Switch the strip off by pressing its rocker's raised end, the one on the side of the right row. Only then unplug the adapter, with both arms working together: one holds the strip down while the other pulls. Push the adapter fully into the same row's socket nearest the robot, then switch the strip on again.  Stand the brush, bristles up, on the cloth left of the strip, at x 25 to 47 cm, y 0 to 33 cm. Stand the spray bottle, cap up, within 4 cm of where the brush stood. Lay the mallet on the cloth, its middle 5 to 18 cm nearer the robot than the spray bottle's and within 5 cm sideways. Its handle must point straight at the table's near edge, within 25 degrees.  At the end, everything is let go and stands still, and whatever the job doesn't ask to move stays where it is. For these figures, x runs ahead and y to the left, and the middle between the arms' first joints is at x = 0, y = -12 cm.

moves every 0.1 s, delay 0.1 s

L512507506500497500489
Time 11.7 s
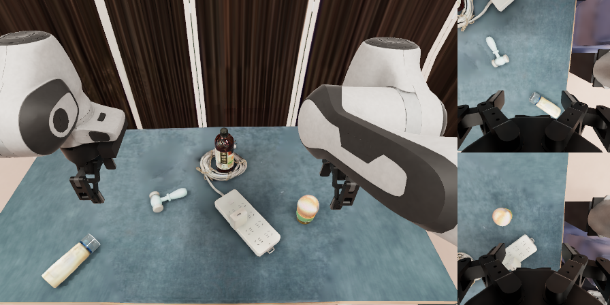C546 R553630343498600497501497400085e555544228 L429627346501600502501502400085e430544227

L524514512500494501489
L535521517499490501492
L531521515499492501500
L534524516498491501489
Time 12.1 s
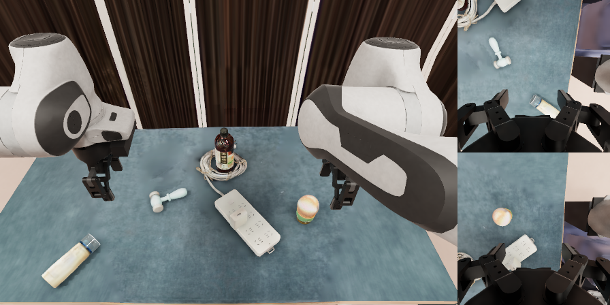C546 R553630343498600497501497400085e555544228 L434629348500600502506502400074e431543229

L535524519499490500489
L540525521499489500492
L533519518499491500500
L534520518498491500488
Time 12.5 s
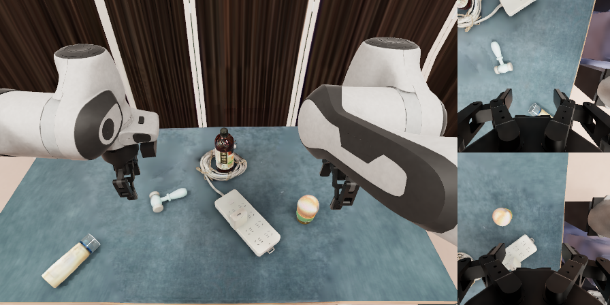C546 R553630343498600497501497400085e555544228 L443636352498600502514502401062e433540236

L536521520499490500488
L541524522499489500492
L534520518499491500500
L536522518498491500489
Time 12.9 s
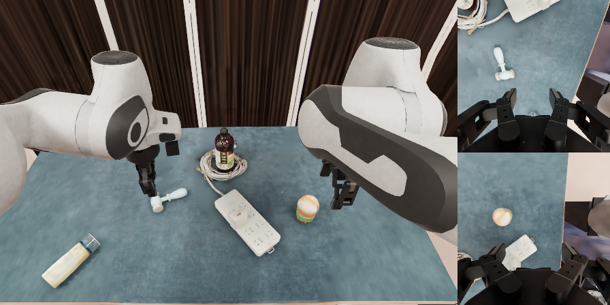C546 R553630343498600497501497400085e555544228 L451641357496600501522502403051e434538245

L537523520498490499489
L541525522499488500492
L533521518499491500500
L535522519499491500489
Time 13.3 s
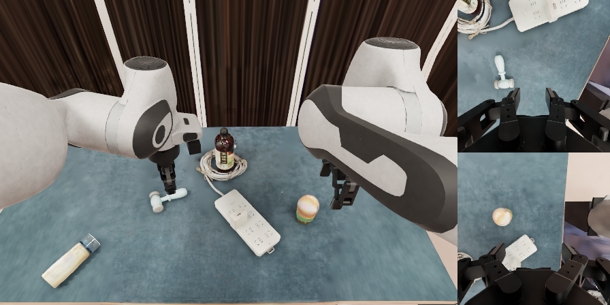C546 R553630343498600497501497400085e555544228 L461646361496600500531501405039e436536254

L535523521499490501489
L538525523499489501492
L530521519499492501500
L532523520499492501488
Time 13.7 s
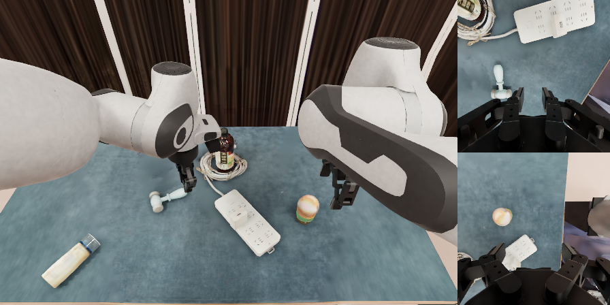C546 R553630343498600497501497400085e555544228 L470651365496600499539500408028e437536265

L533524522499490502488
L538526524499489502491
L532522519499492501500
L534525520499491501489
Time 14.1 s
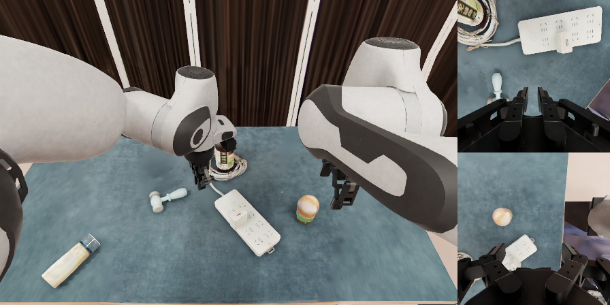C546 R553630343498600497501497400085e555544228 L479657370494600498547500412016e438537276

L534528520499490501489
L538531522499489502492
L531526518499492501500
L530532517499493501495
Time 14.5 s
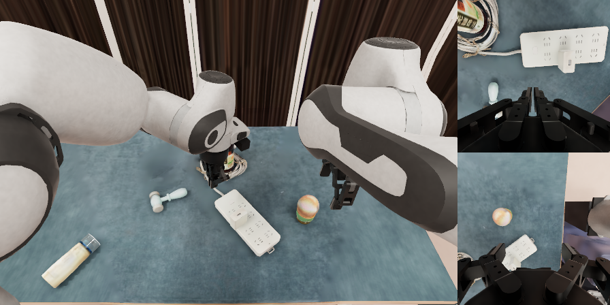C546 R553630343498600497501497400085e555544228 L487663374493600496555500416005e439540287

L528537517500494500495
L527540516500494501500
L522535513500495500500
L518534512500497500500
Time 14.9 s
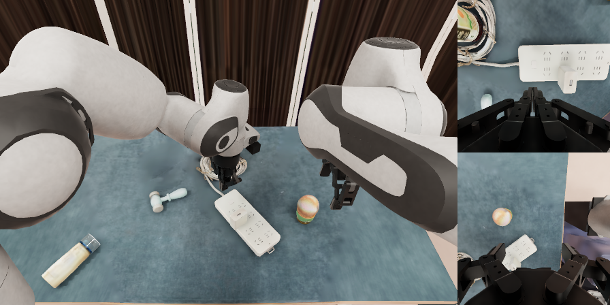C546 R553630343498600497501497400085e555544228 L494671377493600495559500419001e441545297

L513530511
L509527510
L508524508
L507521507
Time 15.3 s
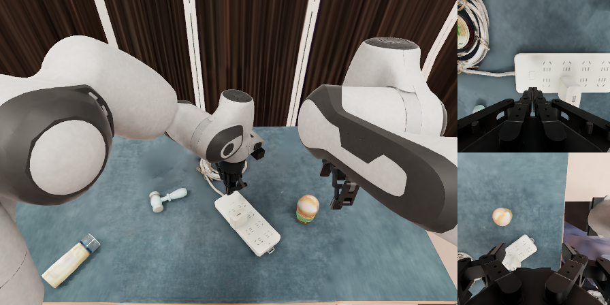C546 R553630343498600497501497400085e555544228 L497679379494600494560499420001e443549304

L506519506
L506517506
L505515506
L505515506
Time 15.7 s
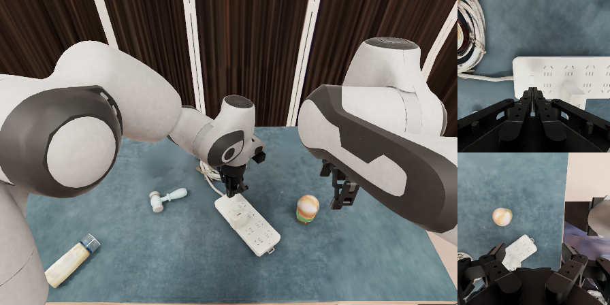C546 R553630343498600497501497400085e555544228 L498683379494600494560499420001e443551308

L505515506
L505512505
L504510505
L503507504
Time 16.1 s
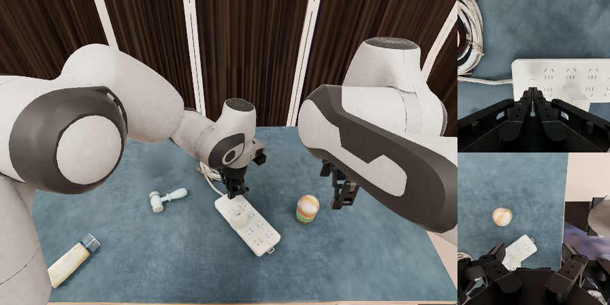C546 R553630343498600497501497400085e555544228 L499685380494600494560499420001e444552309

L503506504
L502505504
L502505504
L502505503
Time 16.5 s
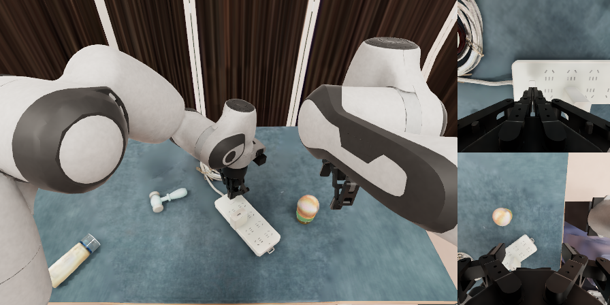C546 R553630343498600497501497400085e555544228 L499686380494600494560499420001e444552310

L502504502
L501503501
hold
hold
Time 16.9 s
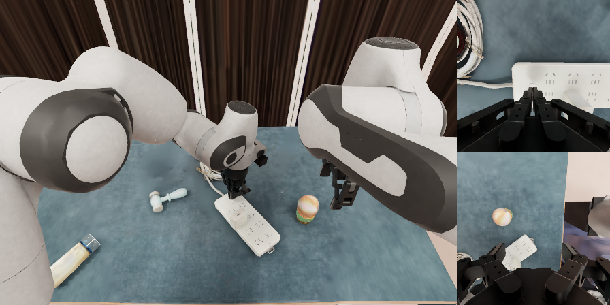C546 R553630343498600497501497400085e555544228 L500687381493600495561500421001e445553311

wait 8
L500504500
L500508500
L500511501
L501513501
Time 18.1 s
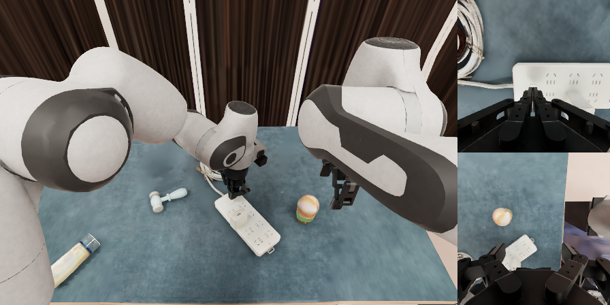C546 R553630343498600497501497400085e555544228 L500688381493600495561500420001e445554311

L501514500
L502513500
L502513500
L501513499499500500499
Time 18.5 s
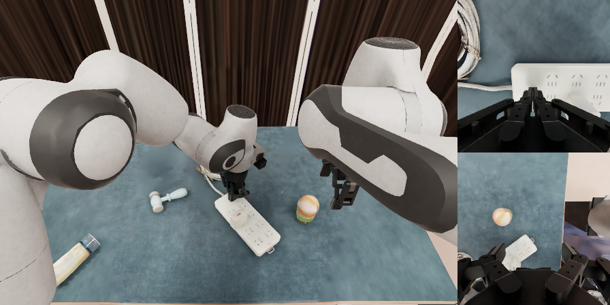C546 R553630343498600497501497400085e555544228 L499691381493600495560500420001e445555312

L501510500
L501507501
L501505502
L501504502
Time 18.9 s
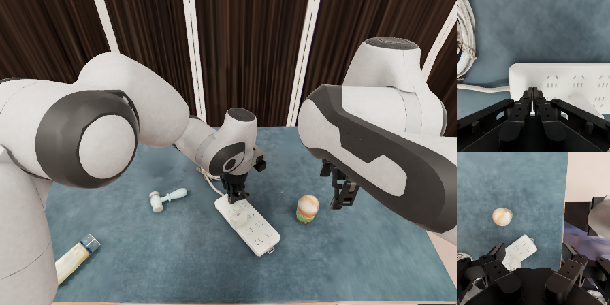C546 R553630343498600497501497400085e555544228 L499693381493600494560500420001e446556313

L502504502
L502504502
L501504501
L501504501
L500504500
L500504500
L500504500
L500504500
L500504500
L500504500
L500507498
L499510496498500500499
L498516494
L497522491496500500499
L496530488495500500499
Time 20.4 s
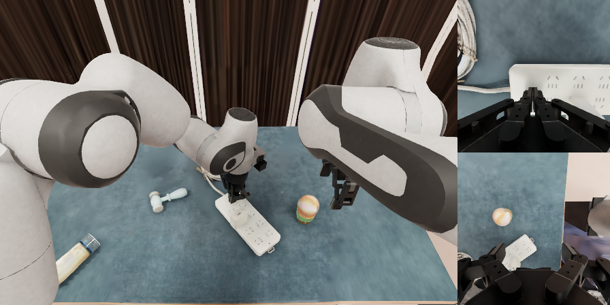C546 R553630343498600497501497400085e555544228 L500693381493600494560500420001e446556314

L495537485494500501499
L494545482493500501499
L493552479492500501499
L493552479492500501499
L493552479492500501499
L495539484494500500499
L497525489496500500499
L498514494497500500499
L499503498499500500499
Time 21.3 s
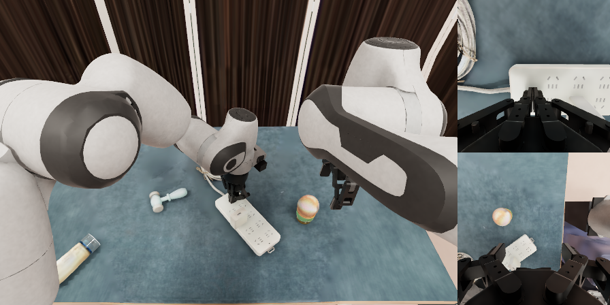C546 R553630343498600497501497400085e555544228 L500693381493600495560500420001e446556314

L499503498
L499503498
L499503497
L499503497
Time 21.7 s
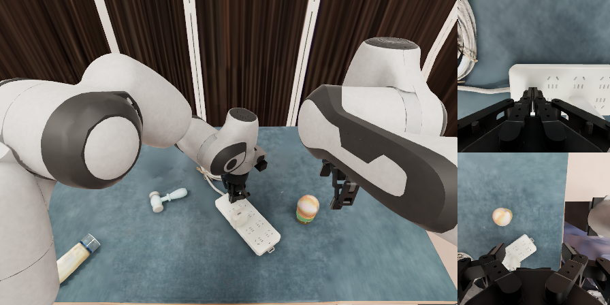C546 R553630343498600497501497400085e555544228 L500693381492600495560501420001e447556314

L499503497
L499503497
L499503497
L499503497
L499503497
L499503497
L499503497
L499503497
L499503497
L499496498
L500489499
L500482499
L501476499499499499499
L503476496495495493499
L505478492491491488499
R489510502500507500500 L504479489488489484499
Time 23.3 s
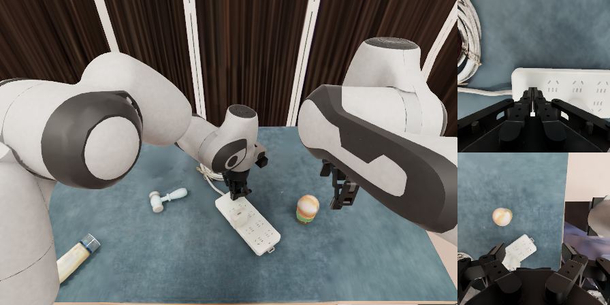C546 R553630343498600497501497400085e555544228 L502691383496600494563498422001e446556314

R477519505501514500500 L503480489487489483499
R475522506501515500500 L501482490489492486499
R469529506501518501494 L503484488489493486499
R467533506501521501494 L507486486488492485499
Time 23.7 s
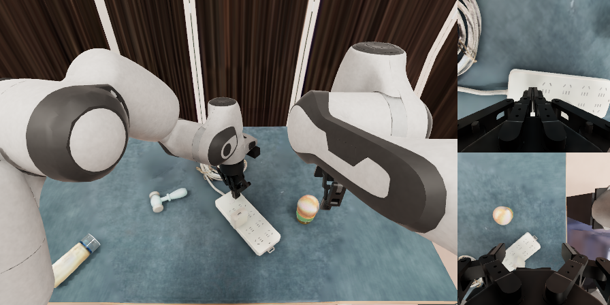C546 R549633345498600498491498400084e554543229 L503689383512598485570481432001e442556315

R472529505501519501500 L508487485490494486499
R470531505500520501500 L508487486489493485499
R467532506501522501500 L508487486489492484499
R472528506501519502500 L507487486490494486499
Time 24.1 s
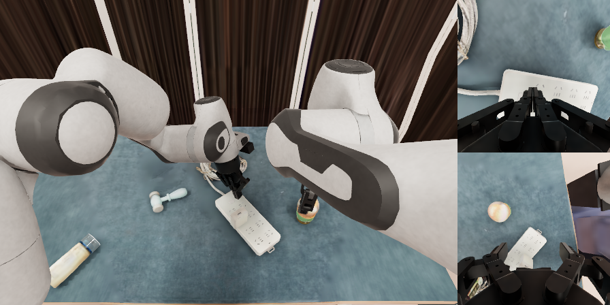C546 R540640347498600499473499404079e552541233 L505688382526594479573466441001e438557316

R469530506501520501495 L507487487490493485499
R467532506501522502495 L508486486489493483499
R472528505501519501500 L508485486490494485499
R469531505500520501500 L508486487490494484499
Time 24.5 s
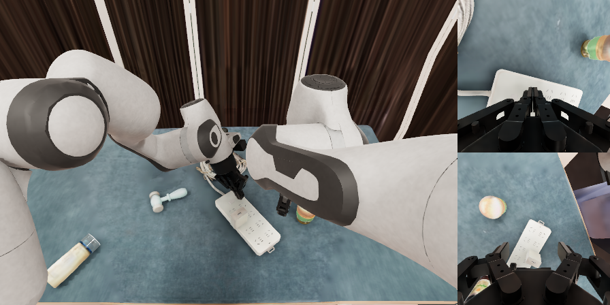C546 R532648349497600501455500411074e550540239 L506688381540588474574452452001e433558319

R467532505500522501500 L508486487489492483499
R472528505500519502500 L509486487491494484499
R470531506500520502494 L507489488493496487499
R469533508501523502494 L506492488496499490499
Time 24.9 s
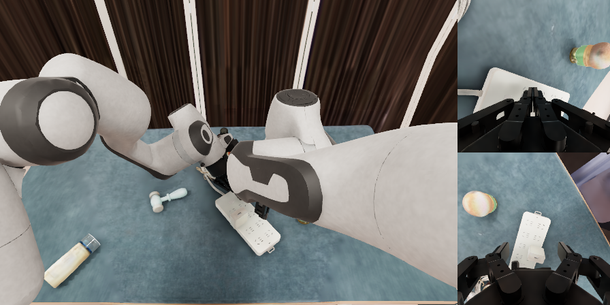C546 R523655350498600502440500420073e548538246 L508688380553580472571440464001e429560321

R474528507501520501500 L507491489497500492499
R473531510500518501500 L507493489498501494499
R473532514500516502500 L506494491499502495499
R475530517500514502500 L505494493500502495499
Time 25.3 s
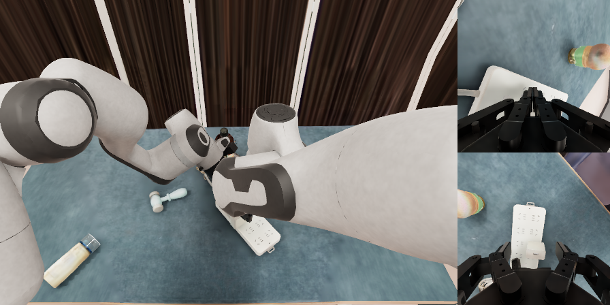C546 R515662352498600505427501432067e546537254 L508690379557577470569436467001e427562323

R478530519499510501500 L505493494501502496499
R482528520499506501500 L504493496501501496499
R486524519499504500500 L504492497501501496499
R488521518 L504492498502501496499
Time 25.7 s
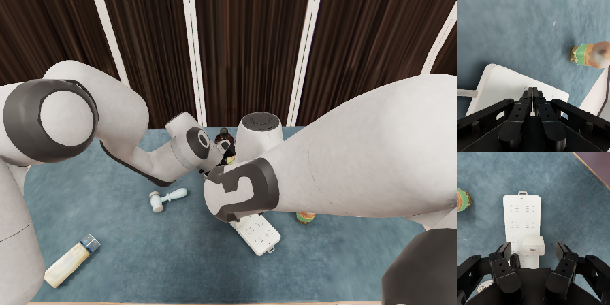C546 R509670356497600505421501439067e544536265 L508691378557576469569435467001e427563324

R490518515 L504491498502501496499
R491515513 L503491499502501496499
R492513511 L503490498502501496499
R493512509 L503490499501501497499
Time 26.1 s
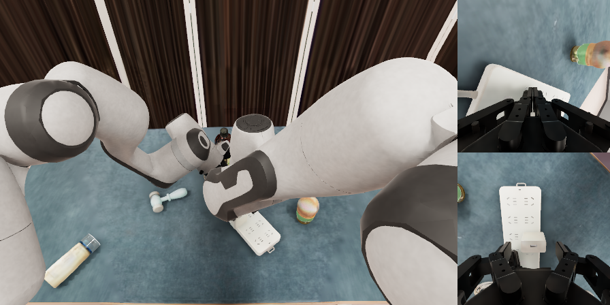C546 R507674359497600504420500439067e545537274 L509692378557576469568435467001e427564324

R493511509 L503490499501501497499
R494511509 L503491499501501497499
R495509507 L503491499501501497499
R497508506 L503491499501501497499
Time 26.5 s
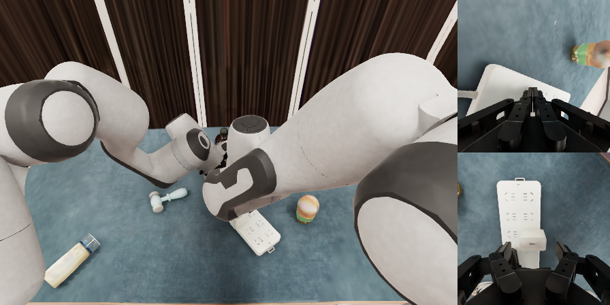C546 R505676361497600504420500440067e545538279 L509692378557576469568435467001e427564324

R498506504 L503491499501501497499
R499504504 L503491499501501497499
R499504503 L503491499501501497499
R499503503 L503491498501500497499
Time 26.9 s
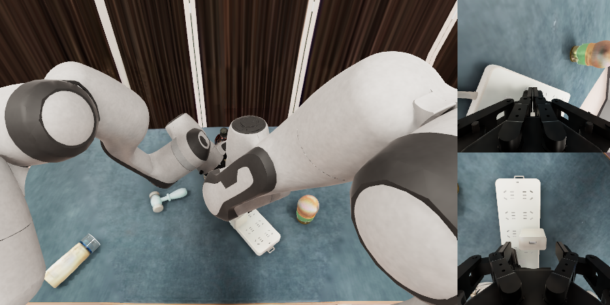C546 R505677361497600504420500440067e545538280 L509692378558575469568434466001e427564324

R499503502 L502492498
R499503502 L500494497
R500502501 L498496497
L497498496
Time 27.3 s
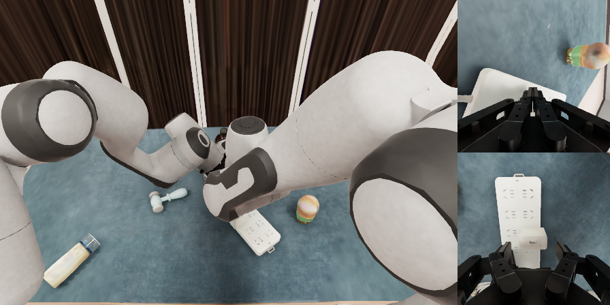C546 R504677362497600504420500440067e545538281 L510690379560574470566433466001e426564324

L497499496
L497499496
L498499496
L499498498
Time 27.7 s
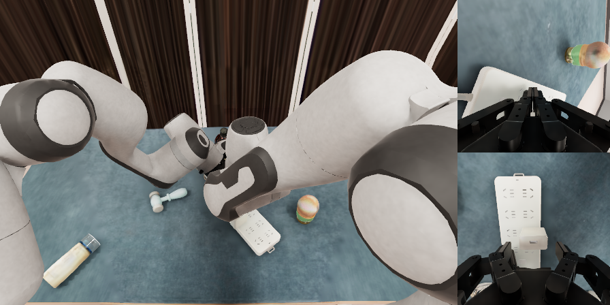C546 R504678362497600504420500441067e545538282 L510690378560574470566433466001e426564324

hold
hold
hold
hold
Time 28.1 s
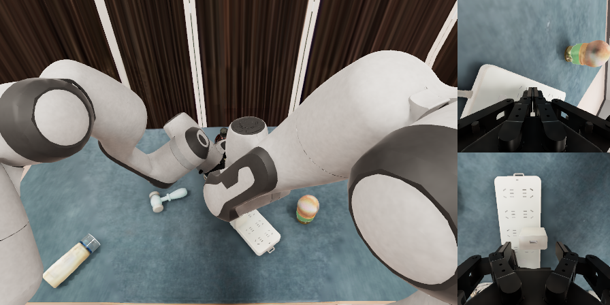C546 R504678362497600504420500440067e545538282 L509690377559575470566433466001e426563323

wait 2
R500510500 L500504500
R501521500500499500500 L500506500
R501522500 L500506500
R501528499499500501495 L501507501
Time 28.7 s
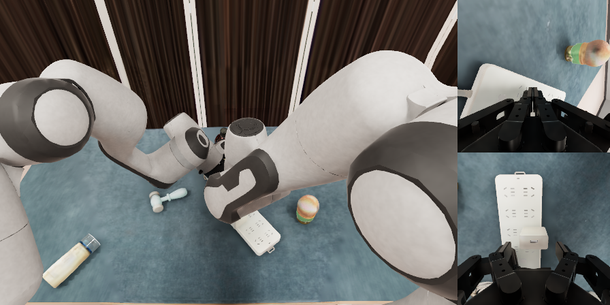C546 R504679362498600505420501440067e546539284 L509690377559575470566433466001e426563323

R502528499499500501495 L501507502
R502526499 L501508503
R501523499 L501509503
R500520499 L501510503
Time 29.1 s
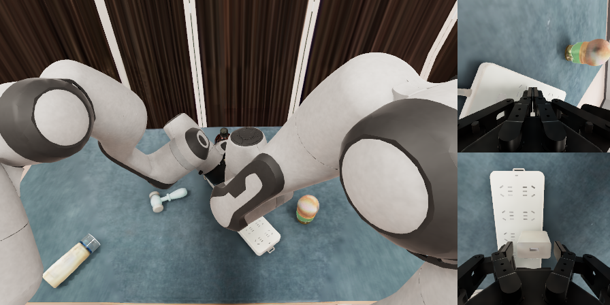C546 R505686362497600505421501439063e547541291 L509690377559574469566433466001e426563323

R499514499499501501495 L501511503
R499509499499501500495 L500511503
R499505500499501500493 L500512503
R499502501 L500513503
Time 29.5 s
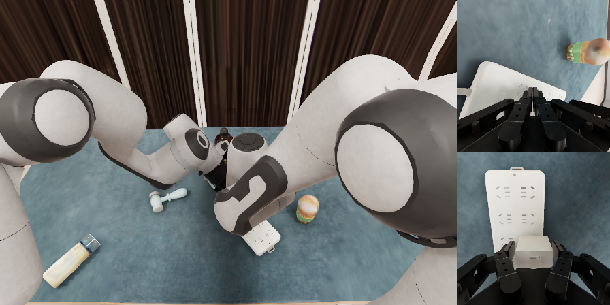C546 R505689362497600504420500439057e547542294 L509690376559574469566433466001e426563323

R499501501500500500494 L500513503
R499501501 L500514503501500501499
R499500500500500500495 L500515504
L500516504
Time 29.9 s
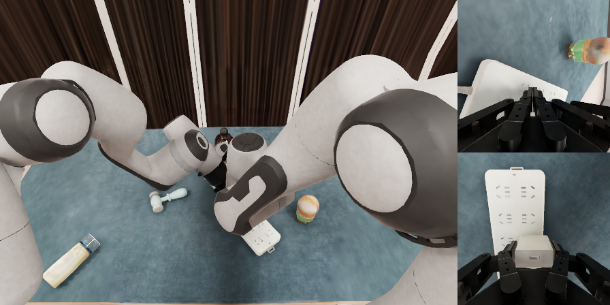C546 R505689362497600505421500439050e547542294 L508691376559574469566433467001e426563323

R499500500500501500460 L500516504
R500500500500501500460 L500517504
R500500500500500500460 L501515504
R500500500500500500460 L501514505
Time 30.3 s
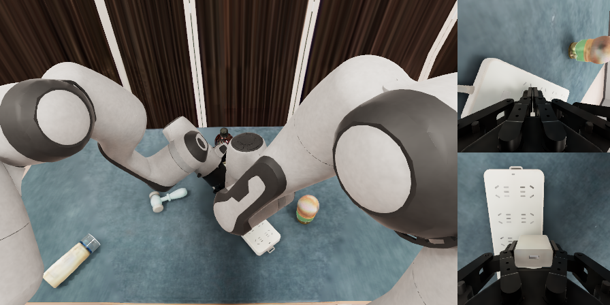C546 R505689362497600505420500440046e547542294 L508692376559574469566433467001e426564324

R500500500500500500460 L501514505
L501514505
L501514505
L501514505
L501514505
L501514505
L501514505
L501514505
L501514505
L501514505
L501514505
L497521499501500502499
L492528494500500503499
R499499500502500498490 L490536493500500504499
R499499499503500496490 L487543491500500505499
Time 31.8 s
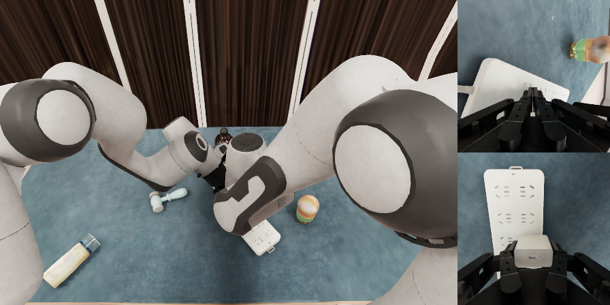C546 R505689362497600505420501440046e547542294 L508692376559574469566433466001e426564324

R499499499505500494490 L486547490501500505499
R498499499505500493490 L485551490501500505499
R498498499505499493490 L485551490500500505499
R498497499505499493490 L485551490500500505499
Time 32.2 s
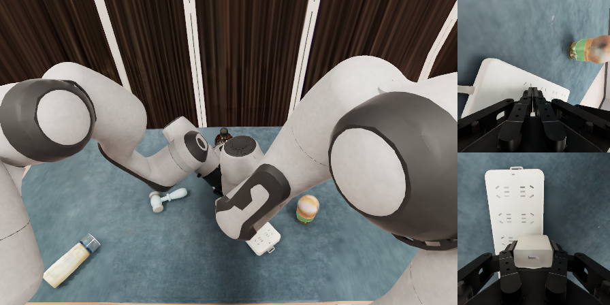C546 R504689362502600508420507440047e546542294 L508692376559574469566433466001e426564324

R498497498505499494490 L485551490500500505499
R498496498504499494490 L485551490500500505499
R498495499503499495490 L485551490500500505499
R499495499502499496490 L485551490500500505499
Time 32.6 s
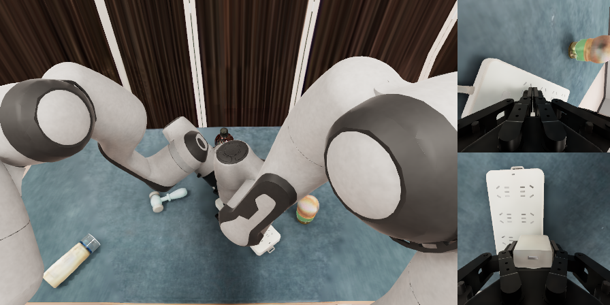C546 R504689362506599512420512441047e545542293 L508692376559574469566433466001e426564324

R500494500499499500490 L485551490500500505499
R500493500497499503490 L485550490500500505499
R501492500495499505490 L488543491500500505499
R501491500495499506490 L489537492500500504499
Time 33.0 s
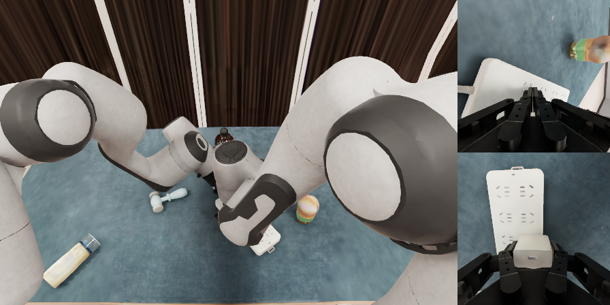C546 R504689362505599511420511441047e545542293 L508692376559574469566433466001e426563324

R502492500495498506490 L491532493500500503499
R502494499496498504490 L491530494500500503499
R502494499497497503490 L492527494
R501493498498497502490 L493524495
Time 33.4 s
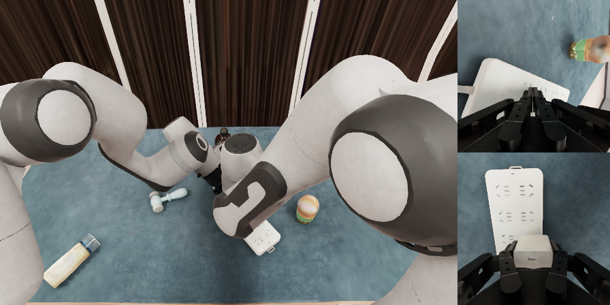C546 R504688362500600507419505441047e545542293 L508692376559574469566433466001e426563324

R501493498498498502490 L494521496
R501493498499498502490 L495518496500500502499
R501492498 L496515497
R501492498499498501490 L497513497
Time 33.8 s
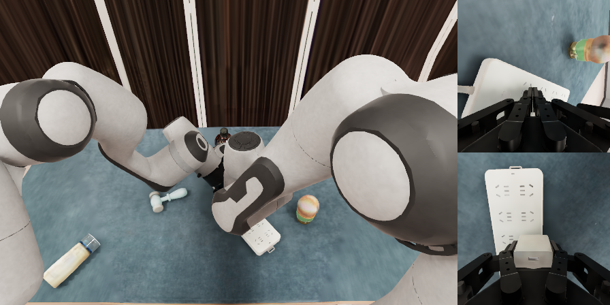C546 R504688362498600506419502441047e546542293 L508692376559574469566433466001e426563324

R501492498 L497512497
R501492498 L497512497
R501492498 L497513497
R501493498 L497513497
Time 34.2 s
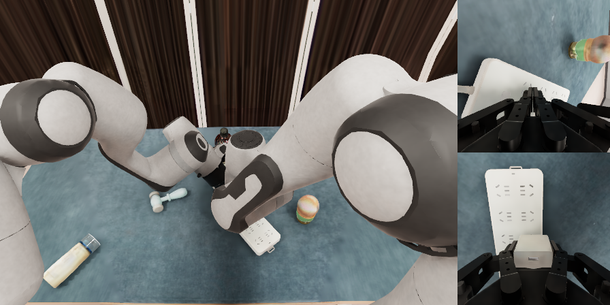C546 R504687362497600505420500441047e546542292 L508692376559574469566433466001e426563324

R501495498 L497513497
R501497498 L497513497
R503500497 L497513497
R505503497 L497513497
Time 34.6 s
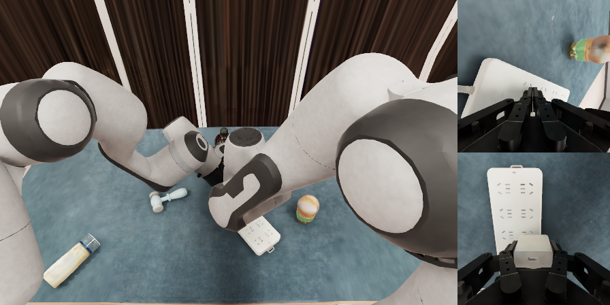C546 R503685363497600506420501440046e546541290 L508692376559574469566433466001e426563324

R505504497 L497513497
R503504499 L497513497
R502503500 L497513497
R500502501 L497513497
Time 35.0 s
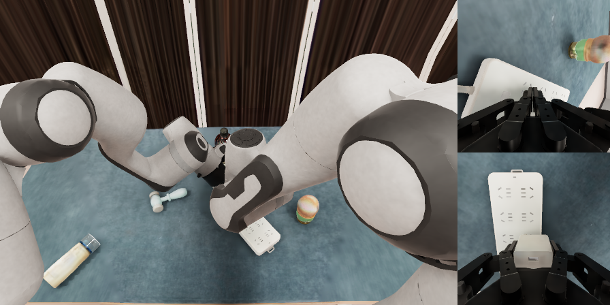C546 R504685362498600505420501440046e546541290 L508692376559574469566433466001e426563324

R500502501 L497513497
R500502501 L497513497
R500502501 L497513497
L497513497
L497513497
L497513497
L497513497
L497513497
L497513497
L497513497
L497513497
R499495501 L497513497
R499489501 L497513497
R499485501 L497513497
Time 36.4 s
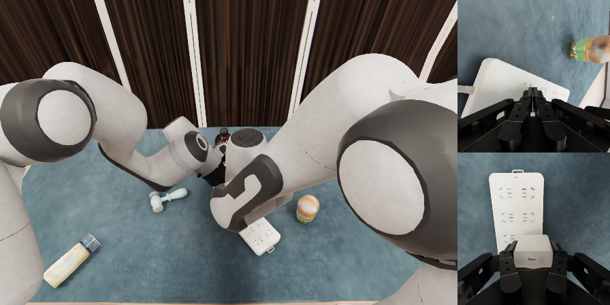C546 R505685362498600505420501440046e546541290 L508692376559574469566433466001e426563324

R499481501 L497513497
R507480489 L497513497
R516480476 L497513497
R517482473 L497513497
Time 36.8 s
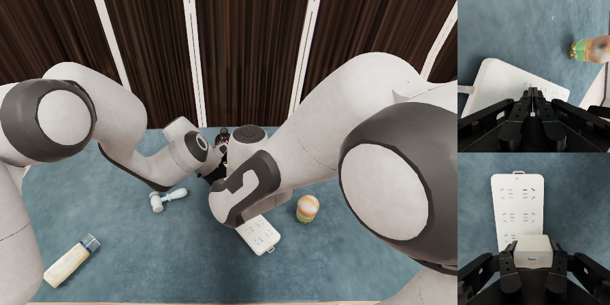C546 R506684362497600503420499440046e546540288 L508692376559574469566433466001e426563324

R522486467 L497513497
R522488467 L497513497
R521490469 L497513497
R518491473503500499490 L497513497
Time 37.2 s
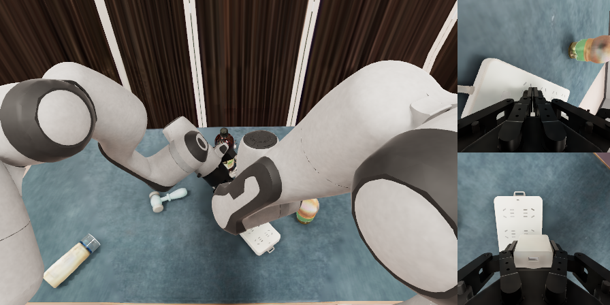C546 R511683354497600502420498440046e546538280 L508692376559574469566433466001e426563324

R514491480503500499490 L497513497
R512492485504500500490 L497513497
R510494488504500500490 L497513497
R509495490504500500490 L497513497
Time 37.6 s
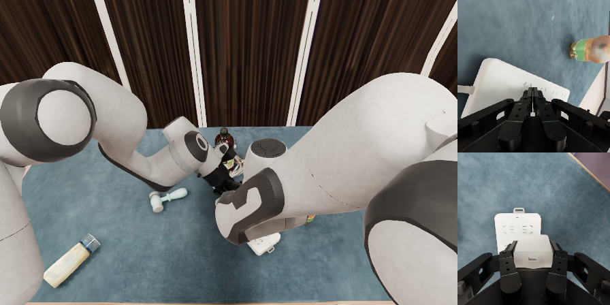C546 R515683348497600501420499440046e545537274 L508692376559574469566433466001e426563324

R508496492504500500490 L497513497
R505499495504500500490 L497513497
R503500497505500500490 L497513497
R502501499505501501490 L497513497
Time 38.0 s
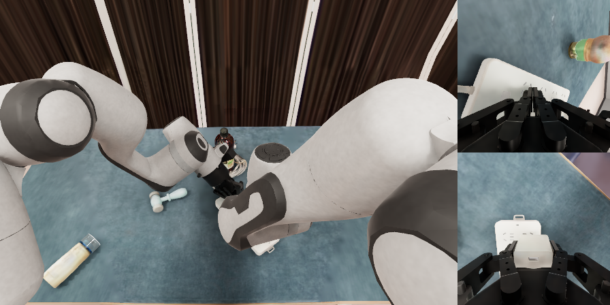C546 R517684345498600501421499439046e545537272 L508692376559574469566433466001e426563324

R501500500504500501490 L497513497
R500499501504500500490 L497513497
R499498501503500501490 L497513497
R499498502503501501490 L497513497
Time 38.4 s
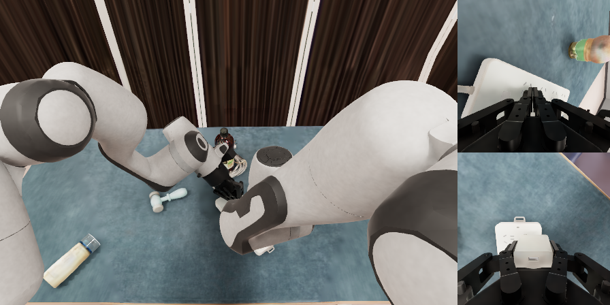C546 R517684345498600502421499439046e545537272 L508692376559574469566433466001e426563324

R499498502503501501490 L497513497
R499498502503501501490 L497513497
R499498501 L497513497
L497513497
R499498499 L497513497
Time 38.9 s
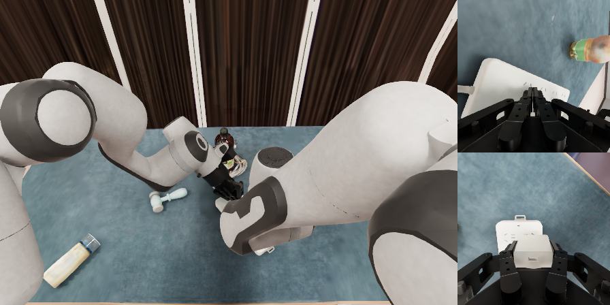C546 R517684346497600504420500440046e545537272 L508692376559574469566433466001e426563324

R499498499 L497513497
R500498499 L497513497
R500498500 L497513497
R501498500 L497513497
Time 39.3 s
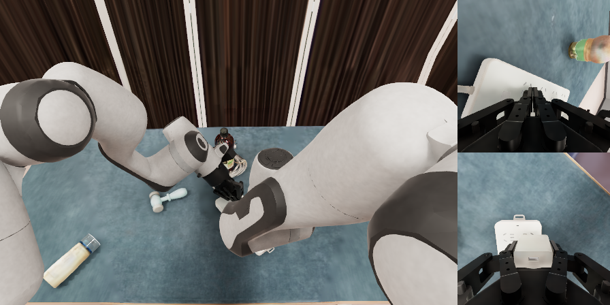C546 R517684345496600504420500440046e545537272 L508692376559574469566433466001e426563324

R501498500 L497513497
R501501500 L497513497
R501503500 L497513497
R501505500 L497513497
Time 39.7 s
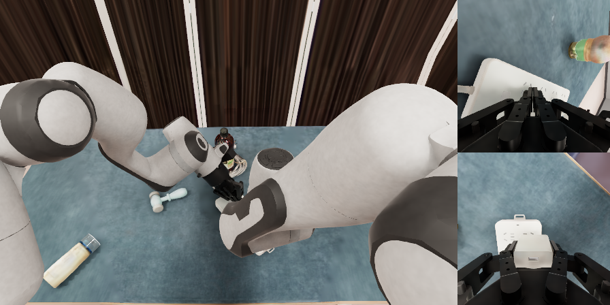C546 R517684345497600505420500440046e545537271 L508692376559574469566433466001e426563324

R501507500 L497513497
R501508501 L497513497
R500510501 L497513497
R500509502 L497513497
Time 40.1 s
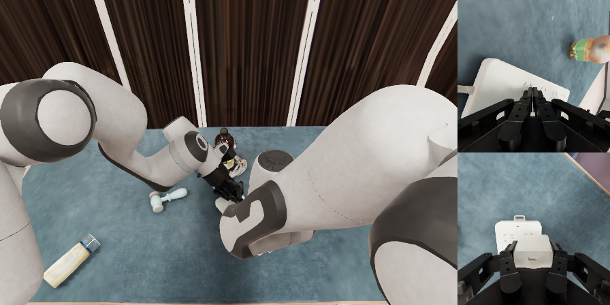C546 R517685345497600506420501440046e545537272 L508692376559574469566433466001e426563324

R500509502 L497513497
R500508502 L497513497
R500507503 L497513497
R500507503 L497513497
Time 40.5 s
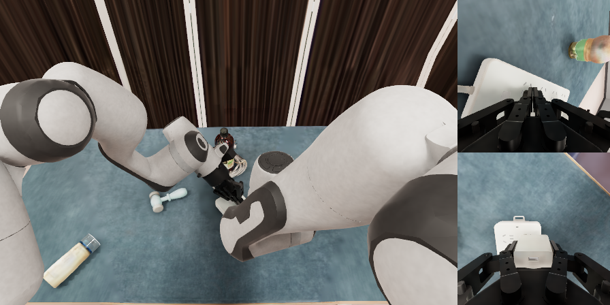C546 R517685345497600506420501440046e545537272 L508692376559574469566433466001e426563324

R500507503 L497513497
R500506503 L497513497
R499505502 L497513497
R499505502 L497513497
R499505502 L497513497
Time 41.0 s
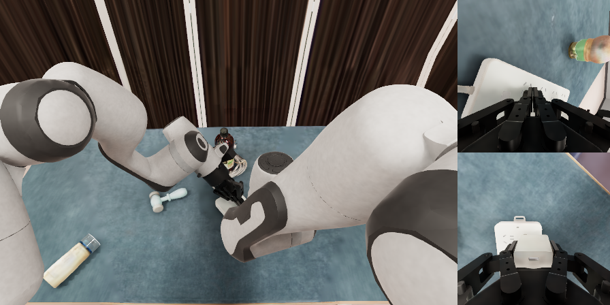C546 R517685345497600506421501439046e545537273 L508692376559574469566433466001e426563324

R499505502 L497513497
R499505502 L497513497
R499505502 L497513497
R499505502 L497513497
R499505502 L497513497
R499505502 L497513497
R499505502 L497513497
R499497502 L497513497
R499490502 L497513497
R499491502 L497513497
R499493502 L497513497
R500494501 L497513497
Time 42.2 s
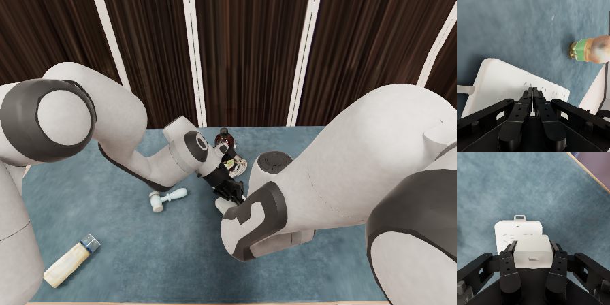C546 R517685345497600506421501439046e545537273 L508692376559574469566433466001e426563324

R500495500 L497513497
R500495500 L497513497
R500495500 L497513497
R500495500 L497513497
R500495500 L497513497
R500495500 L497513497
R500495500 L497513497
R501496500 L497513497
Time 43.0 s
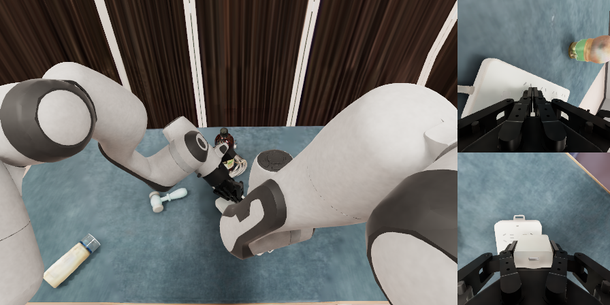C546 R517685345497600505420500440046e545537272 L508692376559574469566433466001e426563324

R501497499 L497513497
L497513497
L497513497
L497513497
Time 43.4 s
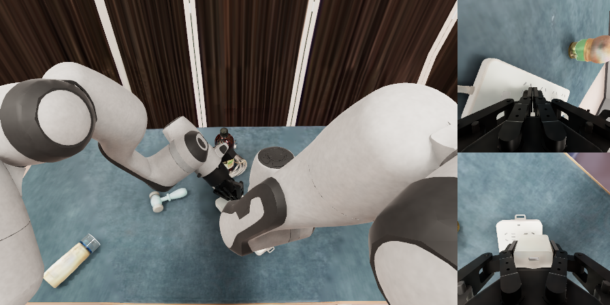C546 R517684346497600505420500440046e545537271 L508692376559574469566433466001e426563324

R499501498 L497513497
R499501498 L497513497
R500501499 L497513497
L497513497
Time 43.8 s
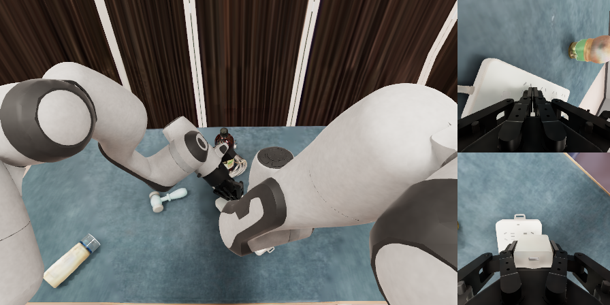C546 R517684346497600505420500440046e545537271 L508692376559574469566433466001e426563324

R501501499 L497513497
L497513497
L497513497
L497513497
L497513497
R500502501 L497513497
R500504501 L497513497
R500506501 L497513497
R500508501 L497513497
R499509502 L497513497
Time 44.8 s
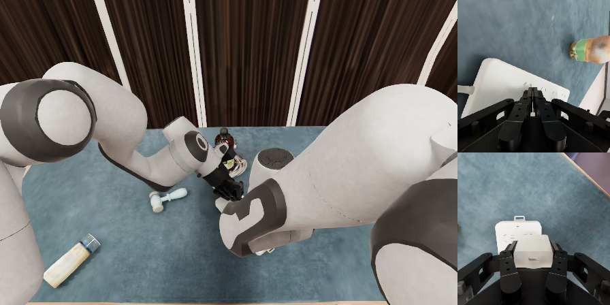C546 R517684345497600504420500440046e545537271 L508692376559574469566433466001e426563324

R499510503 L497513497
R498509504 L497513497
R498508504 L497513497
R499507504 L497513497
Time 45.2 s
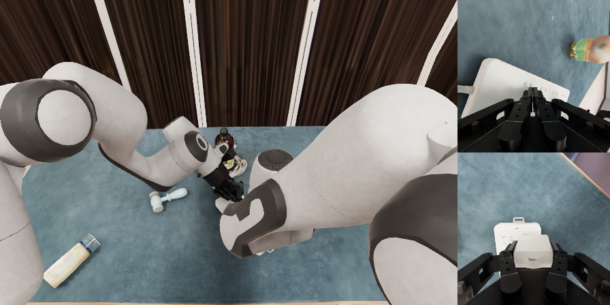C546 R517685344497600504420500440046e545537272 L508692376559574469566433466001e426563324

R499506505 L497513497
R499506505 L497513497
R499506504 L497513497
R500505503 L497513497
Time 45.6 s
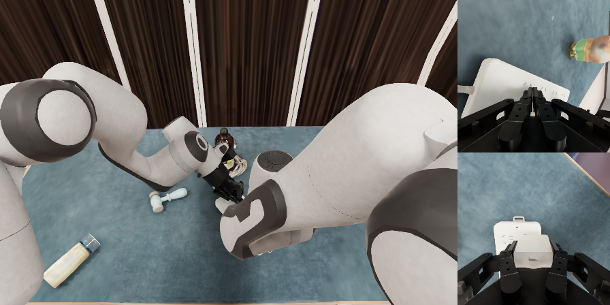C546 R517685345497600505421500439046e545537273 L508692376559574469566433466001e426563324

R500505501 L497513497
R500503500 L497513497
L497513497
L496513497
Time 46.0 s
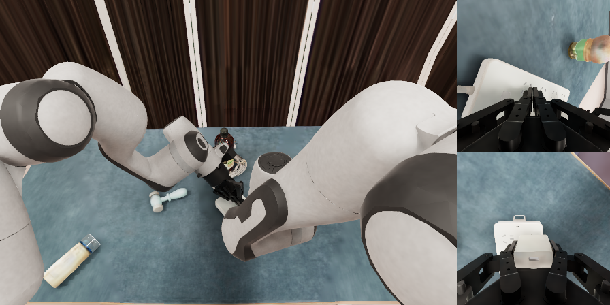C546 R517687346496600505420500440046e545537275 L508692376559574469566433466001e426563324

R499499499 L496513497
R500498499 L496513497
R500498499 L496513497
R500498499 L496513497
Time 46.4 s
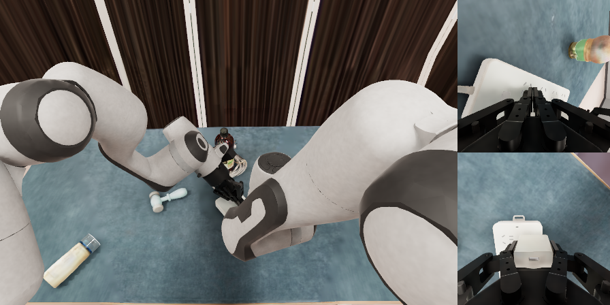C546 R517687346496600505420500440046e545537276 L508692376559574469566433466001e426563324

R500498499 L496513497
R500498499 L496513497
R500498499 L496513497
R500498499 L496513497
R500501499 L496513497
R500505499 L496513497
R500508499 L496513497
R500511499 L496513497
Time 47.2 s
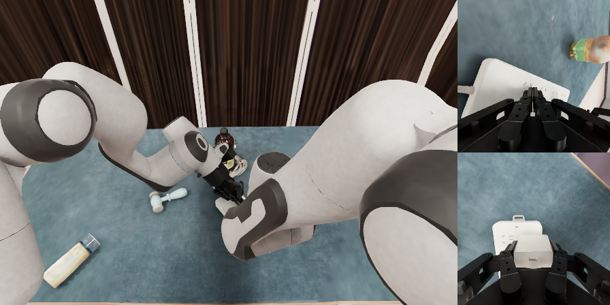C546 R517687346497600505420500440046e545537276 L508692376559574469566433466001e426563324

R501514498 L496513497
R501518497 L496513497
R501520495498500501490 L496513497
R501523491497500501490 L496513497
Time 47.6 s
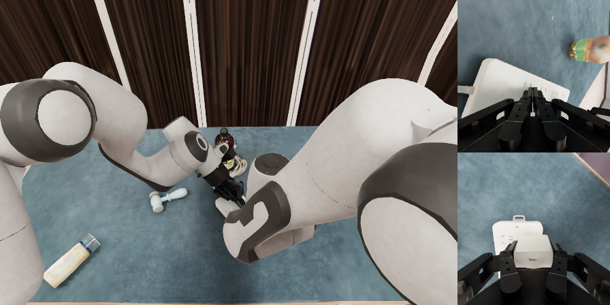C546 R517688346498600505420502439046e545537277 L508692376559574469566433466001e426563324

R502527487495500502490 L496513497
R503531484494501502490 L496513497
R503535483493501502490 L496513497
R503539481493501502490 L496513497
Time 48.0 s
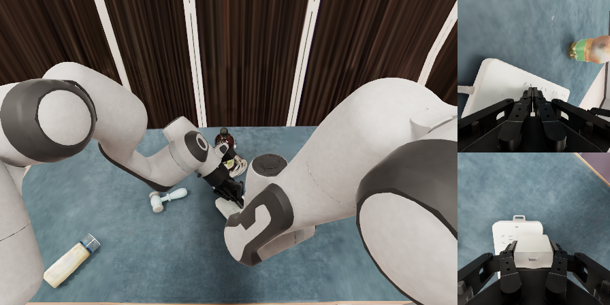C546 R517688346500600505421503439046e546538278 L508692376559574469566433466001e426563324

R503542479494501501490 L496513497
R504545477494501500490 L496513497
R500500500500500500490 L496513497
R500500500 L496513497
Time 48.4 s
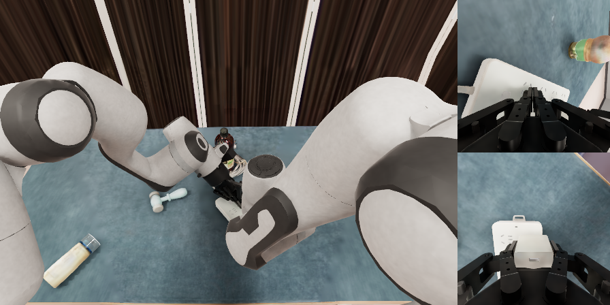C546 R516689346502600506421505439046e546538279 L508692376559574469566433466001e426563324

L496513497
L496513497
L496513497
R502502499499499504490 L496513497
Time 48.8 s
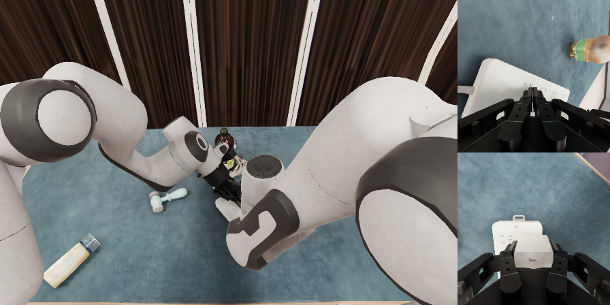C546 R516689346502600506420505440046e546538278 L508692376559574469566433466001e426563324

R503503499498499506490 L496513497
R503506499498499505490 L496513497
R502510498499499504490 L496513497
R502513497 L496513497
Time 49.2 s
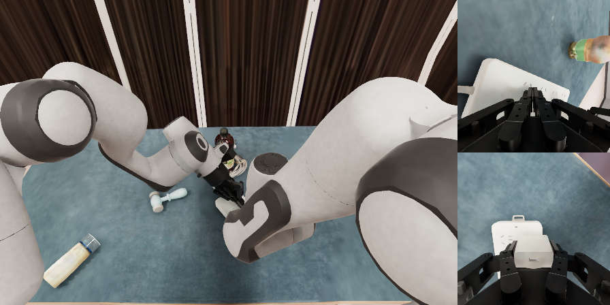C546 R517688346498600504420501440046e546538278 L508692376559574469566433466001e426563324

R502517496 L496513497
R502521493498499502490 L496513497
R502525490497499502490 L496513497
R503529487496499502490 L496513497
R503533484495499502490 L496513497
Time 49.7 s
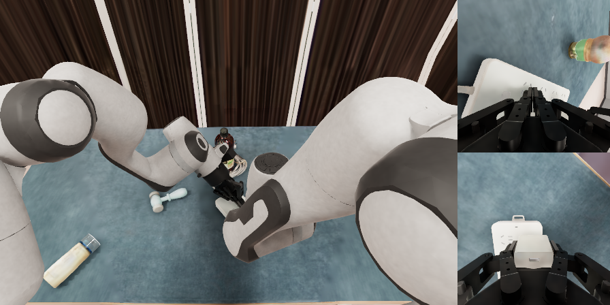C546 R517688346498600504420501440046e546538279 L508692376559574469566433466001e426563324

R503537482494499501490 L496513497
R503541480494500501490 L496513497
R503545479494501500490 L496513497
R503548477495502499490 L496513497
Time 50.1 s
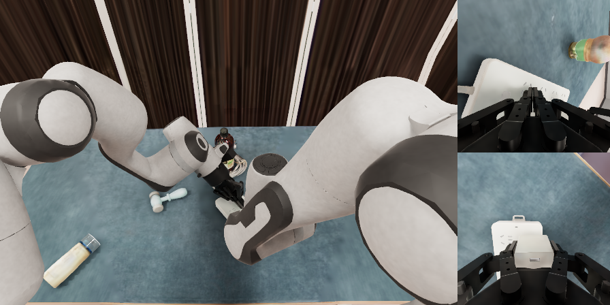C546 R517689346499600505421502438047e546538279 L508692376559574469566433466001e426563324

R500500500500500500490 L496513497
L496513497
L496513497
L496513497
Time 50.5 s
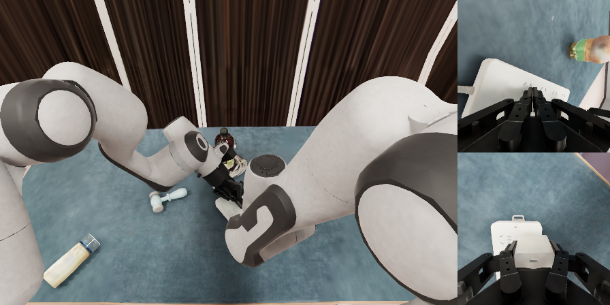C546 R516689346500600505421503439047e546538279 L508692376559574469566433466001e426563324

L496513497
R501502500500500502490 L496513497
R502504499500501503490 L496513497
R502507499500501503490 L496513497
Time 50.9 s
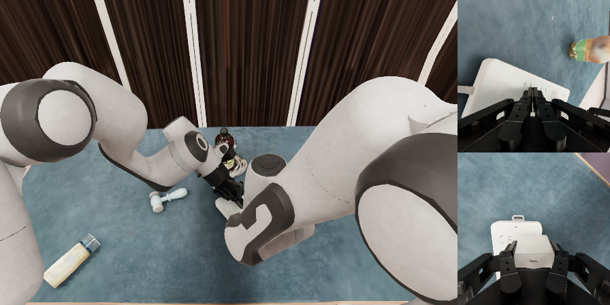C546 R517689346499600505421502439047e546538279 L508692376559574469566433466001e426563324

R502510499 L496513497
R502514498 L496513497
R502517497 L496513497
R502521494499500501490 L496513497
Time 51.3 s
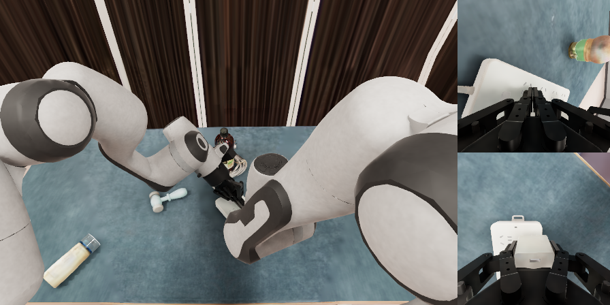C546 R517689346498600504421501439047e546538279 L508692376559574469566433466001e426563324

R503525491497501501490 L496513497
R503529488496501501490 L496513497
R503533485494502502490 L496513497
R503537483494502501490 L496513497
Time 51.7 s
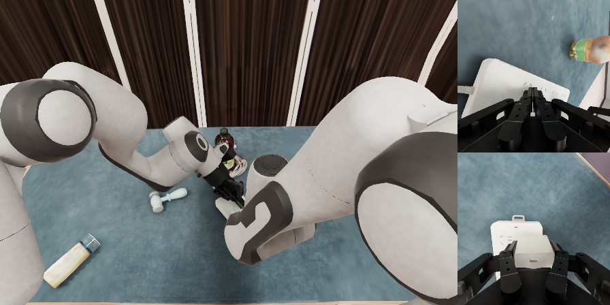C546 R517689346498600505422502438047e546538280 L508692376559574469566433466001e426563324

R504541482494502501490 L496513497
R504545480494503499490 L496513497
R500500500500500500490 L496513497
R500500500 L496513497
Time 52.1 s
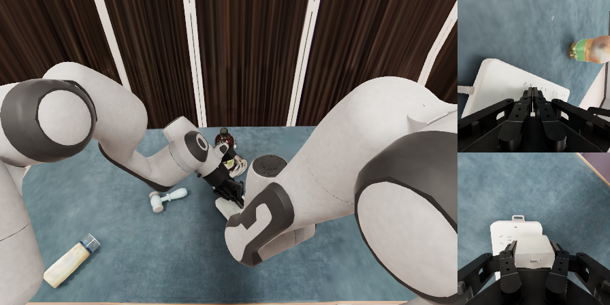C546 R517689346499600505422502438047e546538280 L508692376559574469566433466001e426563324

L496513497
L496513497
L496513497
L496513497
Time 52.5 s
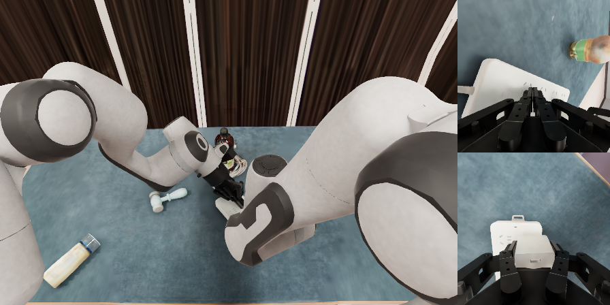C546 R517689346499600505422502438047e546538280 L508692376559574469566433466001e426563324

R501502500500502501490 L496513497
R502504499500503502490 L496513497
R502507499500503502490 L496513497
R502510499 L496513497
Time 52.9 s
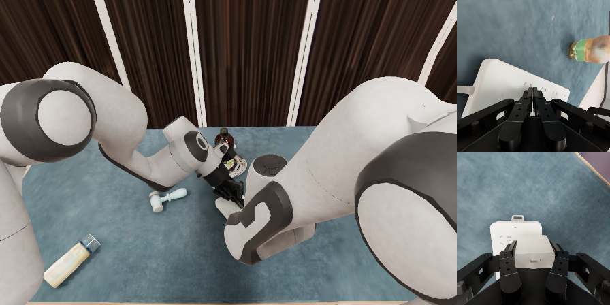C546 R517689346498600505421501439047e546538280 L508692376559574469566433466001e426563324

R502514498 L496513497
R502518497 L496513497
R503522494498501501490 L496513497
R503525492497502501490 L496513497
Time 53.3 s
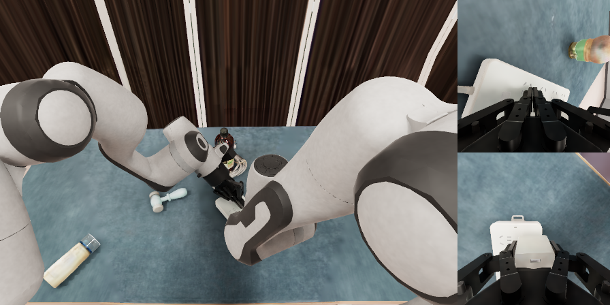C546 R517689346498600505421501439047e546538280 L508692376559574469566433466001e426563324

R504529489496502501490 L496513497
R504533485494502501490 L496513497
R504537484494502501490 L496513497
R504541482494502501490 L496513497
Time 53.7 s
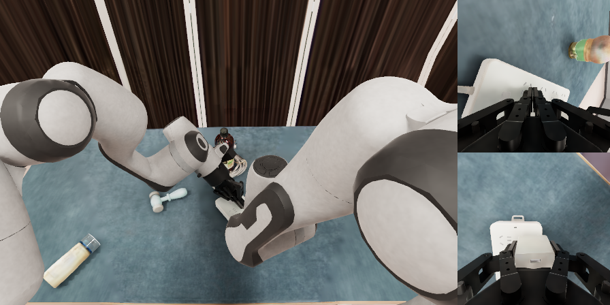C546 R517690346499600505421502438047e546538280 L508692376559574469566433466001e426563324

R504545480494503499490 L496513497
R505547479495503498490 L496513497
R500500500500500500490 L496513497
R500500500 L496513497
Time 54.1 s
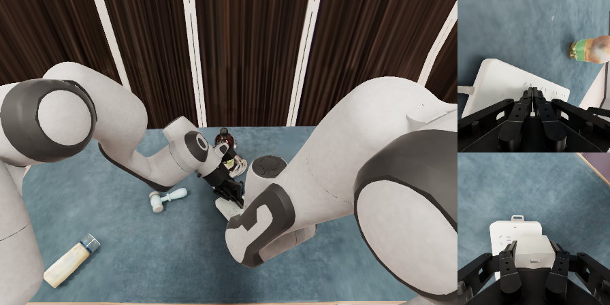C546 R517690346499600505422503438048e546538280 L508692376559574469566433466001e426563324

L496513497
L496513497
L496513497
L496513497
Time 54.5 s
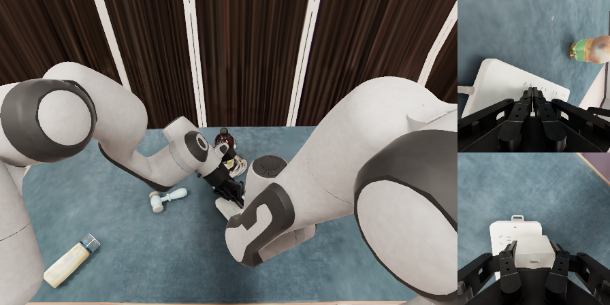C546 R517690346499600505421502438048e546538280 L508692376559574469566433466001e426563324

R500499500500500503490 L496513497
R501497500500500507490 L496513497
R502497500501500509490 L496513497
R502497499502500510490 L496513497
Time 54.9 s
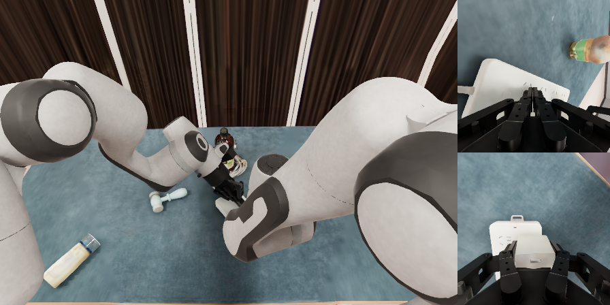C546 R517689346493600504421497439047e546538279 L508692376559574469566433466001e426563324

R502498499503500507490 L496513497
R501499499503500503490 L496513497
L496513497
L496513497
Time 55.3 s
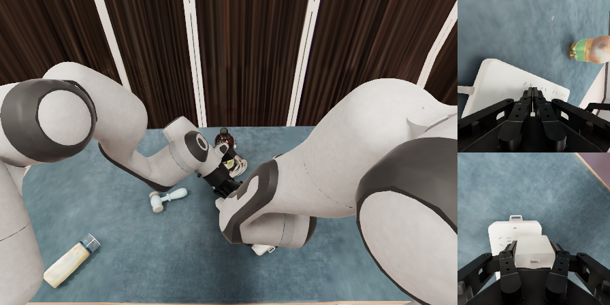C546 R517689346487599504421492439047e546538279 L508692376559574469566433466001e426563324

L496513497
L496513497
L496513497
L496513497
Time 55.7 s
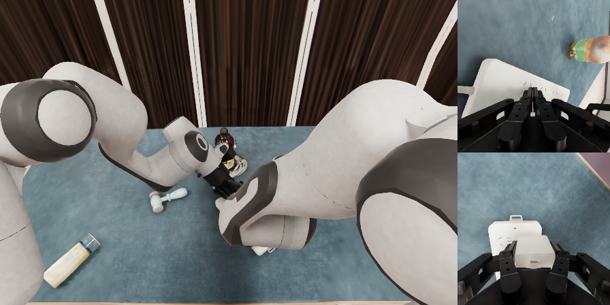C546 R517689346487599505421493439047e545538279 L508692376559574469566433466001e426563324

L496513497
L496513497
L496513497
L496513497
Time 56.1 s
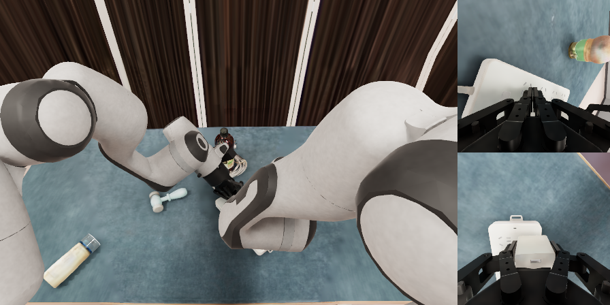C546 R517689345488599506421494439047e545538279 L508692376559574469566433466001e426563324

L496513497
L496513497
L496513497
R500502499 L496513497
R501505498499500500490 L496513497
R501508496498500500490 L496513497
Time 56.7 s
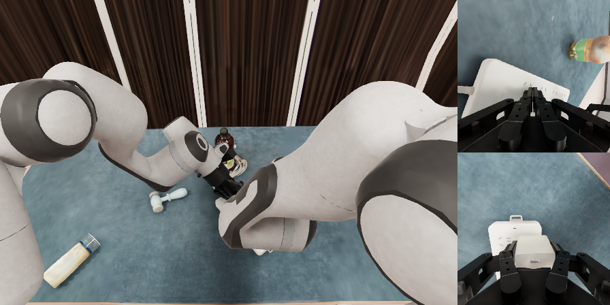C546 R517689345488599506421494439047e545538279 L508692376559574469566433466001e426563324

R502511495497499500490 L496513497
R503515492495499500490 L496513497
R504519490494499500490 L496513497
R505523488493499500490 L496513497
R505527486492499500490 L496513497
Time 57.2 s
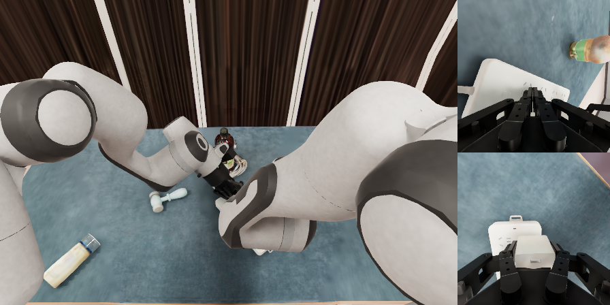C546 R517689345487599506420493440047e545538279 L508692376559574469566433466001e426563324

R506530483491498499490 L496513497
R507533481490498499490 L496513497
R508536480489498499490 L496513497
R508538478488498499490 L496513497
R509540477487498499490 L496513497
R509542475486498499490 L496513497
R509544474486498499490 L496513497
R510545473485498499490 L496513497
R510546473485498499490 L496513497
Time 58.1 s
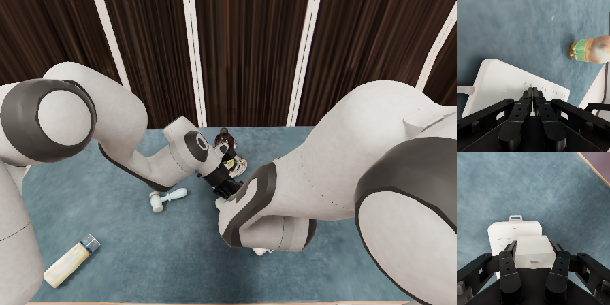C546 R517689346487599505420493441048e545538279 L508692376559574469566433466001e426563324

R511545473485497499490 L496513497
R509538478489497499490 L496513497
R507530483492497499490 L496513497
R505520489495497499490 L496513497
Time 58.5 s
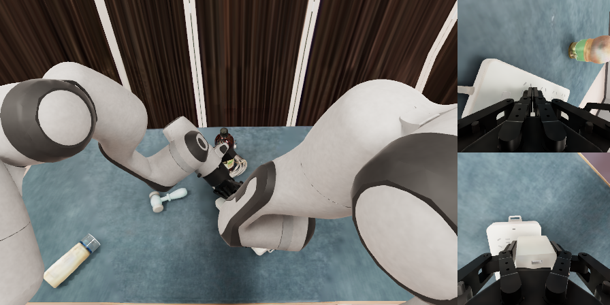C546 R517690346487599505420492441048e545538280 L508692376559574469566433466001e426563324

R503511495498498499490 L496513497
R503512495498498499490 L496513497
R503512495498498499490 L496513497
R503512495498498499490 L496513497
R503512495498498499490 L496513497
R503512495498498499490 L496513497
R503512495498498499490 L496513497
R503512495498498499490 L496513497
R503512495498498499490 L496513497
R503512495498498499490 L496513497
R503512495498498499490 L496513497
R503512495497498500490 L496513497
R503512495497498500490 L496513497
R503512495497498500490 L496513497
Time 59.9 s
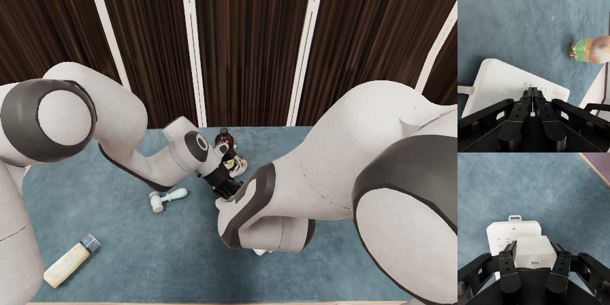C546 R517690346487599506420493440048e545538280 L508692376559574469566433466001e426563324

R503509496497498501490 L496513497
R503505497496498503490 L496513497
R505507496494498505490 L496513497
R505509496492497505490 L496513497
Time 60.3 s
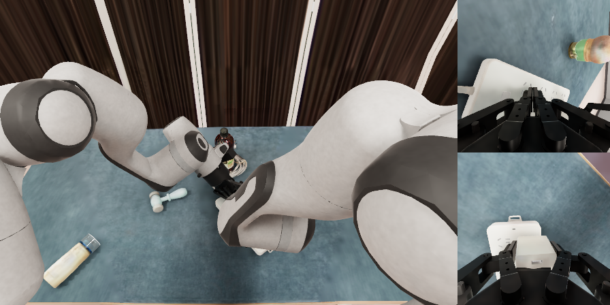C546 R517690346486599506419492441048e545538280 L508692376559574469566433466001e426563324

R507514493491497504490 L496513497
R509519491490497503490 L496513497
R511524488490498502490 L496513497
R513530485489498501490 L496513497
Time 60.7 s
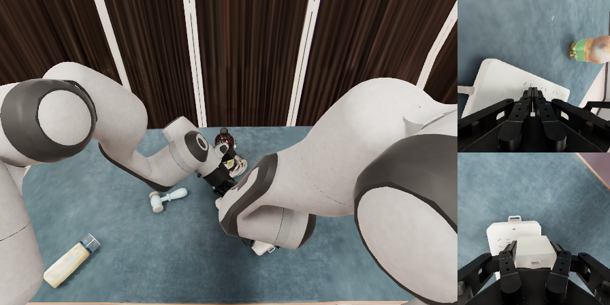C546 R517689346483599503420488441048e545538280 L508692376559574469566433466001e426563324

R514534483489498501490 L496513497
R516538480488499500490 L496513497
R517542478487499500490 L496513497
R519545477486499500490 L496513497
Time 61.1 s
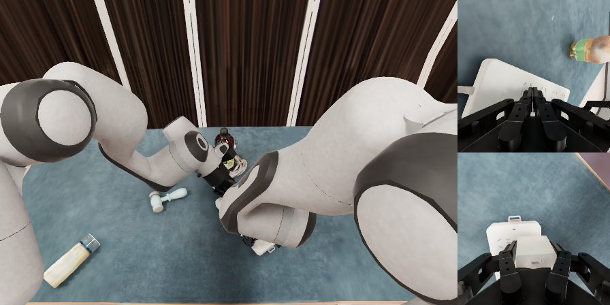C546 R517690346482598503420487441048e545538280 L508692376559574469566433466001e426563324

R520548475486499499490 L496513497
R521550474485499499490 L496513497
R522552473485499499490 L496513497
R523553472485499499490 L496513497
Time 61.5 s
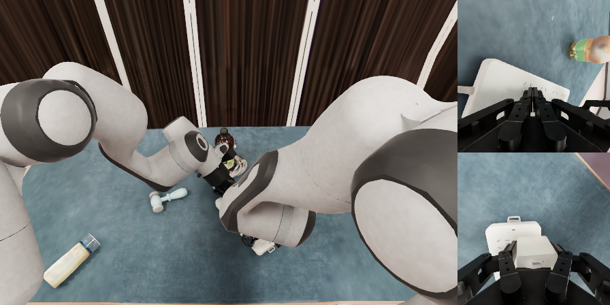C546 R517690346482598502420487441049e545538281 L508692376559574469566433466001e426563324

R523552472486499498490 L496513497
R500500500500500500490 L496513497
R500500500 L496513497
R500496502 L496513497
R500497503 L496513497
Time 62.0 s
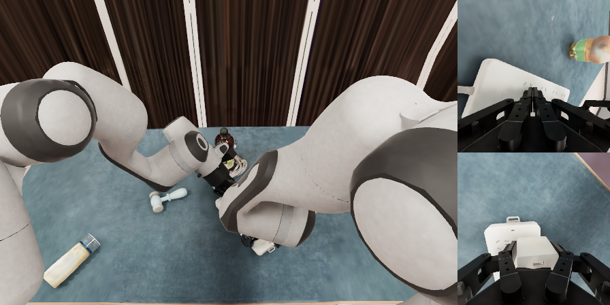C546 R517690345482598502420486442049e545538281 L508692376559574469566433466001e426563324

R500497503 L496513497
R500497502 L496513497
R500497502 L496513497
R500497502500499500514 L496513497
R500497502500499500509 L496513497
R500497502500499500509 L496513497
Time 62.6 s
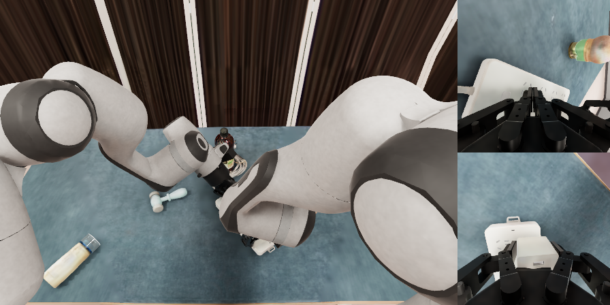C546 R517690346482598502420487442054e545538281 L508692376559574469566433466001e426563324

R500497502 L496513497
L496513497
L496513497
R500502499 L496513497
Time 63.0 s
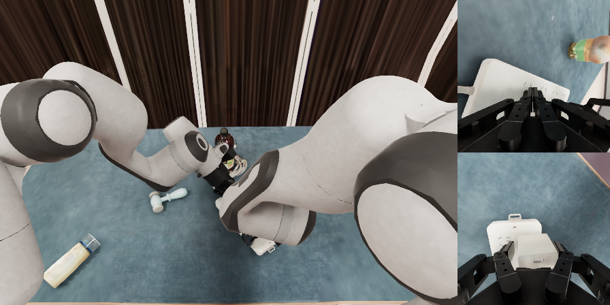C546 R517689346482598503420487442059e546538280 L508692376559574469566433466001e426563324

R500502499 L496513497
L496513497
L496513497
L496513497
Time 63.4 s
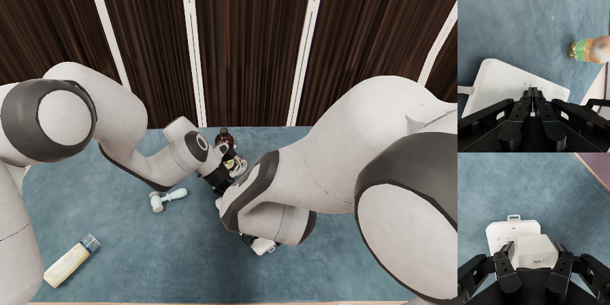C546 R517689346482598502420487441059e546538280 L508692376559574469566433466001e426563324

R501498501501500495500 L496513497
R501495501502498490500 L496513497
R501492501503498487500 L496513497
R500489499503498488500 L496513497
R500490498503499492500 L496513497
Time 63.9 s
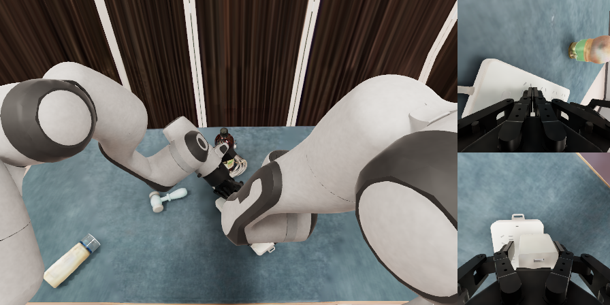C546 R517689347492600502421495440059e546538279 L508692376559574469566433466001e426563324

R500492497502500496500 L496513497
R500494497 L496513497
R500497497 L496513497
R500498497 L496513497
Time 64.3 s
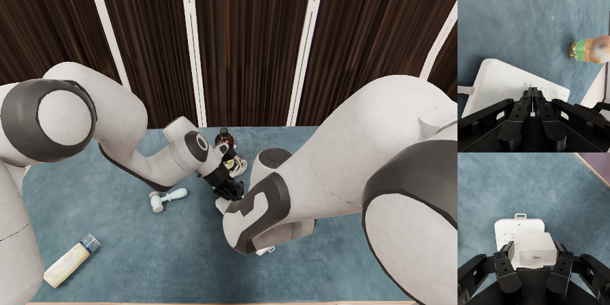C546 R518687347496600503420499439059e546537277 L508692376559574469566433466001e426563324

R499498497 L496513497
R499498497 L496513497
R499498498 L496513497
L496513497
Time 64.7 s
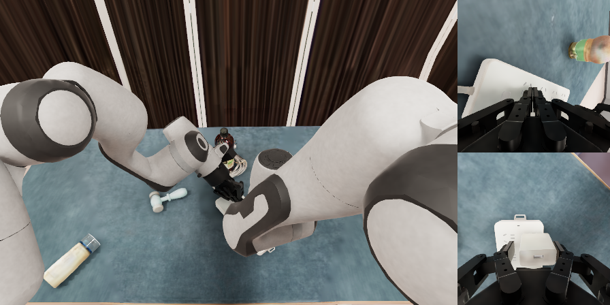C546 R518687346497600504421500439059e546537276 L508692376559574469566433466001e426563324

R500500500501500500493 L496513497
R500501501500500500493 L496513497
R500502501500500500492 L496513497
R500502501 L496513497
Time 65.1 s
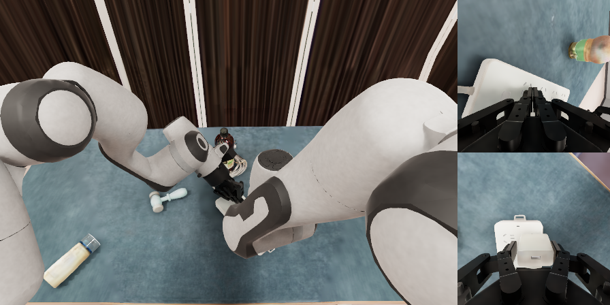C546 R518686346497600504421500439051e546537275 L508692376559574469566433466001e426563324

R500502501500500500460 L496513497
R500502501500500500460 L496513497
R500502501500500500460 L496513497
R500502501500500500460 L496513497
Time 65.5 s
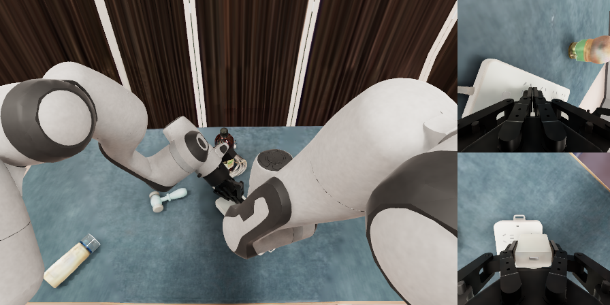C546 R518686346497600504421500439046e546537275 L508692376559574469566433466001e426563324

R500502501500500500460 L496513497
R500502501 L496513497
R500502501 L496513497
R500502501 L496513497
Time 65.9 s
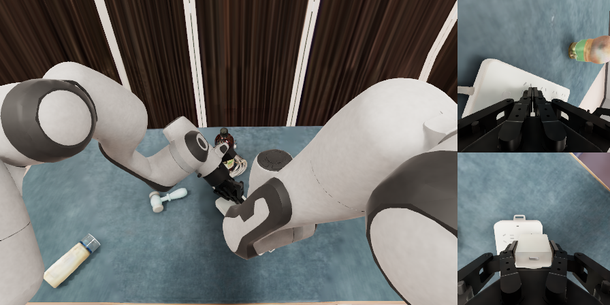C546 R518686346497600504421501439046e546537275 L508692376559574469566433466001e426563324

R500502501 L496513497
R500498501 L496513497
R500493501 L496513497
R500489501 L496513497
R500485501 L496513497
R500485501 L496513497
R500485501 L496513497
R500486501 L496513497
R499488501 L496513497
R499488500 L496513497
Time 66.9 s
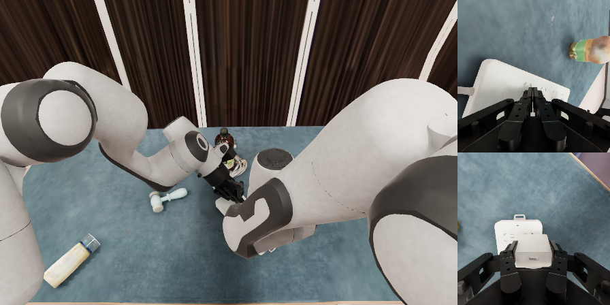C546 R518685346498600504421501439046e546537274 L508692376559574469566433466001e426563324

R499489500 L496513497
R499489500 L495513496
R498492500 L495513496
R498496499 L495513496
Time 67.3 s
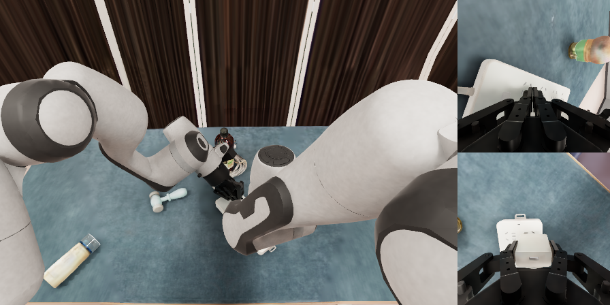C546 R518683347498600505420501440046e547537272 L508692376559574469566433466001e426563324

R497500498 L495513496
R497503498 L495513496
R498504498 L495513496
R499504499 L495513496
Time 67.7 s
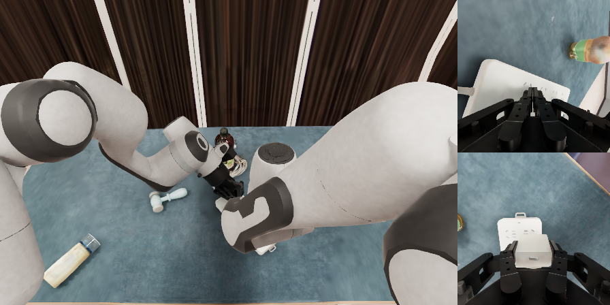C546 R518681347497600505421501439046e547536270 L508692376559574469566433466001e426563324

R500504499 L495513496
R500504499 L495513496
R500504500 L495513496
R500503500 L495513496
L495513496
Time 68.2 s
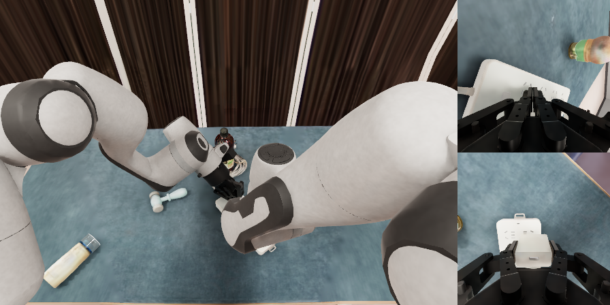C546 R518682346497600504421500439046e547536270 L508692376559574469566433466001e426563324

L495513496
R499500502 L495513496
R499499502 L495513496
R499499502 L495513496
R499499502 L495513496
R499499502 L495513496
R499499502 L495513496
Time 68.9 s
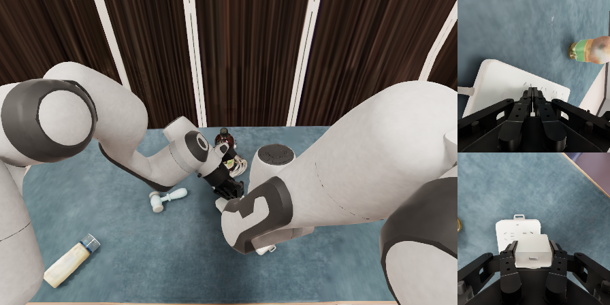C546 R518683346497600504421500439046e547536271 L508692376559574469566433466001e426563324

L495513496
L495513496
L495513496
L495513496
L495513496
R502498499505499505490 L495513496
R504496498511497509490 L495513496
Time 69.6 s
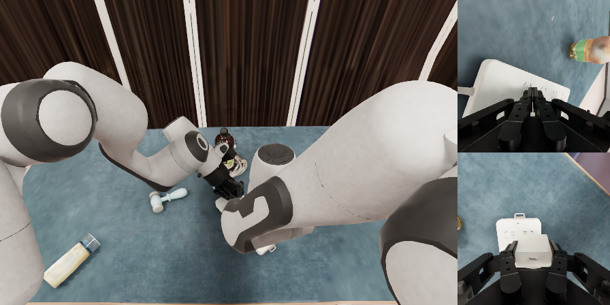C546 R517682347497600505421500439046e547536271 L508692376559574469566433466001e426563324

R506498496510498508490 L495513496
R509500492507498503490 L495513496
R507499492503499500490 L495513496
R504497495 L495513496
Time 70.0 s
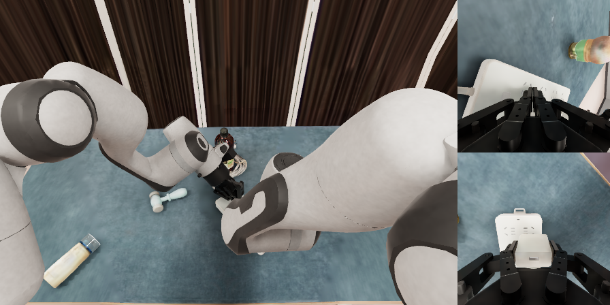C546 R518683347489599512422499438046e547536270 L508692376559574469566433466001e426563324

R503496496 L495513496
R503496496 L495513496
R503496496 L495513496
R503496496 L495513496
R503497497 L495513496
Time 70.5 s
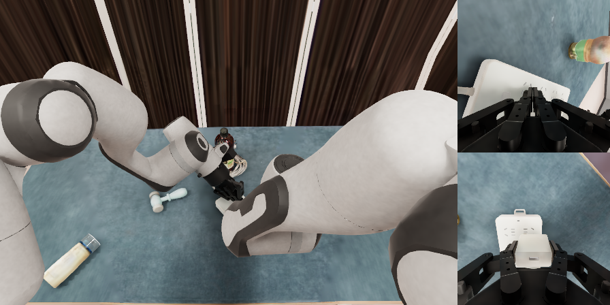C546 R518683347489599513422500437046e547536270 L508692376559574469566433466001e426563324

R502498498 L495513496
R501499499 L495513496
L495513496
L495513496
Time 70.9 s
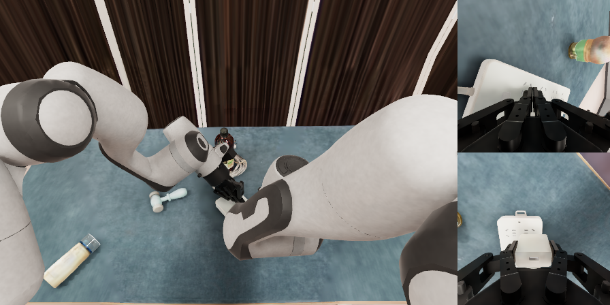C546 R519682346489598514422500437046e548536268 L508692376559574469566433466001e426563324

L495513496
L495513496
R500503500 L495513496
R500505500 L495513496
R499507500 L495513496
R499509500 L495513496
R499510501 L495513496
R500511501 L495513496
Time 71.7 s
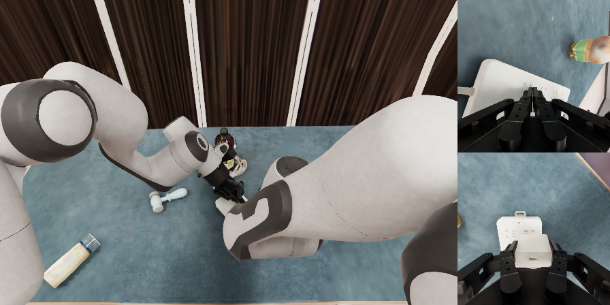C546 R519682345489598514422500438046e548536268 L508692376559574469566433466001e426563324

R500510502 L495513496
R500508502 L495513496
R499507502 L495513496
R499506502 L495513496
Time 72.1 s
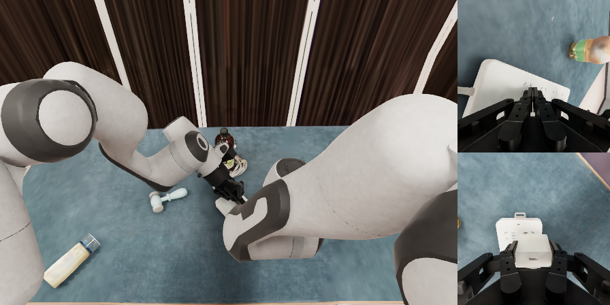C546 R519683345489599513422500438046e548536269 L508692376559574469566433466001e426563324

R499505502 L495513496
R499505502 L495513496
R499504502 L495513496
R498502503 L495513496
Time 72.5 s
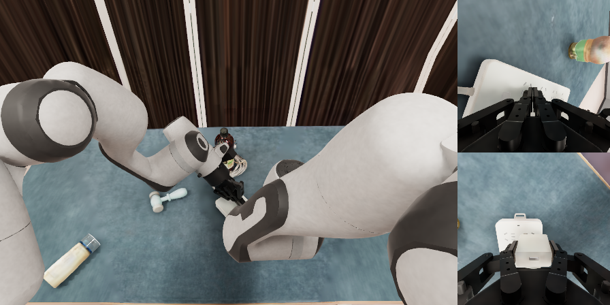C546 R519684345490599513422500437046e547536271 L508692376559574469566433466001e426563324

R498500503 L495513496
R498499503 L495513496
R499499502 L495513496
R499499502 L495513496
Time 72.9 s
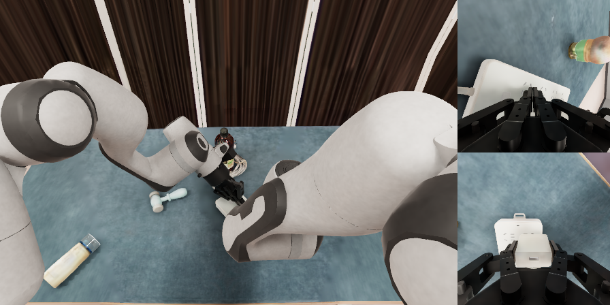C546 R519685345490599513422500437046e547537272 L508692376559574469566433466001e426563324

R499499502 L495513496
R499499502 L495513496
R499499502 L495513496
R499499502 L495513496
R499499502 L495513496
R499499502 L495513496
R499499502 L495513496
R499499502 L495513496
R499501501 L495513496
R499503501 L496513496
R500506499 L496513496
R500509497498500500490 L496513496
R501514494497499499490 L496513495
R502519491496499499490 L496513495
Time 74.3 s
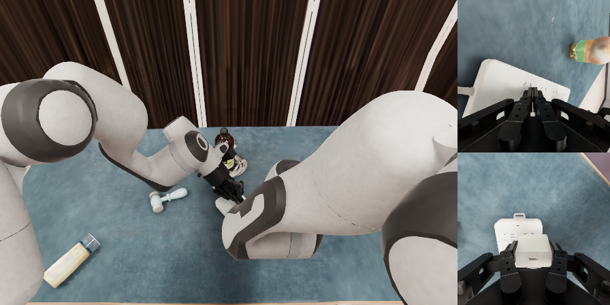C546 R519685346489599513422500438046e547537272 L508692376559575469566433466001e426563324

R504524487494499499490 L496513495
R505530484492499499490 L496513495
R507532481491500499490 L496513495
R509537475489499498490 L496513495
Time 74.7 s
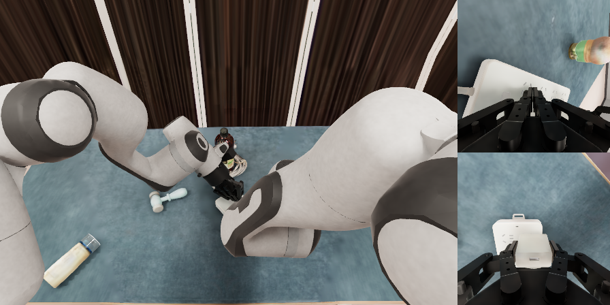C546 R519686346488599512422498438047e546537275 L508692376559575469566433466001e426563324

R510543471487499497490 L496513495
R511549467484499497490 L496513495
R513554464483500497490 L496513495
R500500500500500500490 L496513495
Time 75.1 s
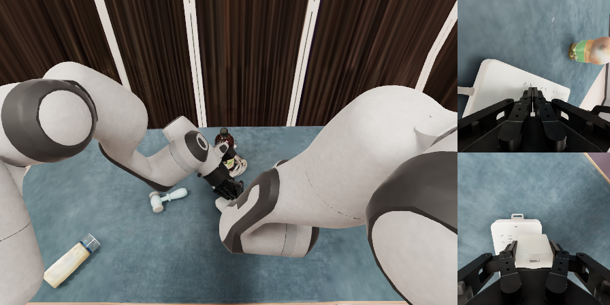C546 R518687346488599511422497437047e546537276 L508692376559575469566433466001e426563324

R500500500 L496513495
R500495502 L496513495
R500495502 L496513495
R500496501 L496513494
R500496501 L496513494
R500496501500500500514 L496513494
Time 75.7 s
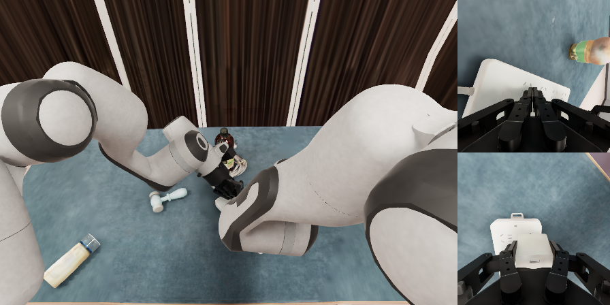C546 R518687347487599511422497438047e546537277 L508692376559575469566433466001e426563324

R500496501500500500509 L496513494
R500496501500500500509 L496513494
R501497499 L496513494
R504500494 L496513494
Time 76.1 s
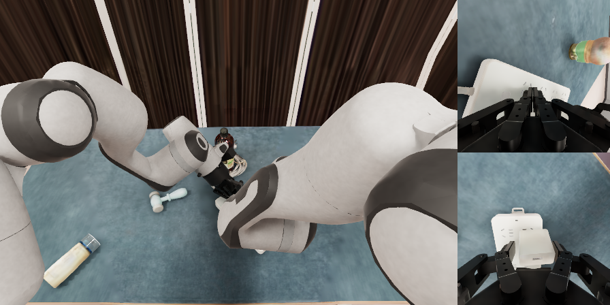C546 R517686349486598512422497438056e546537277 L508692376559575469566433466001e426563324

R506502490 L496513494
R506502491 L496513494
R505501492 L496513494
R503500494 L496513494
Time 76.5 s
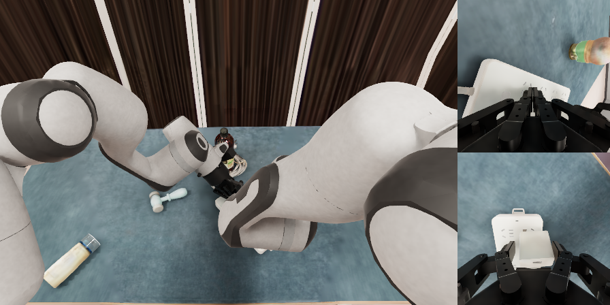C546 R517686348487599511422497437056e546537277 L508692376559575469566433466001e426563324

R501498496 L496513494
R500497498 L496513494
R499497499501500500511 L496513494
R499498500501500500511 L496513494
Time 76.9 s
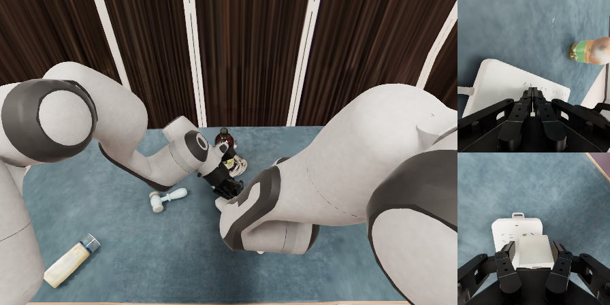C546 R518687347487599511422497438057e546537276 L508692376559575469566433466001e426563324

R499499500500500500509 L496513494
L496513494
L496513494
L496513494
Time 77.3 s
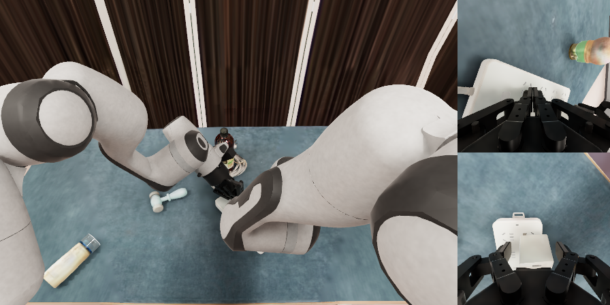C546 R518686347487599511422497438067e546537275 L508692376559575469566433466001e426563324

L496513494
L496513494
L496513494
L496513494
R499501500500500500512 L496513494
R499501501500500500512 L496513494
R500501501500500500510 L496513494
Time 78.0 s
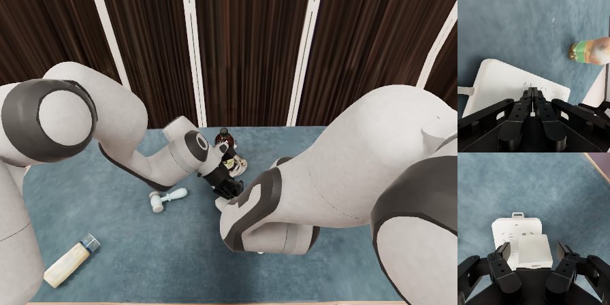C546 R518686347487599511422497437075e546537275 L508692376559575469566433466001e426563324

L496513494
L496513494
L496513494
L496513494
L496513494
L496513494
L496513494
L496513494
L496513494
L496513494
L496513494
L496513494
L496513494
L496513494
L496513494
L496513494
L496513494
L496513494
L496513494
L496513494
R498490503500497499505 L496513494
R495481506499494499505 L496513494
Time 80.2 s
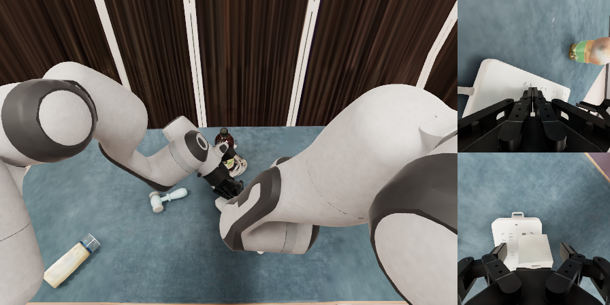C546 R518686347487599511422497437081e546537275 L508692376559575469566433466001e426563324

R494475509497488499500 L496513494
R493470509495483498500 L496513494
R496472508494478498500 L496513494
R499477507494474497500 L496513494
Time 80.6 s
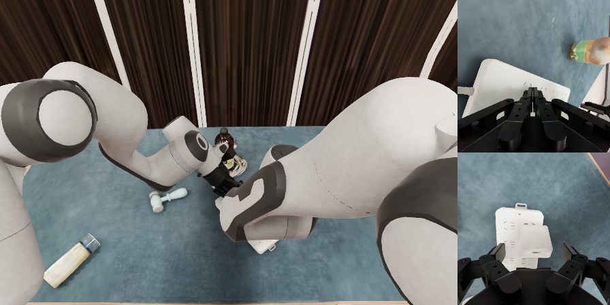C546 R516682350488599507430496428085e547537274 L508692376559575469566433466001e426563324

R502484506494472497500 L496513494
R503489505493471497500 L496513494
R503493504492471496500 L496513494
R503496504492471496500 L496513494
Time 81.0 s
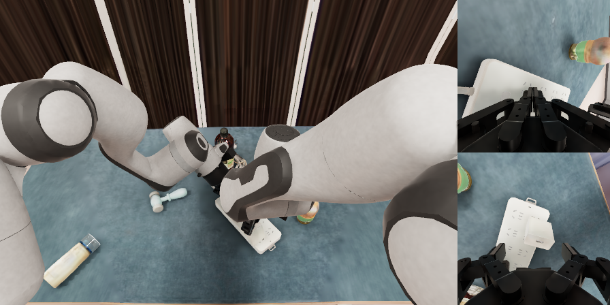C546 R516677353491600498454494411085e548537273 L508692376559575469566433466001e426563324

R502499503492471496500 L496513494
R501501502491470497500 L496513494
R501501500491470497500 L496513494
R501501500491470497500 L496513494
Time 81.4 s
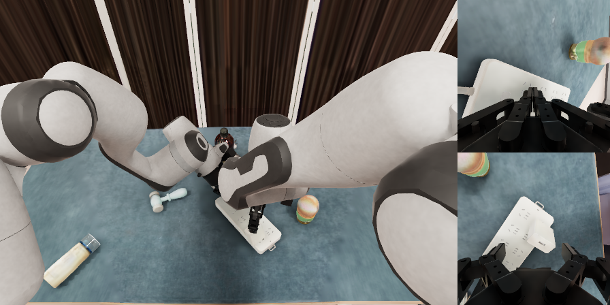C546 R516677354496599491477490403085e548537276 L508692376559575469566433466001e426563324

R501500499491470496500 L496513494
R501500499491470496500 L496513494
R500500498491470496495 L496513494
R499501498491470497495 L496513494
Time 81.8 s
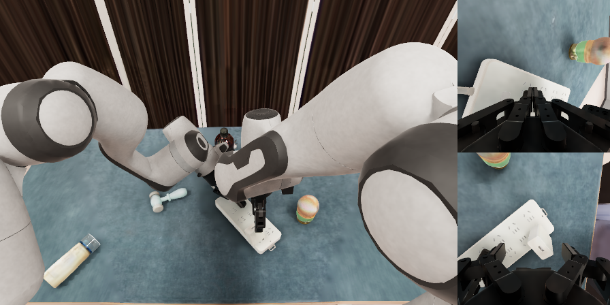C546 R517677354504599483505483402084e547538281 L508692376559575469566433466001e426563324

R498502496491470497491 L496513494
R497503496492470496495 L496513494
R498506495492470496492 L496513494
R498507494492470496500 L496513494
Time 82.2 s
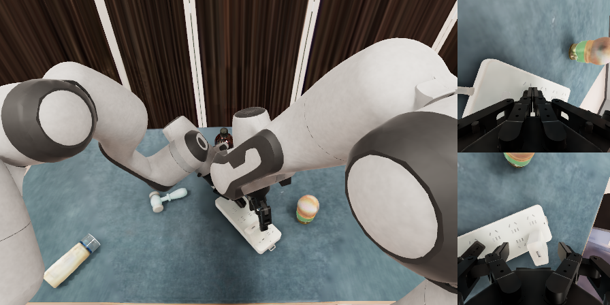C546 R518678354512597479532476408074e546539285 L508692376559575469566433466001e426563324

R499510493491471496493 L496513494
R501512493491472496500 L496513494
R501513493493480497492 L496513494
R501512494495487498500 L496513494
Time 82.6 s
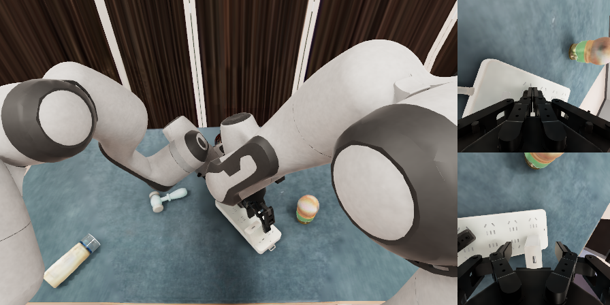C546 R519682353521595478554469422066e545541289 L508692376559575469566433466001e426563324

R500510495497493499500 L496513494
R500507496498496499500 L496513494
R499507497499497499500 L496513494
R499507498 L496513494
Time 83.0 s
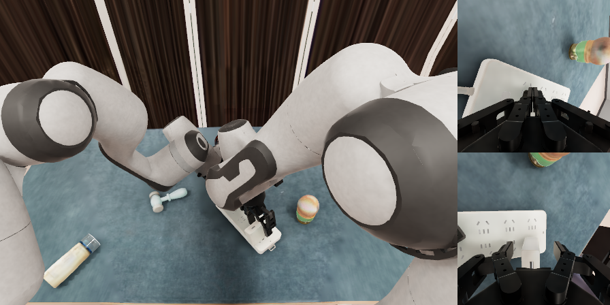C546 R520685351524594476558466426062e544542292 L508692376559575469566433466001e426563324

R499508498 L496513494
R499507499 L496513494
R498505500 L496513494
R498502500 L496513494
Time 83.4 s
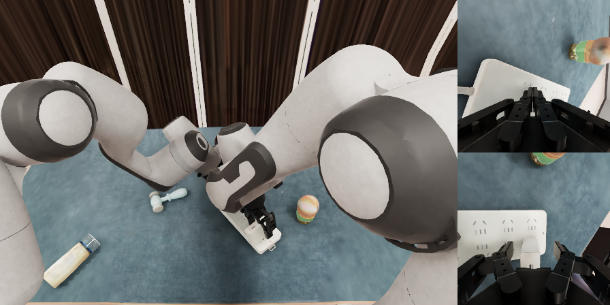C546 R520687351525594475559465427062e544542293 L508692376559575469566433466001e426563324

L496513494
L496513494
L496513494
L496513494
L496513494
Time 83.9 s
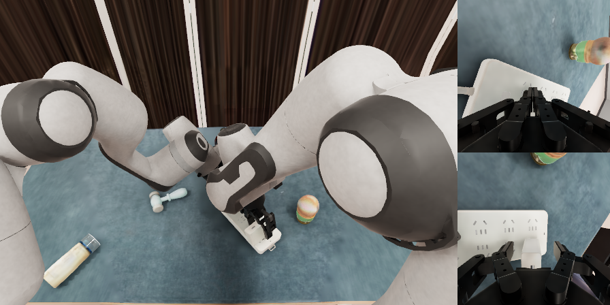C546 R520687351525594475559465427062e543543294 L508692376559575469566433466001e426563324

L496513494
L496513494
L496513494
L496513494
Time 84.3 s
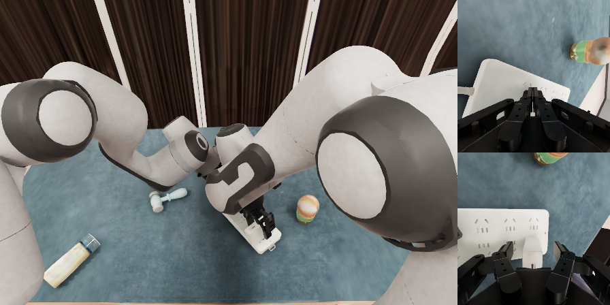C546 R520688351525594476560465428062e543543294 L508692376559575469566433466001e426563324

L496513494
L496513494
R501502500501500500488 L496513494
R500503501501500500488 L496513494
R500503501501500500481 L496513494
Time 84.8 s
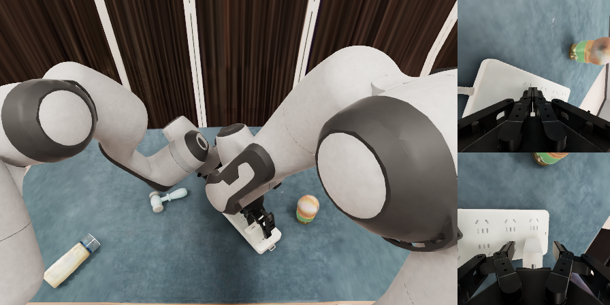C546 R520688351525594476560466428054e543543294 L508692376559575469566433466001e426563324

R500502500500500500490 L496513494
R500501499500500500482 L496513494
R500501499500500500491 L496513494
R500501499500500500460 L496513494
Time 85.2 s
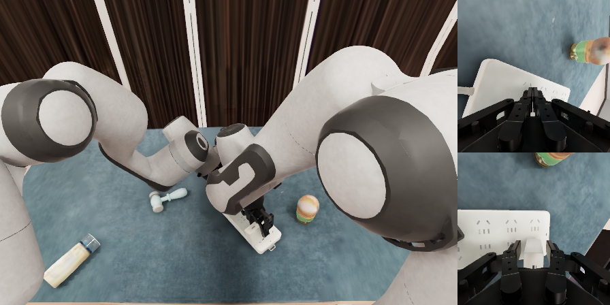C546 R520688352525594477560466428035e543543294 L508692376559575469566433466001e426563324

R500501499500500500469 L496513494
R500501499500500500470 L496513494
R500501499500500500475 L496513494
R500501499500500500475 L496513494
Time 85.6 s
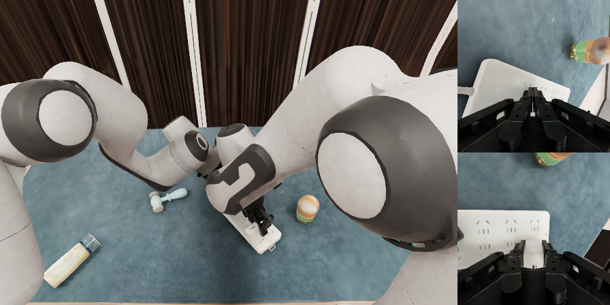C546 R520688352525594477560466428025e543542293 L508692376559575469566433466001e426563324

R500501499500501500475 L496513494
L496513494
L496513494
L496513494
L496513494
R501500498503500504490 L496513494
R501499497507501508490 L496513494
R502499496511501512490 L496513494
R503498495514501516490 L496513494
R503498495515501518490 L496513494
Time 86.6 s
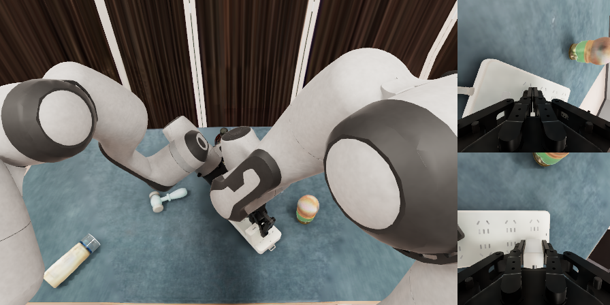C546 R520688351520596483561474425025e544541290 L508692376559575469566433466001e426563324

R503498494515500518490 L497513494
R503498495512500515490 L496513494
R502499496509499512490 L496513494
R501499497505499507490 L496513494
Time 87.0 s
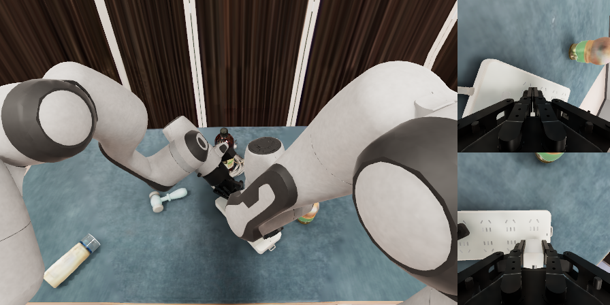C546 R521687350505600497562495422025e547538282 L508692376559575469566433466001e426563324

R500499498502499504490 L496513494
L497513494
L496513494
L496513494
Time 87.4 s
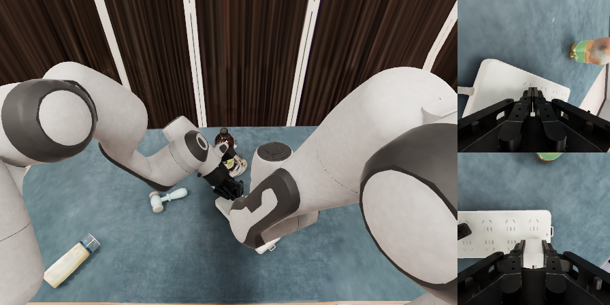C546 R522687350501600501562500421025e548538280 L508692376559575469566433466001e426563324

L496513494
L497513494
L496513494
L496513494
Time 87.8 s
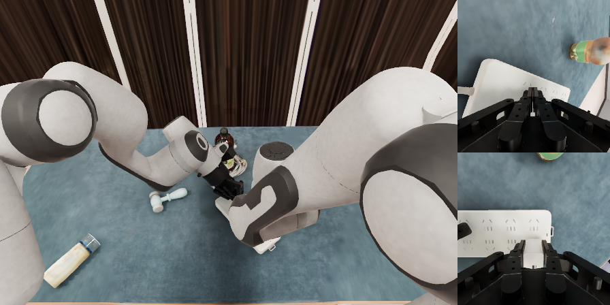C546 R522687350500600500562500422025e548538280 L508692376559575469566433466001e426563324

L496513494
L497513494
L497513494
L496513494
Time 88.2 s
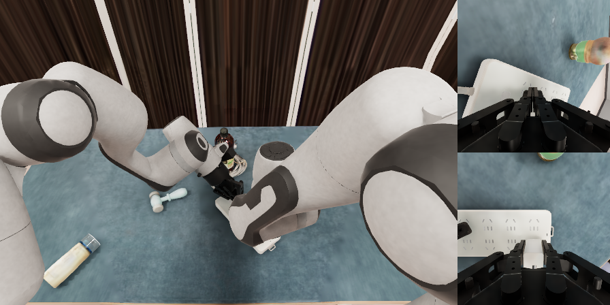C546 R522687350500600500563500422025e548538280 L508692376559575469566433466001e426563324

R500502498 L496513494
R500504497 L496513494
R500509494499499500490 L496513494
R501513492498499500490 L496513494
R501518489496499500490 L496513494
R502523487495500499490 L496513494
R503528484494500499490 L496513494
R503533481492500499490 L496513494
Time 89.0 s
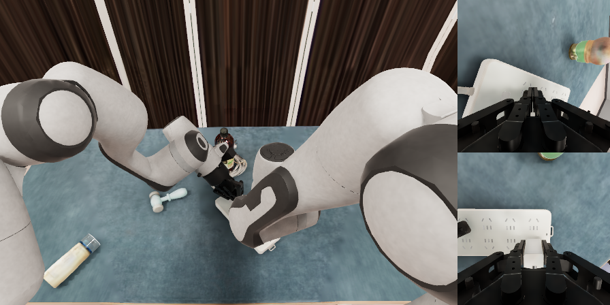C546 R522687349500600500563501422025e547538280 L508692376559575469566433466001e426563324

R504539479491500499490 L496513494
R504544476490500499490 L496513494
R505548473489500499490 L497513494
R506553470488500499490 L496513494
R507556468487500498490 L496513494
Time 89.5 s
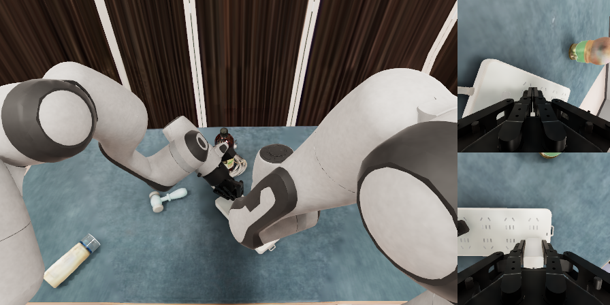C546 R521688349499600500563501423025e547538281 L508692376559575469566433466001e426563324

R507560466486500498490 L497513494
R508561465486500498490 L496513494
R508562465485500498490 L497513494
R508562465485500498490 L497513494
R508561465486500498490 L497513494
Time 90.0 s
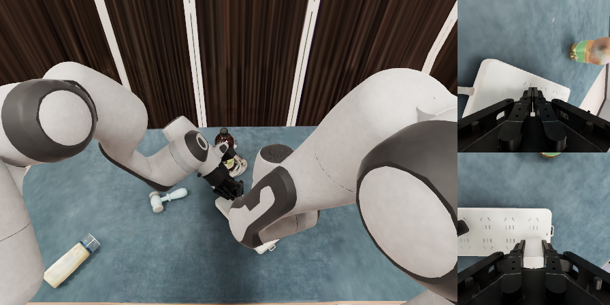C546 R521688349499600500563501423025e547538281 L508692376559575469566433466001e426563324

R508561465486500497490 L496513494
R508561465486500497490 L496513494
R508561465486500497490 L496513494
R508561465486500497490 L497513494
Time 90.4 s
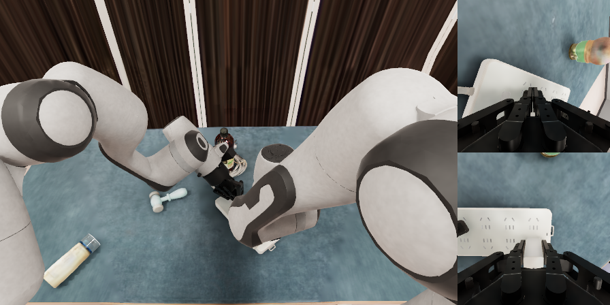C546 R521689349498600500563501423025e547538281 L508692376559575469566433466001e426563324

R508561465486500497490e491522562 L496513494
R508561465486500497490e491522561 L496513494
R508561465486500497490 L497513494
R508561465486500497490 L497513494
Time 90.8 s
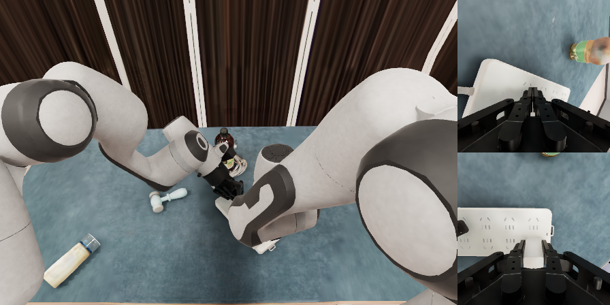C546 R521689349498600499563501423025e547538281 L508692376559575469566433466001e426563324

R508561465486500497490 L496513494
R508561465486500497490 L496513494
R508561465486500497490 L496513494
R508561465486500497490 L497513494
R506547474490500497490 L497513494
R504533483494500497490 L496513494
R503521489496500498490 L496513494
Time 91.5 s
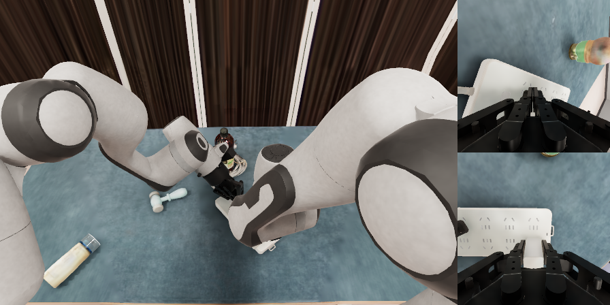C546 R521689349498600499563501423025e547538281 L508692376559575469566433466001e426563324

R502510496499500498490 L497513494
R502510496 L497513494
R502510496 L497513494
R502510496 L496513494
R502510496 L497513494
R502510496 L497513494
R502510496 L496513494
R502510496 L497513494
R502510496 L497513494
R502510496 L497513494
R502510496 L496513494
R502510496 L496513494
R502510496 L497513494
R502510496 L497513494
R502511495496500501490 L496513494
R503512494493501504490 L497513494
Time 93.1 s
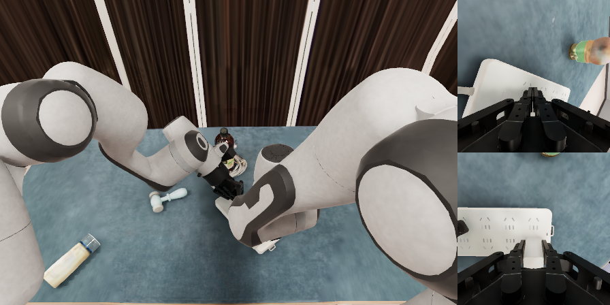C546 R521689349498600499563501423025e547538281 L508692376559575469566433466001e426563324

R504514494490501507490 L497513494
R505516494488500508490 L496513494
R507522492487500506490 L496513494
R508529489487500504490 L497513494
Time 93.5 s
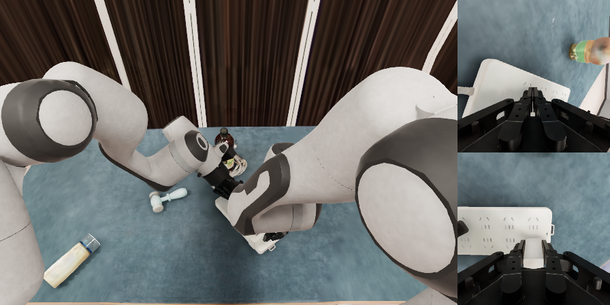C546 R521689349491600496563503422025e547538282 L508692376559575469566433466001e426563324

R510534487487500501490 L497513494
R511540484487500500490 L496513494
R512545482488500498490 L496513494
R513550480488500497490 L497513494
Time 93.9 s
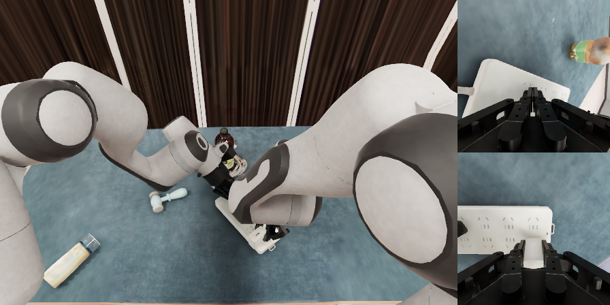C546 R522689349488599493563502422025e547538283 L508692376559575469566433466001e426563324

R514552479488500497490 L497513494
R515555478488500496490 L496513494
R514555478488500496490 L496513494
R514555478489500495490 L497513494
R511543483491500496490 L496513494
R508531488494500496490 L496513494
R505521493496500496490 L497513494
R502510497498499497490 L496513494
R502511497498499497490 L497513494
R502511497498500497490 L497513494
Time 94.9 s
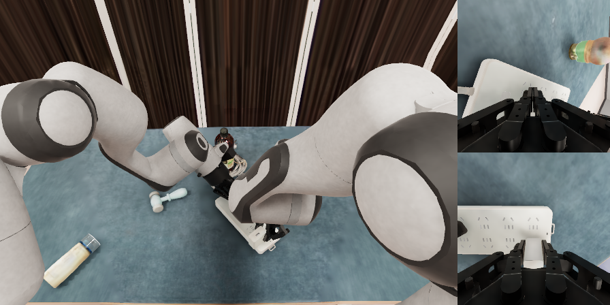C546 R521689349488599493563502422025e547538283 L508692376559575469566433466001e426563324

R502511497498500497490 L496513494
R502511497498500497490 L496513494
R502511497498500497490 L497513494
R502511497498500497490 L497513494
R502511497498500497490 L496513494
R502511497498500497490 L497513494
R502511497498500497490 L496513494
R502511497498500497490 L497513494
R502511497498500497490 L497513494
R502511497498500497490 L496513494
R502511497498500497490 L496513494
R501504498499500499490 L496513494
R500498499500500500490 L497513494
R500498499 L497513494
R500498499 L497513494
R500498499 L497513494
R500498499 L497513494
L496513494
L496513494
L496513494
L497513494
L497513494
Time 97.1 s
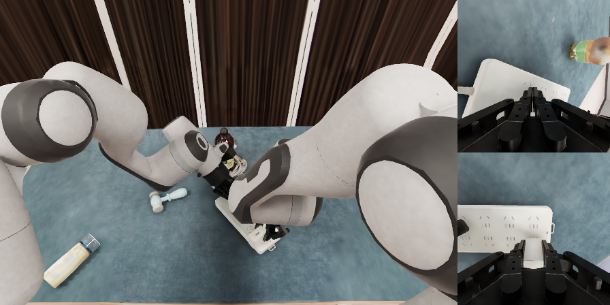C546 R521688349488599493563503422025e548538282 L508692376559575469566433466001e426563324

R500502500 L497513494
R500502500 L497513494
R500502500 L497513494
R500502500 L497513494
R500494499 L497513494
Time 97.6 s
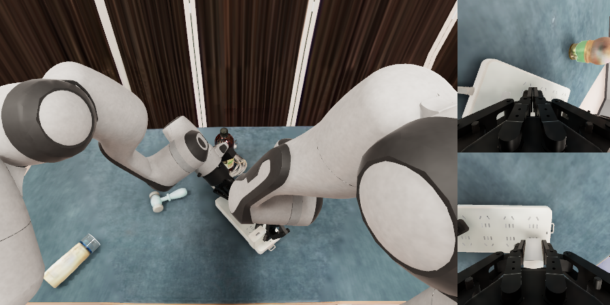C546 R521688349488599493563503422025e548538281 L508692376559575469566433466001e427563324

R500486499500500500490 L497513494
R500476500498500502490 L497513494
R500466501495500504490 L496513494
R501464502494500505490 L496513495
R502465505495500505490 L496513495
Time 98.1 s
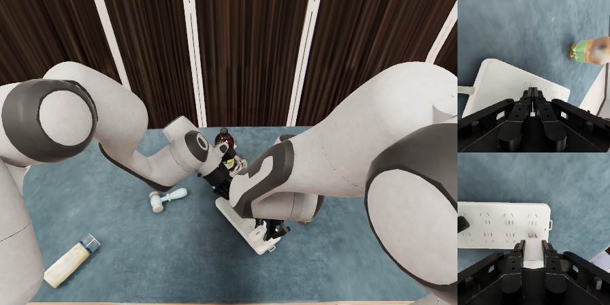C546 R521684347486598489563500422025e549537278 L508692376559575469566433466001e427563324

R502477508498500504490 L496512495
R502489509 L496513495
R503500508 L496512495
R503507507 L496512495
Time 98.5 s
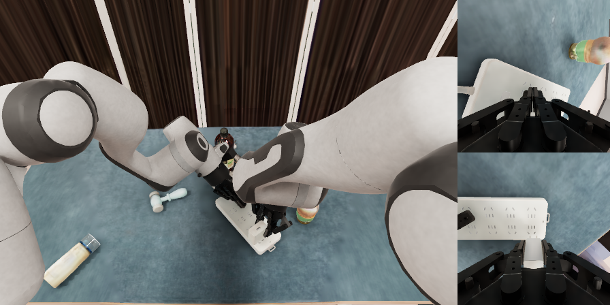C546 R521679347483597485562499422025e550537274 L508692376559575469566434466001e427563324

R503510508 L496512495
R504511508 L496513495
R504511510 L496512495
R504511512503499500490 L496512495
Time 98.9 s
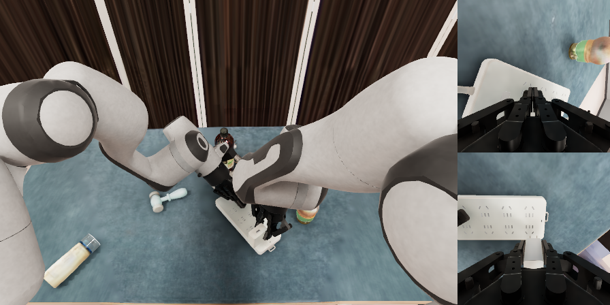C546 R521681346482597483563498422025e550537276 L508692376559575469566434466001e427563324

R503511513504500500490 L496513495
R503510514504500500490 L496513495
R503508514504500500490 L496512495
R502505513504499500490 L496512495
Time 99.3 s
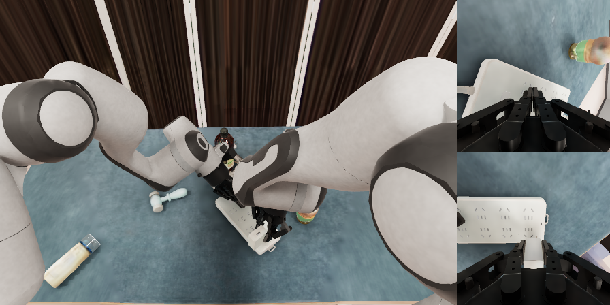C546 R521684346482597483563498422025e549537279 L508692376559575469566434466001e427563324

R502503513504499500490 L496512495
R501501513504500501490 L496512495
R501500514504500501490 L496512495
R501500514504500500490 L496512495
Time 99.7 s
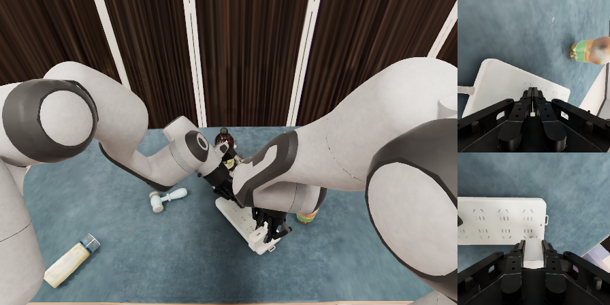C546 R521685346482597483563498422025e549538280 L508692376559575469566434466001e427563324

R502501511 L496512495
R502501508 L496512495
R501501505 L496512495
R501501503 L496512495
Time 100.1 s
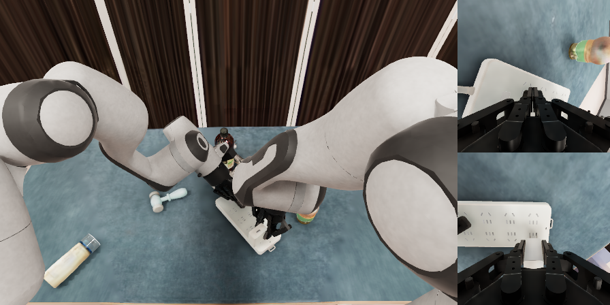C546 R521685349482597486563501422025e549538280 L508692376559575469566434466001e427563324

R501500501 L496513495
L496513495
L496512495
L496512495
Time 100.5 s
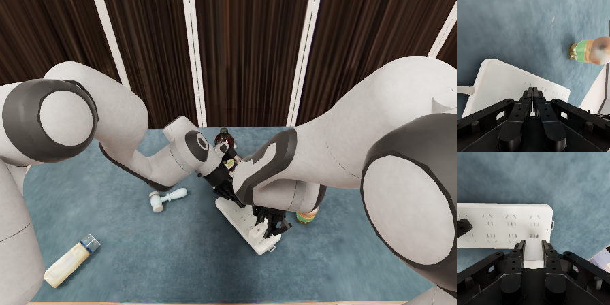C546 R521685349482597486563501422025e549538281 L508692376559575469566434466001e427563324

L496512495
L496513495
L496512495
L496512495
R501500498 L496513495
R501500497500501500490 L496512495
R501501497 L496512495
R501501497 L496512495
R501503497 L496512495
R501505497 L496512495
R500508497 L496512495
R500511497 L496513495
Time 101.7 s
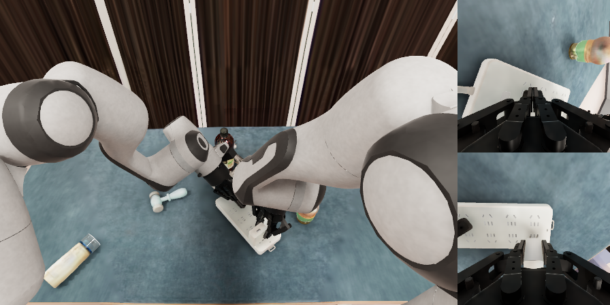C546 R521685349482597486563501422025e549538281 L508692376559575469567434466001e427563324

R500510498 L496512495
R500511498 L496512495
R500512498 L496512495
R499512498 L496512495
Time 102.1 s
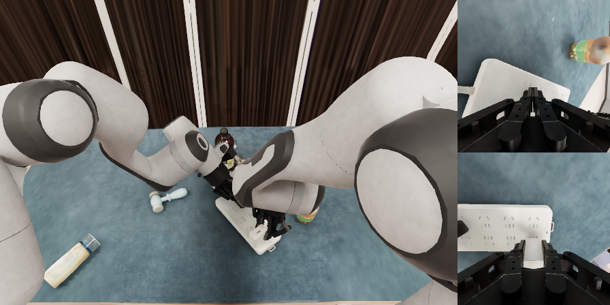C546 R522688349483598486563500422025e548539283 L508692376559575469567434466001e427563323

R499512499 L496512495
R499510498 L496513495
R499510498 L496512495
R499510498 L496512495
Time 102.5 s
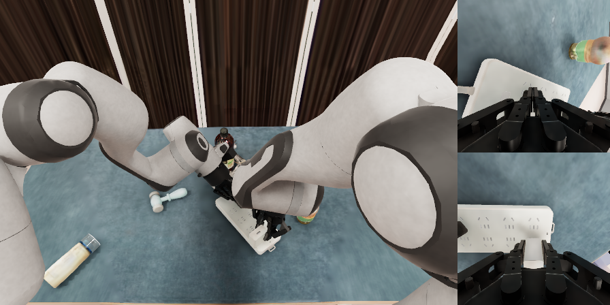C546 R522688349483598486563500422025e548539284 L508692376559575469567434466001e427563323

R499510498 L496512495
R499510498 L496512495
R499510498 L496512495
R499510498 L496512495
R499510498 L496512495
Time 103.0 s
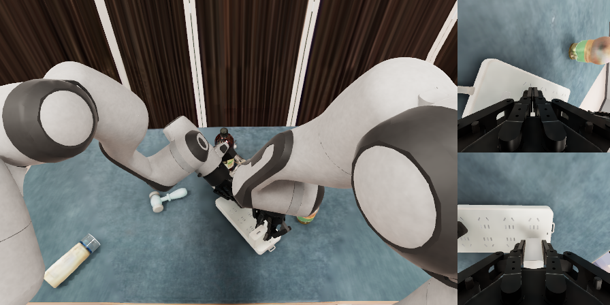C546 R522688349482597486562501422025e548539284 L508692376559575469567434466001e427563323

R499510498 L496512495
R499510498 L496512495
R499510498 L496512495
R499510498 L496512495
R499510498 L496512495
R502514496498500501490 L496512495
R505517494496500501490 L496512495
R507522493495500500490 L496512495
R508527492495500500490 L496512495
R509531491495500499490 L496512495
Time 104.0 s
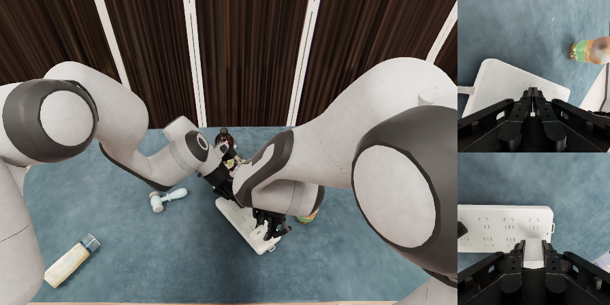C546 R522688349482597486563501422025e548539284 L508692376559575469567434466001e427563323

R511536490494500499490 L496512495
R512540489494501498490 L496512495
R513545488493501498490 L496512495
R515549487493500497490 L496512495
R516553486493500497490 L496512495
R517556485492500496490 L496512495
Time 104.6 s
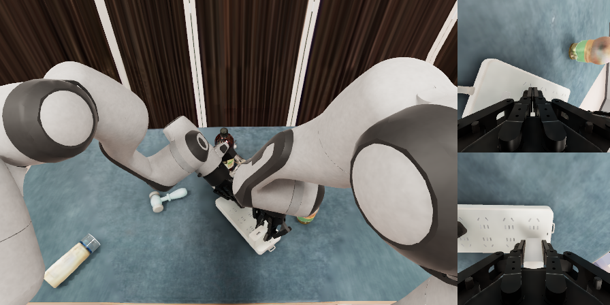C546 R522689349481597486563501422025e548539285 L508692376559575469567434466001e427563323

R518559485492500496490 L496512495
R520561485492501496490 L496512495
R521561484493500495490 L496512495
R500500500500500500490 L496512495
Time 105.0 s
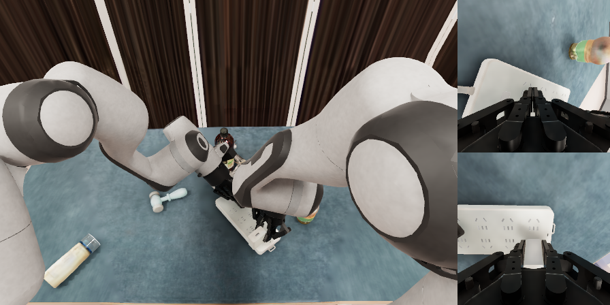C546 R522690349481597485563500422025e548539286 L508692376559575469567434466001e427563323

L496512495
R499495501 L496512495
R499495501 L496512495
R498494502497500497490 L496512495
R497492503493500494490 L496512495
R497493504487501491490 L496512495
R496494506482502490490 L496513495
R496498506479503488490 L496513495
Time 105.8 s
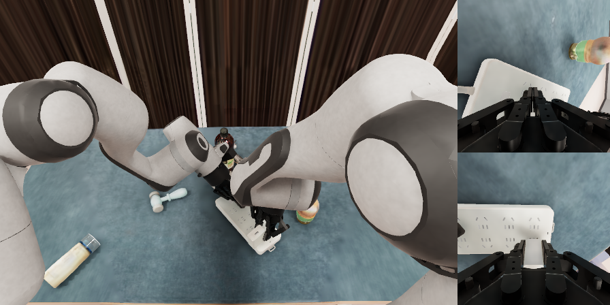C546 R521688349486597480564493423025e548540287 L508692376559575469567434466001e427563323

R497501507478503487490 L496513495
R497502506481503487490 L496513495
R497503505484502488490 L496513495
R498502504489502491490 L496513495
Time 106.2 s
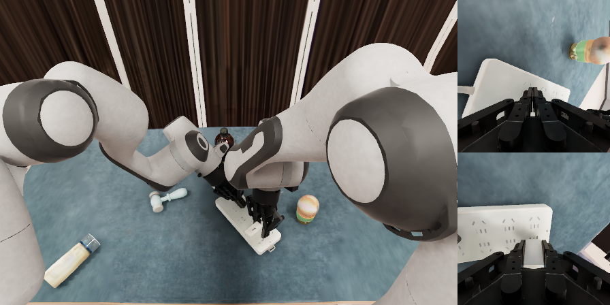C546 R520688350495593463561474425025e546543295 L508692376559575469567434466001e427563323

R498500503493502493490 L496513495
R498498503496502495490 L496513495
R498497503498501496490 L496513495
R498497503499501496490 L496513495
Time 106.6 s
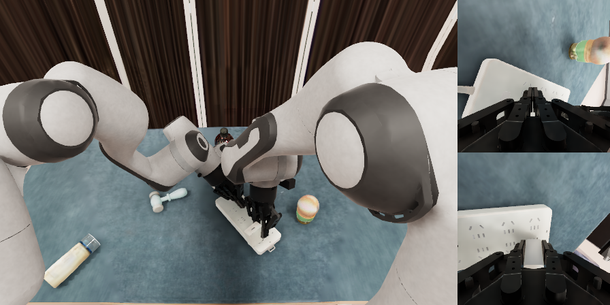C546 R520689351498590457560466427025e546545300 L508692376559575469567434466001e427563323

R499497503499501496490 L496512495
R499497503499501497490 L496513495
R499497503 L496512495
R499497503 L496512495
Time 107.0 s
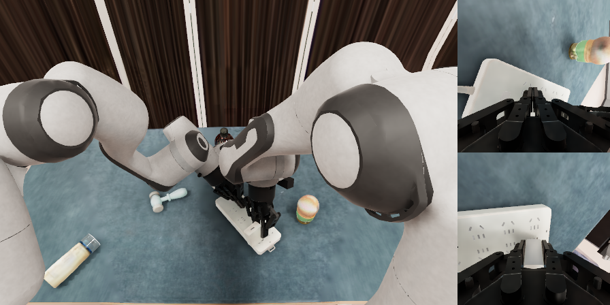C546 R520689351501590456558464427025e545545300 L508692376559575469567434466001e427563323

R499497502 L496513495
R499498502 L496512495
R499498502 L496512495
R500498502 L496513495
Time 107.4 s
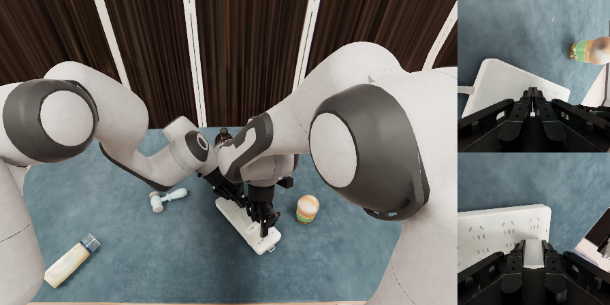C546 R520689351501589455557463427025e545546301 L508692376559575469567434466001e427563323

R500498502 L496513495
R500498502 L496512495
R500498502 L496512495
R500498502 L496512495
R500498502 L496513495
R500498502 L496513495
R500498502 L496513495
R500498502 L496513495
L496513495
L497513494
L497513494
L497513494
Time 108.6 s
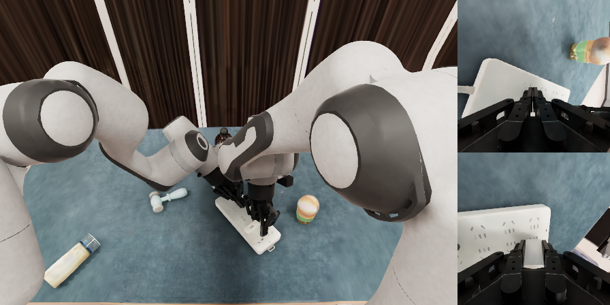C546 R520688352501590456558463427025e545545300 L508692376559575469567434466001e427563323

L497513494
R500503499501500501490 L497513494
R500505498502500502490 L497513494
R500505498502500502490 L497513494
R500505498 L497513494
R500505498 L497513494
R500505498 L497513494
R500505498 L497513494
R500505498 L497513494
R500505498 L497513494
R500505498 L497513494
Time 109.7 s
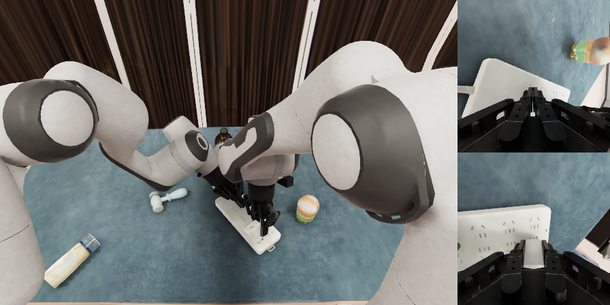C546 R520688351501590457558465427025e545545300 L508692376559575469567434466001e427563323

R500505498 L497513494
R500505498 L497512494
R500505498 L497513494
R500505498 L497513494
R500505498 L497513494
R500505498 L497513494
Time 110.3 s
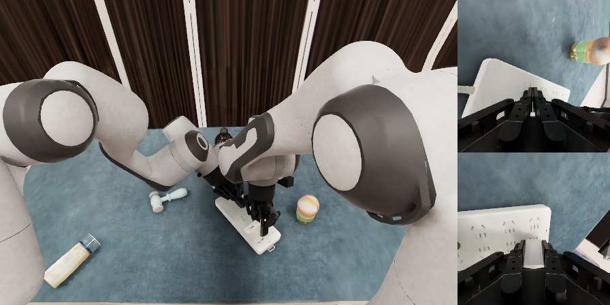C546 R520688351500590457558465427025e545545299 L508692376559575469567434466001e427563323

R500505498 L497513494
R499501497503500503490 L497512494
R499497497505500505490 L497513494
R499499496505500505490 L497513494
R500501496505500504490 L497512494
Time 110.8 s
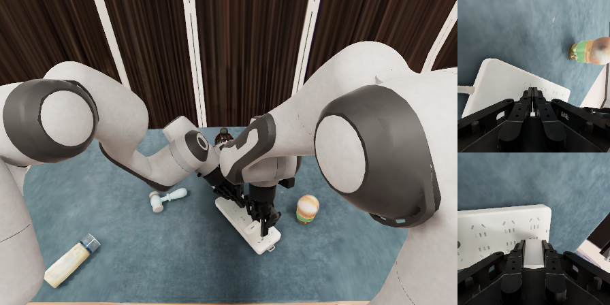C546 R520688351499591460559468426025e545544298 L508692376559575469567434466001e427563323

R499503497501501501490 L497513494
R499504498497501498490 L497513494
R499504499496501498490 L497512494
R499504499496501498490 L497512494
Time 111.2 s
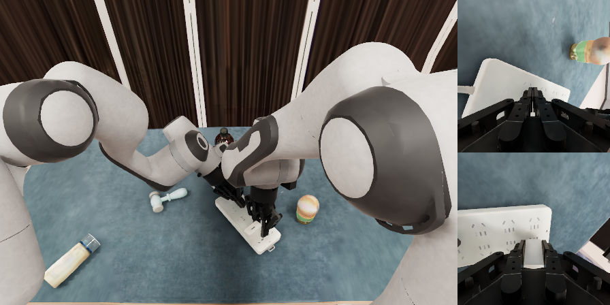C546 R520688351497592462560471425025e546544297 L508692376559575469567434466001e427563323

R499504499496501498490 L497513494
R499504499496501498490 L497513494
R498504499496501498490 L497513494
R499504498496501498490 L497512494
R499504498497500498490 L497512494
R499503498 L497513494
R499503498 L497513494
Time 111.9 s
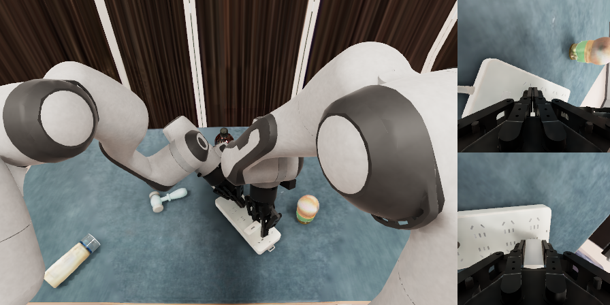C546 R520689351498591460558468425025e545544298 L508692376559575469567434466001e427563323

R499501499 L497513494
L497513494
L497513494
L497512494
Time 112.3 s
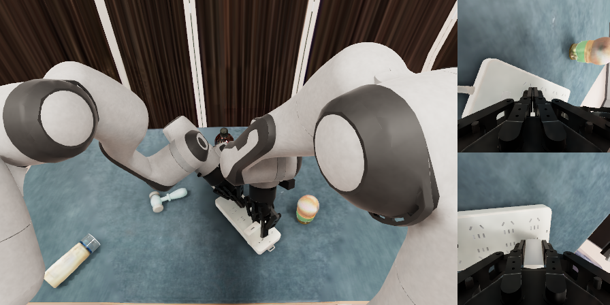C546 R520689351499591459558467426025e545545299 L508692376559575469567434466001e427563323

R499500499500500500514 L497513494
R499500499500500500511 L497513494
R499500499500500500511 L497513494
R501500498500500500505 L497513494
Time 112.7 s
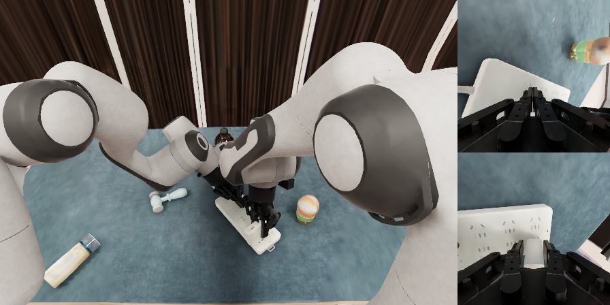C546 R519689351499591459559467426033e545545299 L508692376559575469567434466001e427563323

R504500497 L497513494
R505500497 L497513494
R505499497 L497513494
R505499497 L497513494
R504499496 L497513494
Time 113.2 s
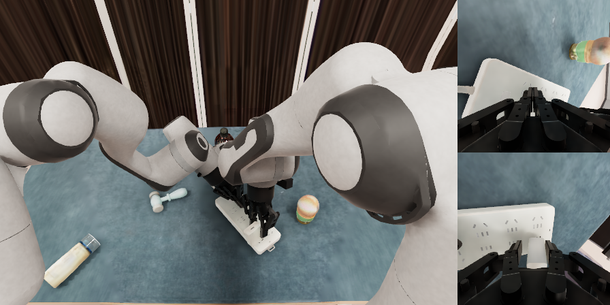C546 R519689352499591459559467426036e545545300 L508692376559575469567434466001e427563323

R503499496 L497513494
R502499497 L497512494
R501498498 L497513494
R500498499 L497512494
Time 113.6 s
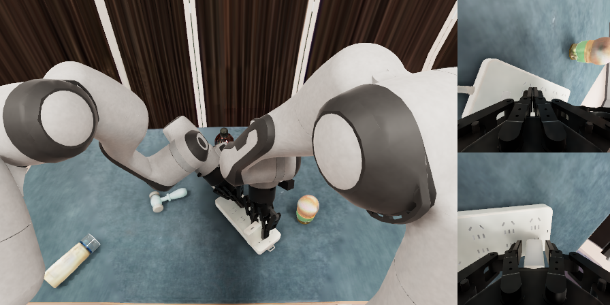C546 R520690351499591458558466426036e545545300 L508692376559575469567434466001e427563323

R500497500 L497513494
R500497500 L497513494
R500497500 L497513494
L497513494
L497513494
L497512494
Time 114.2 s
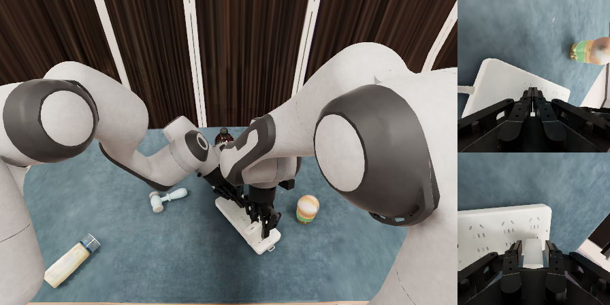C546 R520689351499591459558467426036e545545299 L508692376559575469567434466001e427563323

L497513494
L497513494
L497512494
L497512494
L497512494
R498496502500500500514 L497513494
R497490503500500500514 L497513494
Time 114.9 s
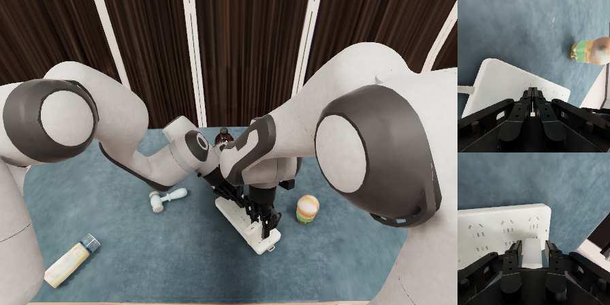C546 R520689351499591459559467426038e545544298 L508692376559575469567434466001e427563323

R494479507503499496511 L497513494
R492469509506497492500 L497513494
R488461509509496486500 L497512494
R485456506510496482500 L497512494
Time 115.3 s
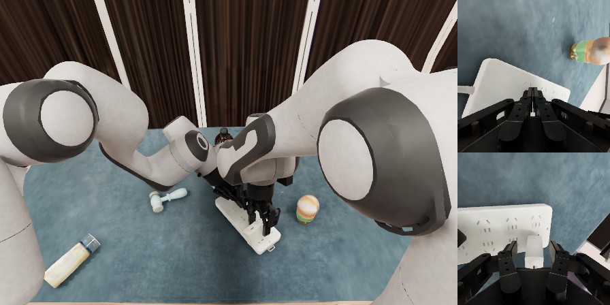C546 R519685353503593463560469426050e545543295 L508692376559575469567434466001e427563323

R487465502510496482493 L497513494
R492475500510497482493 L497512494
R499487499506499487486 L497512494
R504496498502502491491 L497512494
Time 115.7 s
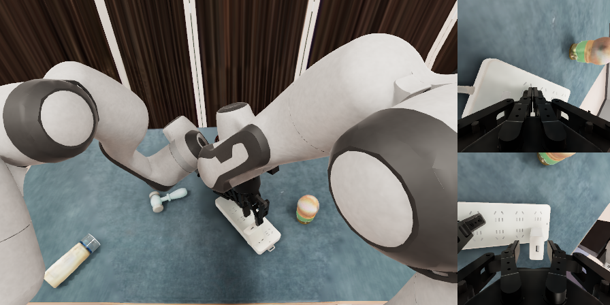C546 R514675355521595477561469427041e544540287 L508692376559575469567434466001e427563323

R506500497500503495476 L497513494
R507501497499503496483 L497513494
R506502497499503496469 L497512494
R506503498499503497478 L497512494
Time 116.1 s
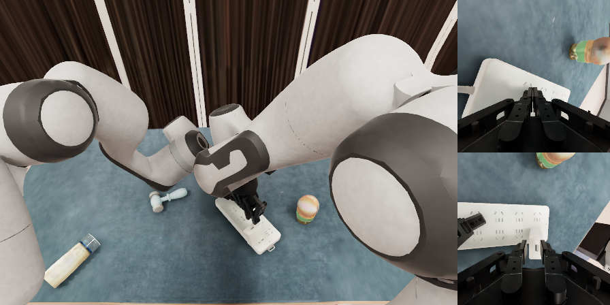C546 R514676354522595477560468427018e543540287 L508692376559575469567434466001e427563323

R506504498499503497486 L497513494
R506506498499503497500 L497512494
R506507499500503497500 L497513494
R506507500500503497500 L497513494
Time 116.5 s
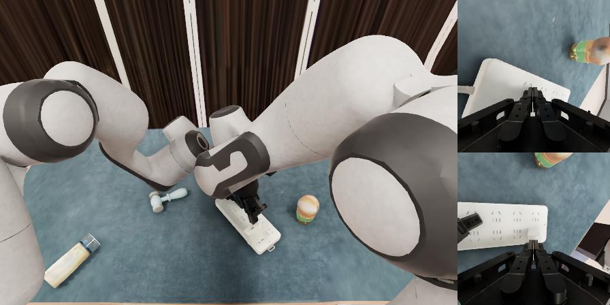C546 R515676353523594476560467427001e543540287 L508692376559575469567434466001e427563323

R504506501500503497500 L497512494
R503506502500503498499 L497512494
R503505503500503498499 L497512494
R502505503500503498499 L497512494
R502505503500503498499 L497512494
R502505503500503498499 L497512494
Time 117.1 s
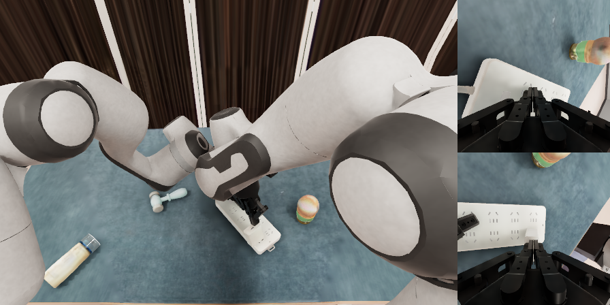C546 R515677352524594476560467427001e543540287 L508692376559575470567434466001e427563323

R502505503500503498499 L497512494
R501503504 L497512494
R499502504 L497513494
R497500504 L497512494
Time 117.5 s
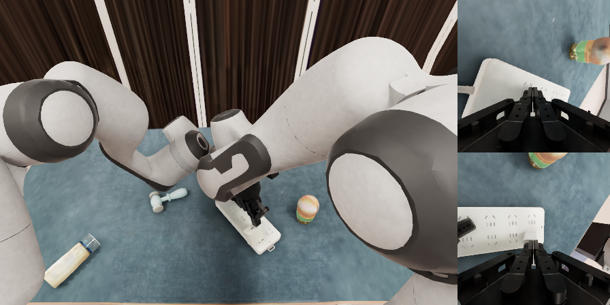C546 R517678352525594475557465426001e543540288 L508692376559575470567434466001e427563323

R497499503 L497512494
R497499501 L497513494
L497513494
L497512494
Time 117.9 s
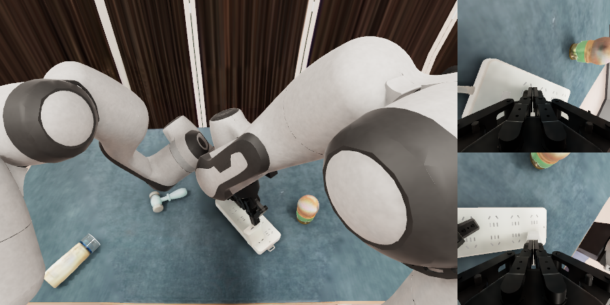C546 R516678353525594476557466425001e543541289 L508692376559575470567434466001e427563323

L497512494
L497512494
L497512494
L497512494
L497513494
L497513494
L497512494
L497512494
R502502498 L497512494
R503504497 L497512494
R504506495 L497513494
R505508494 L497512494
R505509494 L497512494
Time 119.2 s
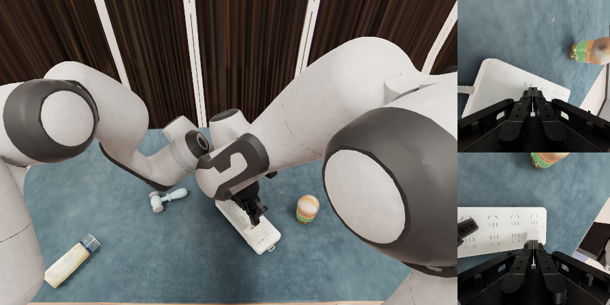C546 R516679353525594475557465426001e543541289 L508692376559575470567434466001e427563323

R504508494 L497512494
R505507493503500504499 L497512494
R506507491507500508499 L497512494
R508506489511500512499 L497512494
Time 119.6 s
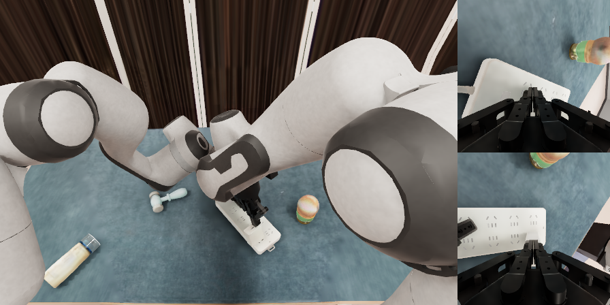C546 R516679353525594476557466425001e543541288 L508692376559575470567434466001e427563323

R510505486513500515499 L497512494
R510505485510500513499 L497512494
R511505483509500514499 L497512494
R512506482509500514499 L497512494
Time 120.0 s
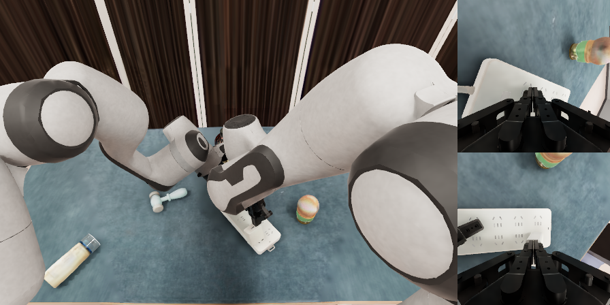C546 R517679353515598487560481422001e546538281 L508692376559575470567434466001e427563323

R512506483507499512499 L497512494
R513508481507499511499 L497512494
R512510481506499510499 L497512494
R511510482504500508499 L497512494
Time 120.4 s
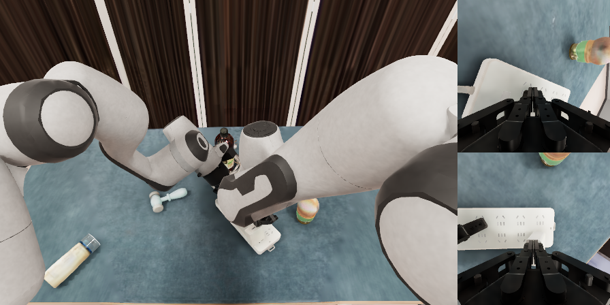C546 R518678352504600496561495421001e548537275 L508692376559575470567434466001e427563323

R511510482502500505499 L497512494
R510511483 L497512494
R509511484 L497512494
R508511485 L497512494
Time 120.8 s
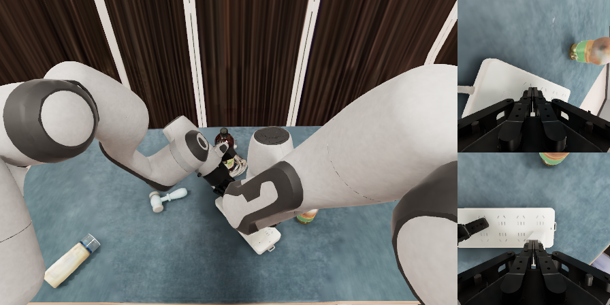C546 R519678352500600501561501421001e549536272 L508692376559575470567434466001e427563323

R507512486 L497512494
R507512486 L497512494
R507512486 L497512494
R507512486 L497512494
R507512486 L497512494
R507512486 L497512494
R507512486 L497512494
R507512486 L497512494
R507512486 L497512494
R509512484 L497512494
R510512482 L497512494
R511512480 L497512494
R512512478 L497512494
R511512479498499501499 L497512494
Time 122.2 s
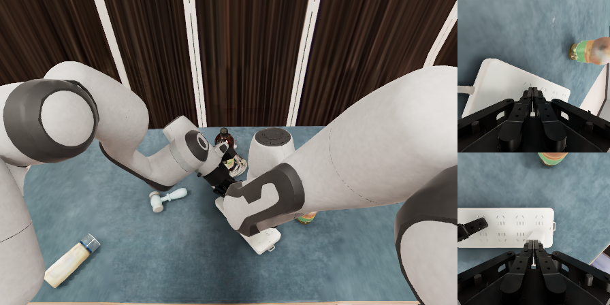C546 R519678351500600501561501421001e550536271 L508692376559575470567434466001e427563323

R510512481498499501499 L497512494
R509512483498499502499 L497512494
R508512485498499502499 L497512494
R507511487 L497512494
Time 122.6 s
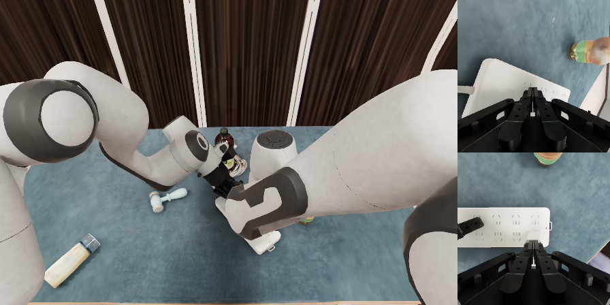C546 R520678349500600501561501421001e550536270 L508692376559575470567434466001e427563323

R506511487 L497512494
R505511488 L497512494
R505511488 L497512494
R505511488 L497512494
R505511488 L497512494
R505511488 L497512494
R505511488 L497512494
R505511488 L497512494
R505511488 L497512494
R505511488 L497512494
R505511488 L497512494
R505516488496500501499 L497512494
R505522488495499499499 L497512494
R507530484493500499499 L497512494
R510539480491500499499 L497512494
R511546477490500499499 L497512494
R513554473488500498499 L497512494
R515560470487500498499 L497512494
R516566467486500498499 L497512494
R516566467486500498499 L497512494
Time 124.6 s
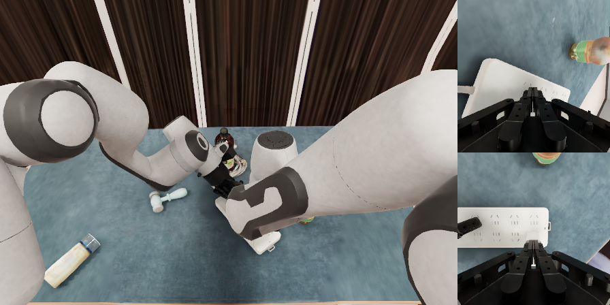C546 R520678349500600500561500421001e550536270 L508692376559575470567434466001e427563323

R516566467486500498499 L497512494
R516566467487500498499 L497512494
R516566467487500498499 L497512494
R517566467487500498499 L497512494
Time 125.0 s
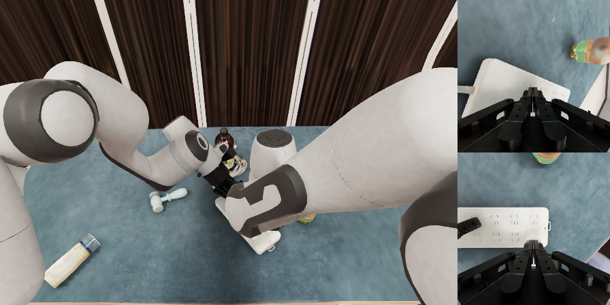C546 R520678349501600499561499421001e550536271 L508692376559575470567434466001e427563323

R517566466488500498499 L497512494
R517566466488500498499 L497512494
R517566466488500498499 L497512494
R517566466488500498499 L497512494
R517566466488500498499 L497512494
R516566466488500498499 L497512494
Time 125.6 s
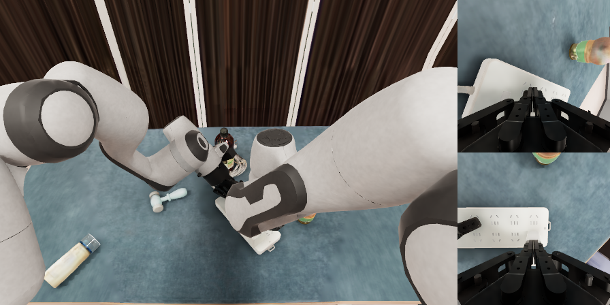C546 R520678349501600499561499421001e550536271 L508692376559575470567434466001e427563323

R516566466488500498499 L497512494
R516566466488500498499 L497512494
R500500500500500500499 L497512494
L497512494
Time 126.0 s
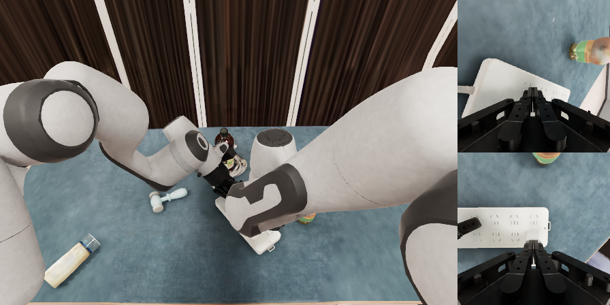C546 R520678349500600499561499421001e550536271 L508692376559575470567434466001e427563323

R499496502 L497512494
R500498500 L497512494
R500498500 L497512494
R506507490498500500499 L497512494
R511516481497501500499 L497512494
R512521479496501499499 L497512494
R512525477495500499499 L497512494
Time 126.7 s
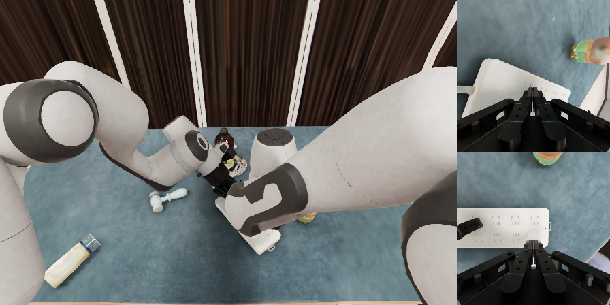C546 R520678349500600499561499421001e550536271 L508692376559575470567434466001e427563323

R512530477494500499499 L497512494
R512535476493500499499 L497512494
R513540475492500499499 L497512494
R513544473491500499499 L497512494
R514548472490500498499 L497512494
R514551471489500498499 L497512494
R515553469489500498499 L497512494
R516556468488500498499 L497512494
R516557467488500498499 L497512494
R517558467488501498499 L497512494
R516559466488500497499 L497512494
R516560465489500496499 L497512494
R516559465489500496499 L497512494
R516559465489500496499 L497512494
R517560466488501497499 L497512494
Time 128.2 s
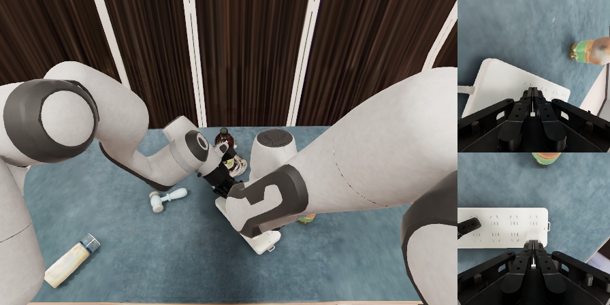C546 R521678349501600499561499421001e550536271 L508692376559575470567434466001e427563323

R517560467487501498499 L497512494
R517560467487501498499 L497512494
R517560467487501498499 L497512494
R517560467487501498499 L497512494
R517560467487501498499 L497512494
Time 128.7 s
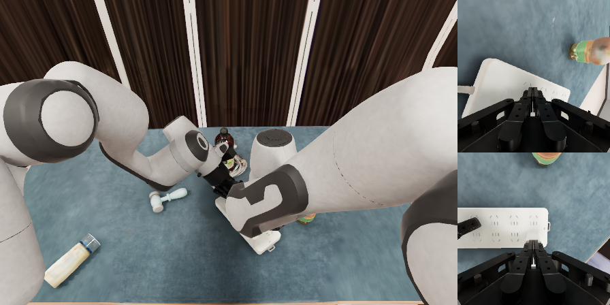C546 R520678349501600499561498421001e550536271 L508692376559575470567434466001e427563323

R517560466487501498499 L497512494
R517560466488501498499 L497512494
R518560466488501498499 L497512494
R517560466488501498499 L497512494
R518560466488501498499 L497512494
R518560466488501498499 L497512494
R517560466488501498499 L497512494
R517560466488501498499 L497512494
R517560466488501498499 L497512494
R500500500500500500499 L497512494
L497512494
R504500502 L497512494
R505502501 L497512494
R505502501 L497512494
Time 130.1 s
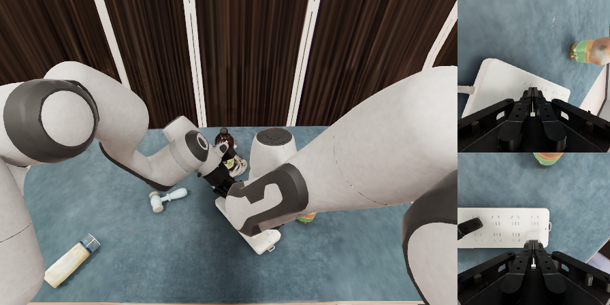C546 R520678350501600499561499421001e550536271 L508692376559575470567434466001e427563323

R505502500 L497512494
R505502500 L497512494
R508511490 L497512494
R511520479499500498499 L497512494
R510525476500500496499 L497512494
R509528475501501493499 L497512494
R510534475500501493499 L497512494
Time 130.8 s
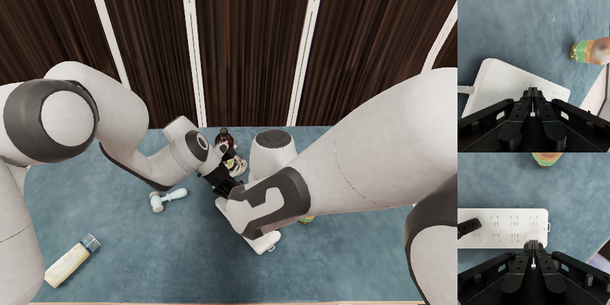C546 R521678349503600501562499421001e550536270 L508692376559575470567434466001e427563323

R512539474498501493499 L497512494
R516545474495501494499 L497512494
R519551473493502495499 L497512494
R522555472491502496499 L497512494
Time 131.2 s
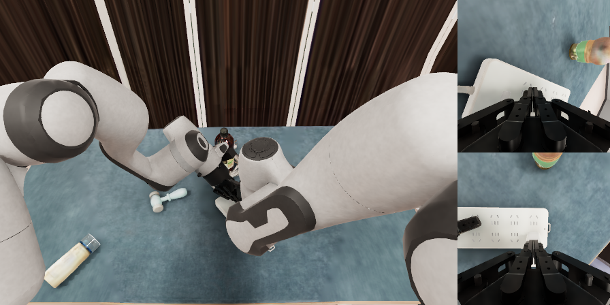C546 R519679348509599506562499422001e550536270 L508692376559575470567434466001e427563323

R523560471489502497499 L497512494
R523560471489502498499 L497512494
R523560471489502498499 L497512494
R524563470488503498499 L497512494
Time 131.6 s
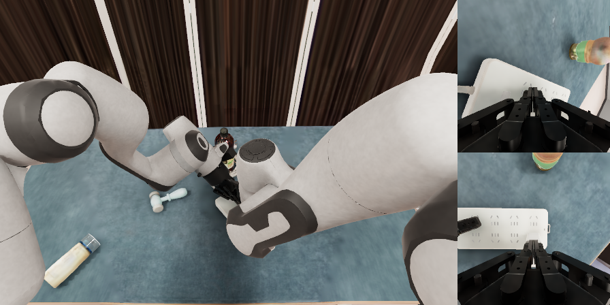C546 R519679348510599506562499422001e550536270 L508692376559575470567434466001e427563323

R524563470488503498499 L497512494
R523563470488502498499 L497512494
R523562470488502498499 L497512494
R500500500500500500499 L497513494
R500500500 L497513494
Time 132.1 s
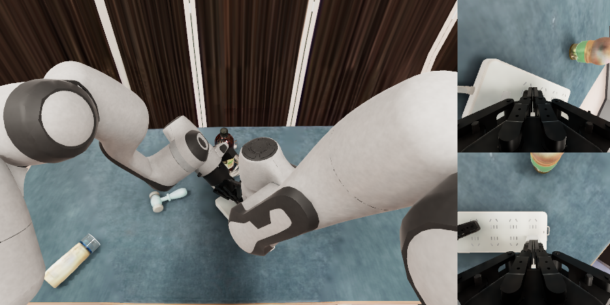C546 R521679349510599506561499421001e550536271 L508692377559575470567434466001e427563323

R499498499 L497513494
R500500497 L497513494
R500499498 L497512494
R499498498 L497512494
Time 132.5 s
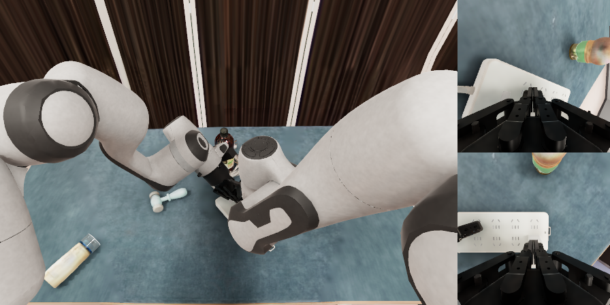C546 R521679350510599506561499421001e550536270 L508692377559575470567434466001e427563323

R499498498 L497512494
R499498498499500500540 L497513494
R499498498499500500540 L497512494
R499498499499500500540 L497513494
R499498499500500500540 L497512494
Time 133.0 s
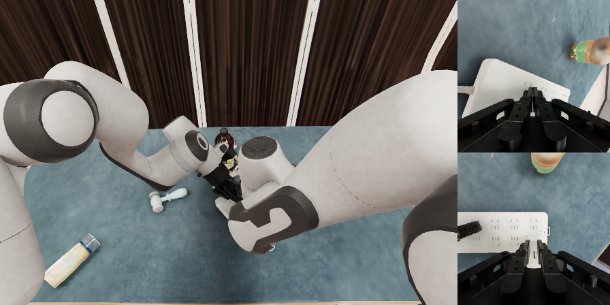C546 R521679349510599506561498421017e550536270 L508692377559575470567434466001e427563323

R498498500500500500540 L497513494
R498498500500500500532 L497512494
R499498500500500500523 L497513494
R499498500500500501514 L497513494
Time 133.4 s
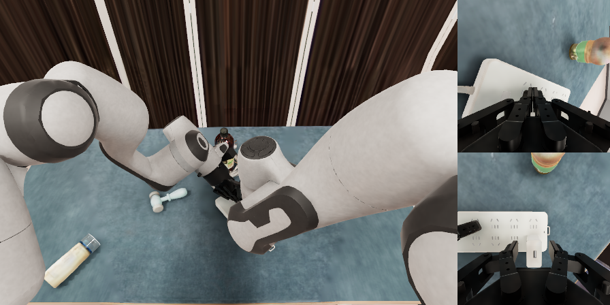C546 R521679349511599506562498421052e550536270 L508692377559575470567434466001e427563323

R500499500500500501505 L497513494
L497513494
L497512494
L497512494
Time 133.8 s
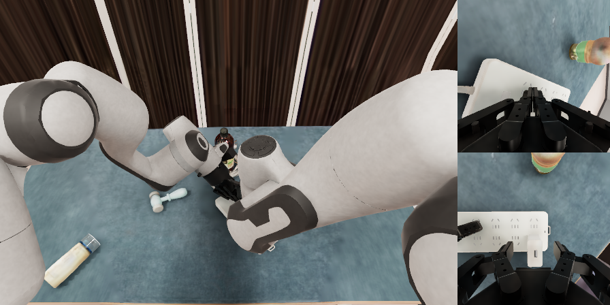C546 R520678349510599506561498421062e550536270 L508692377559575470567434466001e427563323

L497512494
L497513494
L497512494
L497513494
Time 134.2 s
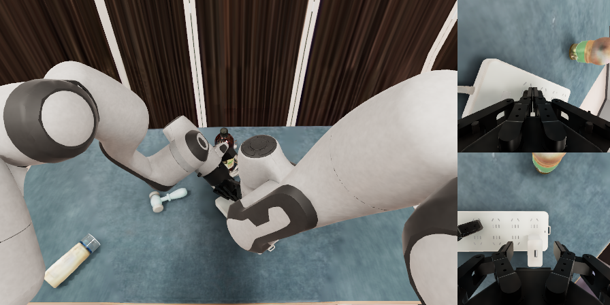C546 R520678349510599506562498421062e550536270 L508692377559575470567434466001e427563323

L498506497500500500499
L500500500
R503489500500501500505 L500493500
R506478502500501500505 L500486500
R516472508499502501522 L500481500
R526468515499502502518 L500476500
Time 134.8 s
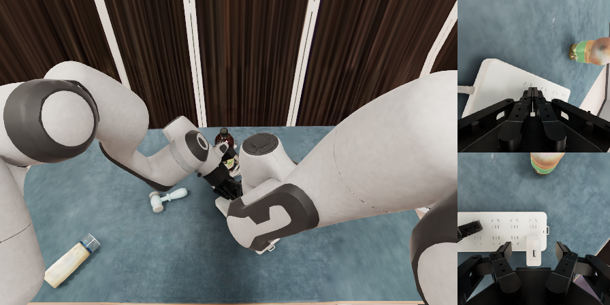C546 R521676349510599505561498421068e551536268 L508692377559575470567434466001e427563323

R532470519499503503515 L500472500
R538478523499503503507 L498474500503503504499
R541485525499503503500 L496477499506506507499
R543492525498504502500 L494481498509508510499
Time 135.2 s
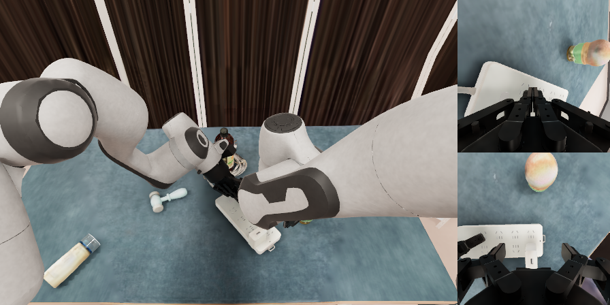C546 R530668354507600504559499419085e555536262 L508690378558576471567435464001e428561322

R544497526497504502500 L492484499510509512499
R544501528497504502500 L490487501512508513499
R543505529497504503500 L489488502512507514499
R544511530496503502500 L489489502512507514499
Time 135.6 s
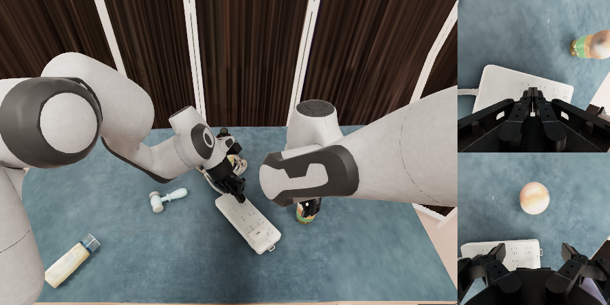C546 R544665360502600503556501417085e557536264 L507688378547584475568447450001e432557318

R544516531496503502500 L488488502512507514499
R544519531496503501500 L489488502512507514499
R532517525497502500500 L491488501509504510499
R520514519 L490488502511505512499
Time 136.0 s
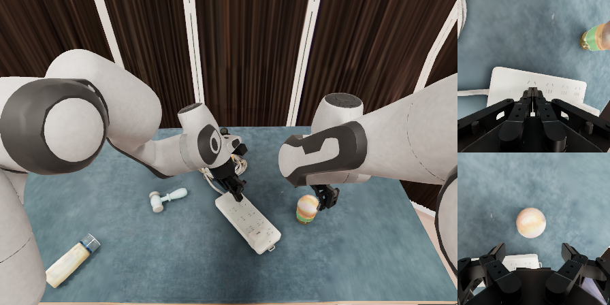C546 R554667366499600501554501416085e558536269 L505688379537591480569459440001e436555315

R509511513 L487489503513507514499
R504508510 L485489504516509517499
R503506509 L487488504517510518499
R503505508 L487487503518510518499
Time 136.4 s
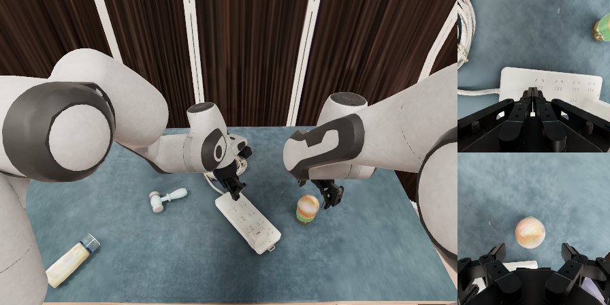C546 R557669368499600499553500415085e557536274 L502688381524596489566475429001e440553312

R502504507 L487486503519510517499
R502503504 L489493502514506512499
R501502502 L492500500509502507499
L493501500504499504499
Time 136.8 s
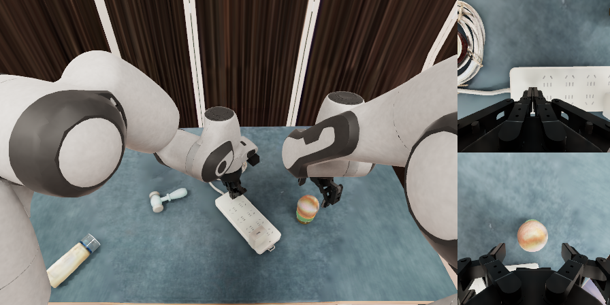C546 R558670370500600499553499416085e557537276 L501688382509600502560496420001e444551308

L494504501502498502499
L496505503502498502499
L498506504502498501499
L500505504
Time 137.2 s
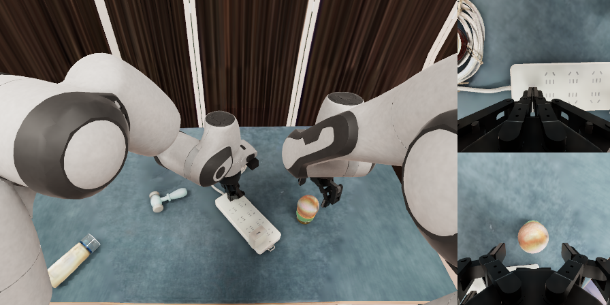C546 R558671370500600499553499415085e556537277 L499690381507600504559499419001e445551308

L501506503
R500499498 L501506503
R500499498 L501506503501497501499
R500499498 L500506503501497501499
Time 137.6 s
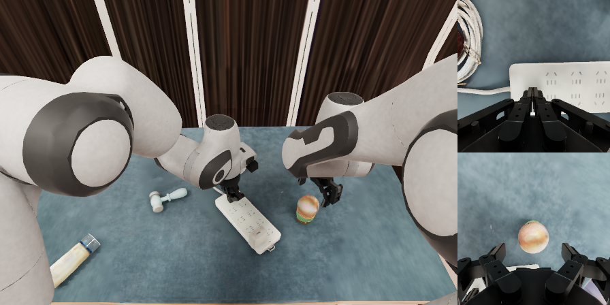C546 R558671370500600499553499415085e556537277 L499692381507600504559499419001e446552309

R500499498 L500503504
R500499498 L500503504
R500499498 L500503503
R500499498 L500503503
L500503503
L500503503
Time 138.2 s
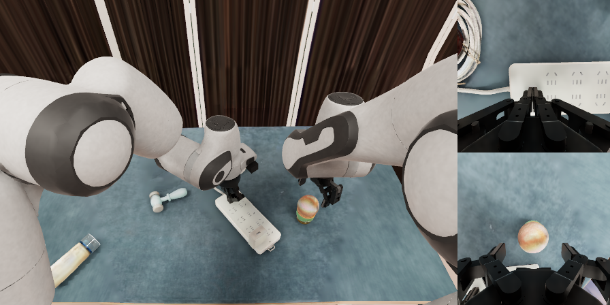C546 R558671370500600499553499415085e556537277 L499693381507600504559499419001e446552309

L500503503
L500503503
L500503503
L500503503
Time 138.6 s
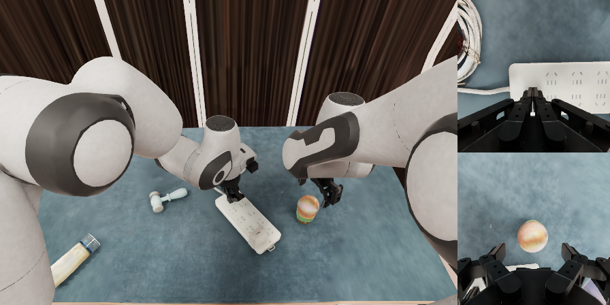C546 R558670369500600499553499415085e557537276 L499693381507600504559499419001e446552309

L500503503
L500503503
L500503503
L500506500500499500499
L499510496498500500499
L498516493
L497523491496500501499
L495530487495500501499
L494538484494500501499
L493545481492500502499
L492552478491500502499
L492552478491500502499
L492552478491500502499
L494539484493500501499
L496525489496500501499
L498514494498500501499
L500503499499500500499
L500503499
L500503499
L500503499
L500503499
L500503499
L500503499
L500503499
L500503499
L500503499
L500503499
L500503499
L500503499
L500503499
R500515501 L500490499
R499530502 L500476499
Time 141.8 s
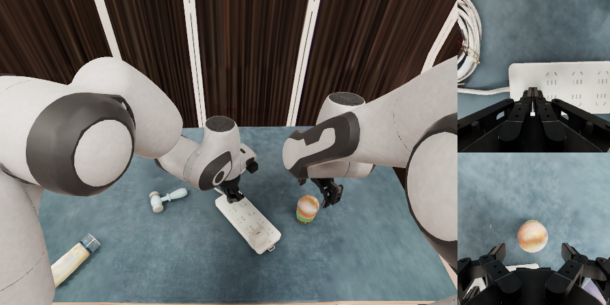C546 R558670370500600500553500415085e556537277 L499693381507600504559499419001e446552309

R499534501 L500472499
R499543500 L499459499500500500499
R498547501499501501500 L497450499
R497539502 L495453498
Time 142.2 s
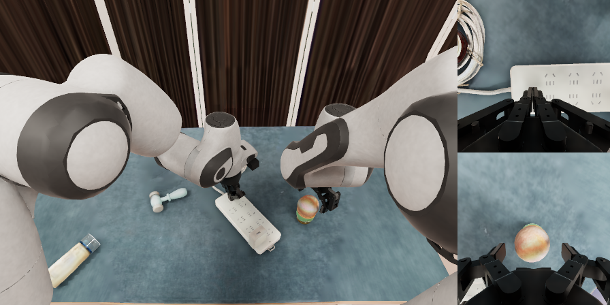C546 R559679370501600500553499415085e555538283 L500689382508600505558499419001e445551307

R496531501 L488450496
R495522502 L483448495
R494513503 L482454494
R494506504 L477453493
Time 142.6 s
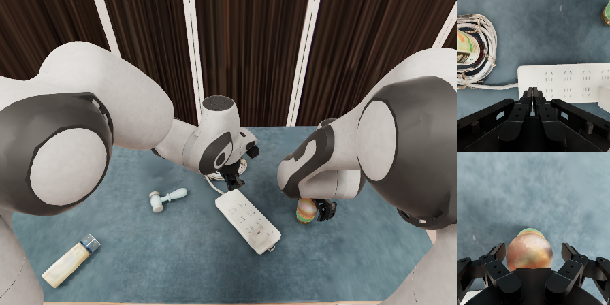C546 R559689369501600499551499414085e554541292 L498677383509599506558500419001e443546300

R494502504 L473452491
R495500504 L473456490
R495500504 L479466490
R496500504 L486478489
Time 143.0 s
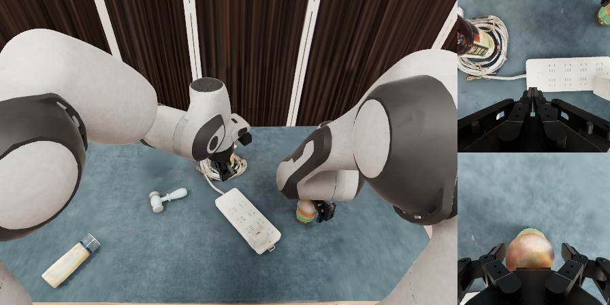C546 R559690369501600499551499414085e553542293 L493666384509599506558500419001e441542292

R497501503500499501460 L493487489
R498501501500499500460 L496493490
R500501500500500500460 L497494491
R500501500500500500460 L497493492
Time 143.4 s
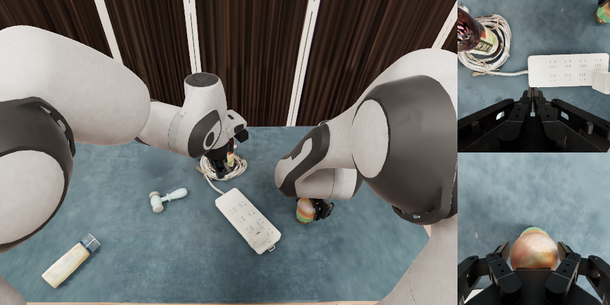C546 R558689370500600500553500415068e553542294 L491664383508599506558500419001e440541289

R500500500500500500460 L496492494
R500500499500500500460 L496492496
R500501498500500500460 L497494498
R500501498500500500460 L498498499
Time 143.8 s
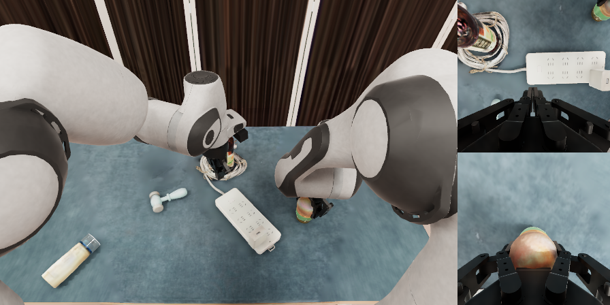C546 R558689371500600500553500415054e553542294 L490662381508600504559499419001e439540288

R500501498500500500460
R500501498 L501502500
R500501498 L501502501
R500501498 L502502501
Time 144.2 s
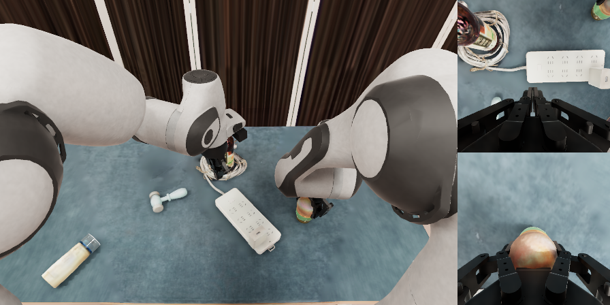C546 R558689371500600500553500415054e553542293 L490661381507600504559499419001e439540286

R500501498 L502501502
R500487498 L502501502
R500476498 L501501502
R500467498 L501501502
R500467497 L501501502
R501464497 L501501502
R503465496 L501501502
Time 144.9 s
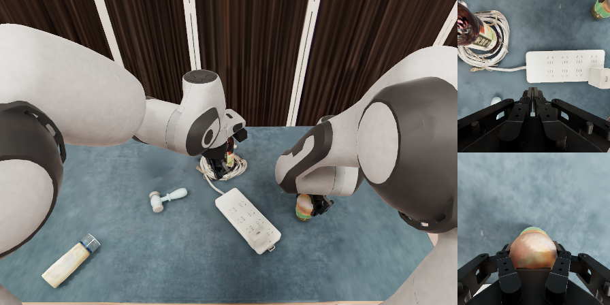C546 R557686371499600501553501415054e554541291 L490661381507600504559499419001e439540286

R504467495 L501501502
R504470495 L501501502
R504472495 L501501502
R505475495 L501501502
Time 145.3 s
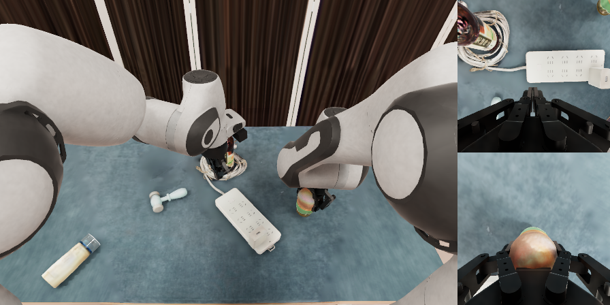C546 R556680371498600501554502416054e555539286 L490661381507600504559499419001e439540287

R505476495499502498490 L501501502
R505476495499502498490 L501501502
R506477496499502498490 L501500502
R506479496499502498490 L501500502
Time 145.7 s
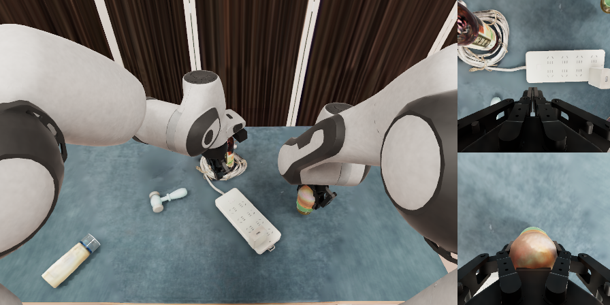C546 R556677371498600501554502416054e555538283 L490662381507600504559499419001e439540287

R506482496499502498490
R506484496499502498490
R506486496499502498490
R507486496499502498490
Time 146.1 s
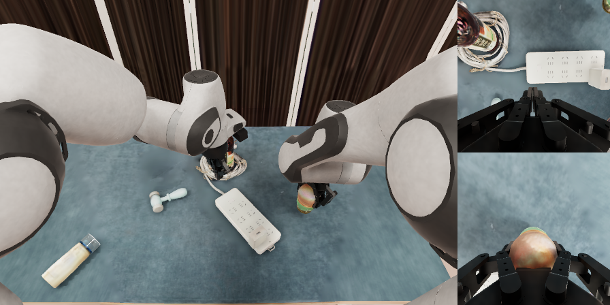C546 R556676371498600501554502416054e555538281 L490662381508600504559499419001e439540287

R507486496499502498490
R506487498499502498490
R503490499
R501494500
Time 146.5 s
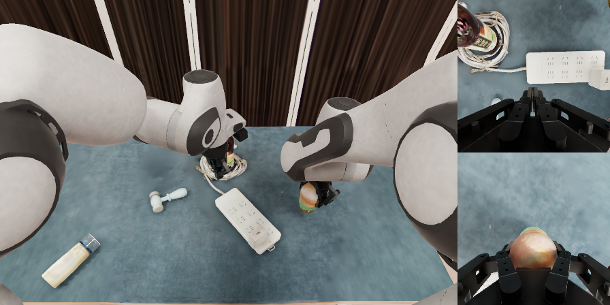C546 R557673370499600500553500415054e556537279 L490662381508600504559499419001e439540287

hold
R500502501
R500504501
R500504501
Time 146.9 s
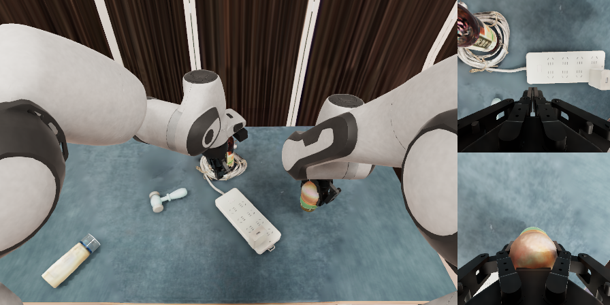C546 R558671370500600500553500415054e556537277 L490662381508600504559499419001e439540287

R500504501
R500504501
R500503501
R500503501
R500502502
R500501502
R500500503
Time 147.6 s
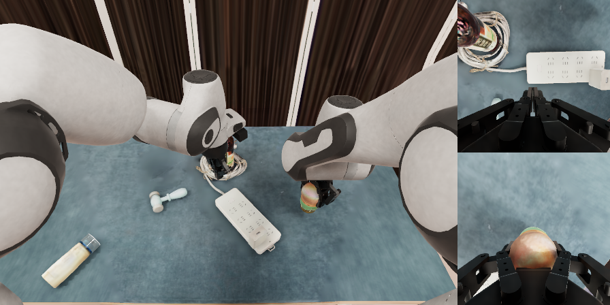C546 R558672369500600499553499415054e556537278 L490662381508600504559499419001e439540287

R500499503
R500499503
hold
R488491498 L487498495500499501514
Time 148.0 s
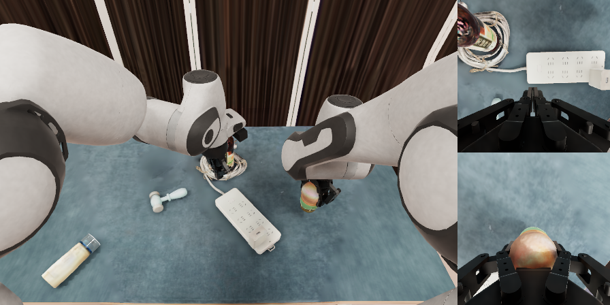C546 R558672370500600499553499415054e556537278 L490662381508600504559499419001e439540287

R477482494500501500490 L474495491500498501507
R467473490 L462492487500497501500
R470473488 L464490486500497501500
R466474484500502500490 L461487483500496501509
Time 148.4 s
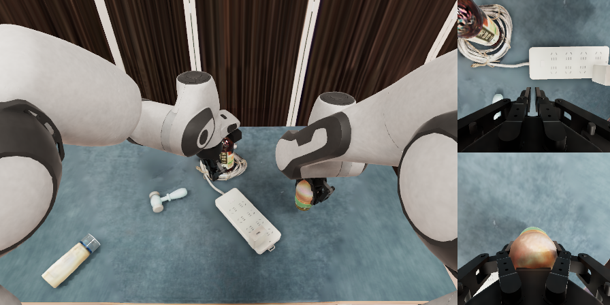C546 R552670370500600499552499415054e555537276 L485662381507600504560499420008e439540286

R463478481 L459485481500496501509
R457482478500503500490 L455485478500496501506
R464487479 L461486480499497501500
R463491477 L460486478499497502508
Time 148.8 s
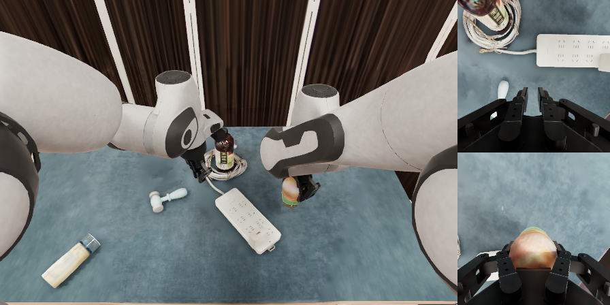C546 R541664369501600500551500414054e555536271 L475660379507600505563499422017e437538280

R462494476 L460486477499497502508
R458495474499503501490 L457486475498496502505
R465495477 L464487477498497501500
R462495476499503502490 L463487477498497501508
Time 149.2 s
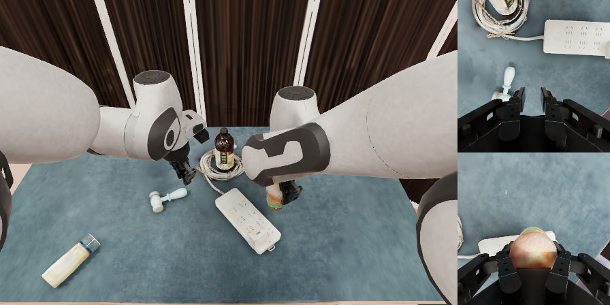C546 R530663365501600501551500414054e553536269 L464658375506600505565500424025e435537273

R461495476499503502490 L462487477498497501508
R456495474499503502490 L458487476498496501507
R463496477499503502490 L465488478498497501500
R462495477499503502490 L464487478498497501508
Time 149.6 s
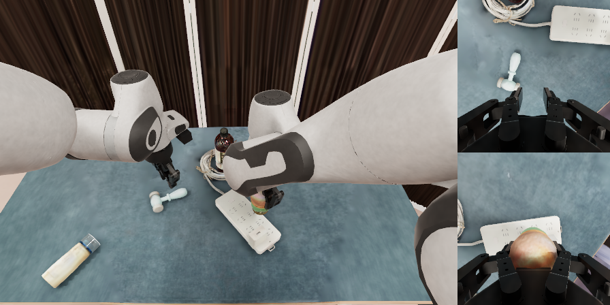C546 R518663362502600501550500413054e552536269 L454656372505600505567500426033e433536268

R461495478499503502490 L464487477498497501508
R456495478499504502490 L461487476498497501505
R463495481499503502490 L467489478498497501500
R460495482498503502490 L465488478498497502507
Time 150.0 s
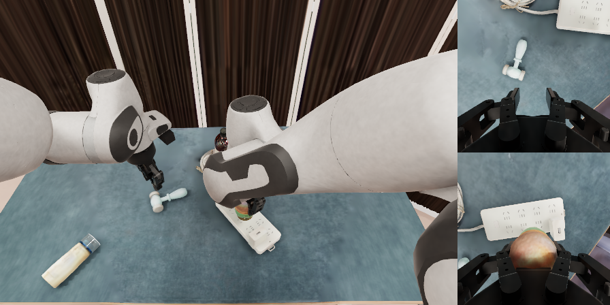C546 R507663357502600501549500413054e550536268 L444654369505600504569500428040e432536262

R459496483498503502490 L464488478498497502508
R454497482498504502490 L461488477498497502506
R462499485497503502490 L466489479498498502500
R460500484497503502490 L464489478498498503507
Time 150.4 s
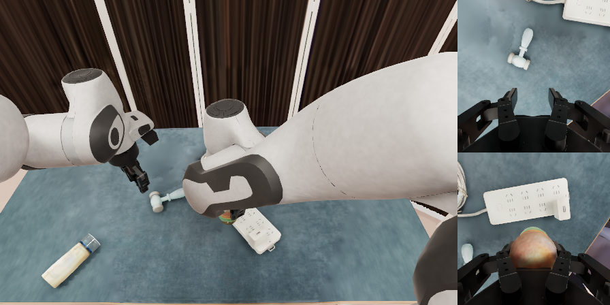C546 R496662353501600503548502412054e548536268 L435652366505600504571499430048e432536258

R458501484497503501490 L463489478498497503507
R454500483497504501490 L460489477498497503505
R461500485497503501490 L466490479498498503500
R460501485497503501490 L466489478498498503507
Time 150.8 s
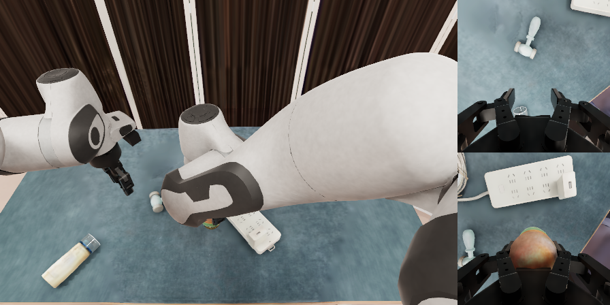C546 R484662350500600503546502411054e546536270 L426651363505600504573499432055e431536254

R459502485497503501490 L466489478498498503507
R455503485497504500490 L463489477497497503505
R463503487497503500490 L468490479498498503500
R464511487497503499490 L468490478498498503507
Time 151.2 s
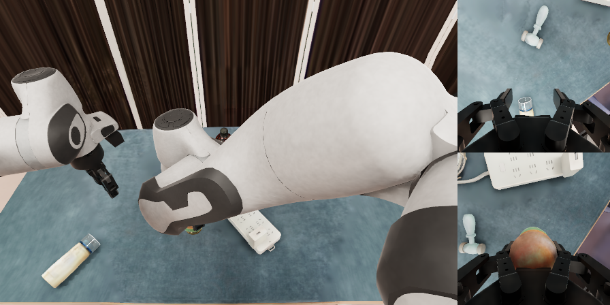C546 R472663346499600502544502410054e542537273 L417649360504600503575499434062e431536251

R466519489497503499490 L467490478498498503507
R464525489498503499490 L465489477497497503505
R470523492 L471490479497498502500
R472530494 L470490479497498502506
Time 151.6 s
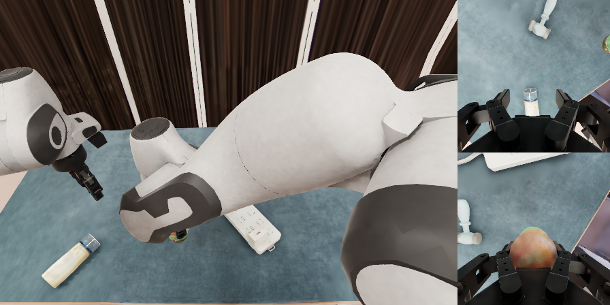C546 R462667342500600500543500409054e538539279 L408647358503600503577500436069e431537249

R476536496 L470490480497498502506
R477541497500502500490 L467489479497498503500
R481536497 L472490481497498503500
R485533498 L471488482497498503505
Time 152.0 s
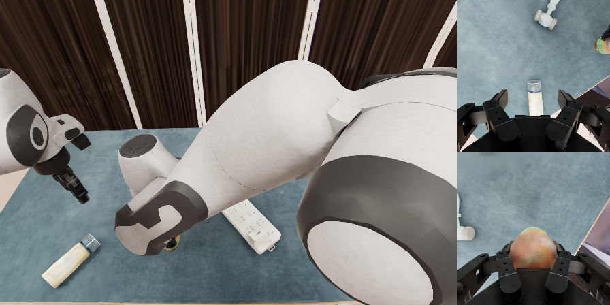C546 R456676340500600500542499409054e532542286 L400646354503600503578500437075e431537247

R490527501 L472488482497498502505
R494523503 L471487483497498502500
R496518503 L474488484497498502500
R497513503 L477489485497498502505
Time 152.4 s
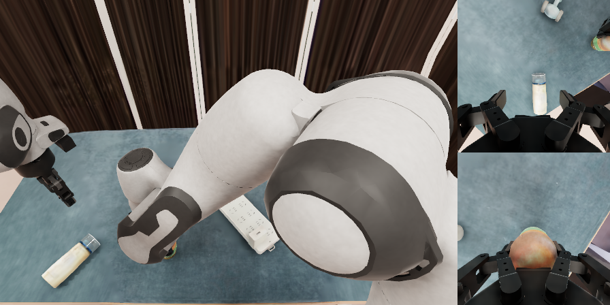C546 R454684339501600498541498409054e528546292 L393645352502600503579500439080e431537247

R497509502 L481490486497498502505
R497506502 L484490487497499502500
R497505502 L485490487497499502500
R498504502 L486490487497499502500
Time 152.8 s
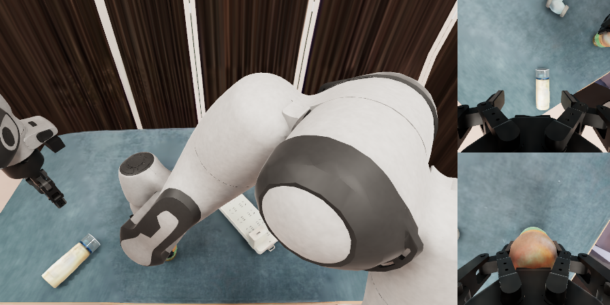C546 R453687340501600498541498409054e527547294 L389644351502600503580500440085e431537246

R498505502 L486490487497499502500
R499505502 L486491487497499502500
R499504502 L488491488497499502500
R499503502 L491492489497500502500
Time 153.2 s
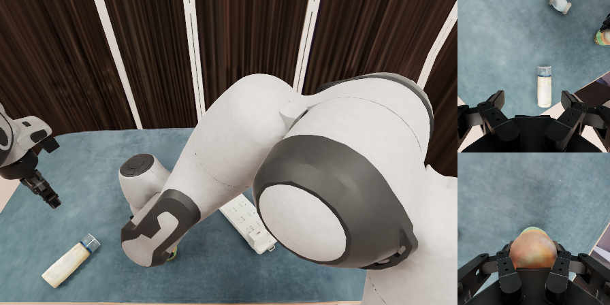C546 R453688340501600498541498409054e526548295 L386644350501600503581501441085e431537246

R498502502 L493492490497500502500
R498501502 L495492490497500502500
R498501501 L495492490497500501500
L495492490497500501500
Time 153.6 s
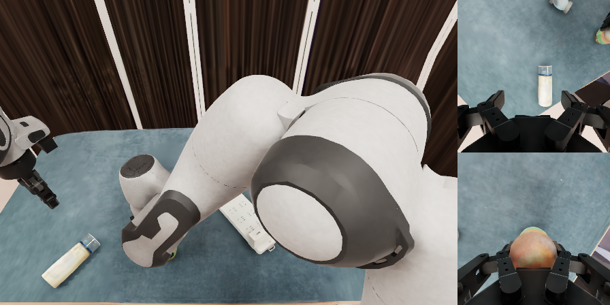C546 R453689340500600499541499409054e526548295 L385644349501600502581501441085e431537246

L495493492
L497495495
L499497497
hold
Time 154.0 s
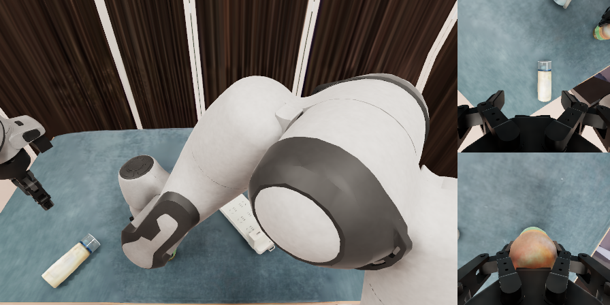C546 R453689340500600500541500409054e525548295 L384642347500600501581500441085e432538245

hold
L501502501
L501502501
L500502500
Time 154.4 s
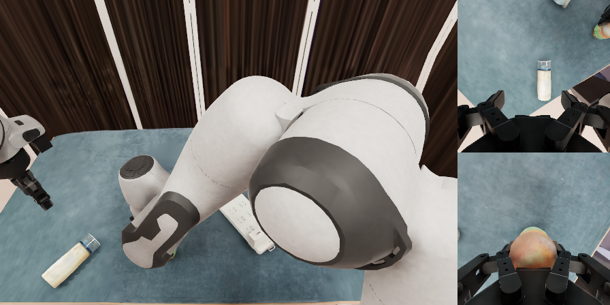C546 R453689340500600500541500409054e525548295 L384641347500600500581500441085e432538245

L500502500
L500502500
L500502500
L501502500
L501502500
R500500500500500500531 L501502500
R501500500500500500531
R500500500500500500531
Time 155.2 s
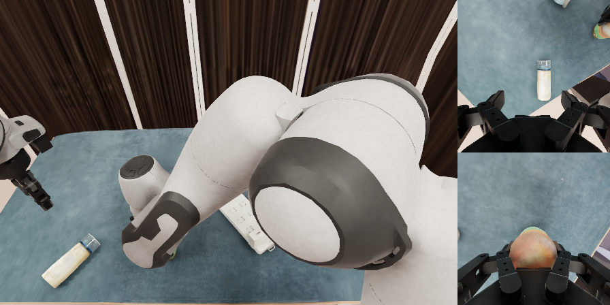C546 R453689340500600500541500409057e525548295 L384641347500600500581500441085e432538245

R500500500500500500524
R501500500500500500515
R501500500500501500507
hold
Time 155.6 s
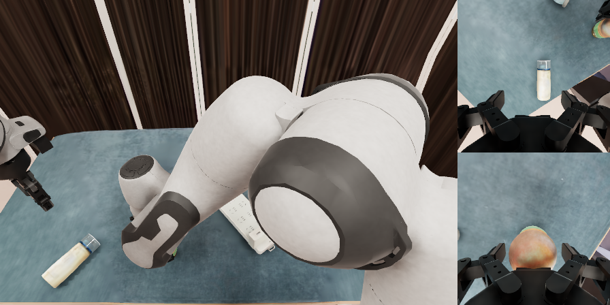C546 R453689340500600500541500409085e525548295 L384642347500600500581500441085e432538245

hold
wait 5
R501477500
R501455500
R499442514
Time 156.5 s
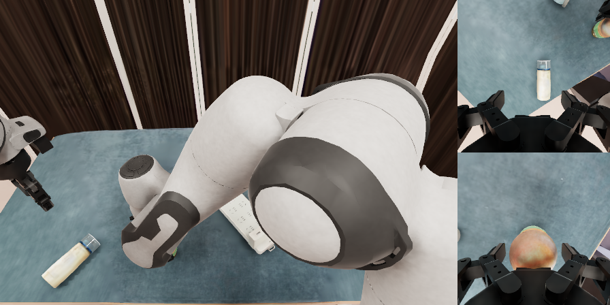C546 R452688341500600500540500408085e526547294 L384642347500600500581500441085e432538245

R499434526500499498500
R498447536500498497500
R497465540499498496500
R496481541498498495500
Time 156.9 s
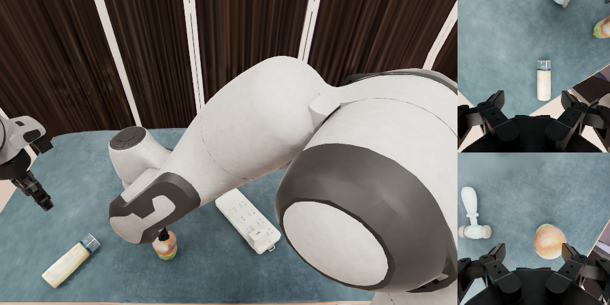C546 R451672350500600504538504408085e530544290 L384642347500600500581500441085e432538245

R496494544497497494500
R494501547497497494500
R492505549498497495500
R491511549498497495495
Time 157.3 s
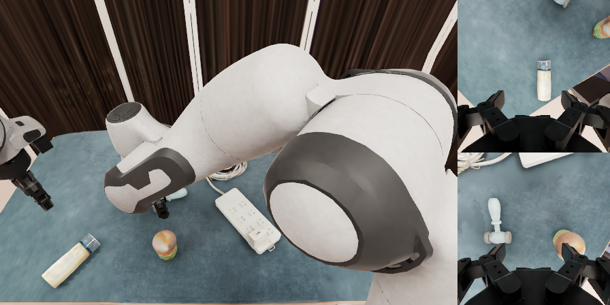C546 R450668362504600505537503407085e528547294 L384642347500600500581500441085e432538245

R490515548498497494495
R491517544498496494500
R491515533498496495500
R492516526498496496478
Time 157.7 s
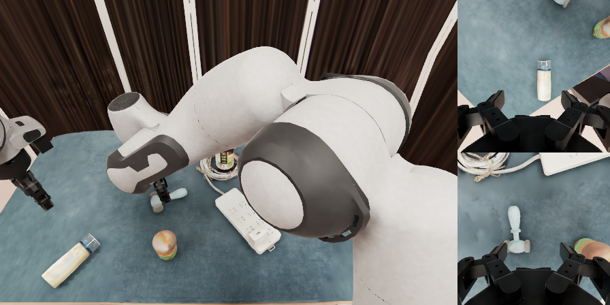C546 R449671376507600506537503407080e524553303 L384642347500600500581500441085e432538245

R493516519498497496478
R494515515498497496481
R495513513498497496491
R496511510498497496500
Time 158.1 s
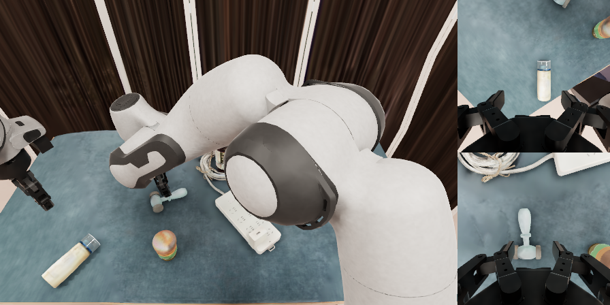C546 R448677383509599507538503407058e521558308 L384642347500600500581500441085e432538245

R496508508498497496500
R496507507498497496500
R497506507498497497500
R497505506498497497500
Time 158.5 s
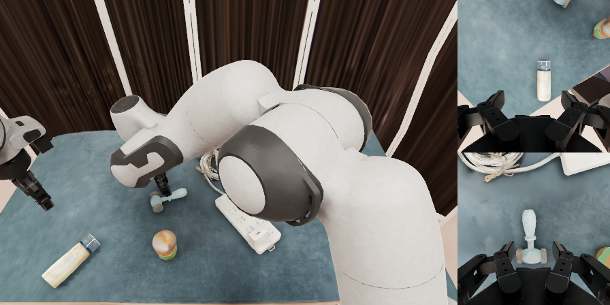C546 R447680385510599507538502407058e519562311 L384642347500600500581500441085e432538245

R498505506498497497500
R498503504498497497500
R498501502498497497500
R498500500498497497500
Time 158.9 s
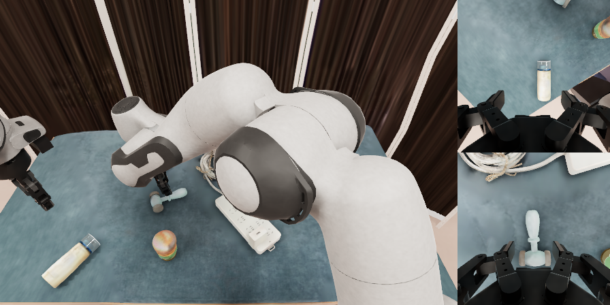C546 R447682387510599507538502407058e518563312 L384642347500600500581500441085e432538245

R499499499498497497500
R499498499498497497500
R499498499498497497500
R499498499498497498500
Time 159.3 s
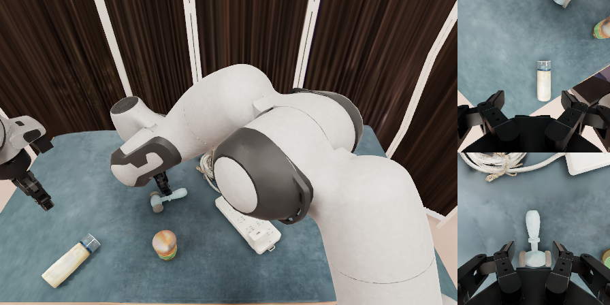C546 R447682387512599506538501408058e518564313 L384642347500600500581500441085e432538245

hold
hold
hold
hold
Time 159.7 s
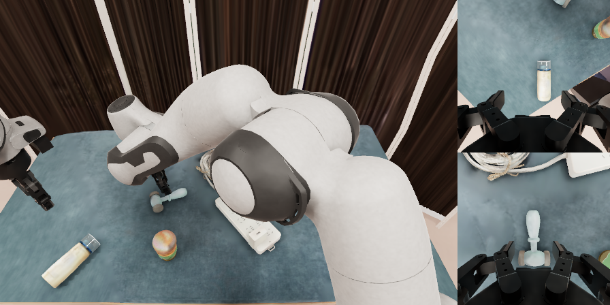C546 R447681387513599506541500409058e517564313 L384642347500600500581500441085e432538245

hold
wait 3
R501515500
R503529501500499501500
R502529501
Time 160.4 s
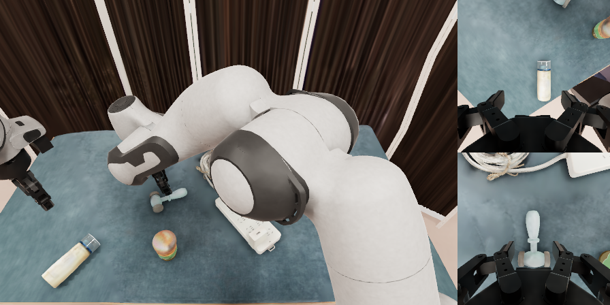C546 R447682387514599505541499409058e517565313 L384642347500600500581500441085e432538245

R502539503
R502543505
R501534505
R501527505502498501500
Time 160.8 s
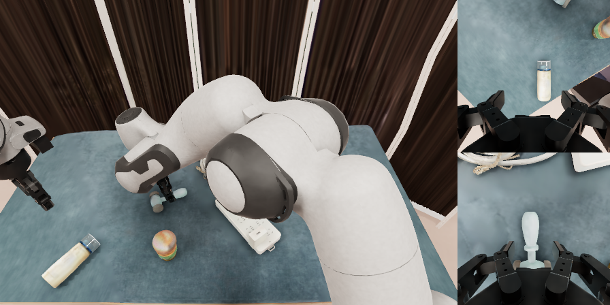C546 R449693387514599503540497409058e515569316 L384642347500600500581500441085e432538245

R499519505503498501500
R498510506503498501500
R497505507504498501500
R497502507504499501500
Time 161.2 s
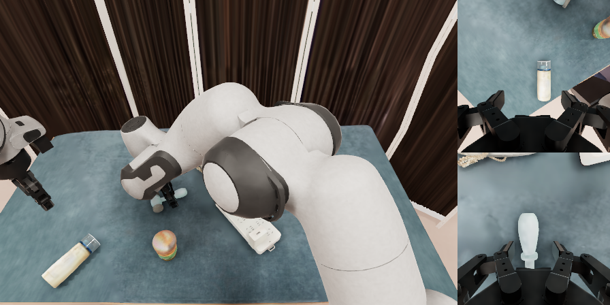C546 R449699387514599502541496409058e514572318 L384642347500600500581500441085e432538245

R497501507504499501500
R497501506504499501460
R497502506504499501460
R498502504503499501460
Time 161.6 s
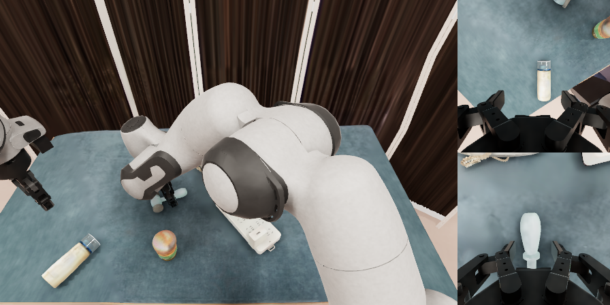C546 R449699388513599503541498409050e514572318 L384642347500600500581500441085e432538245

R499502502502500501460
R500502500501501500463
R501501499500501500473
R502501498500501500476
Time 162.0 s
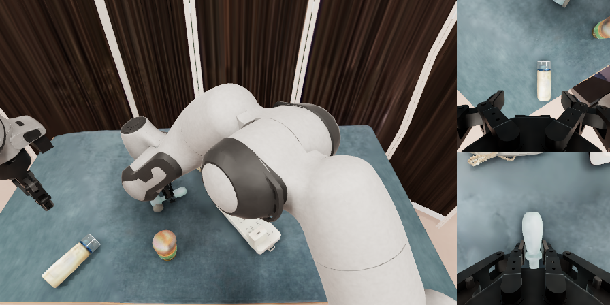C546 R448699389512599505543500410023e514572318 L384642347500600500581500441085e432538245

R502501498500501500476
R502501498500501500476
R502501498
R502501498
R502501498
R502501498
R502481498
R502461498
R502442498
R503425496
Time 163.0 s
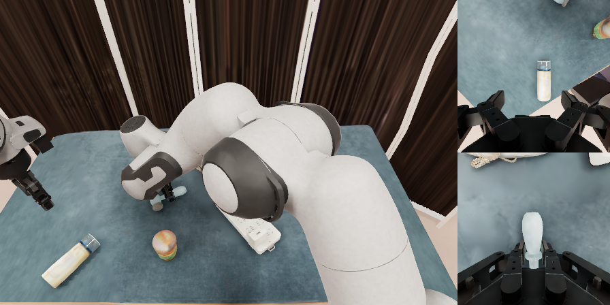C546 R448696390512599507542501409023e514571317 L384642347500600500581500441085e432538245

R504437493
R505456490497500499490
R506477488496500500490
R506492487495500500490
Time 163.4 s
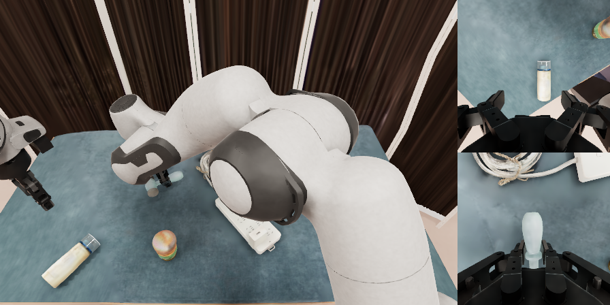C546 R447681392512599510542504409023e517565313 L384642347500600500581500441085e432538245

R506497486494500500490
R505496488495500500490
R504493491496499500490
R503492494497498500490
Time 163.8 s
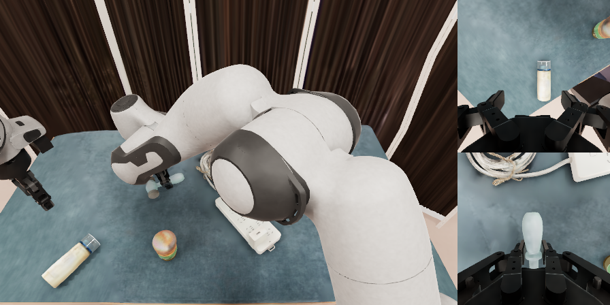C546 R448681389513599507541501409023e518564312 L384642347500600500581500441085e432538245

R502492496
R501495498
R501498499
hold
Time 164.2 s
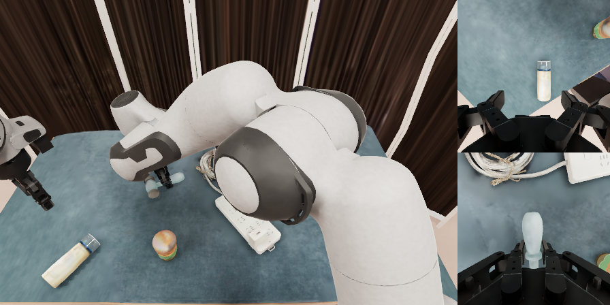C546 R449679389513599506542500409023e518563312 L384642347500600500581500441085e432538245

R500503500
R499502501
R499502502
R499501502
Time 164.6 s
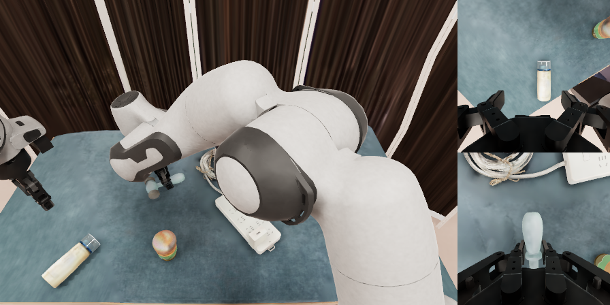C546 R449679388513599505542499409023e519562312 L384642347500600500581500441085e432538245

R498501502
R498501502
R498501502
R498501502
R508490498500507500490
R517479494500513500490
R522473492501517500490
R533469486501520499490
R540469480501523499490
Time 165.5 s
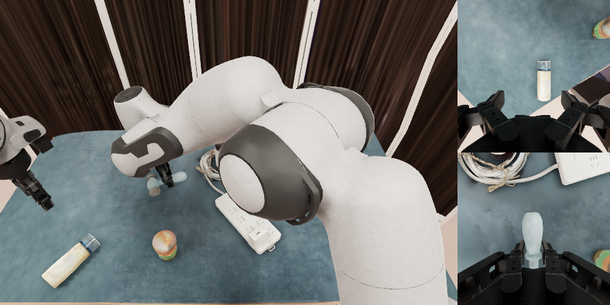C546 R451675388512599504534499406023e520560310 L384642347500600500581500441085e432538245

R538475479500521499490
R543481476500521499490
R547487474501522499490
R545491475501521499490
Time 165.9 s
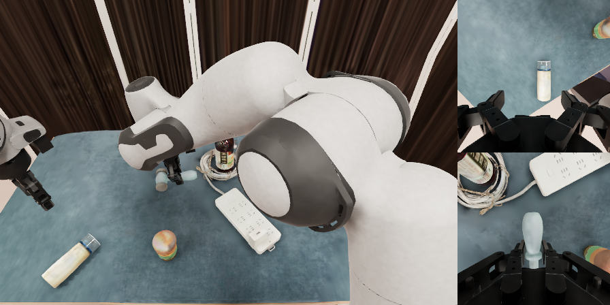C546 R461669384513599501516499401023e526554305 L384642347500600500581500441085e432538245

R547494474501521499490
R547495474502521500490
R544496476502521500490
R545496476503521501490
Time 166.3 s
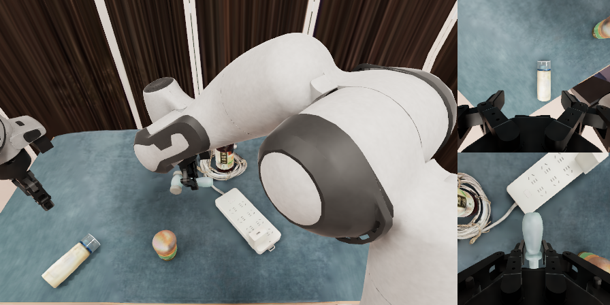C546 R474668378515599497497497400023e531548299 L384642347500600500581500441085e432538245

R546496476503522501490
R544496477503521501490
R545496477503522501490
R545496476503522501490
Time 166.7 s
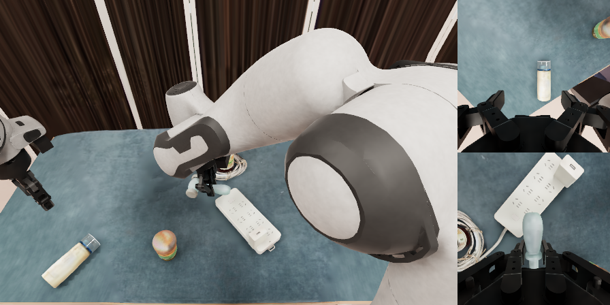C546 R486668373515599494478497402023e536544293 L384642347500600500581500441085e432538245

R542496477504521501490
R543496477504521501490
R544496477504522501490
R542496478504521501490
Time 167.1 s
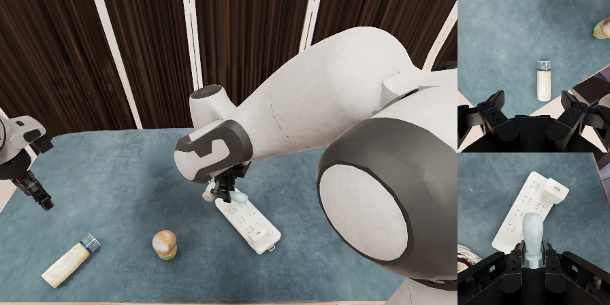C546 R499668367514599491460498408023e541540287 L384642347500600500581500441085e432538245

R543496477504522501490
R543496477503522501490
R541496478503521502490
R542496478504521502490 L502506499496500504500
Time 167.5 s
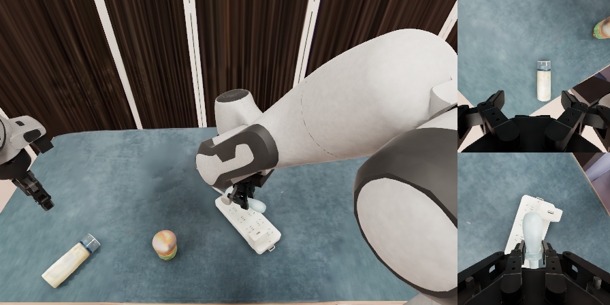C546 R512668361513599489443498418023e547538280 L384642347500600500581500441085e432538245

R543497478504522501490 L504513499491499507500
R541497479504521501490 L506517498488500509500
R541497478504521501490 L507522496485500511500
R541496478504522501490 L506524495483500511500
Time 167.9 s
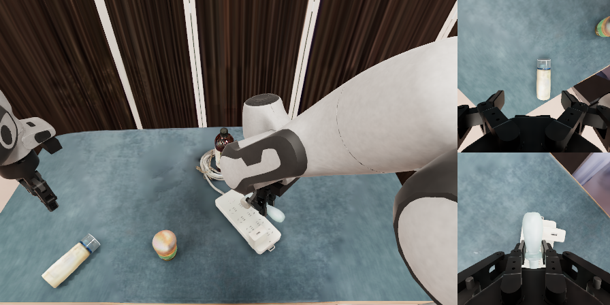C546 R525668356510599487429498430023e551536273 L386644347495600495581501442085e432537248

R539496479504521501490 L504522494483500511500
R540498479504522501490 L503521495482500511500
R541501479504523500490 L502520495481500512500
R536502481504521500490 L501517497483500511500
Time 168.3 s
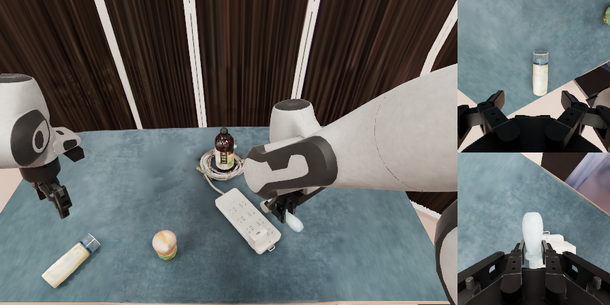C546 R537668350508599485416498445023e555536266 L389651346485597481581501442085e432536256

R535509482504522500490 L502519497482500512500
R534516483504524500490 L502521497481499513500
R527516487504520499490 L501517498483499511500
R524524489503520499490 L502518499483500512500
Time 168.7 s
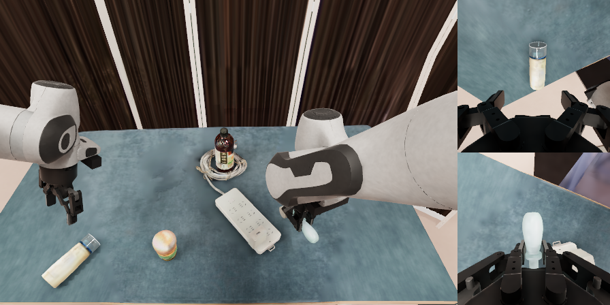C546 R548671345504599484407498463023e557536262 L392657345476591467581500442085e430536267

R520531491503521499490 L502519499482500512500
R517531494503520499490 L500516499484500511500
R515539495502520499490 L500518500484500511495
R514543497501520499490 L499518500484500511495
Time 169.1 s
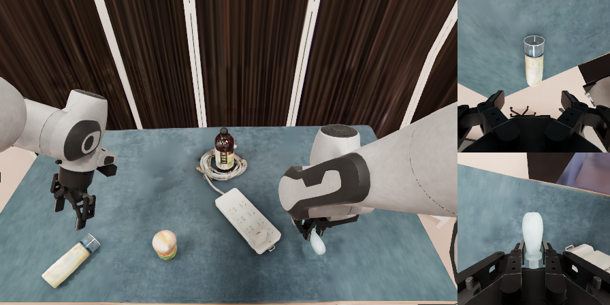C546 R554678341502599486402499481023e557536264 L394663344467583454582500442084e428537278

R512545498501520499490 L498517500484500511500
R509535499500515499490 L498512501488500509500
R506532501500511499490 L498515502492500506500
R503528503501507499490 L497516502495500504500
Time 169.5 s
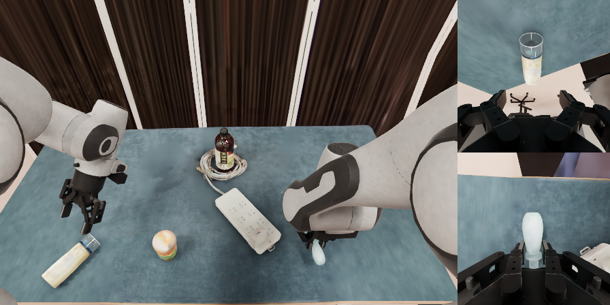C546 R557688339500599485400499496023e556537275 L395668343462574445582500443080e426540289

R502525505502505499490 L496516500496500503500
R502519505501504499490 L495512500497501503500
R501515505501503499490 L495512501498501502500
R500511506 L495511503
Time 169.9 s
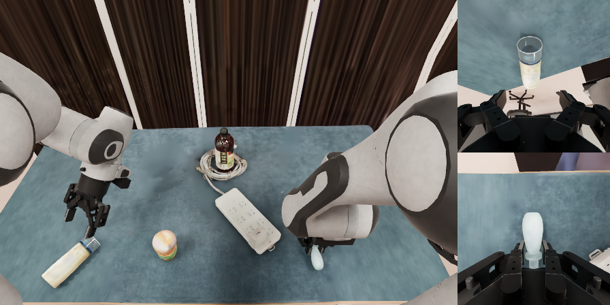C546 R558695339499599485400499499023e556538282 L396673343461572442582499443080e425542294

R500508507 L495512504
R500507507 L495512504
R499507507 L495512503
R499507507 L495512503
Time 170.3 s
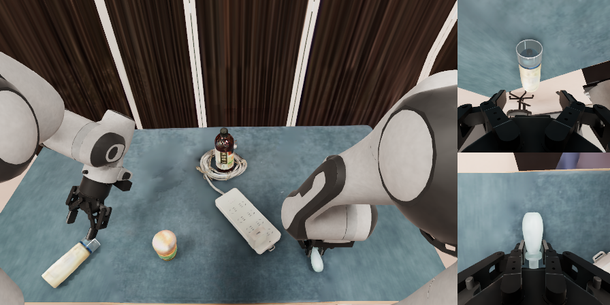C546 R558696338499599485400499500023e555539285 L396675343461571442583499444080e424543297

R499507507 L495511503
R499506508 L494509503
R499505508 L494506503
R499504508 L494504503
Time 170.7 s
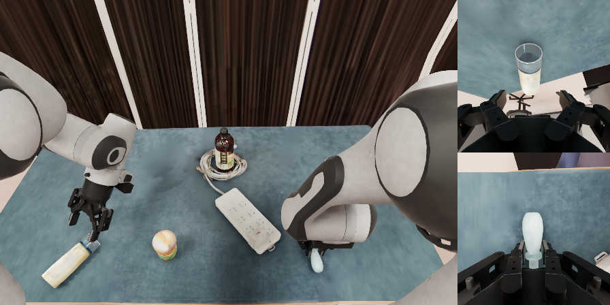C546 R558697338499599485400500501023e555539286 L396678343461571442582499443080e423544298

R498503508 L494502503
R498503507 L494502503
R498503506 L495502502
R498503504 L496502501
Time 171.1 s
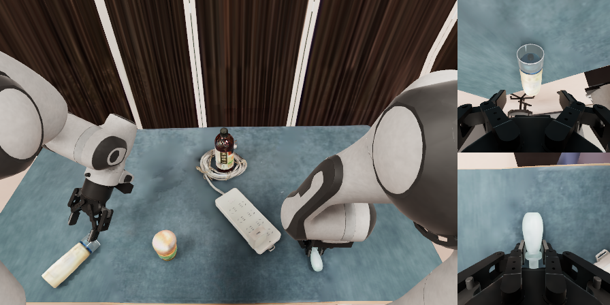C546 R558698339500599486400500501023e555539287 L395678344460571442582500443080e423545299

R499502502 L497502500
hold
hold
hold
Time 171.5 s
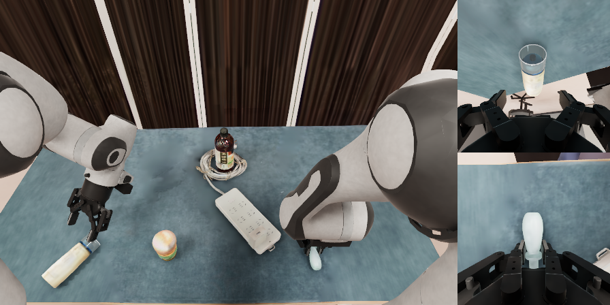C546 R558699340500599486400500501023e555540288 L394679344459571442582500442080e423545300

hold
hold
hold
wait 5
R500499499500500500529 L497512494
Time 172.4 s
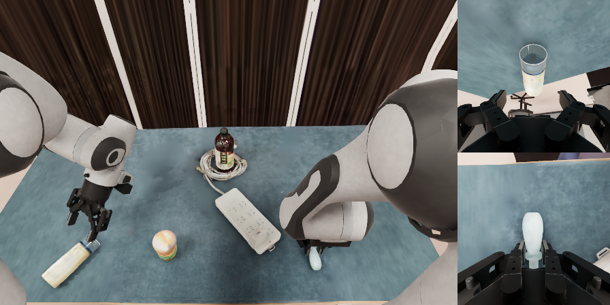C546 R558699340500599486400500501023e555540289 L394679344459571442582500443080e423545300

R500499499500500500529 L493526488
R500499499500500500529 L491534484
R500499499500500500521 L488542477
R500499499500500500512 L486544474
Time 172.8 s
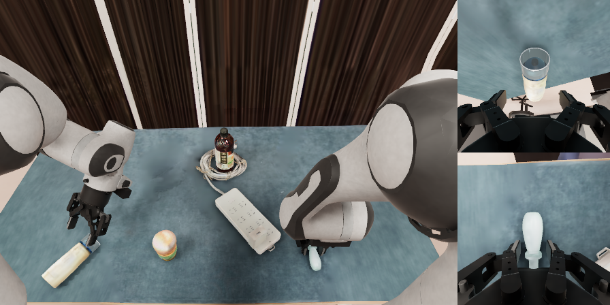C546 R558699340500599486400500501045e555540289 L392684342459571443582500442080e422546302

L487541475
R500484499 L490530480
R500469499 L493520486
R500455498 L495512490
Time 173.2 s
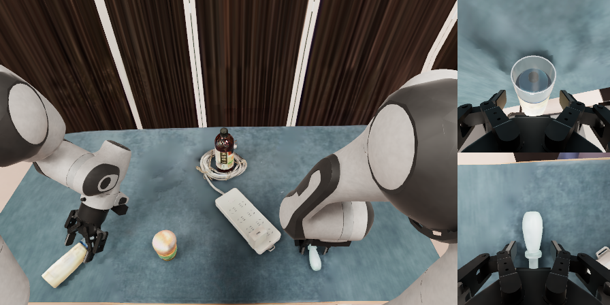C546 R558698341500599487400500502052e555539286 L389695336460571442582499443080e418550307

R501445497 L497505494
R502441496 L498502495
R503441495 L499501496
R505457494 L499501496
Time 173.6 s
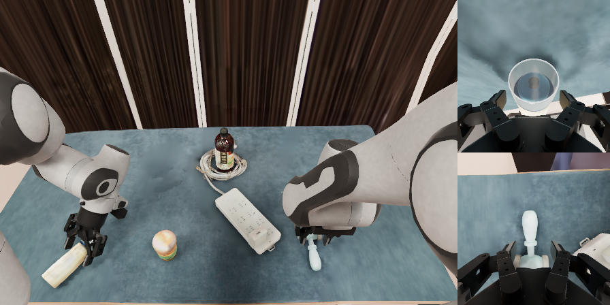C546 R556684342499599487400499502052e557536272 L388697335460571442582499443080e418551308

R506473493 L499501496
R508488493 L499500496500500501460
R509497492498499498500 L500500497500500500460
R509501492497499498500 L500499499500500500460
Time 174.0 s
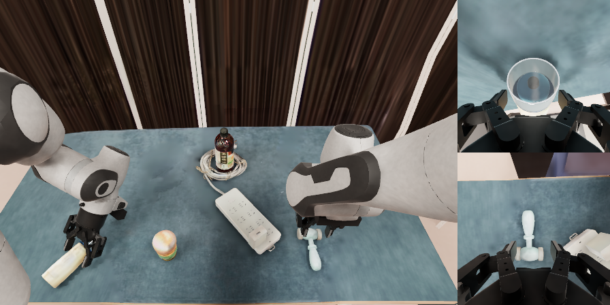C546 R555675342498599489400498502052e558536260 L388698334460571442582500443072e417551308

R509501493497499498500 L501499500500500500460
R507501495 L501499500500500500460
R505500497 L501499501500500500460
R502500499 L501499500500500500460
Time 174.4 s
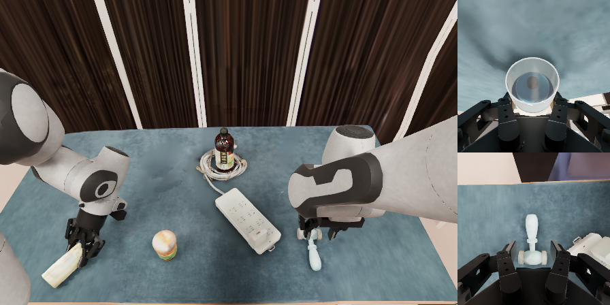C546 R558676340499599486400499501052e558536260 L387698334460571442582500443047e417551308

L501499500500500500460
L501499500500500500460
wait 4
L501484500
L501469500
L501456500
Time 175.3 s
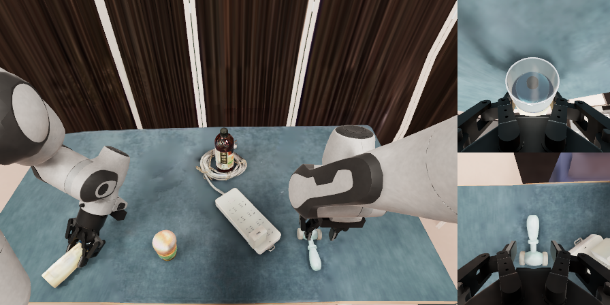C546 R558676340500599486400500501052e558536260 L388698334459571442582500443047e418550307

L500454498
L500452496
L500456494
L501462493
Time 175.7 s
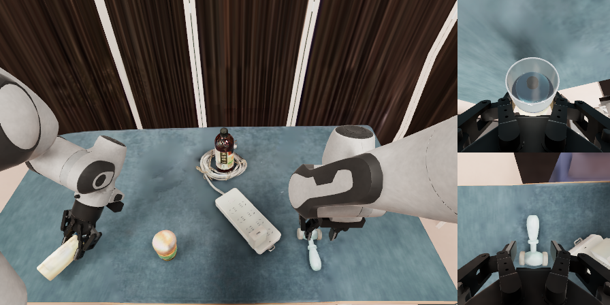C546 R558676340500599486400500501052e558536260 L387688336459572444582502443047e420546301

L502467493497500499490
L502471493497500499490
L502475493497501499490
L502477493496501500490
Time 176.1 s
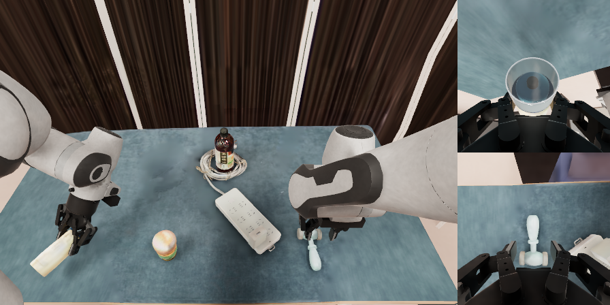C546 R558676340500599486400500501052e558536260 L387681335459572444582502443047e422543295

L502478493496500500490
L503479494496500499490
L503479495497500499490
L502481495497500499490
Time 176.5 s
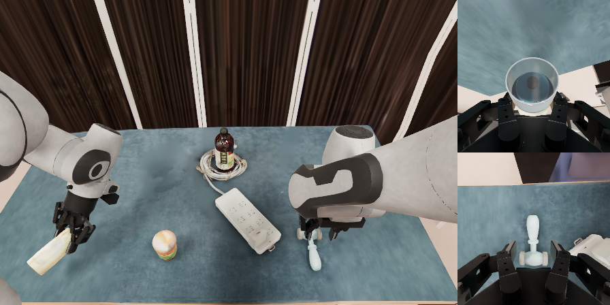C546 R558676340500599486400500501052e558536260 L387678335459572444582502443047e423542293

L502484495497500499490
L502486494496500499490
L502488494496500499490
L502489494496500499490
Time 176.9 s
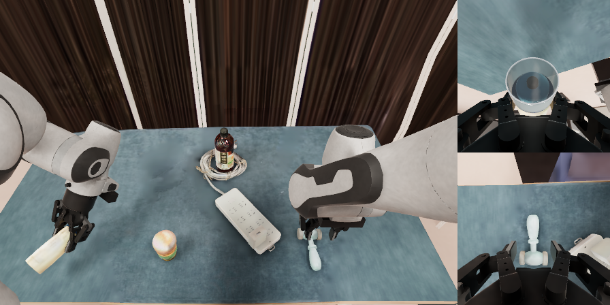C546 R558676340500599486400500501052e558536260 L387677335459572444582502443047e424541291

L502489495497500499490
L501490497
L500493499
L499496500
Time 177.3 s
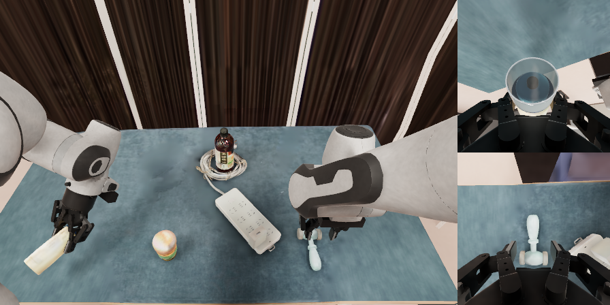C546 R558676340500599486400500501052e558536260 L388675334459571443582500442047e424541290

hold
L498501500
L498502500
L499502500
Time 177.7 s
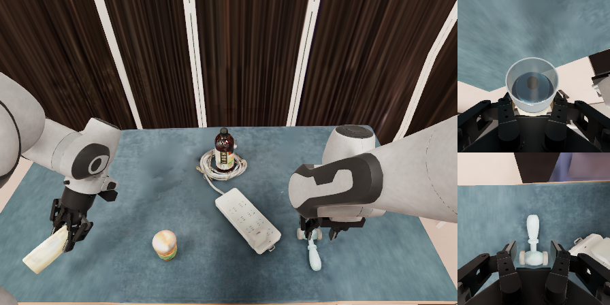C546 R558676340500599486400500501052e558536260 L388673334459571443582500442047e424540289

L500502500
L500502501
L501502501
L500502501
L500502501
L500502500
R510496504 L505488502502501498490
R521492508501500500500 L509474503505502496490
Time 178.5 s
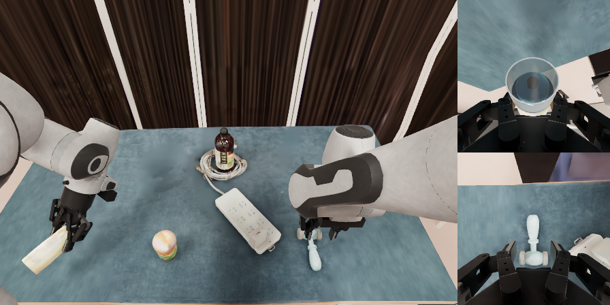C546 R558676340500599486400500501052e558536260 L388673334460571442582500442047e424540288

R530489511 L513460504508503495490
R528490510 L511460503507503496490
R531490509502497500506 L516457500509503496490
R532490509502496499506 L523457499509503495490
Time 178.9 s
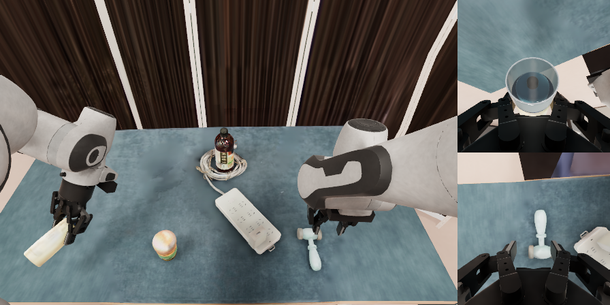C546 R565673344499599488400499504054e558536260 L391665337463577447581499441047e427538280

R535489510502496499500 L529457499510504494490
R528492507501496499500 L524466498508504495490
R529491508501496499500 L530473499508504495490
R530491508501496499500 L536480500508504494490
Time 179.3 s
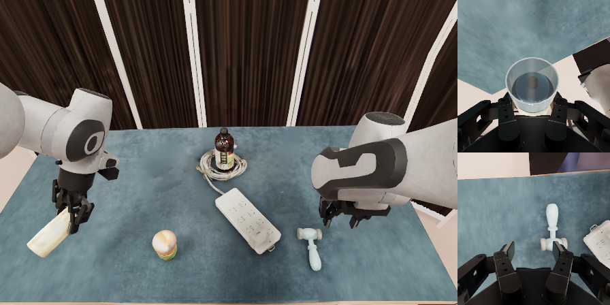C546 R572670346499599490400499504058e559536260 L397656338466582454580499439047e431536269

R534490510501496499500 L544484503509504492490
R528493507500496499500 L535488502507504494490
R529494508500496499506 L537491504508504494490
R529495508500496499506 L539495505508503494490
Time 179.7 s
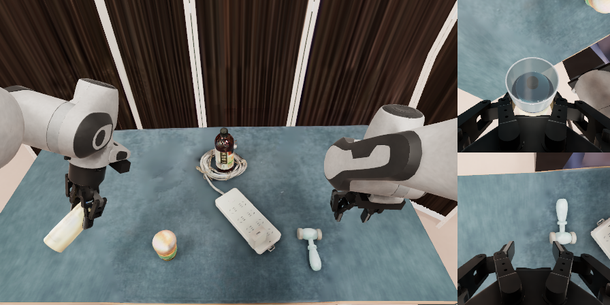C546 R579667349499600491400499504059e559536259 L408652339471587460578497437047e433536261

R532494510500496499505 L545498508509503492490
R528497508499496499500 L536499507508503494490
R529497508499496499500 L537499509509503494490
R530497508499496499500 L539499510510503494490
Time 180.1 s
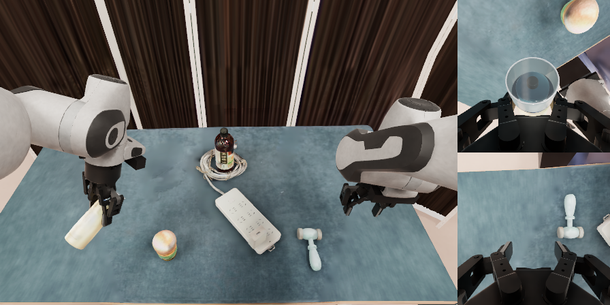C546 R585664351499600493400499504064e560536260 L420651341476590465576495435047e434536258

R532496509500496499500 L545500511511503492490
R527497507499496499500 L536499509509503494490
R527497507499496499505 L537499509509502494490
R527497508499496499505 L539499510510502494490
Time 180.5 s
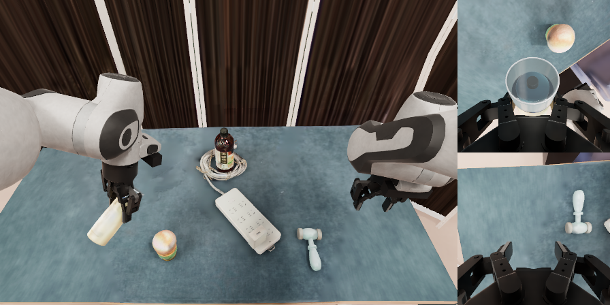C546 R592662354499600494400499504065e561536262 L432651343481594471574494433047e435536255

R529496509500496499500 L545499512511502493490
R525498507499497499500 L537499509509501494490
R525498507499497499500 L539498509510501494490
R525498507499497499500 L540498510510501494490
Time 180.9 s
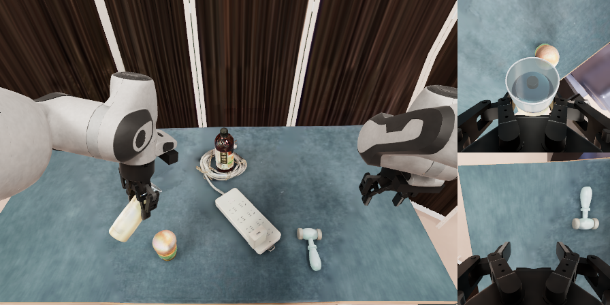C546 R598659356499600495400499504070e561536264 L443652346487596477571493430047e435536254

R527497508500496499500 L546499512511501493490
R523499507499496500500 L537498509509500494490
R524499507499497500500 L539499509509500494490
R524499507499497500500 L540499510510500493490
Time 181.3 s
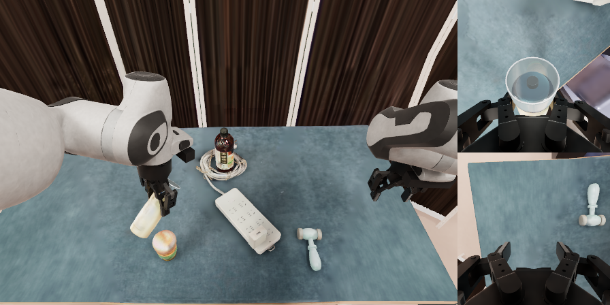C546 R604657358500600496400500503070e562536266 L455652348492598483569493428047e435536254

R525498509 L546499513511500492490
R520500507500497501500 L538499510509499494490
R520499508500497501506 L539499510509500494490
R520499508500497501506 L542500512509500493490
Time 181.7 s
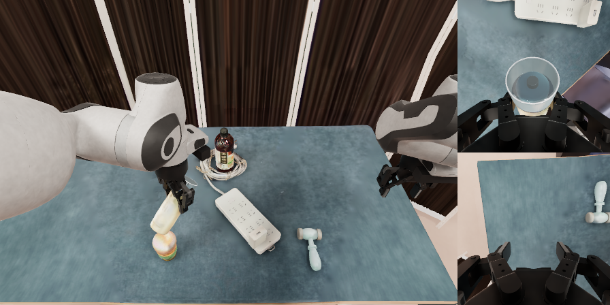C546 R609655360501600496400501503070e563536268 L466651350498600490567494426047e435536253

R522499508 L548500514509500491490
R518500507 L539501512507499493490
R518500507 L541502513507499493490
R518500507 L544501515508499492490
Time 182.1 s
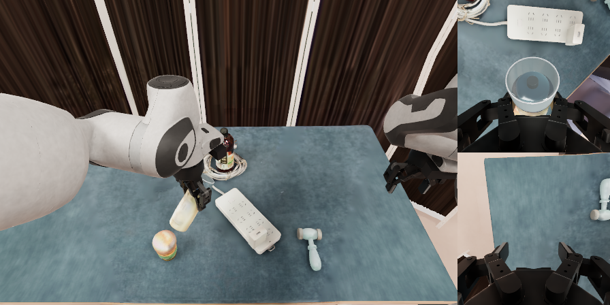C546 R614654361501600497400501503076e563536270 L477651352505600497565495424047e435536254

R520499508500498501500 L551500517509500491490
R517501507 L543499515507500493490
R518501507 L545499515507500492490
R518501507 L548498517507500492490
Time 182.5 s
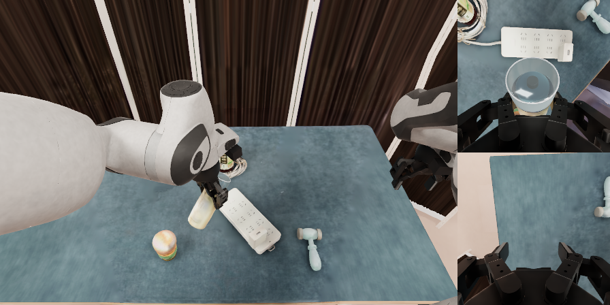C546 R618652363501600498400501503076e564537272 L488652354511599503563495423047e436536256

R519500507500497501500 L553498519508500490490
R516501506500497501500 L544498516507499492490
R516501506500497501505 L546499516507499492490
R516501506500497501505 L548499517507499491490
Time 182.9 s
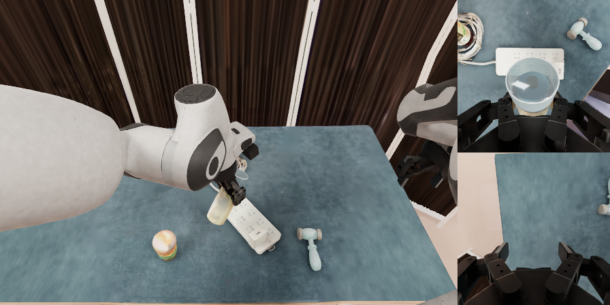C546 R622651364501600498400501503076e565537274 L499652357517598509561496421047e438536260

R518500507 L554498518508500490490
R515501505 L545498515506499491490
R515502505 L547498516506500491490
R515502505 L549498517507500491490
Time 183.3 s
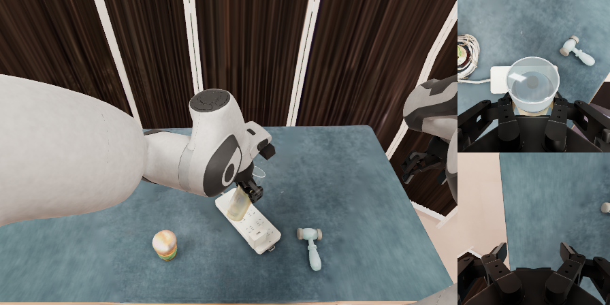C546 R625649366500600499400500503080e565537275 L511652359524596514559497419047e439536265

R516502506 L555497519508500490490
R514502505 L546498516506499491490
R514502505500498501500 L548498515506499491490
R514502505 L549498517507499491490
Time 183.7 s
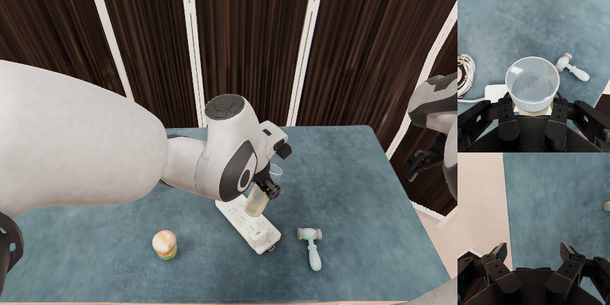C546 R628649367500600499400500503080e566538277 L522652362530593519557498418047e442537271

R515502505 L554497518508500490490
R513502505 L546498516506500491490
R513502505 L547503516507500491490
R513503505 L548507517508500490490
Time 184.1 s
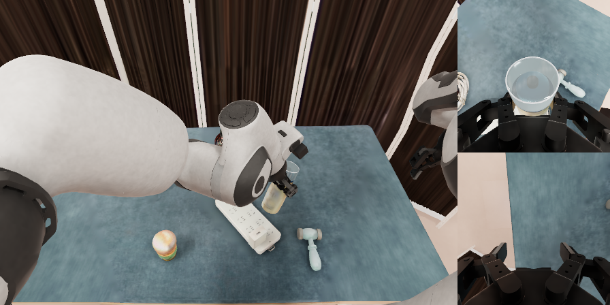C546 R630648368500600499400500503080e566538278 L534651364537590523556499417047e445539278

R513503505500497500500 L553511518509501489490
R512503504 L544509515507501490490
R511503503 L540519515506501490490
R511503503 L537526515507501489490
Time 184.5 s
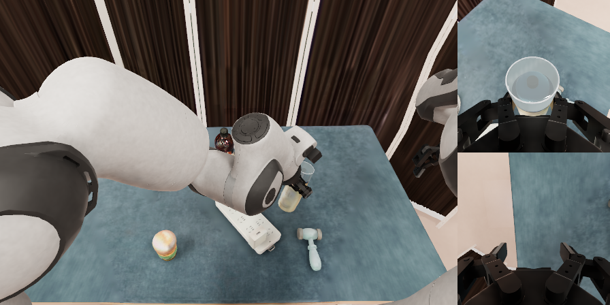C546 R633647369500600500400500503080e567538280 L546655366545585528554500416047e449543288

R512503504 L538533516508502487490
R510503503 L532527513507502489490
R510504503 L528532512506502489490
R510504503 L524533513507502490490
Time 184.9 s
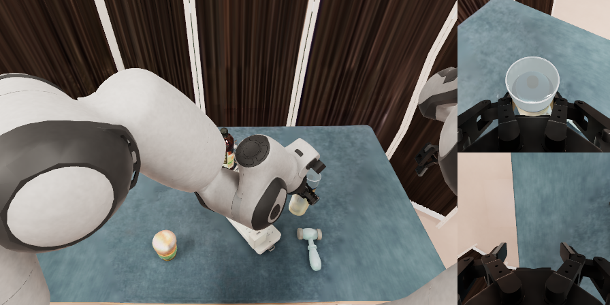C546 R634646369500600500400500503080e567539280 L552663368552580531553500415047e453548298

R509504503 L521532514507502490490
R509504503 L519530512507502490490
R508504502 L517521511505502492490
R508504502 L514516510504501493490
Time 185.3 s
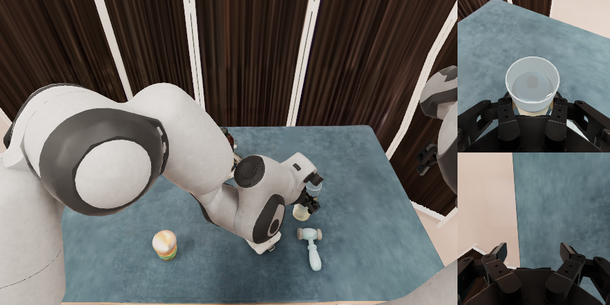C546 R635646370500600500400500503080e567539281 L556673369557575533551500414047e457556309

R508504502 L511512509504500495490
R508504502 L510509508504500496490
R507504502 L509508507504500496490
R507504502 L508507506503500497490
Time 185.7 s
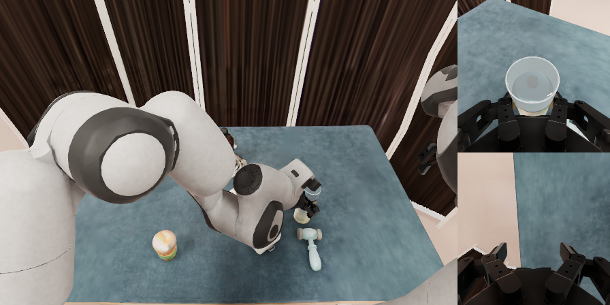C546 R636646370500600500400500503080e568539282 L557678370559574534551499414047e458561315

R507505501 L508505506503500497490
R507505501 L508505505503500497490
R506505501 L507505506504500497490
R504503502 L507507505504500497490
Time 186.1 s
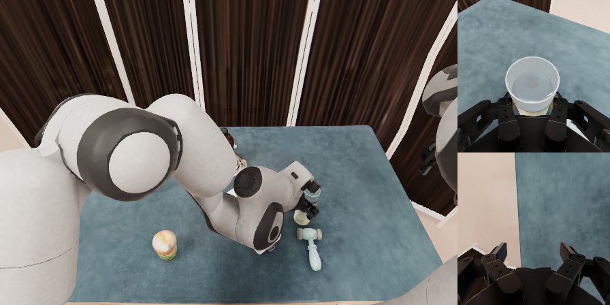C546 R637646370500600500400500502080e568539283 L558681370559574533551498414047e459563317

R502501502 L507505505504500497490
L507503505504500497490
L507500506504500497490
R498499500 L506500505504500498490
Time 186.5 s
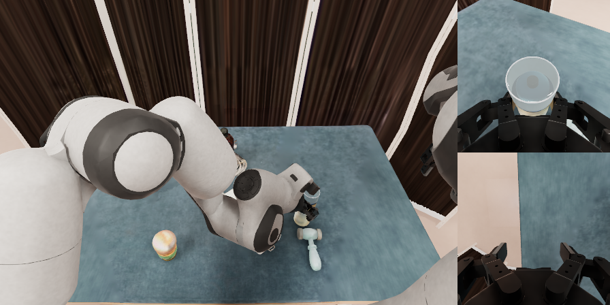C546 R638647370500600499400500501080e568540284 L558682370559573534551498414047e459565318

R498499500 L506500505504500498490
R498499499 L506500505504500498490
L505500504503500498490
L504500503
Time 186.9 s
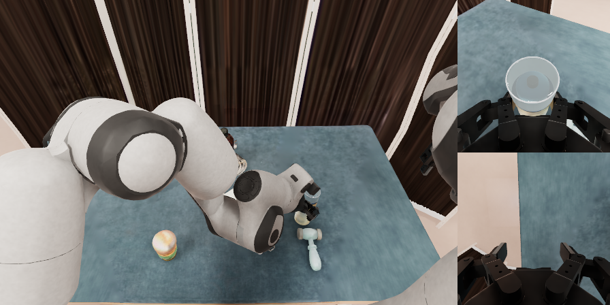C546 R638647371500600499400500500080e568540284 L558682371560572535551500414047e460566318

L502500502
hold
hold
hold
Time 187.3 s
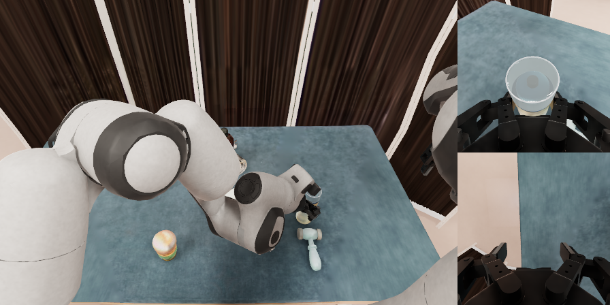C546 R638647370500600499400500500080e568540284 L559682371561571536550501414047e460567319

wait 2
L499499499499500500535
L499499499499500500535
L499499499499500500535
L498500499499500500527
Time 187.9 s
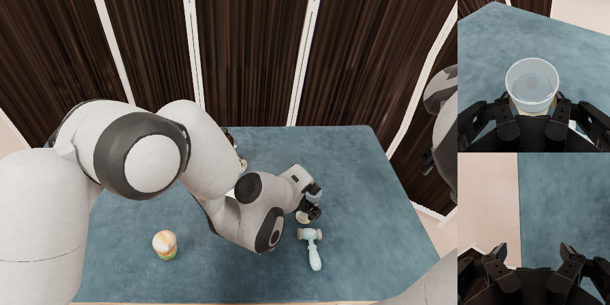C546 R638647370500600499400500500080e568540284 L560682372561570536551501414059e460567319

L497502498499500501518
L497502498499500501510
L497502498
L497502498
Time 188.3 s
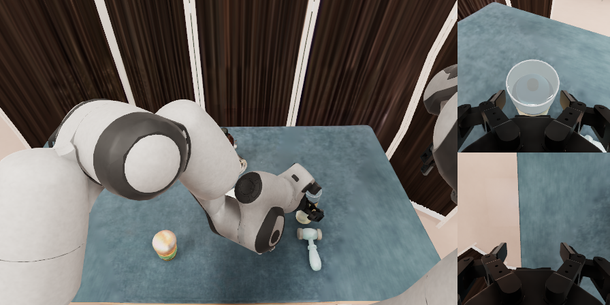C546 R638647370500600499400500500080e568540284 L560682372561570536551500414082e460567319

L497502498
L497502498
L497502498
L498501499
hold
L487483492
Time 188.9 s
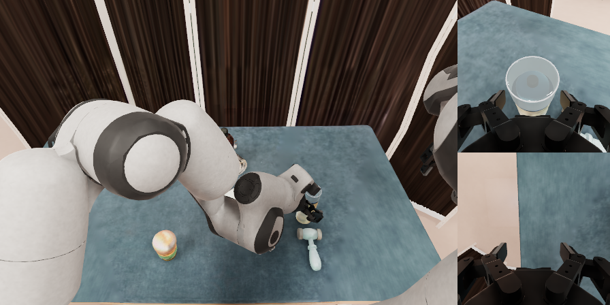C546 R638647370500600499400500500080e568540284 L559682371561571536551500414082e460566318

L474466485
L469446481
L467432480
L472424483
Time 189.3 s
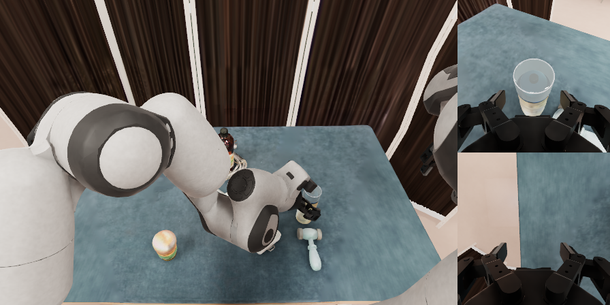C546 R638647370500600499400500500080e568540284 L555675369562570536551499414082e455561315

L476421485
L479422487501501503500
L481423489502501503500
L484448493502500503500
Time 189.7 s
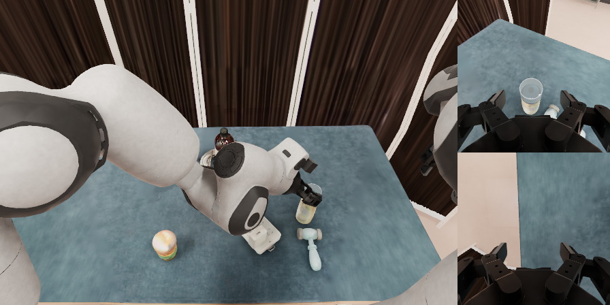C546 R638647370500600499400500501080e568540284 L551652365563570534550497413082e443547302

L487470496502499503500e484485470
L493486498
L499493498
L503493498
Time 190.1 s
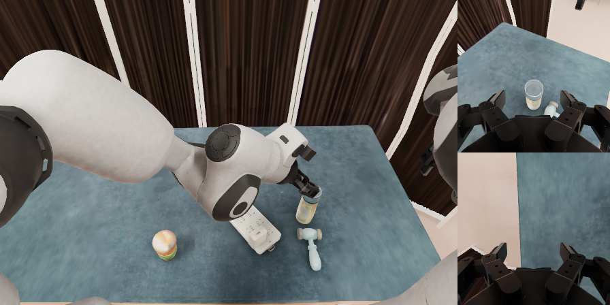C546 R637647370500600499400500501080e568540284 L546643364560572535551500414082e436542292

L505492499
L505491501
L505492502
L504492503
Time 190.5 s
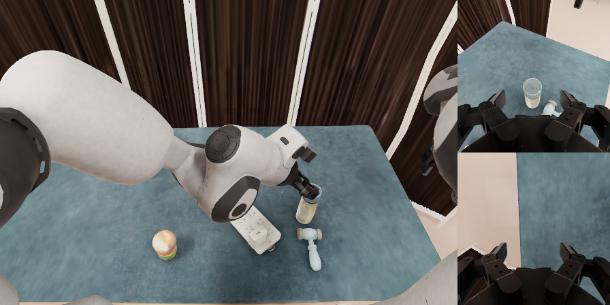C546 R638647370500600499400500501080e568540284 L546643363560572535550500414082e436541291

L503493503
L503494503
L502497502
hold
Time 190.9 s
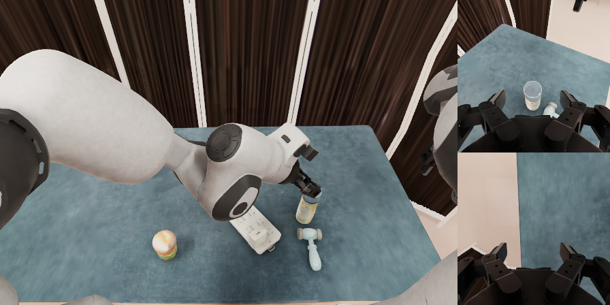C546 R638647370500600500400500501080e568540284 L547642364560571536551500414082e436541291

hold
hold
hold
hold
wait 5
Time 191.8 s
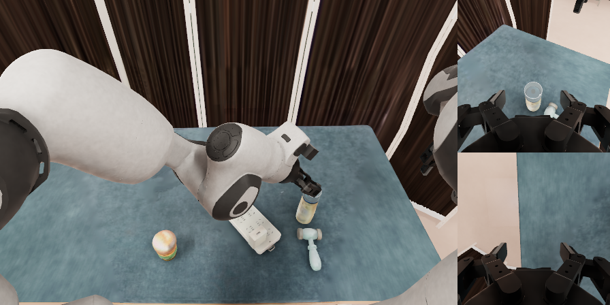C546 R638647370500600500400500501080e568540284 L547641364561571536551501414082e436541291

hold
hold
hold
hold
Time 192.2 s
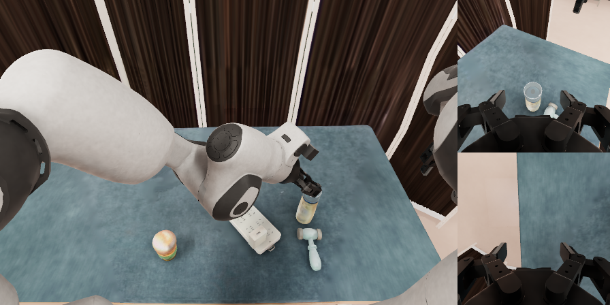C546 R638647370500600500400500501080e568540284 L547642364561571536551501414082e437541291

done
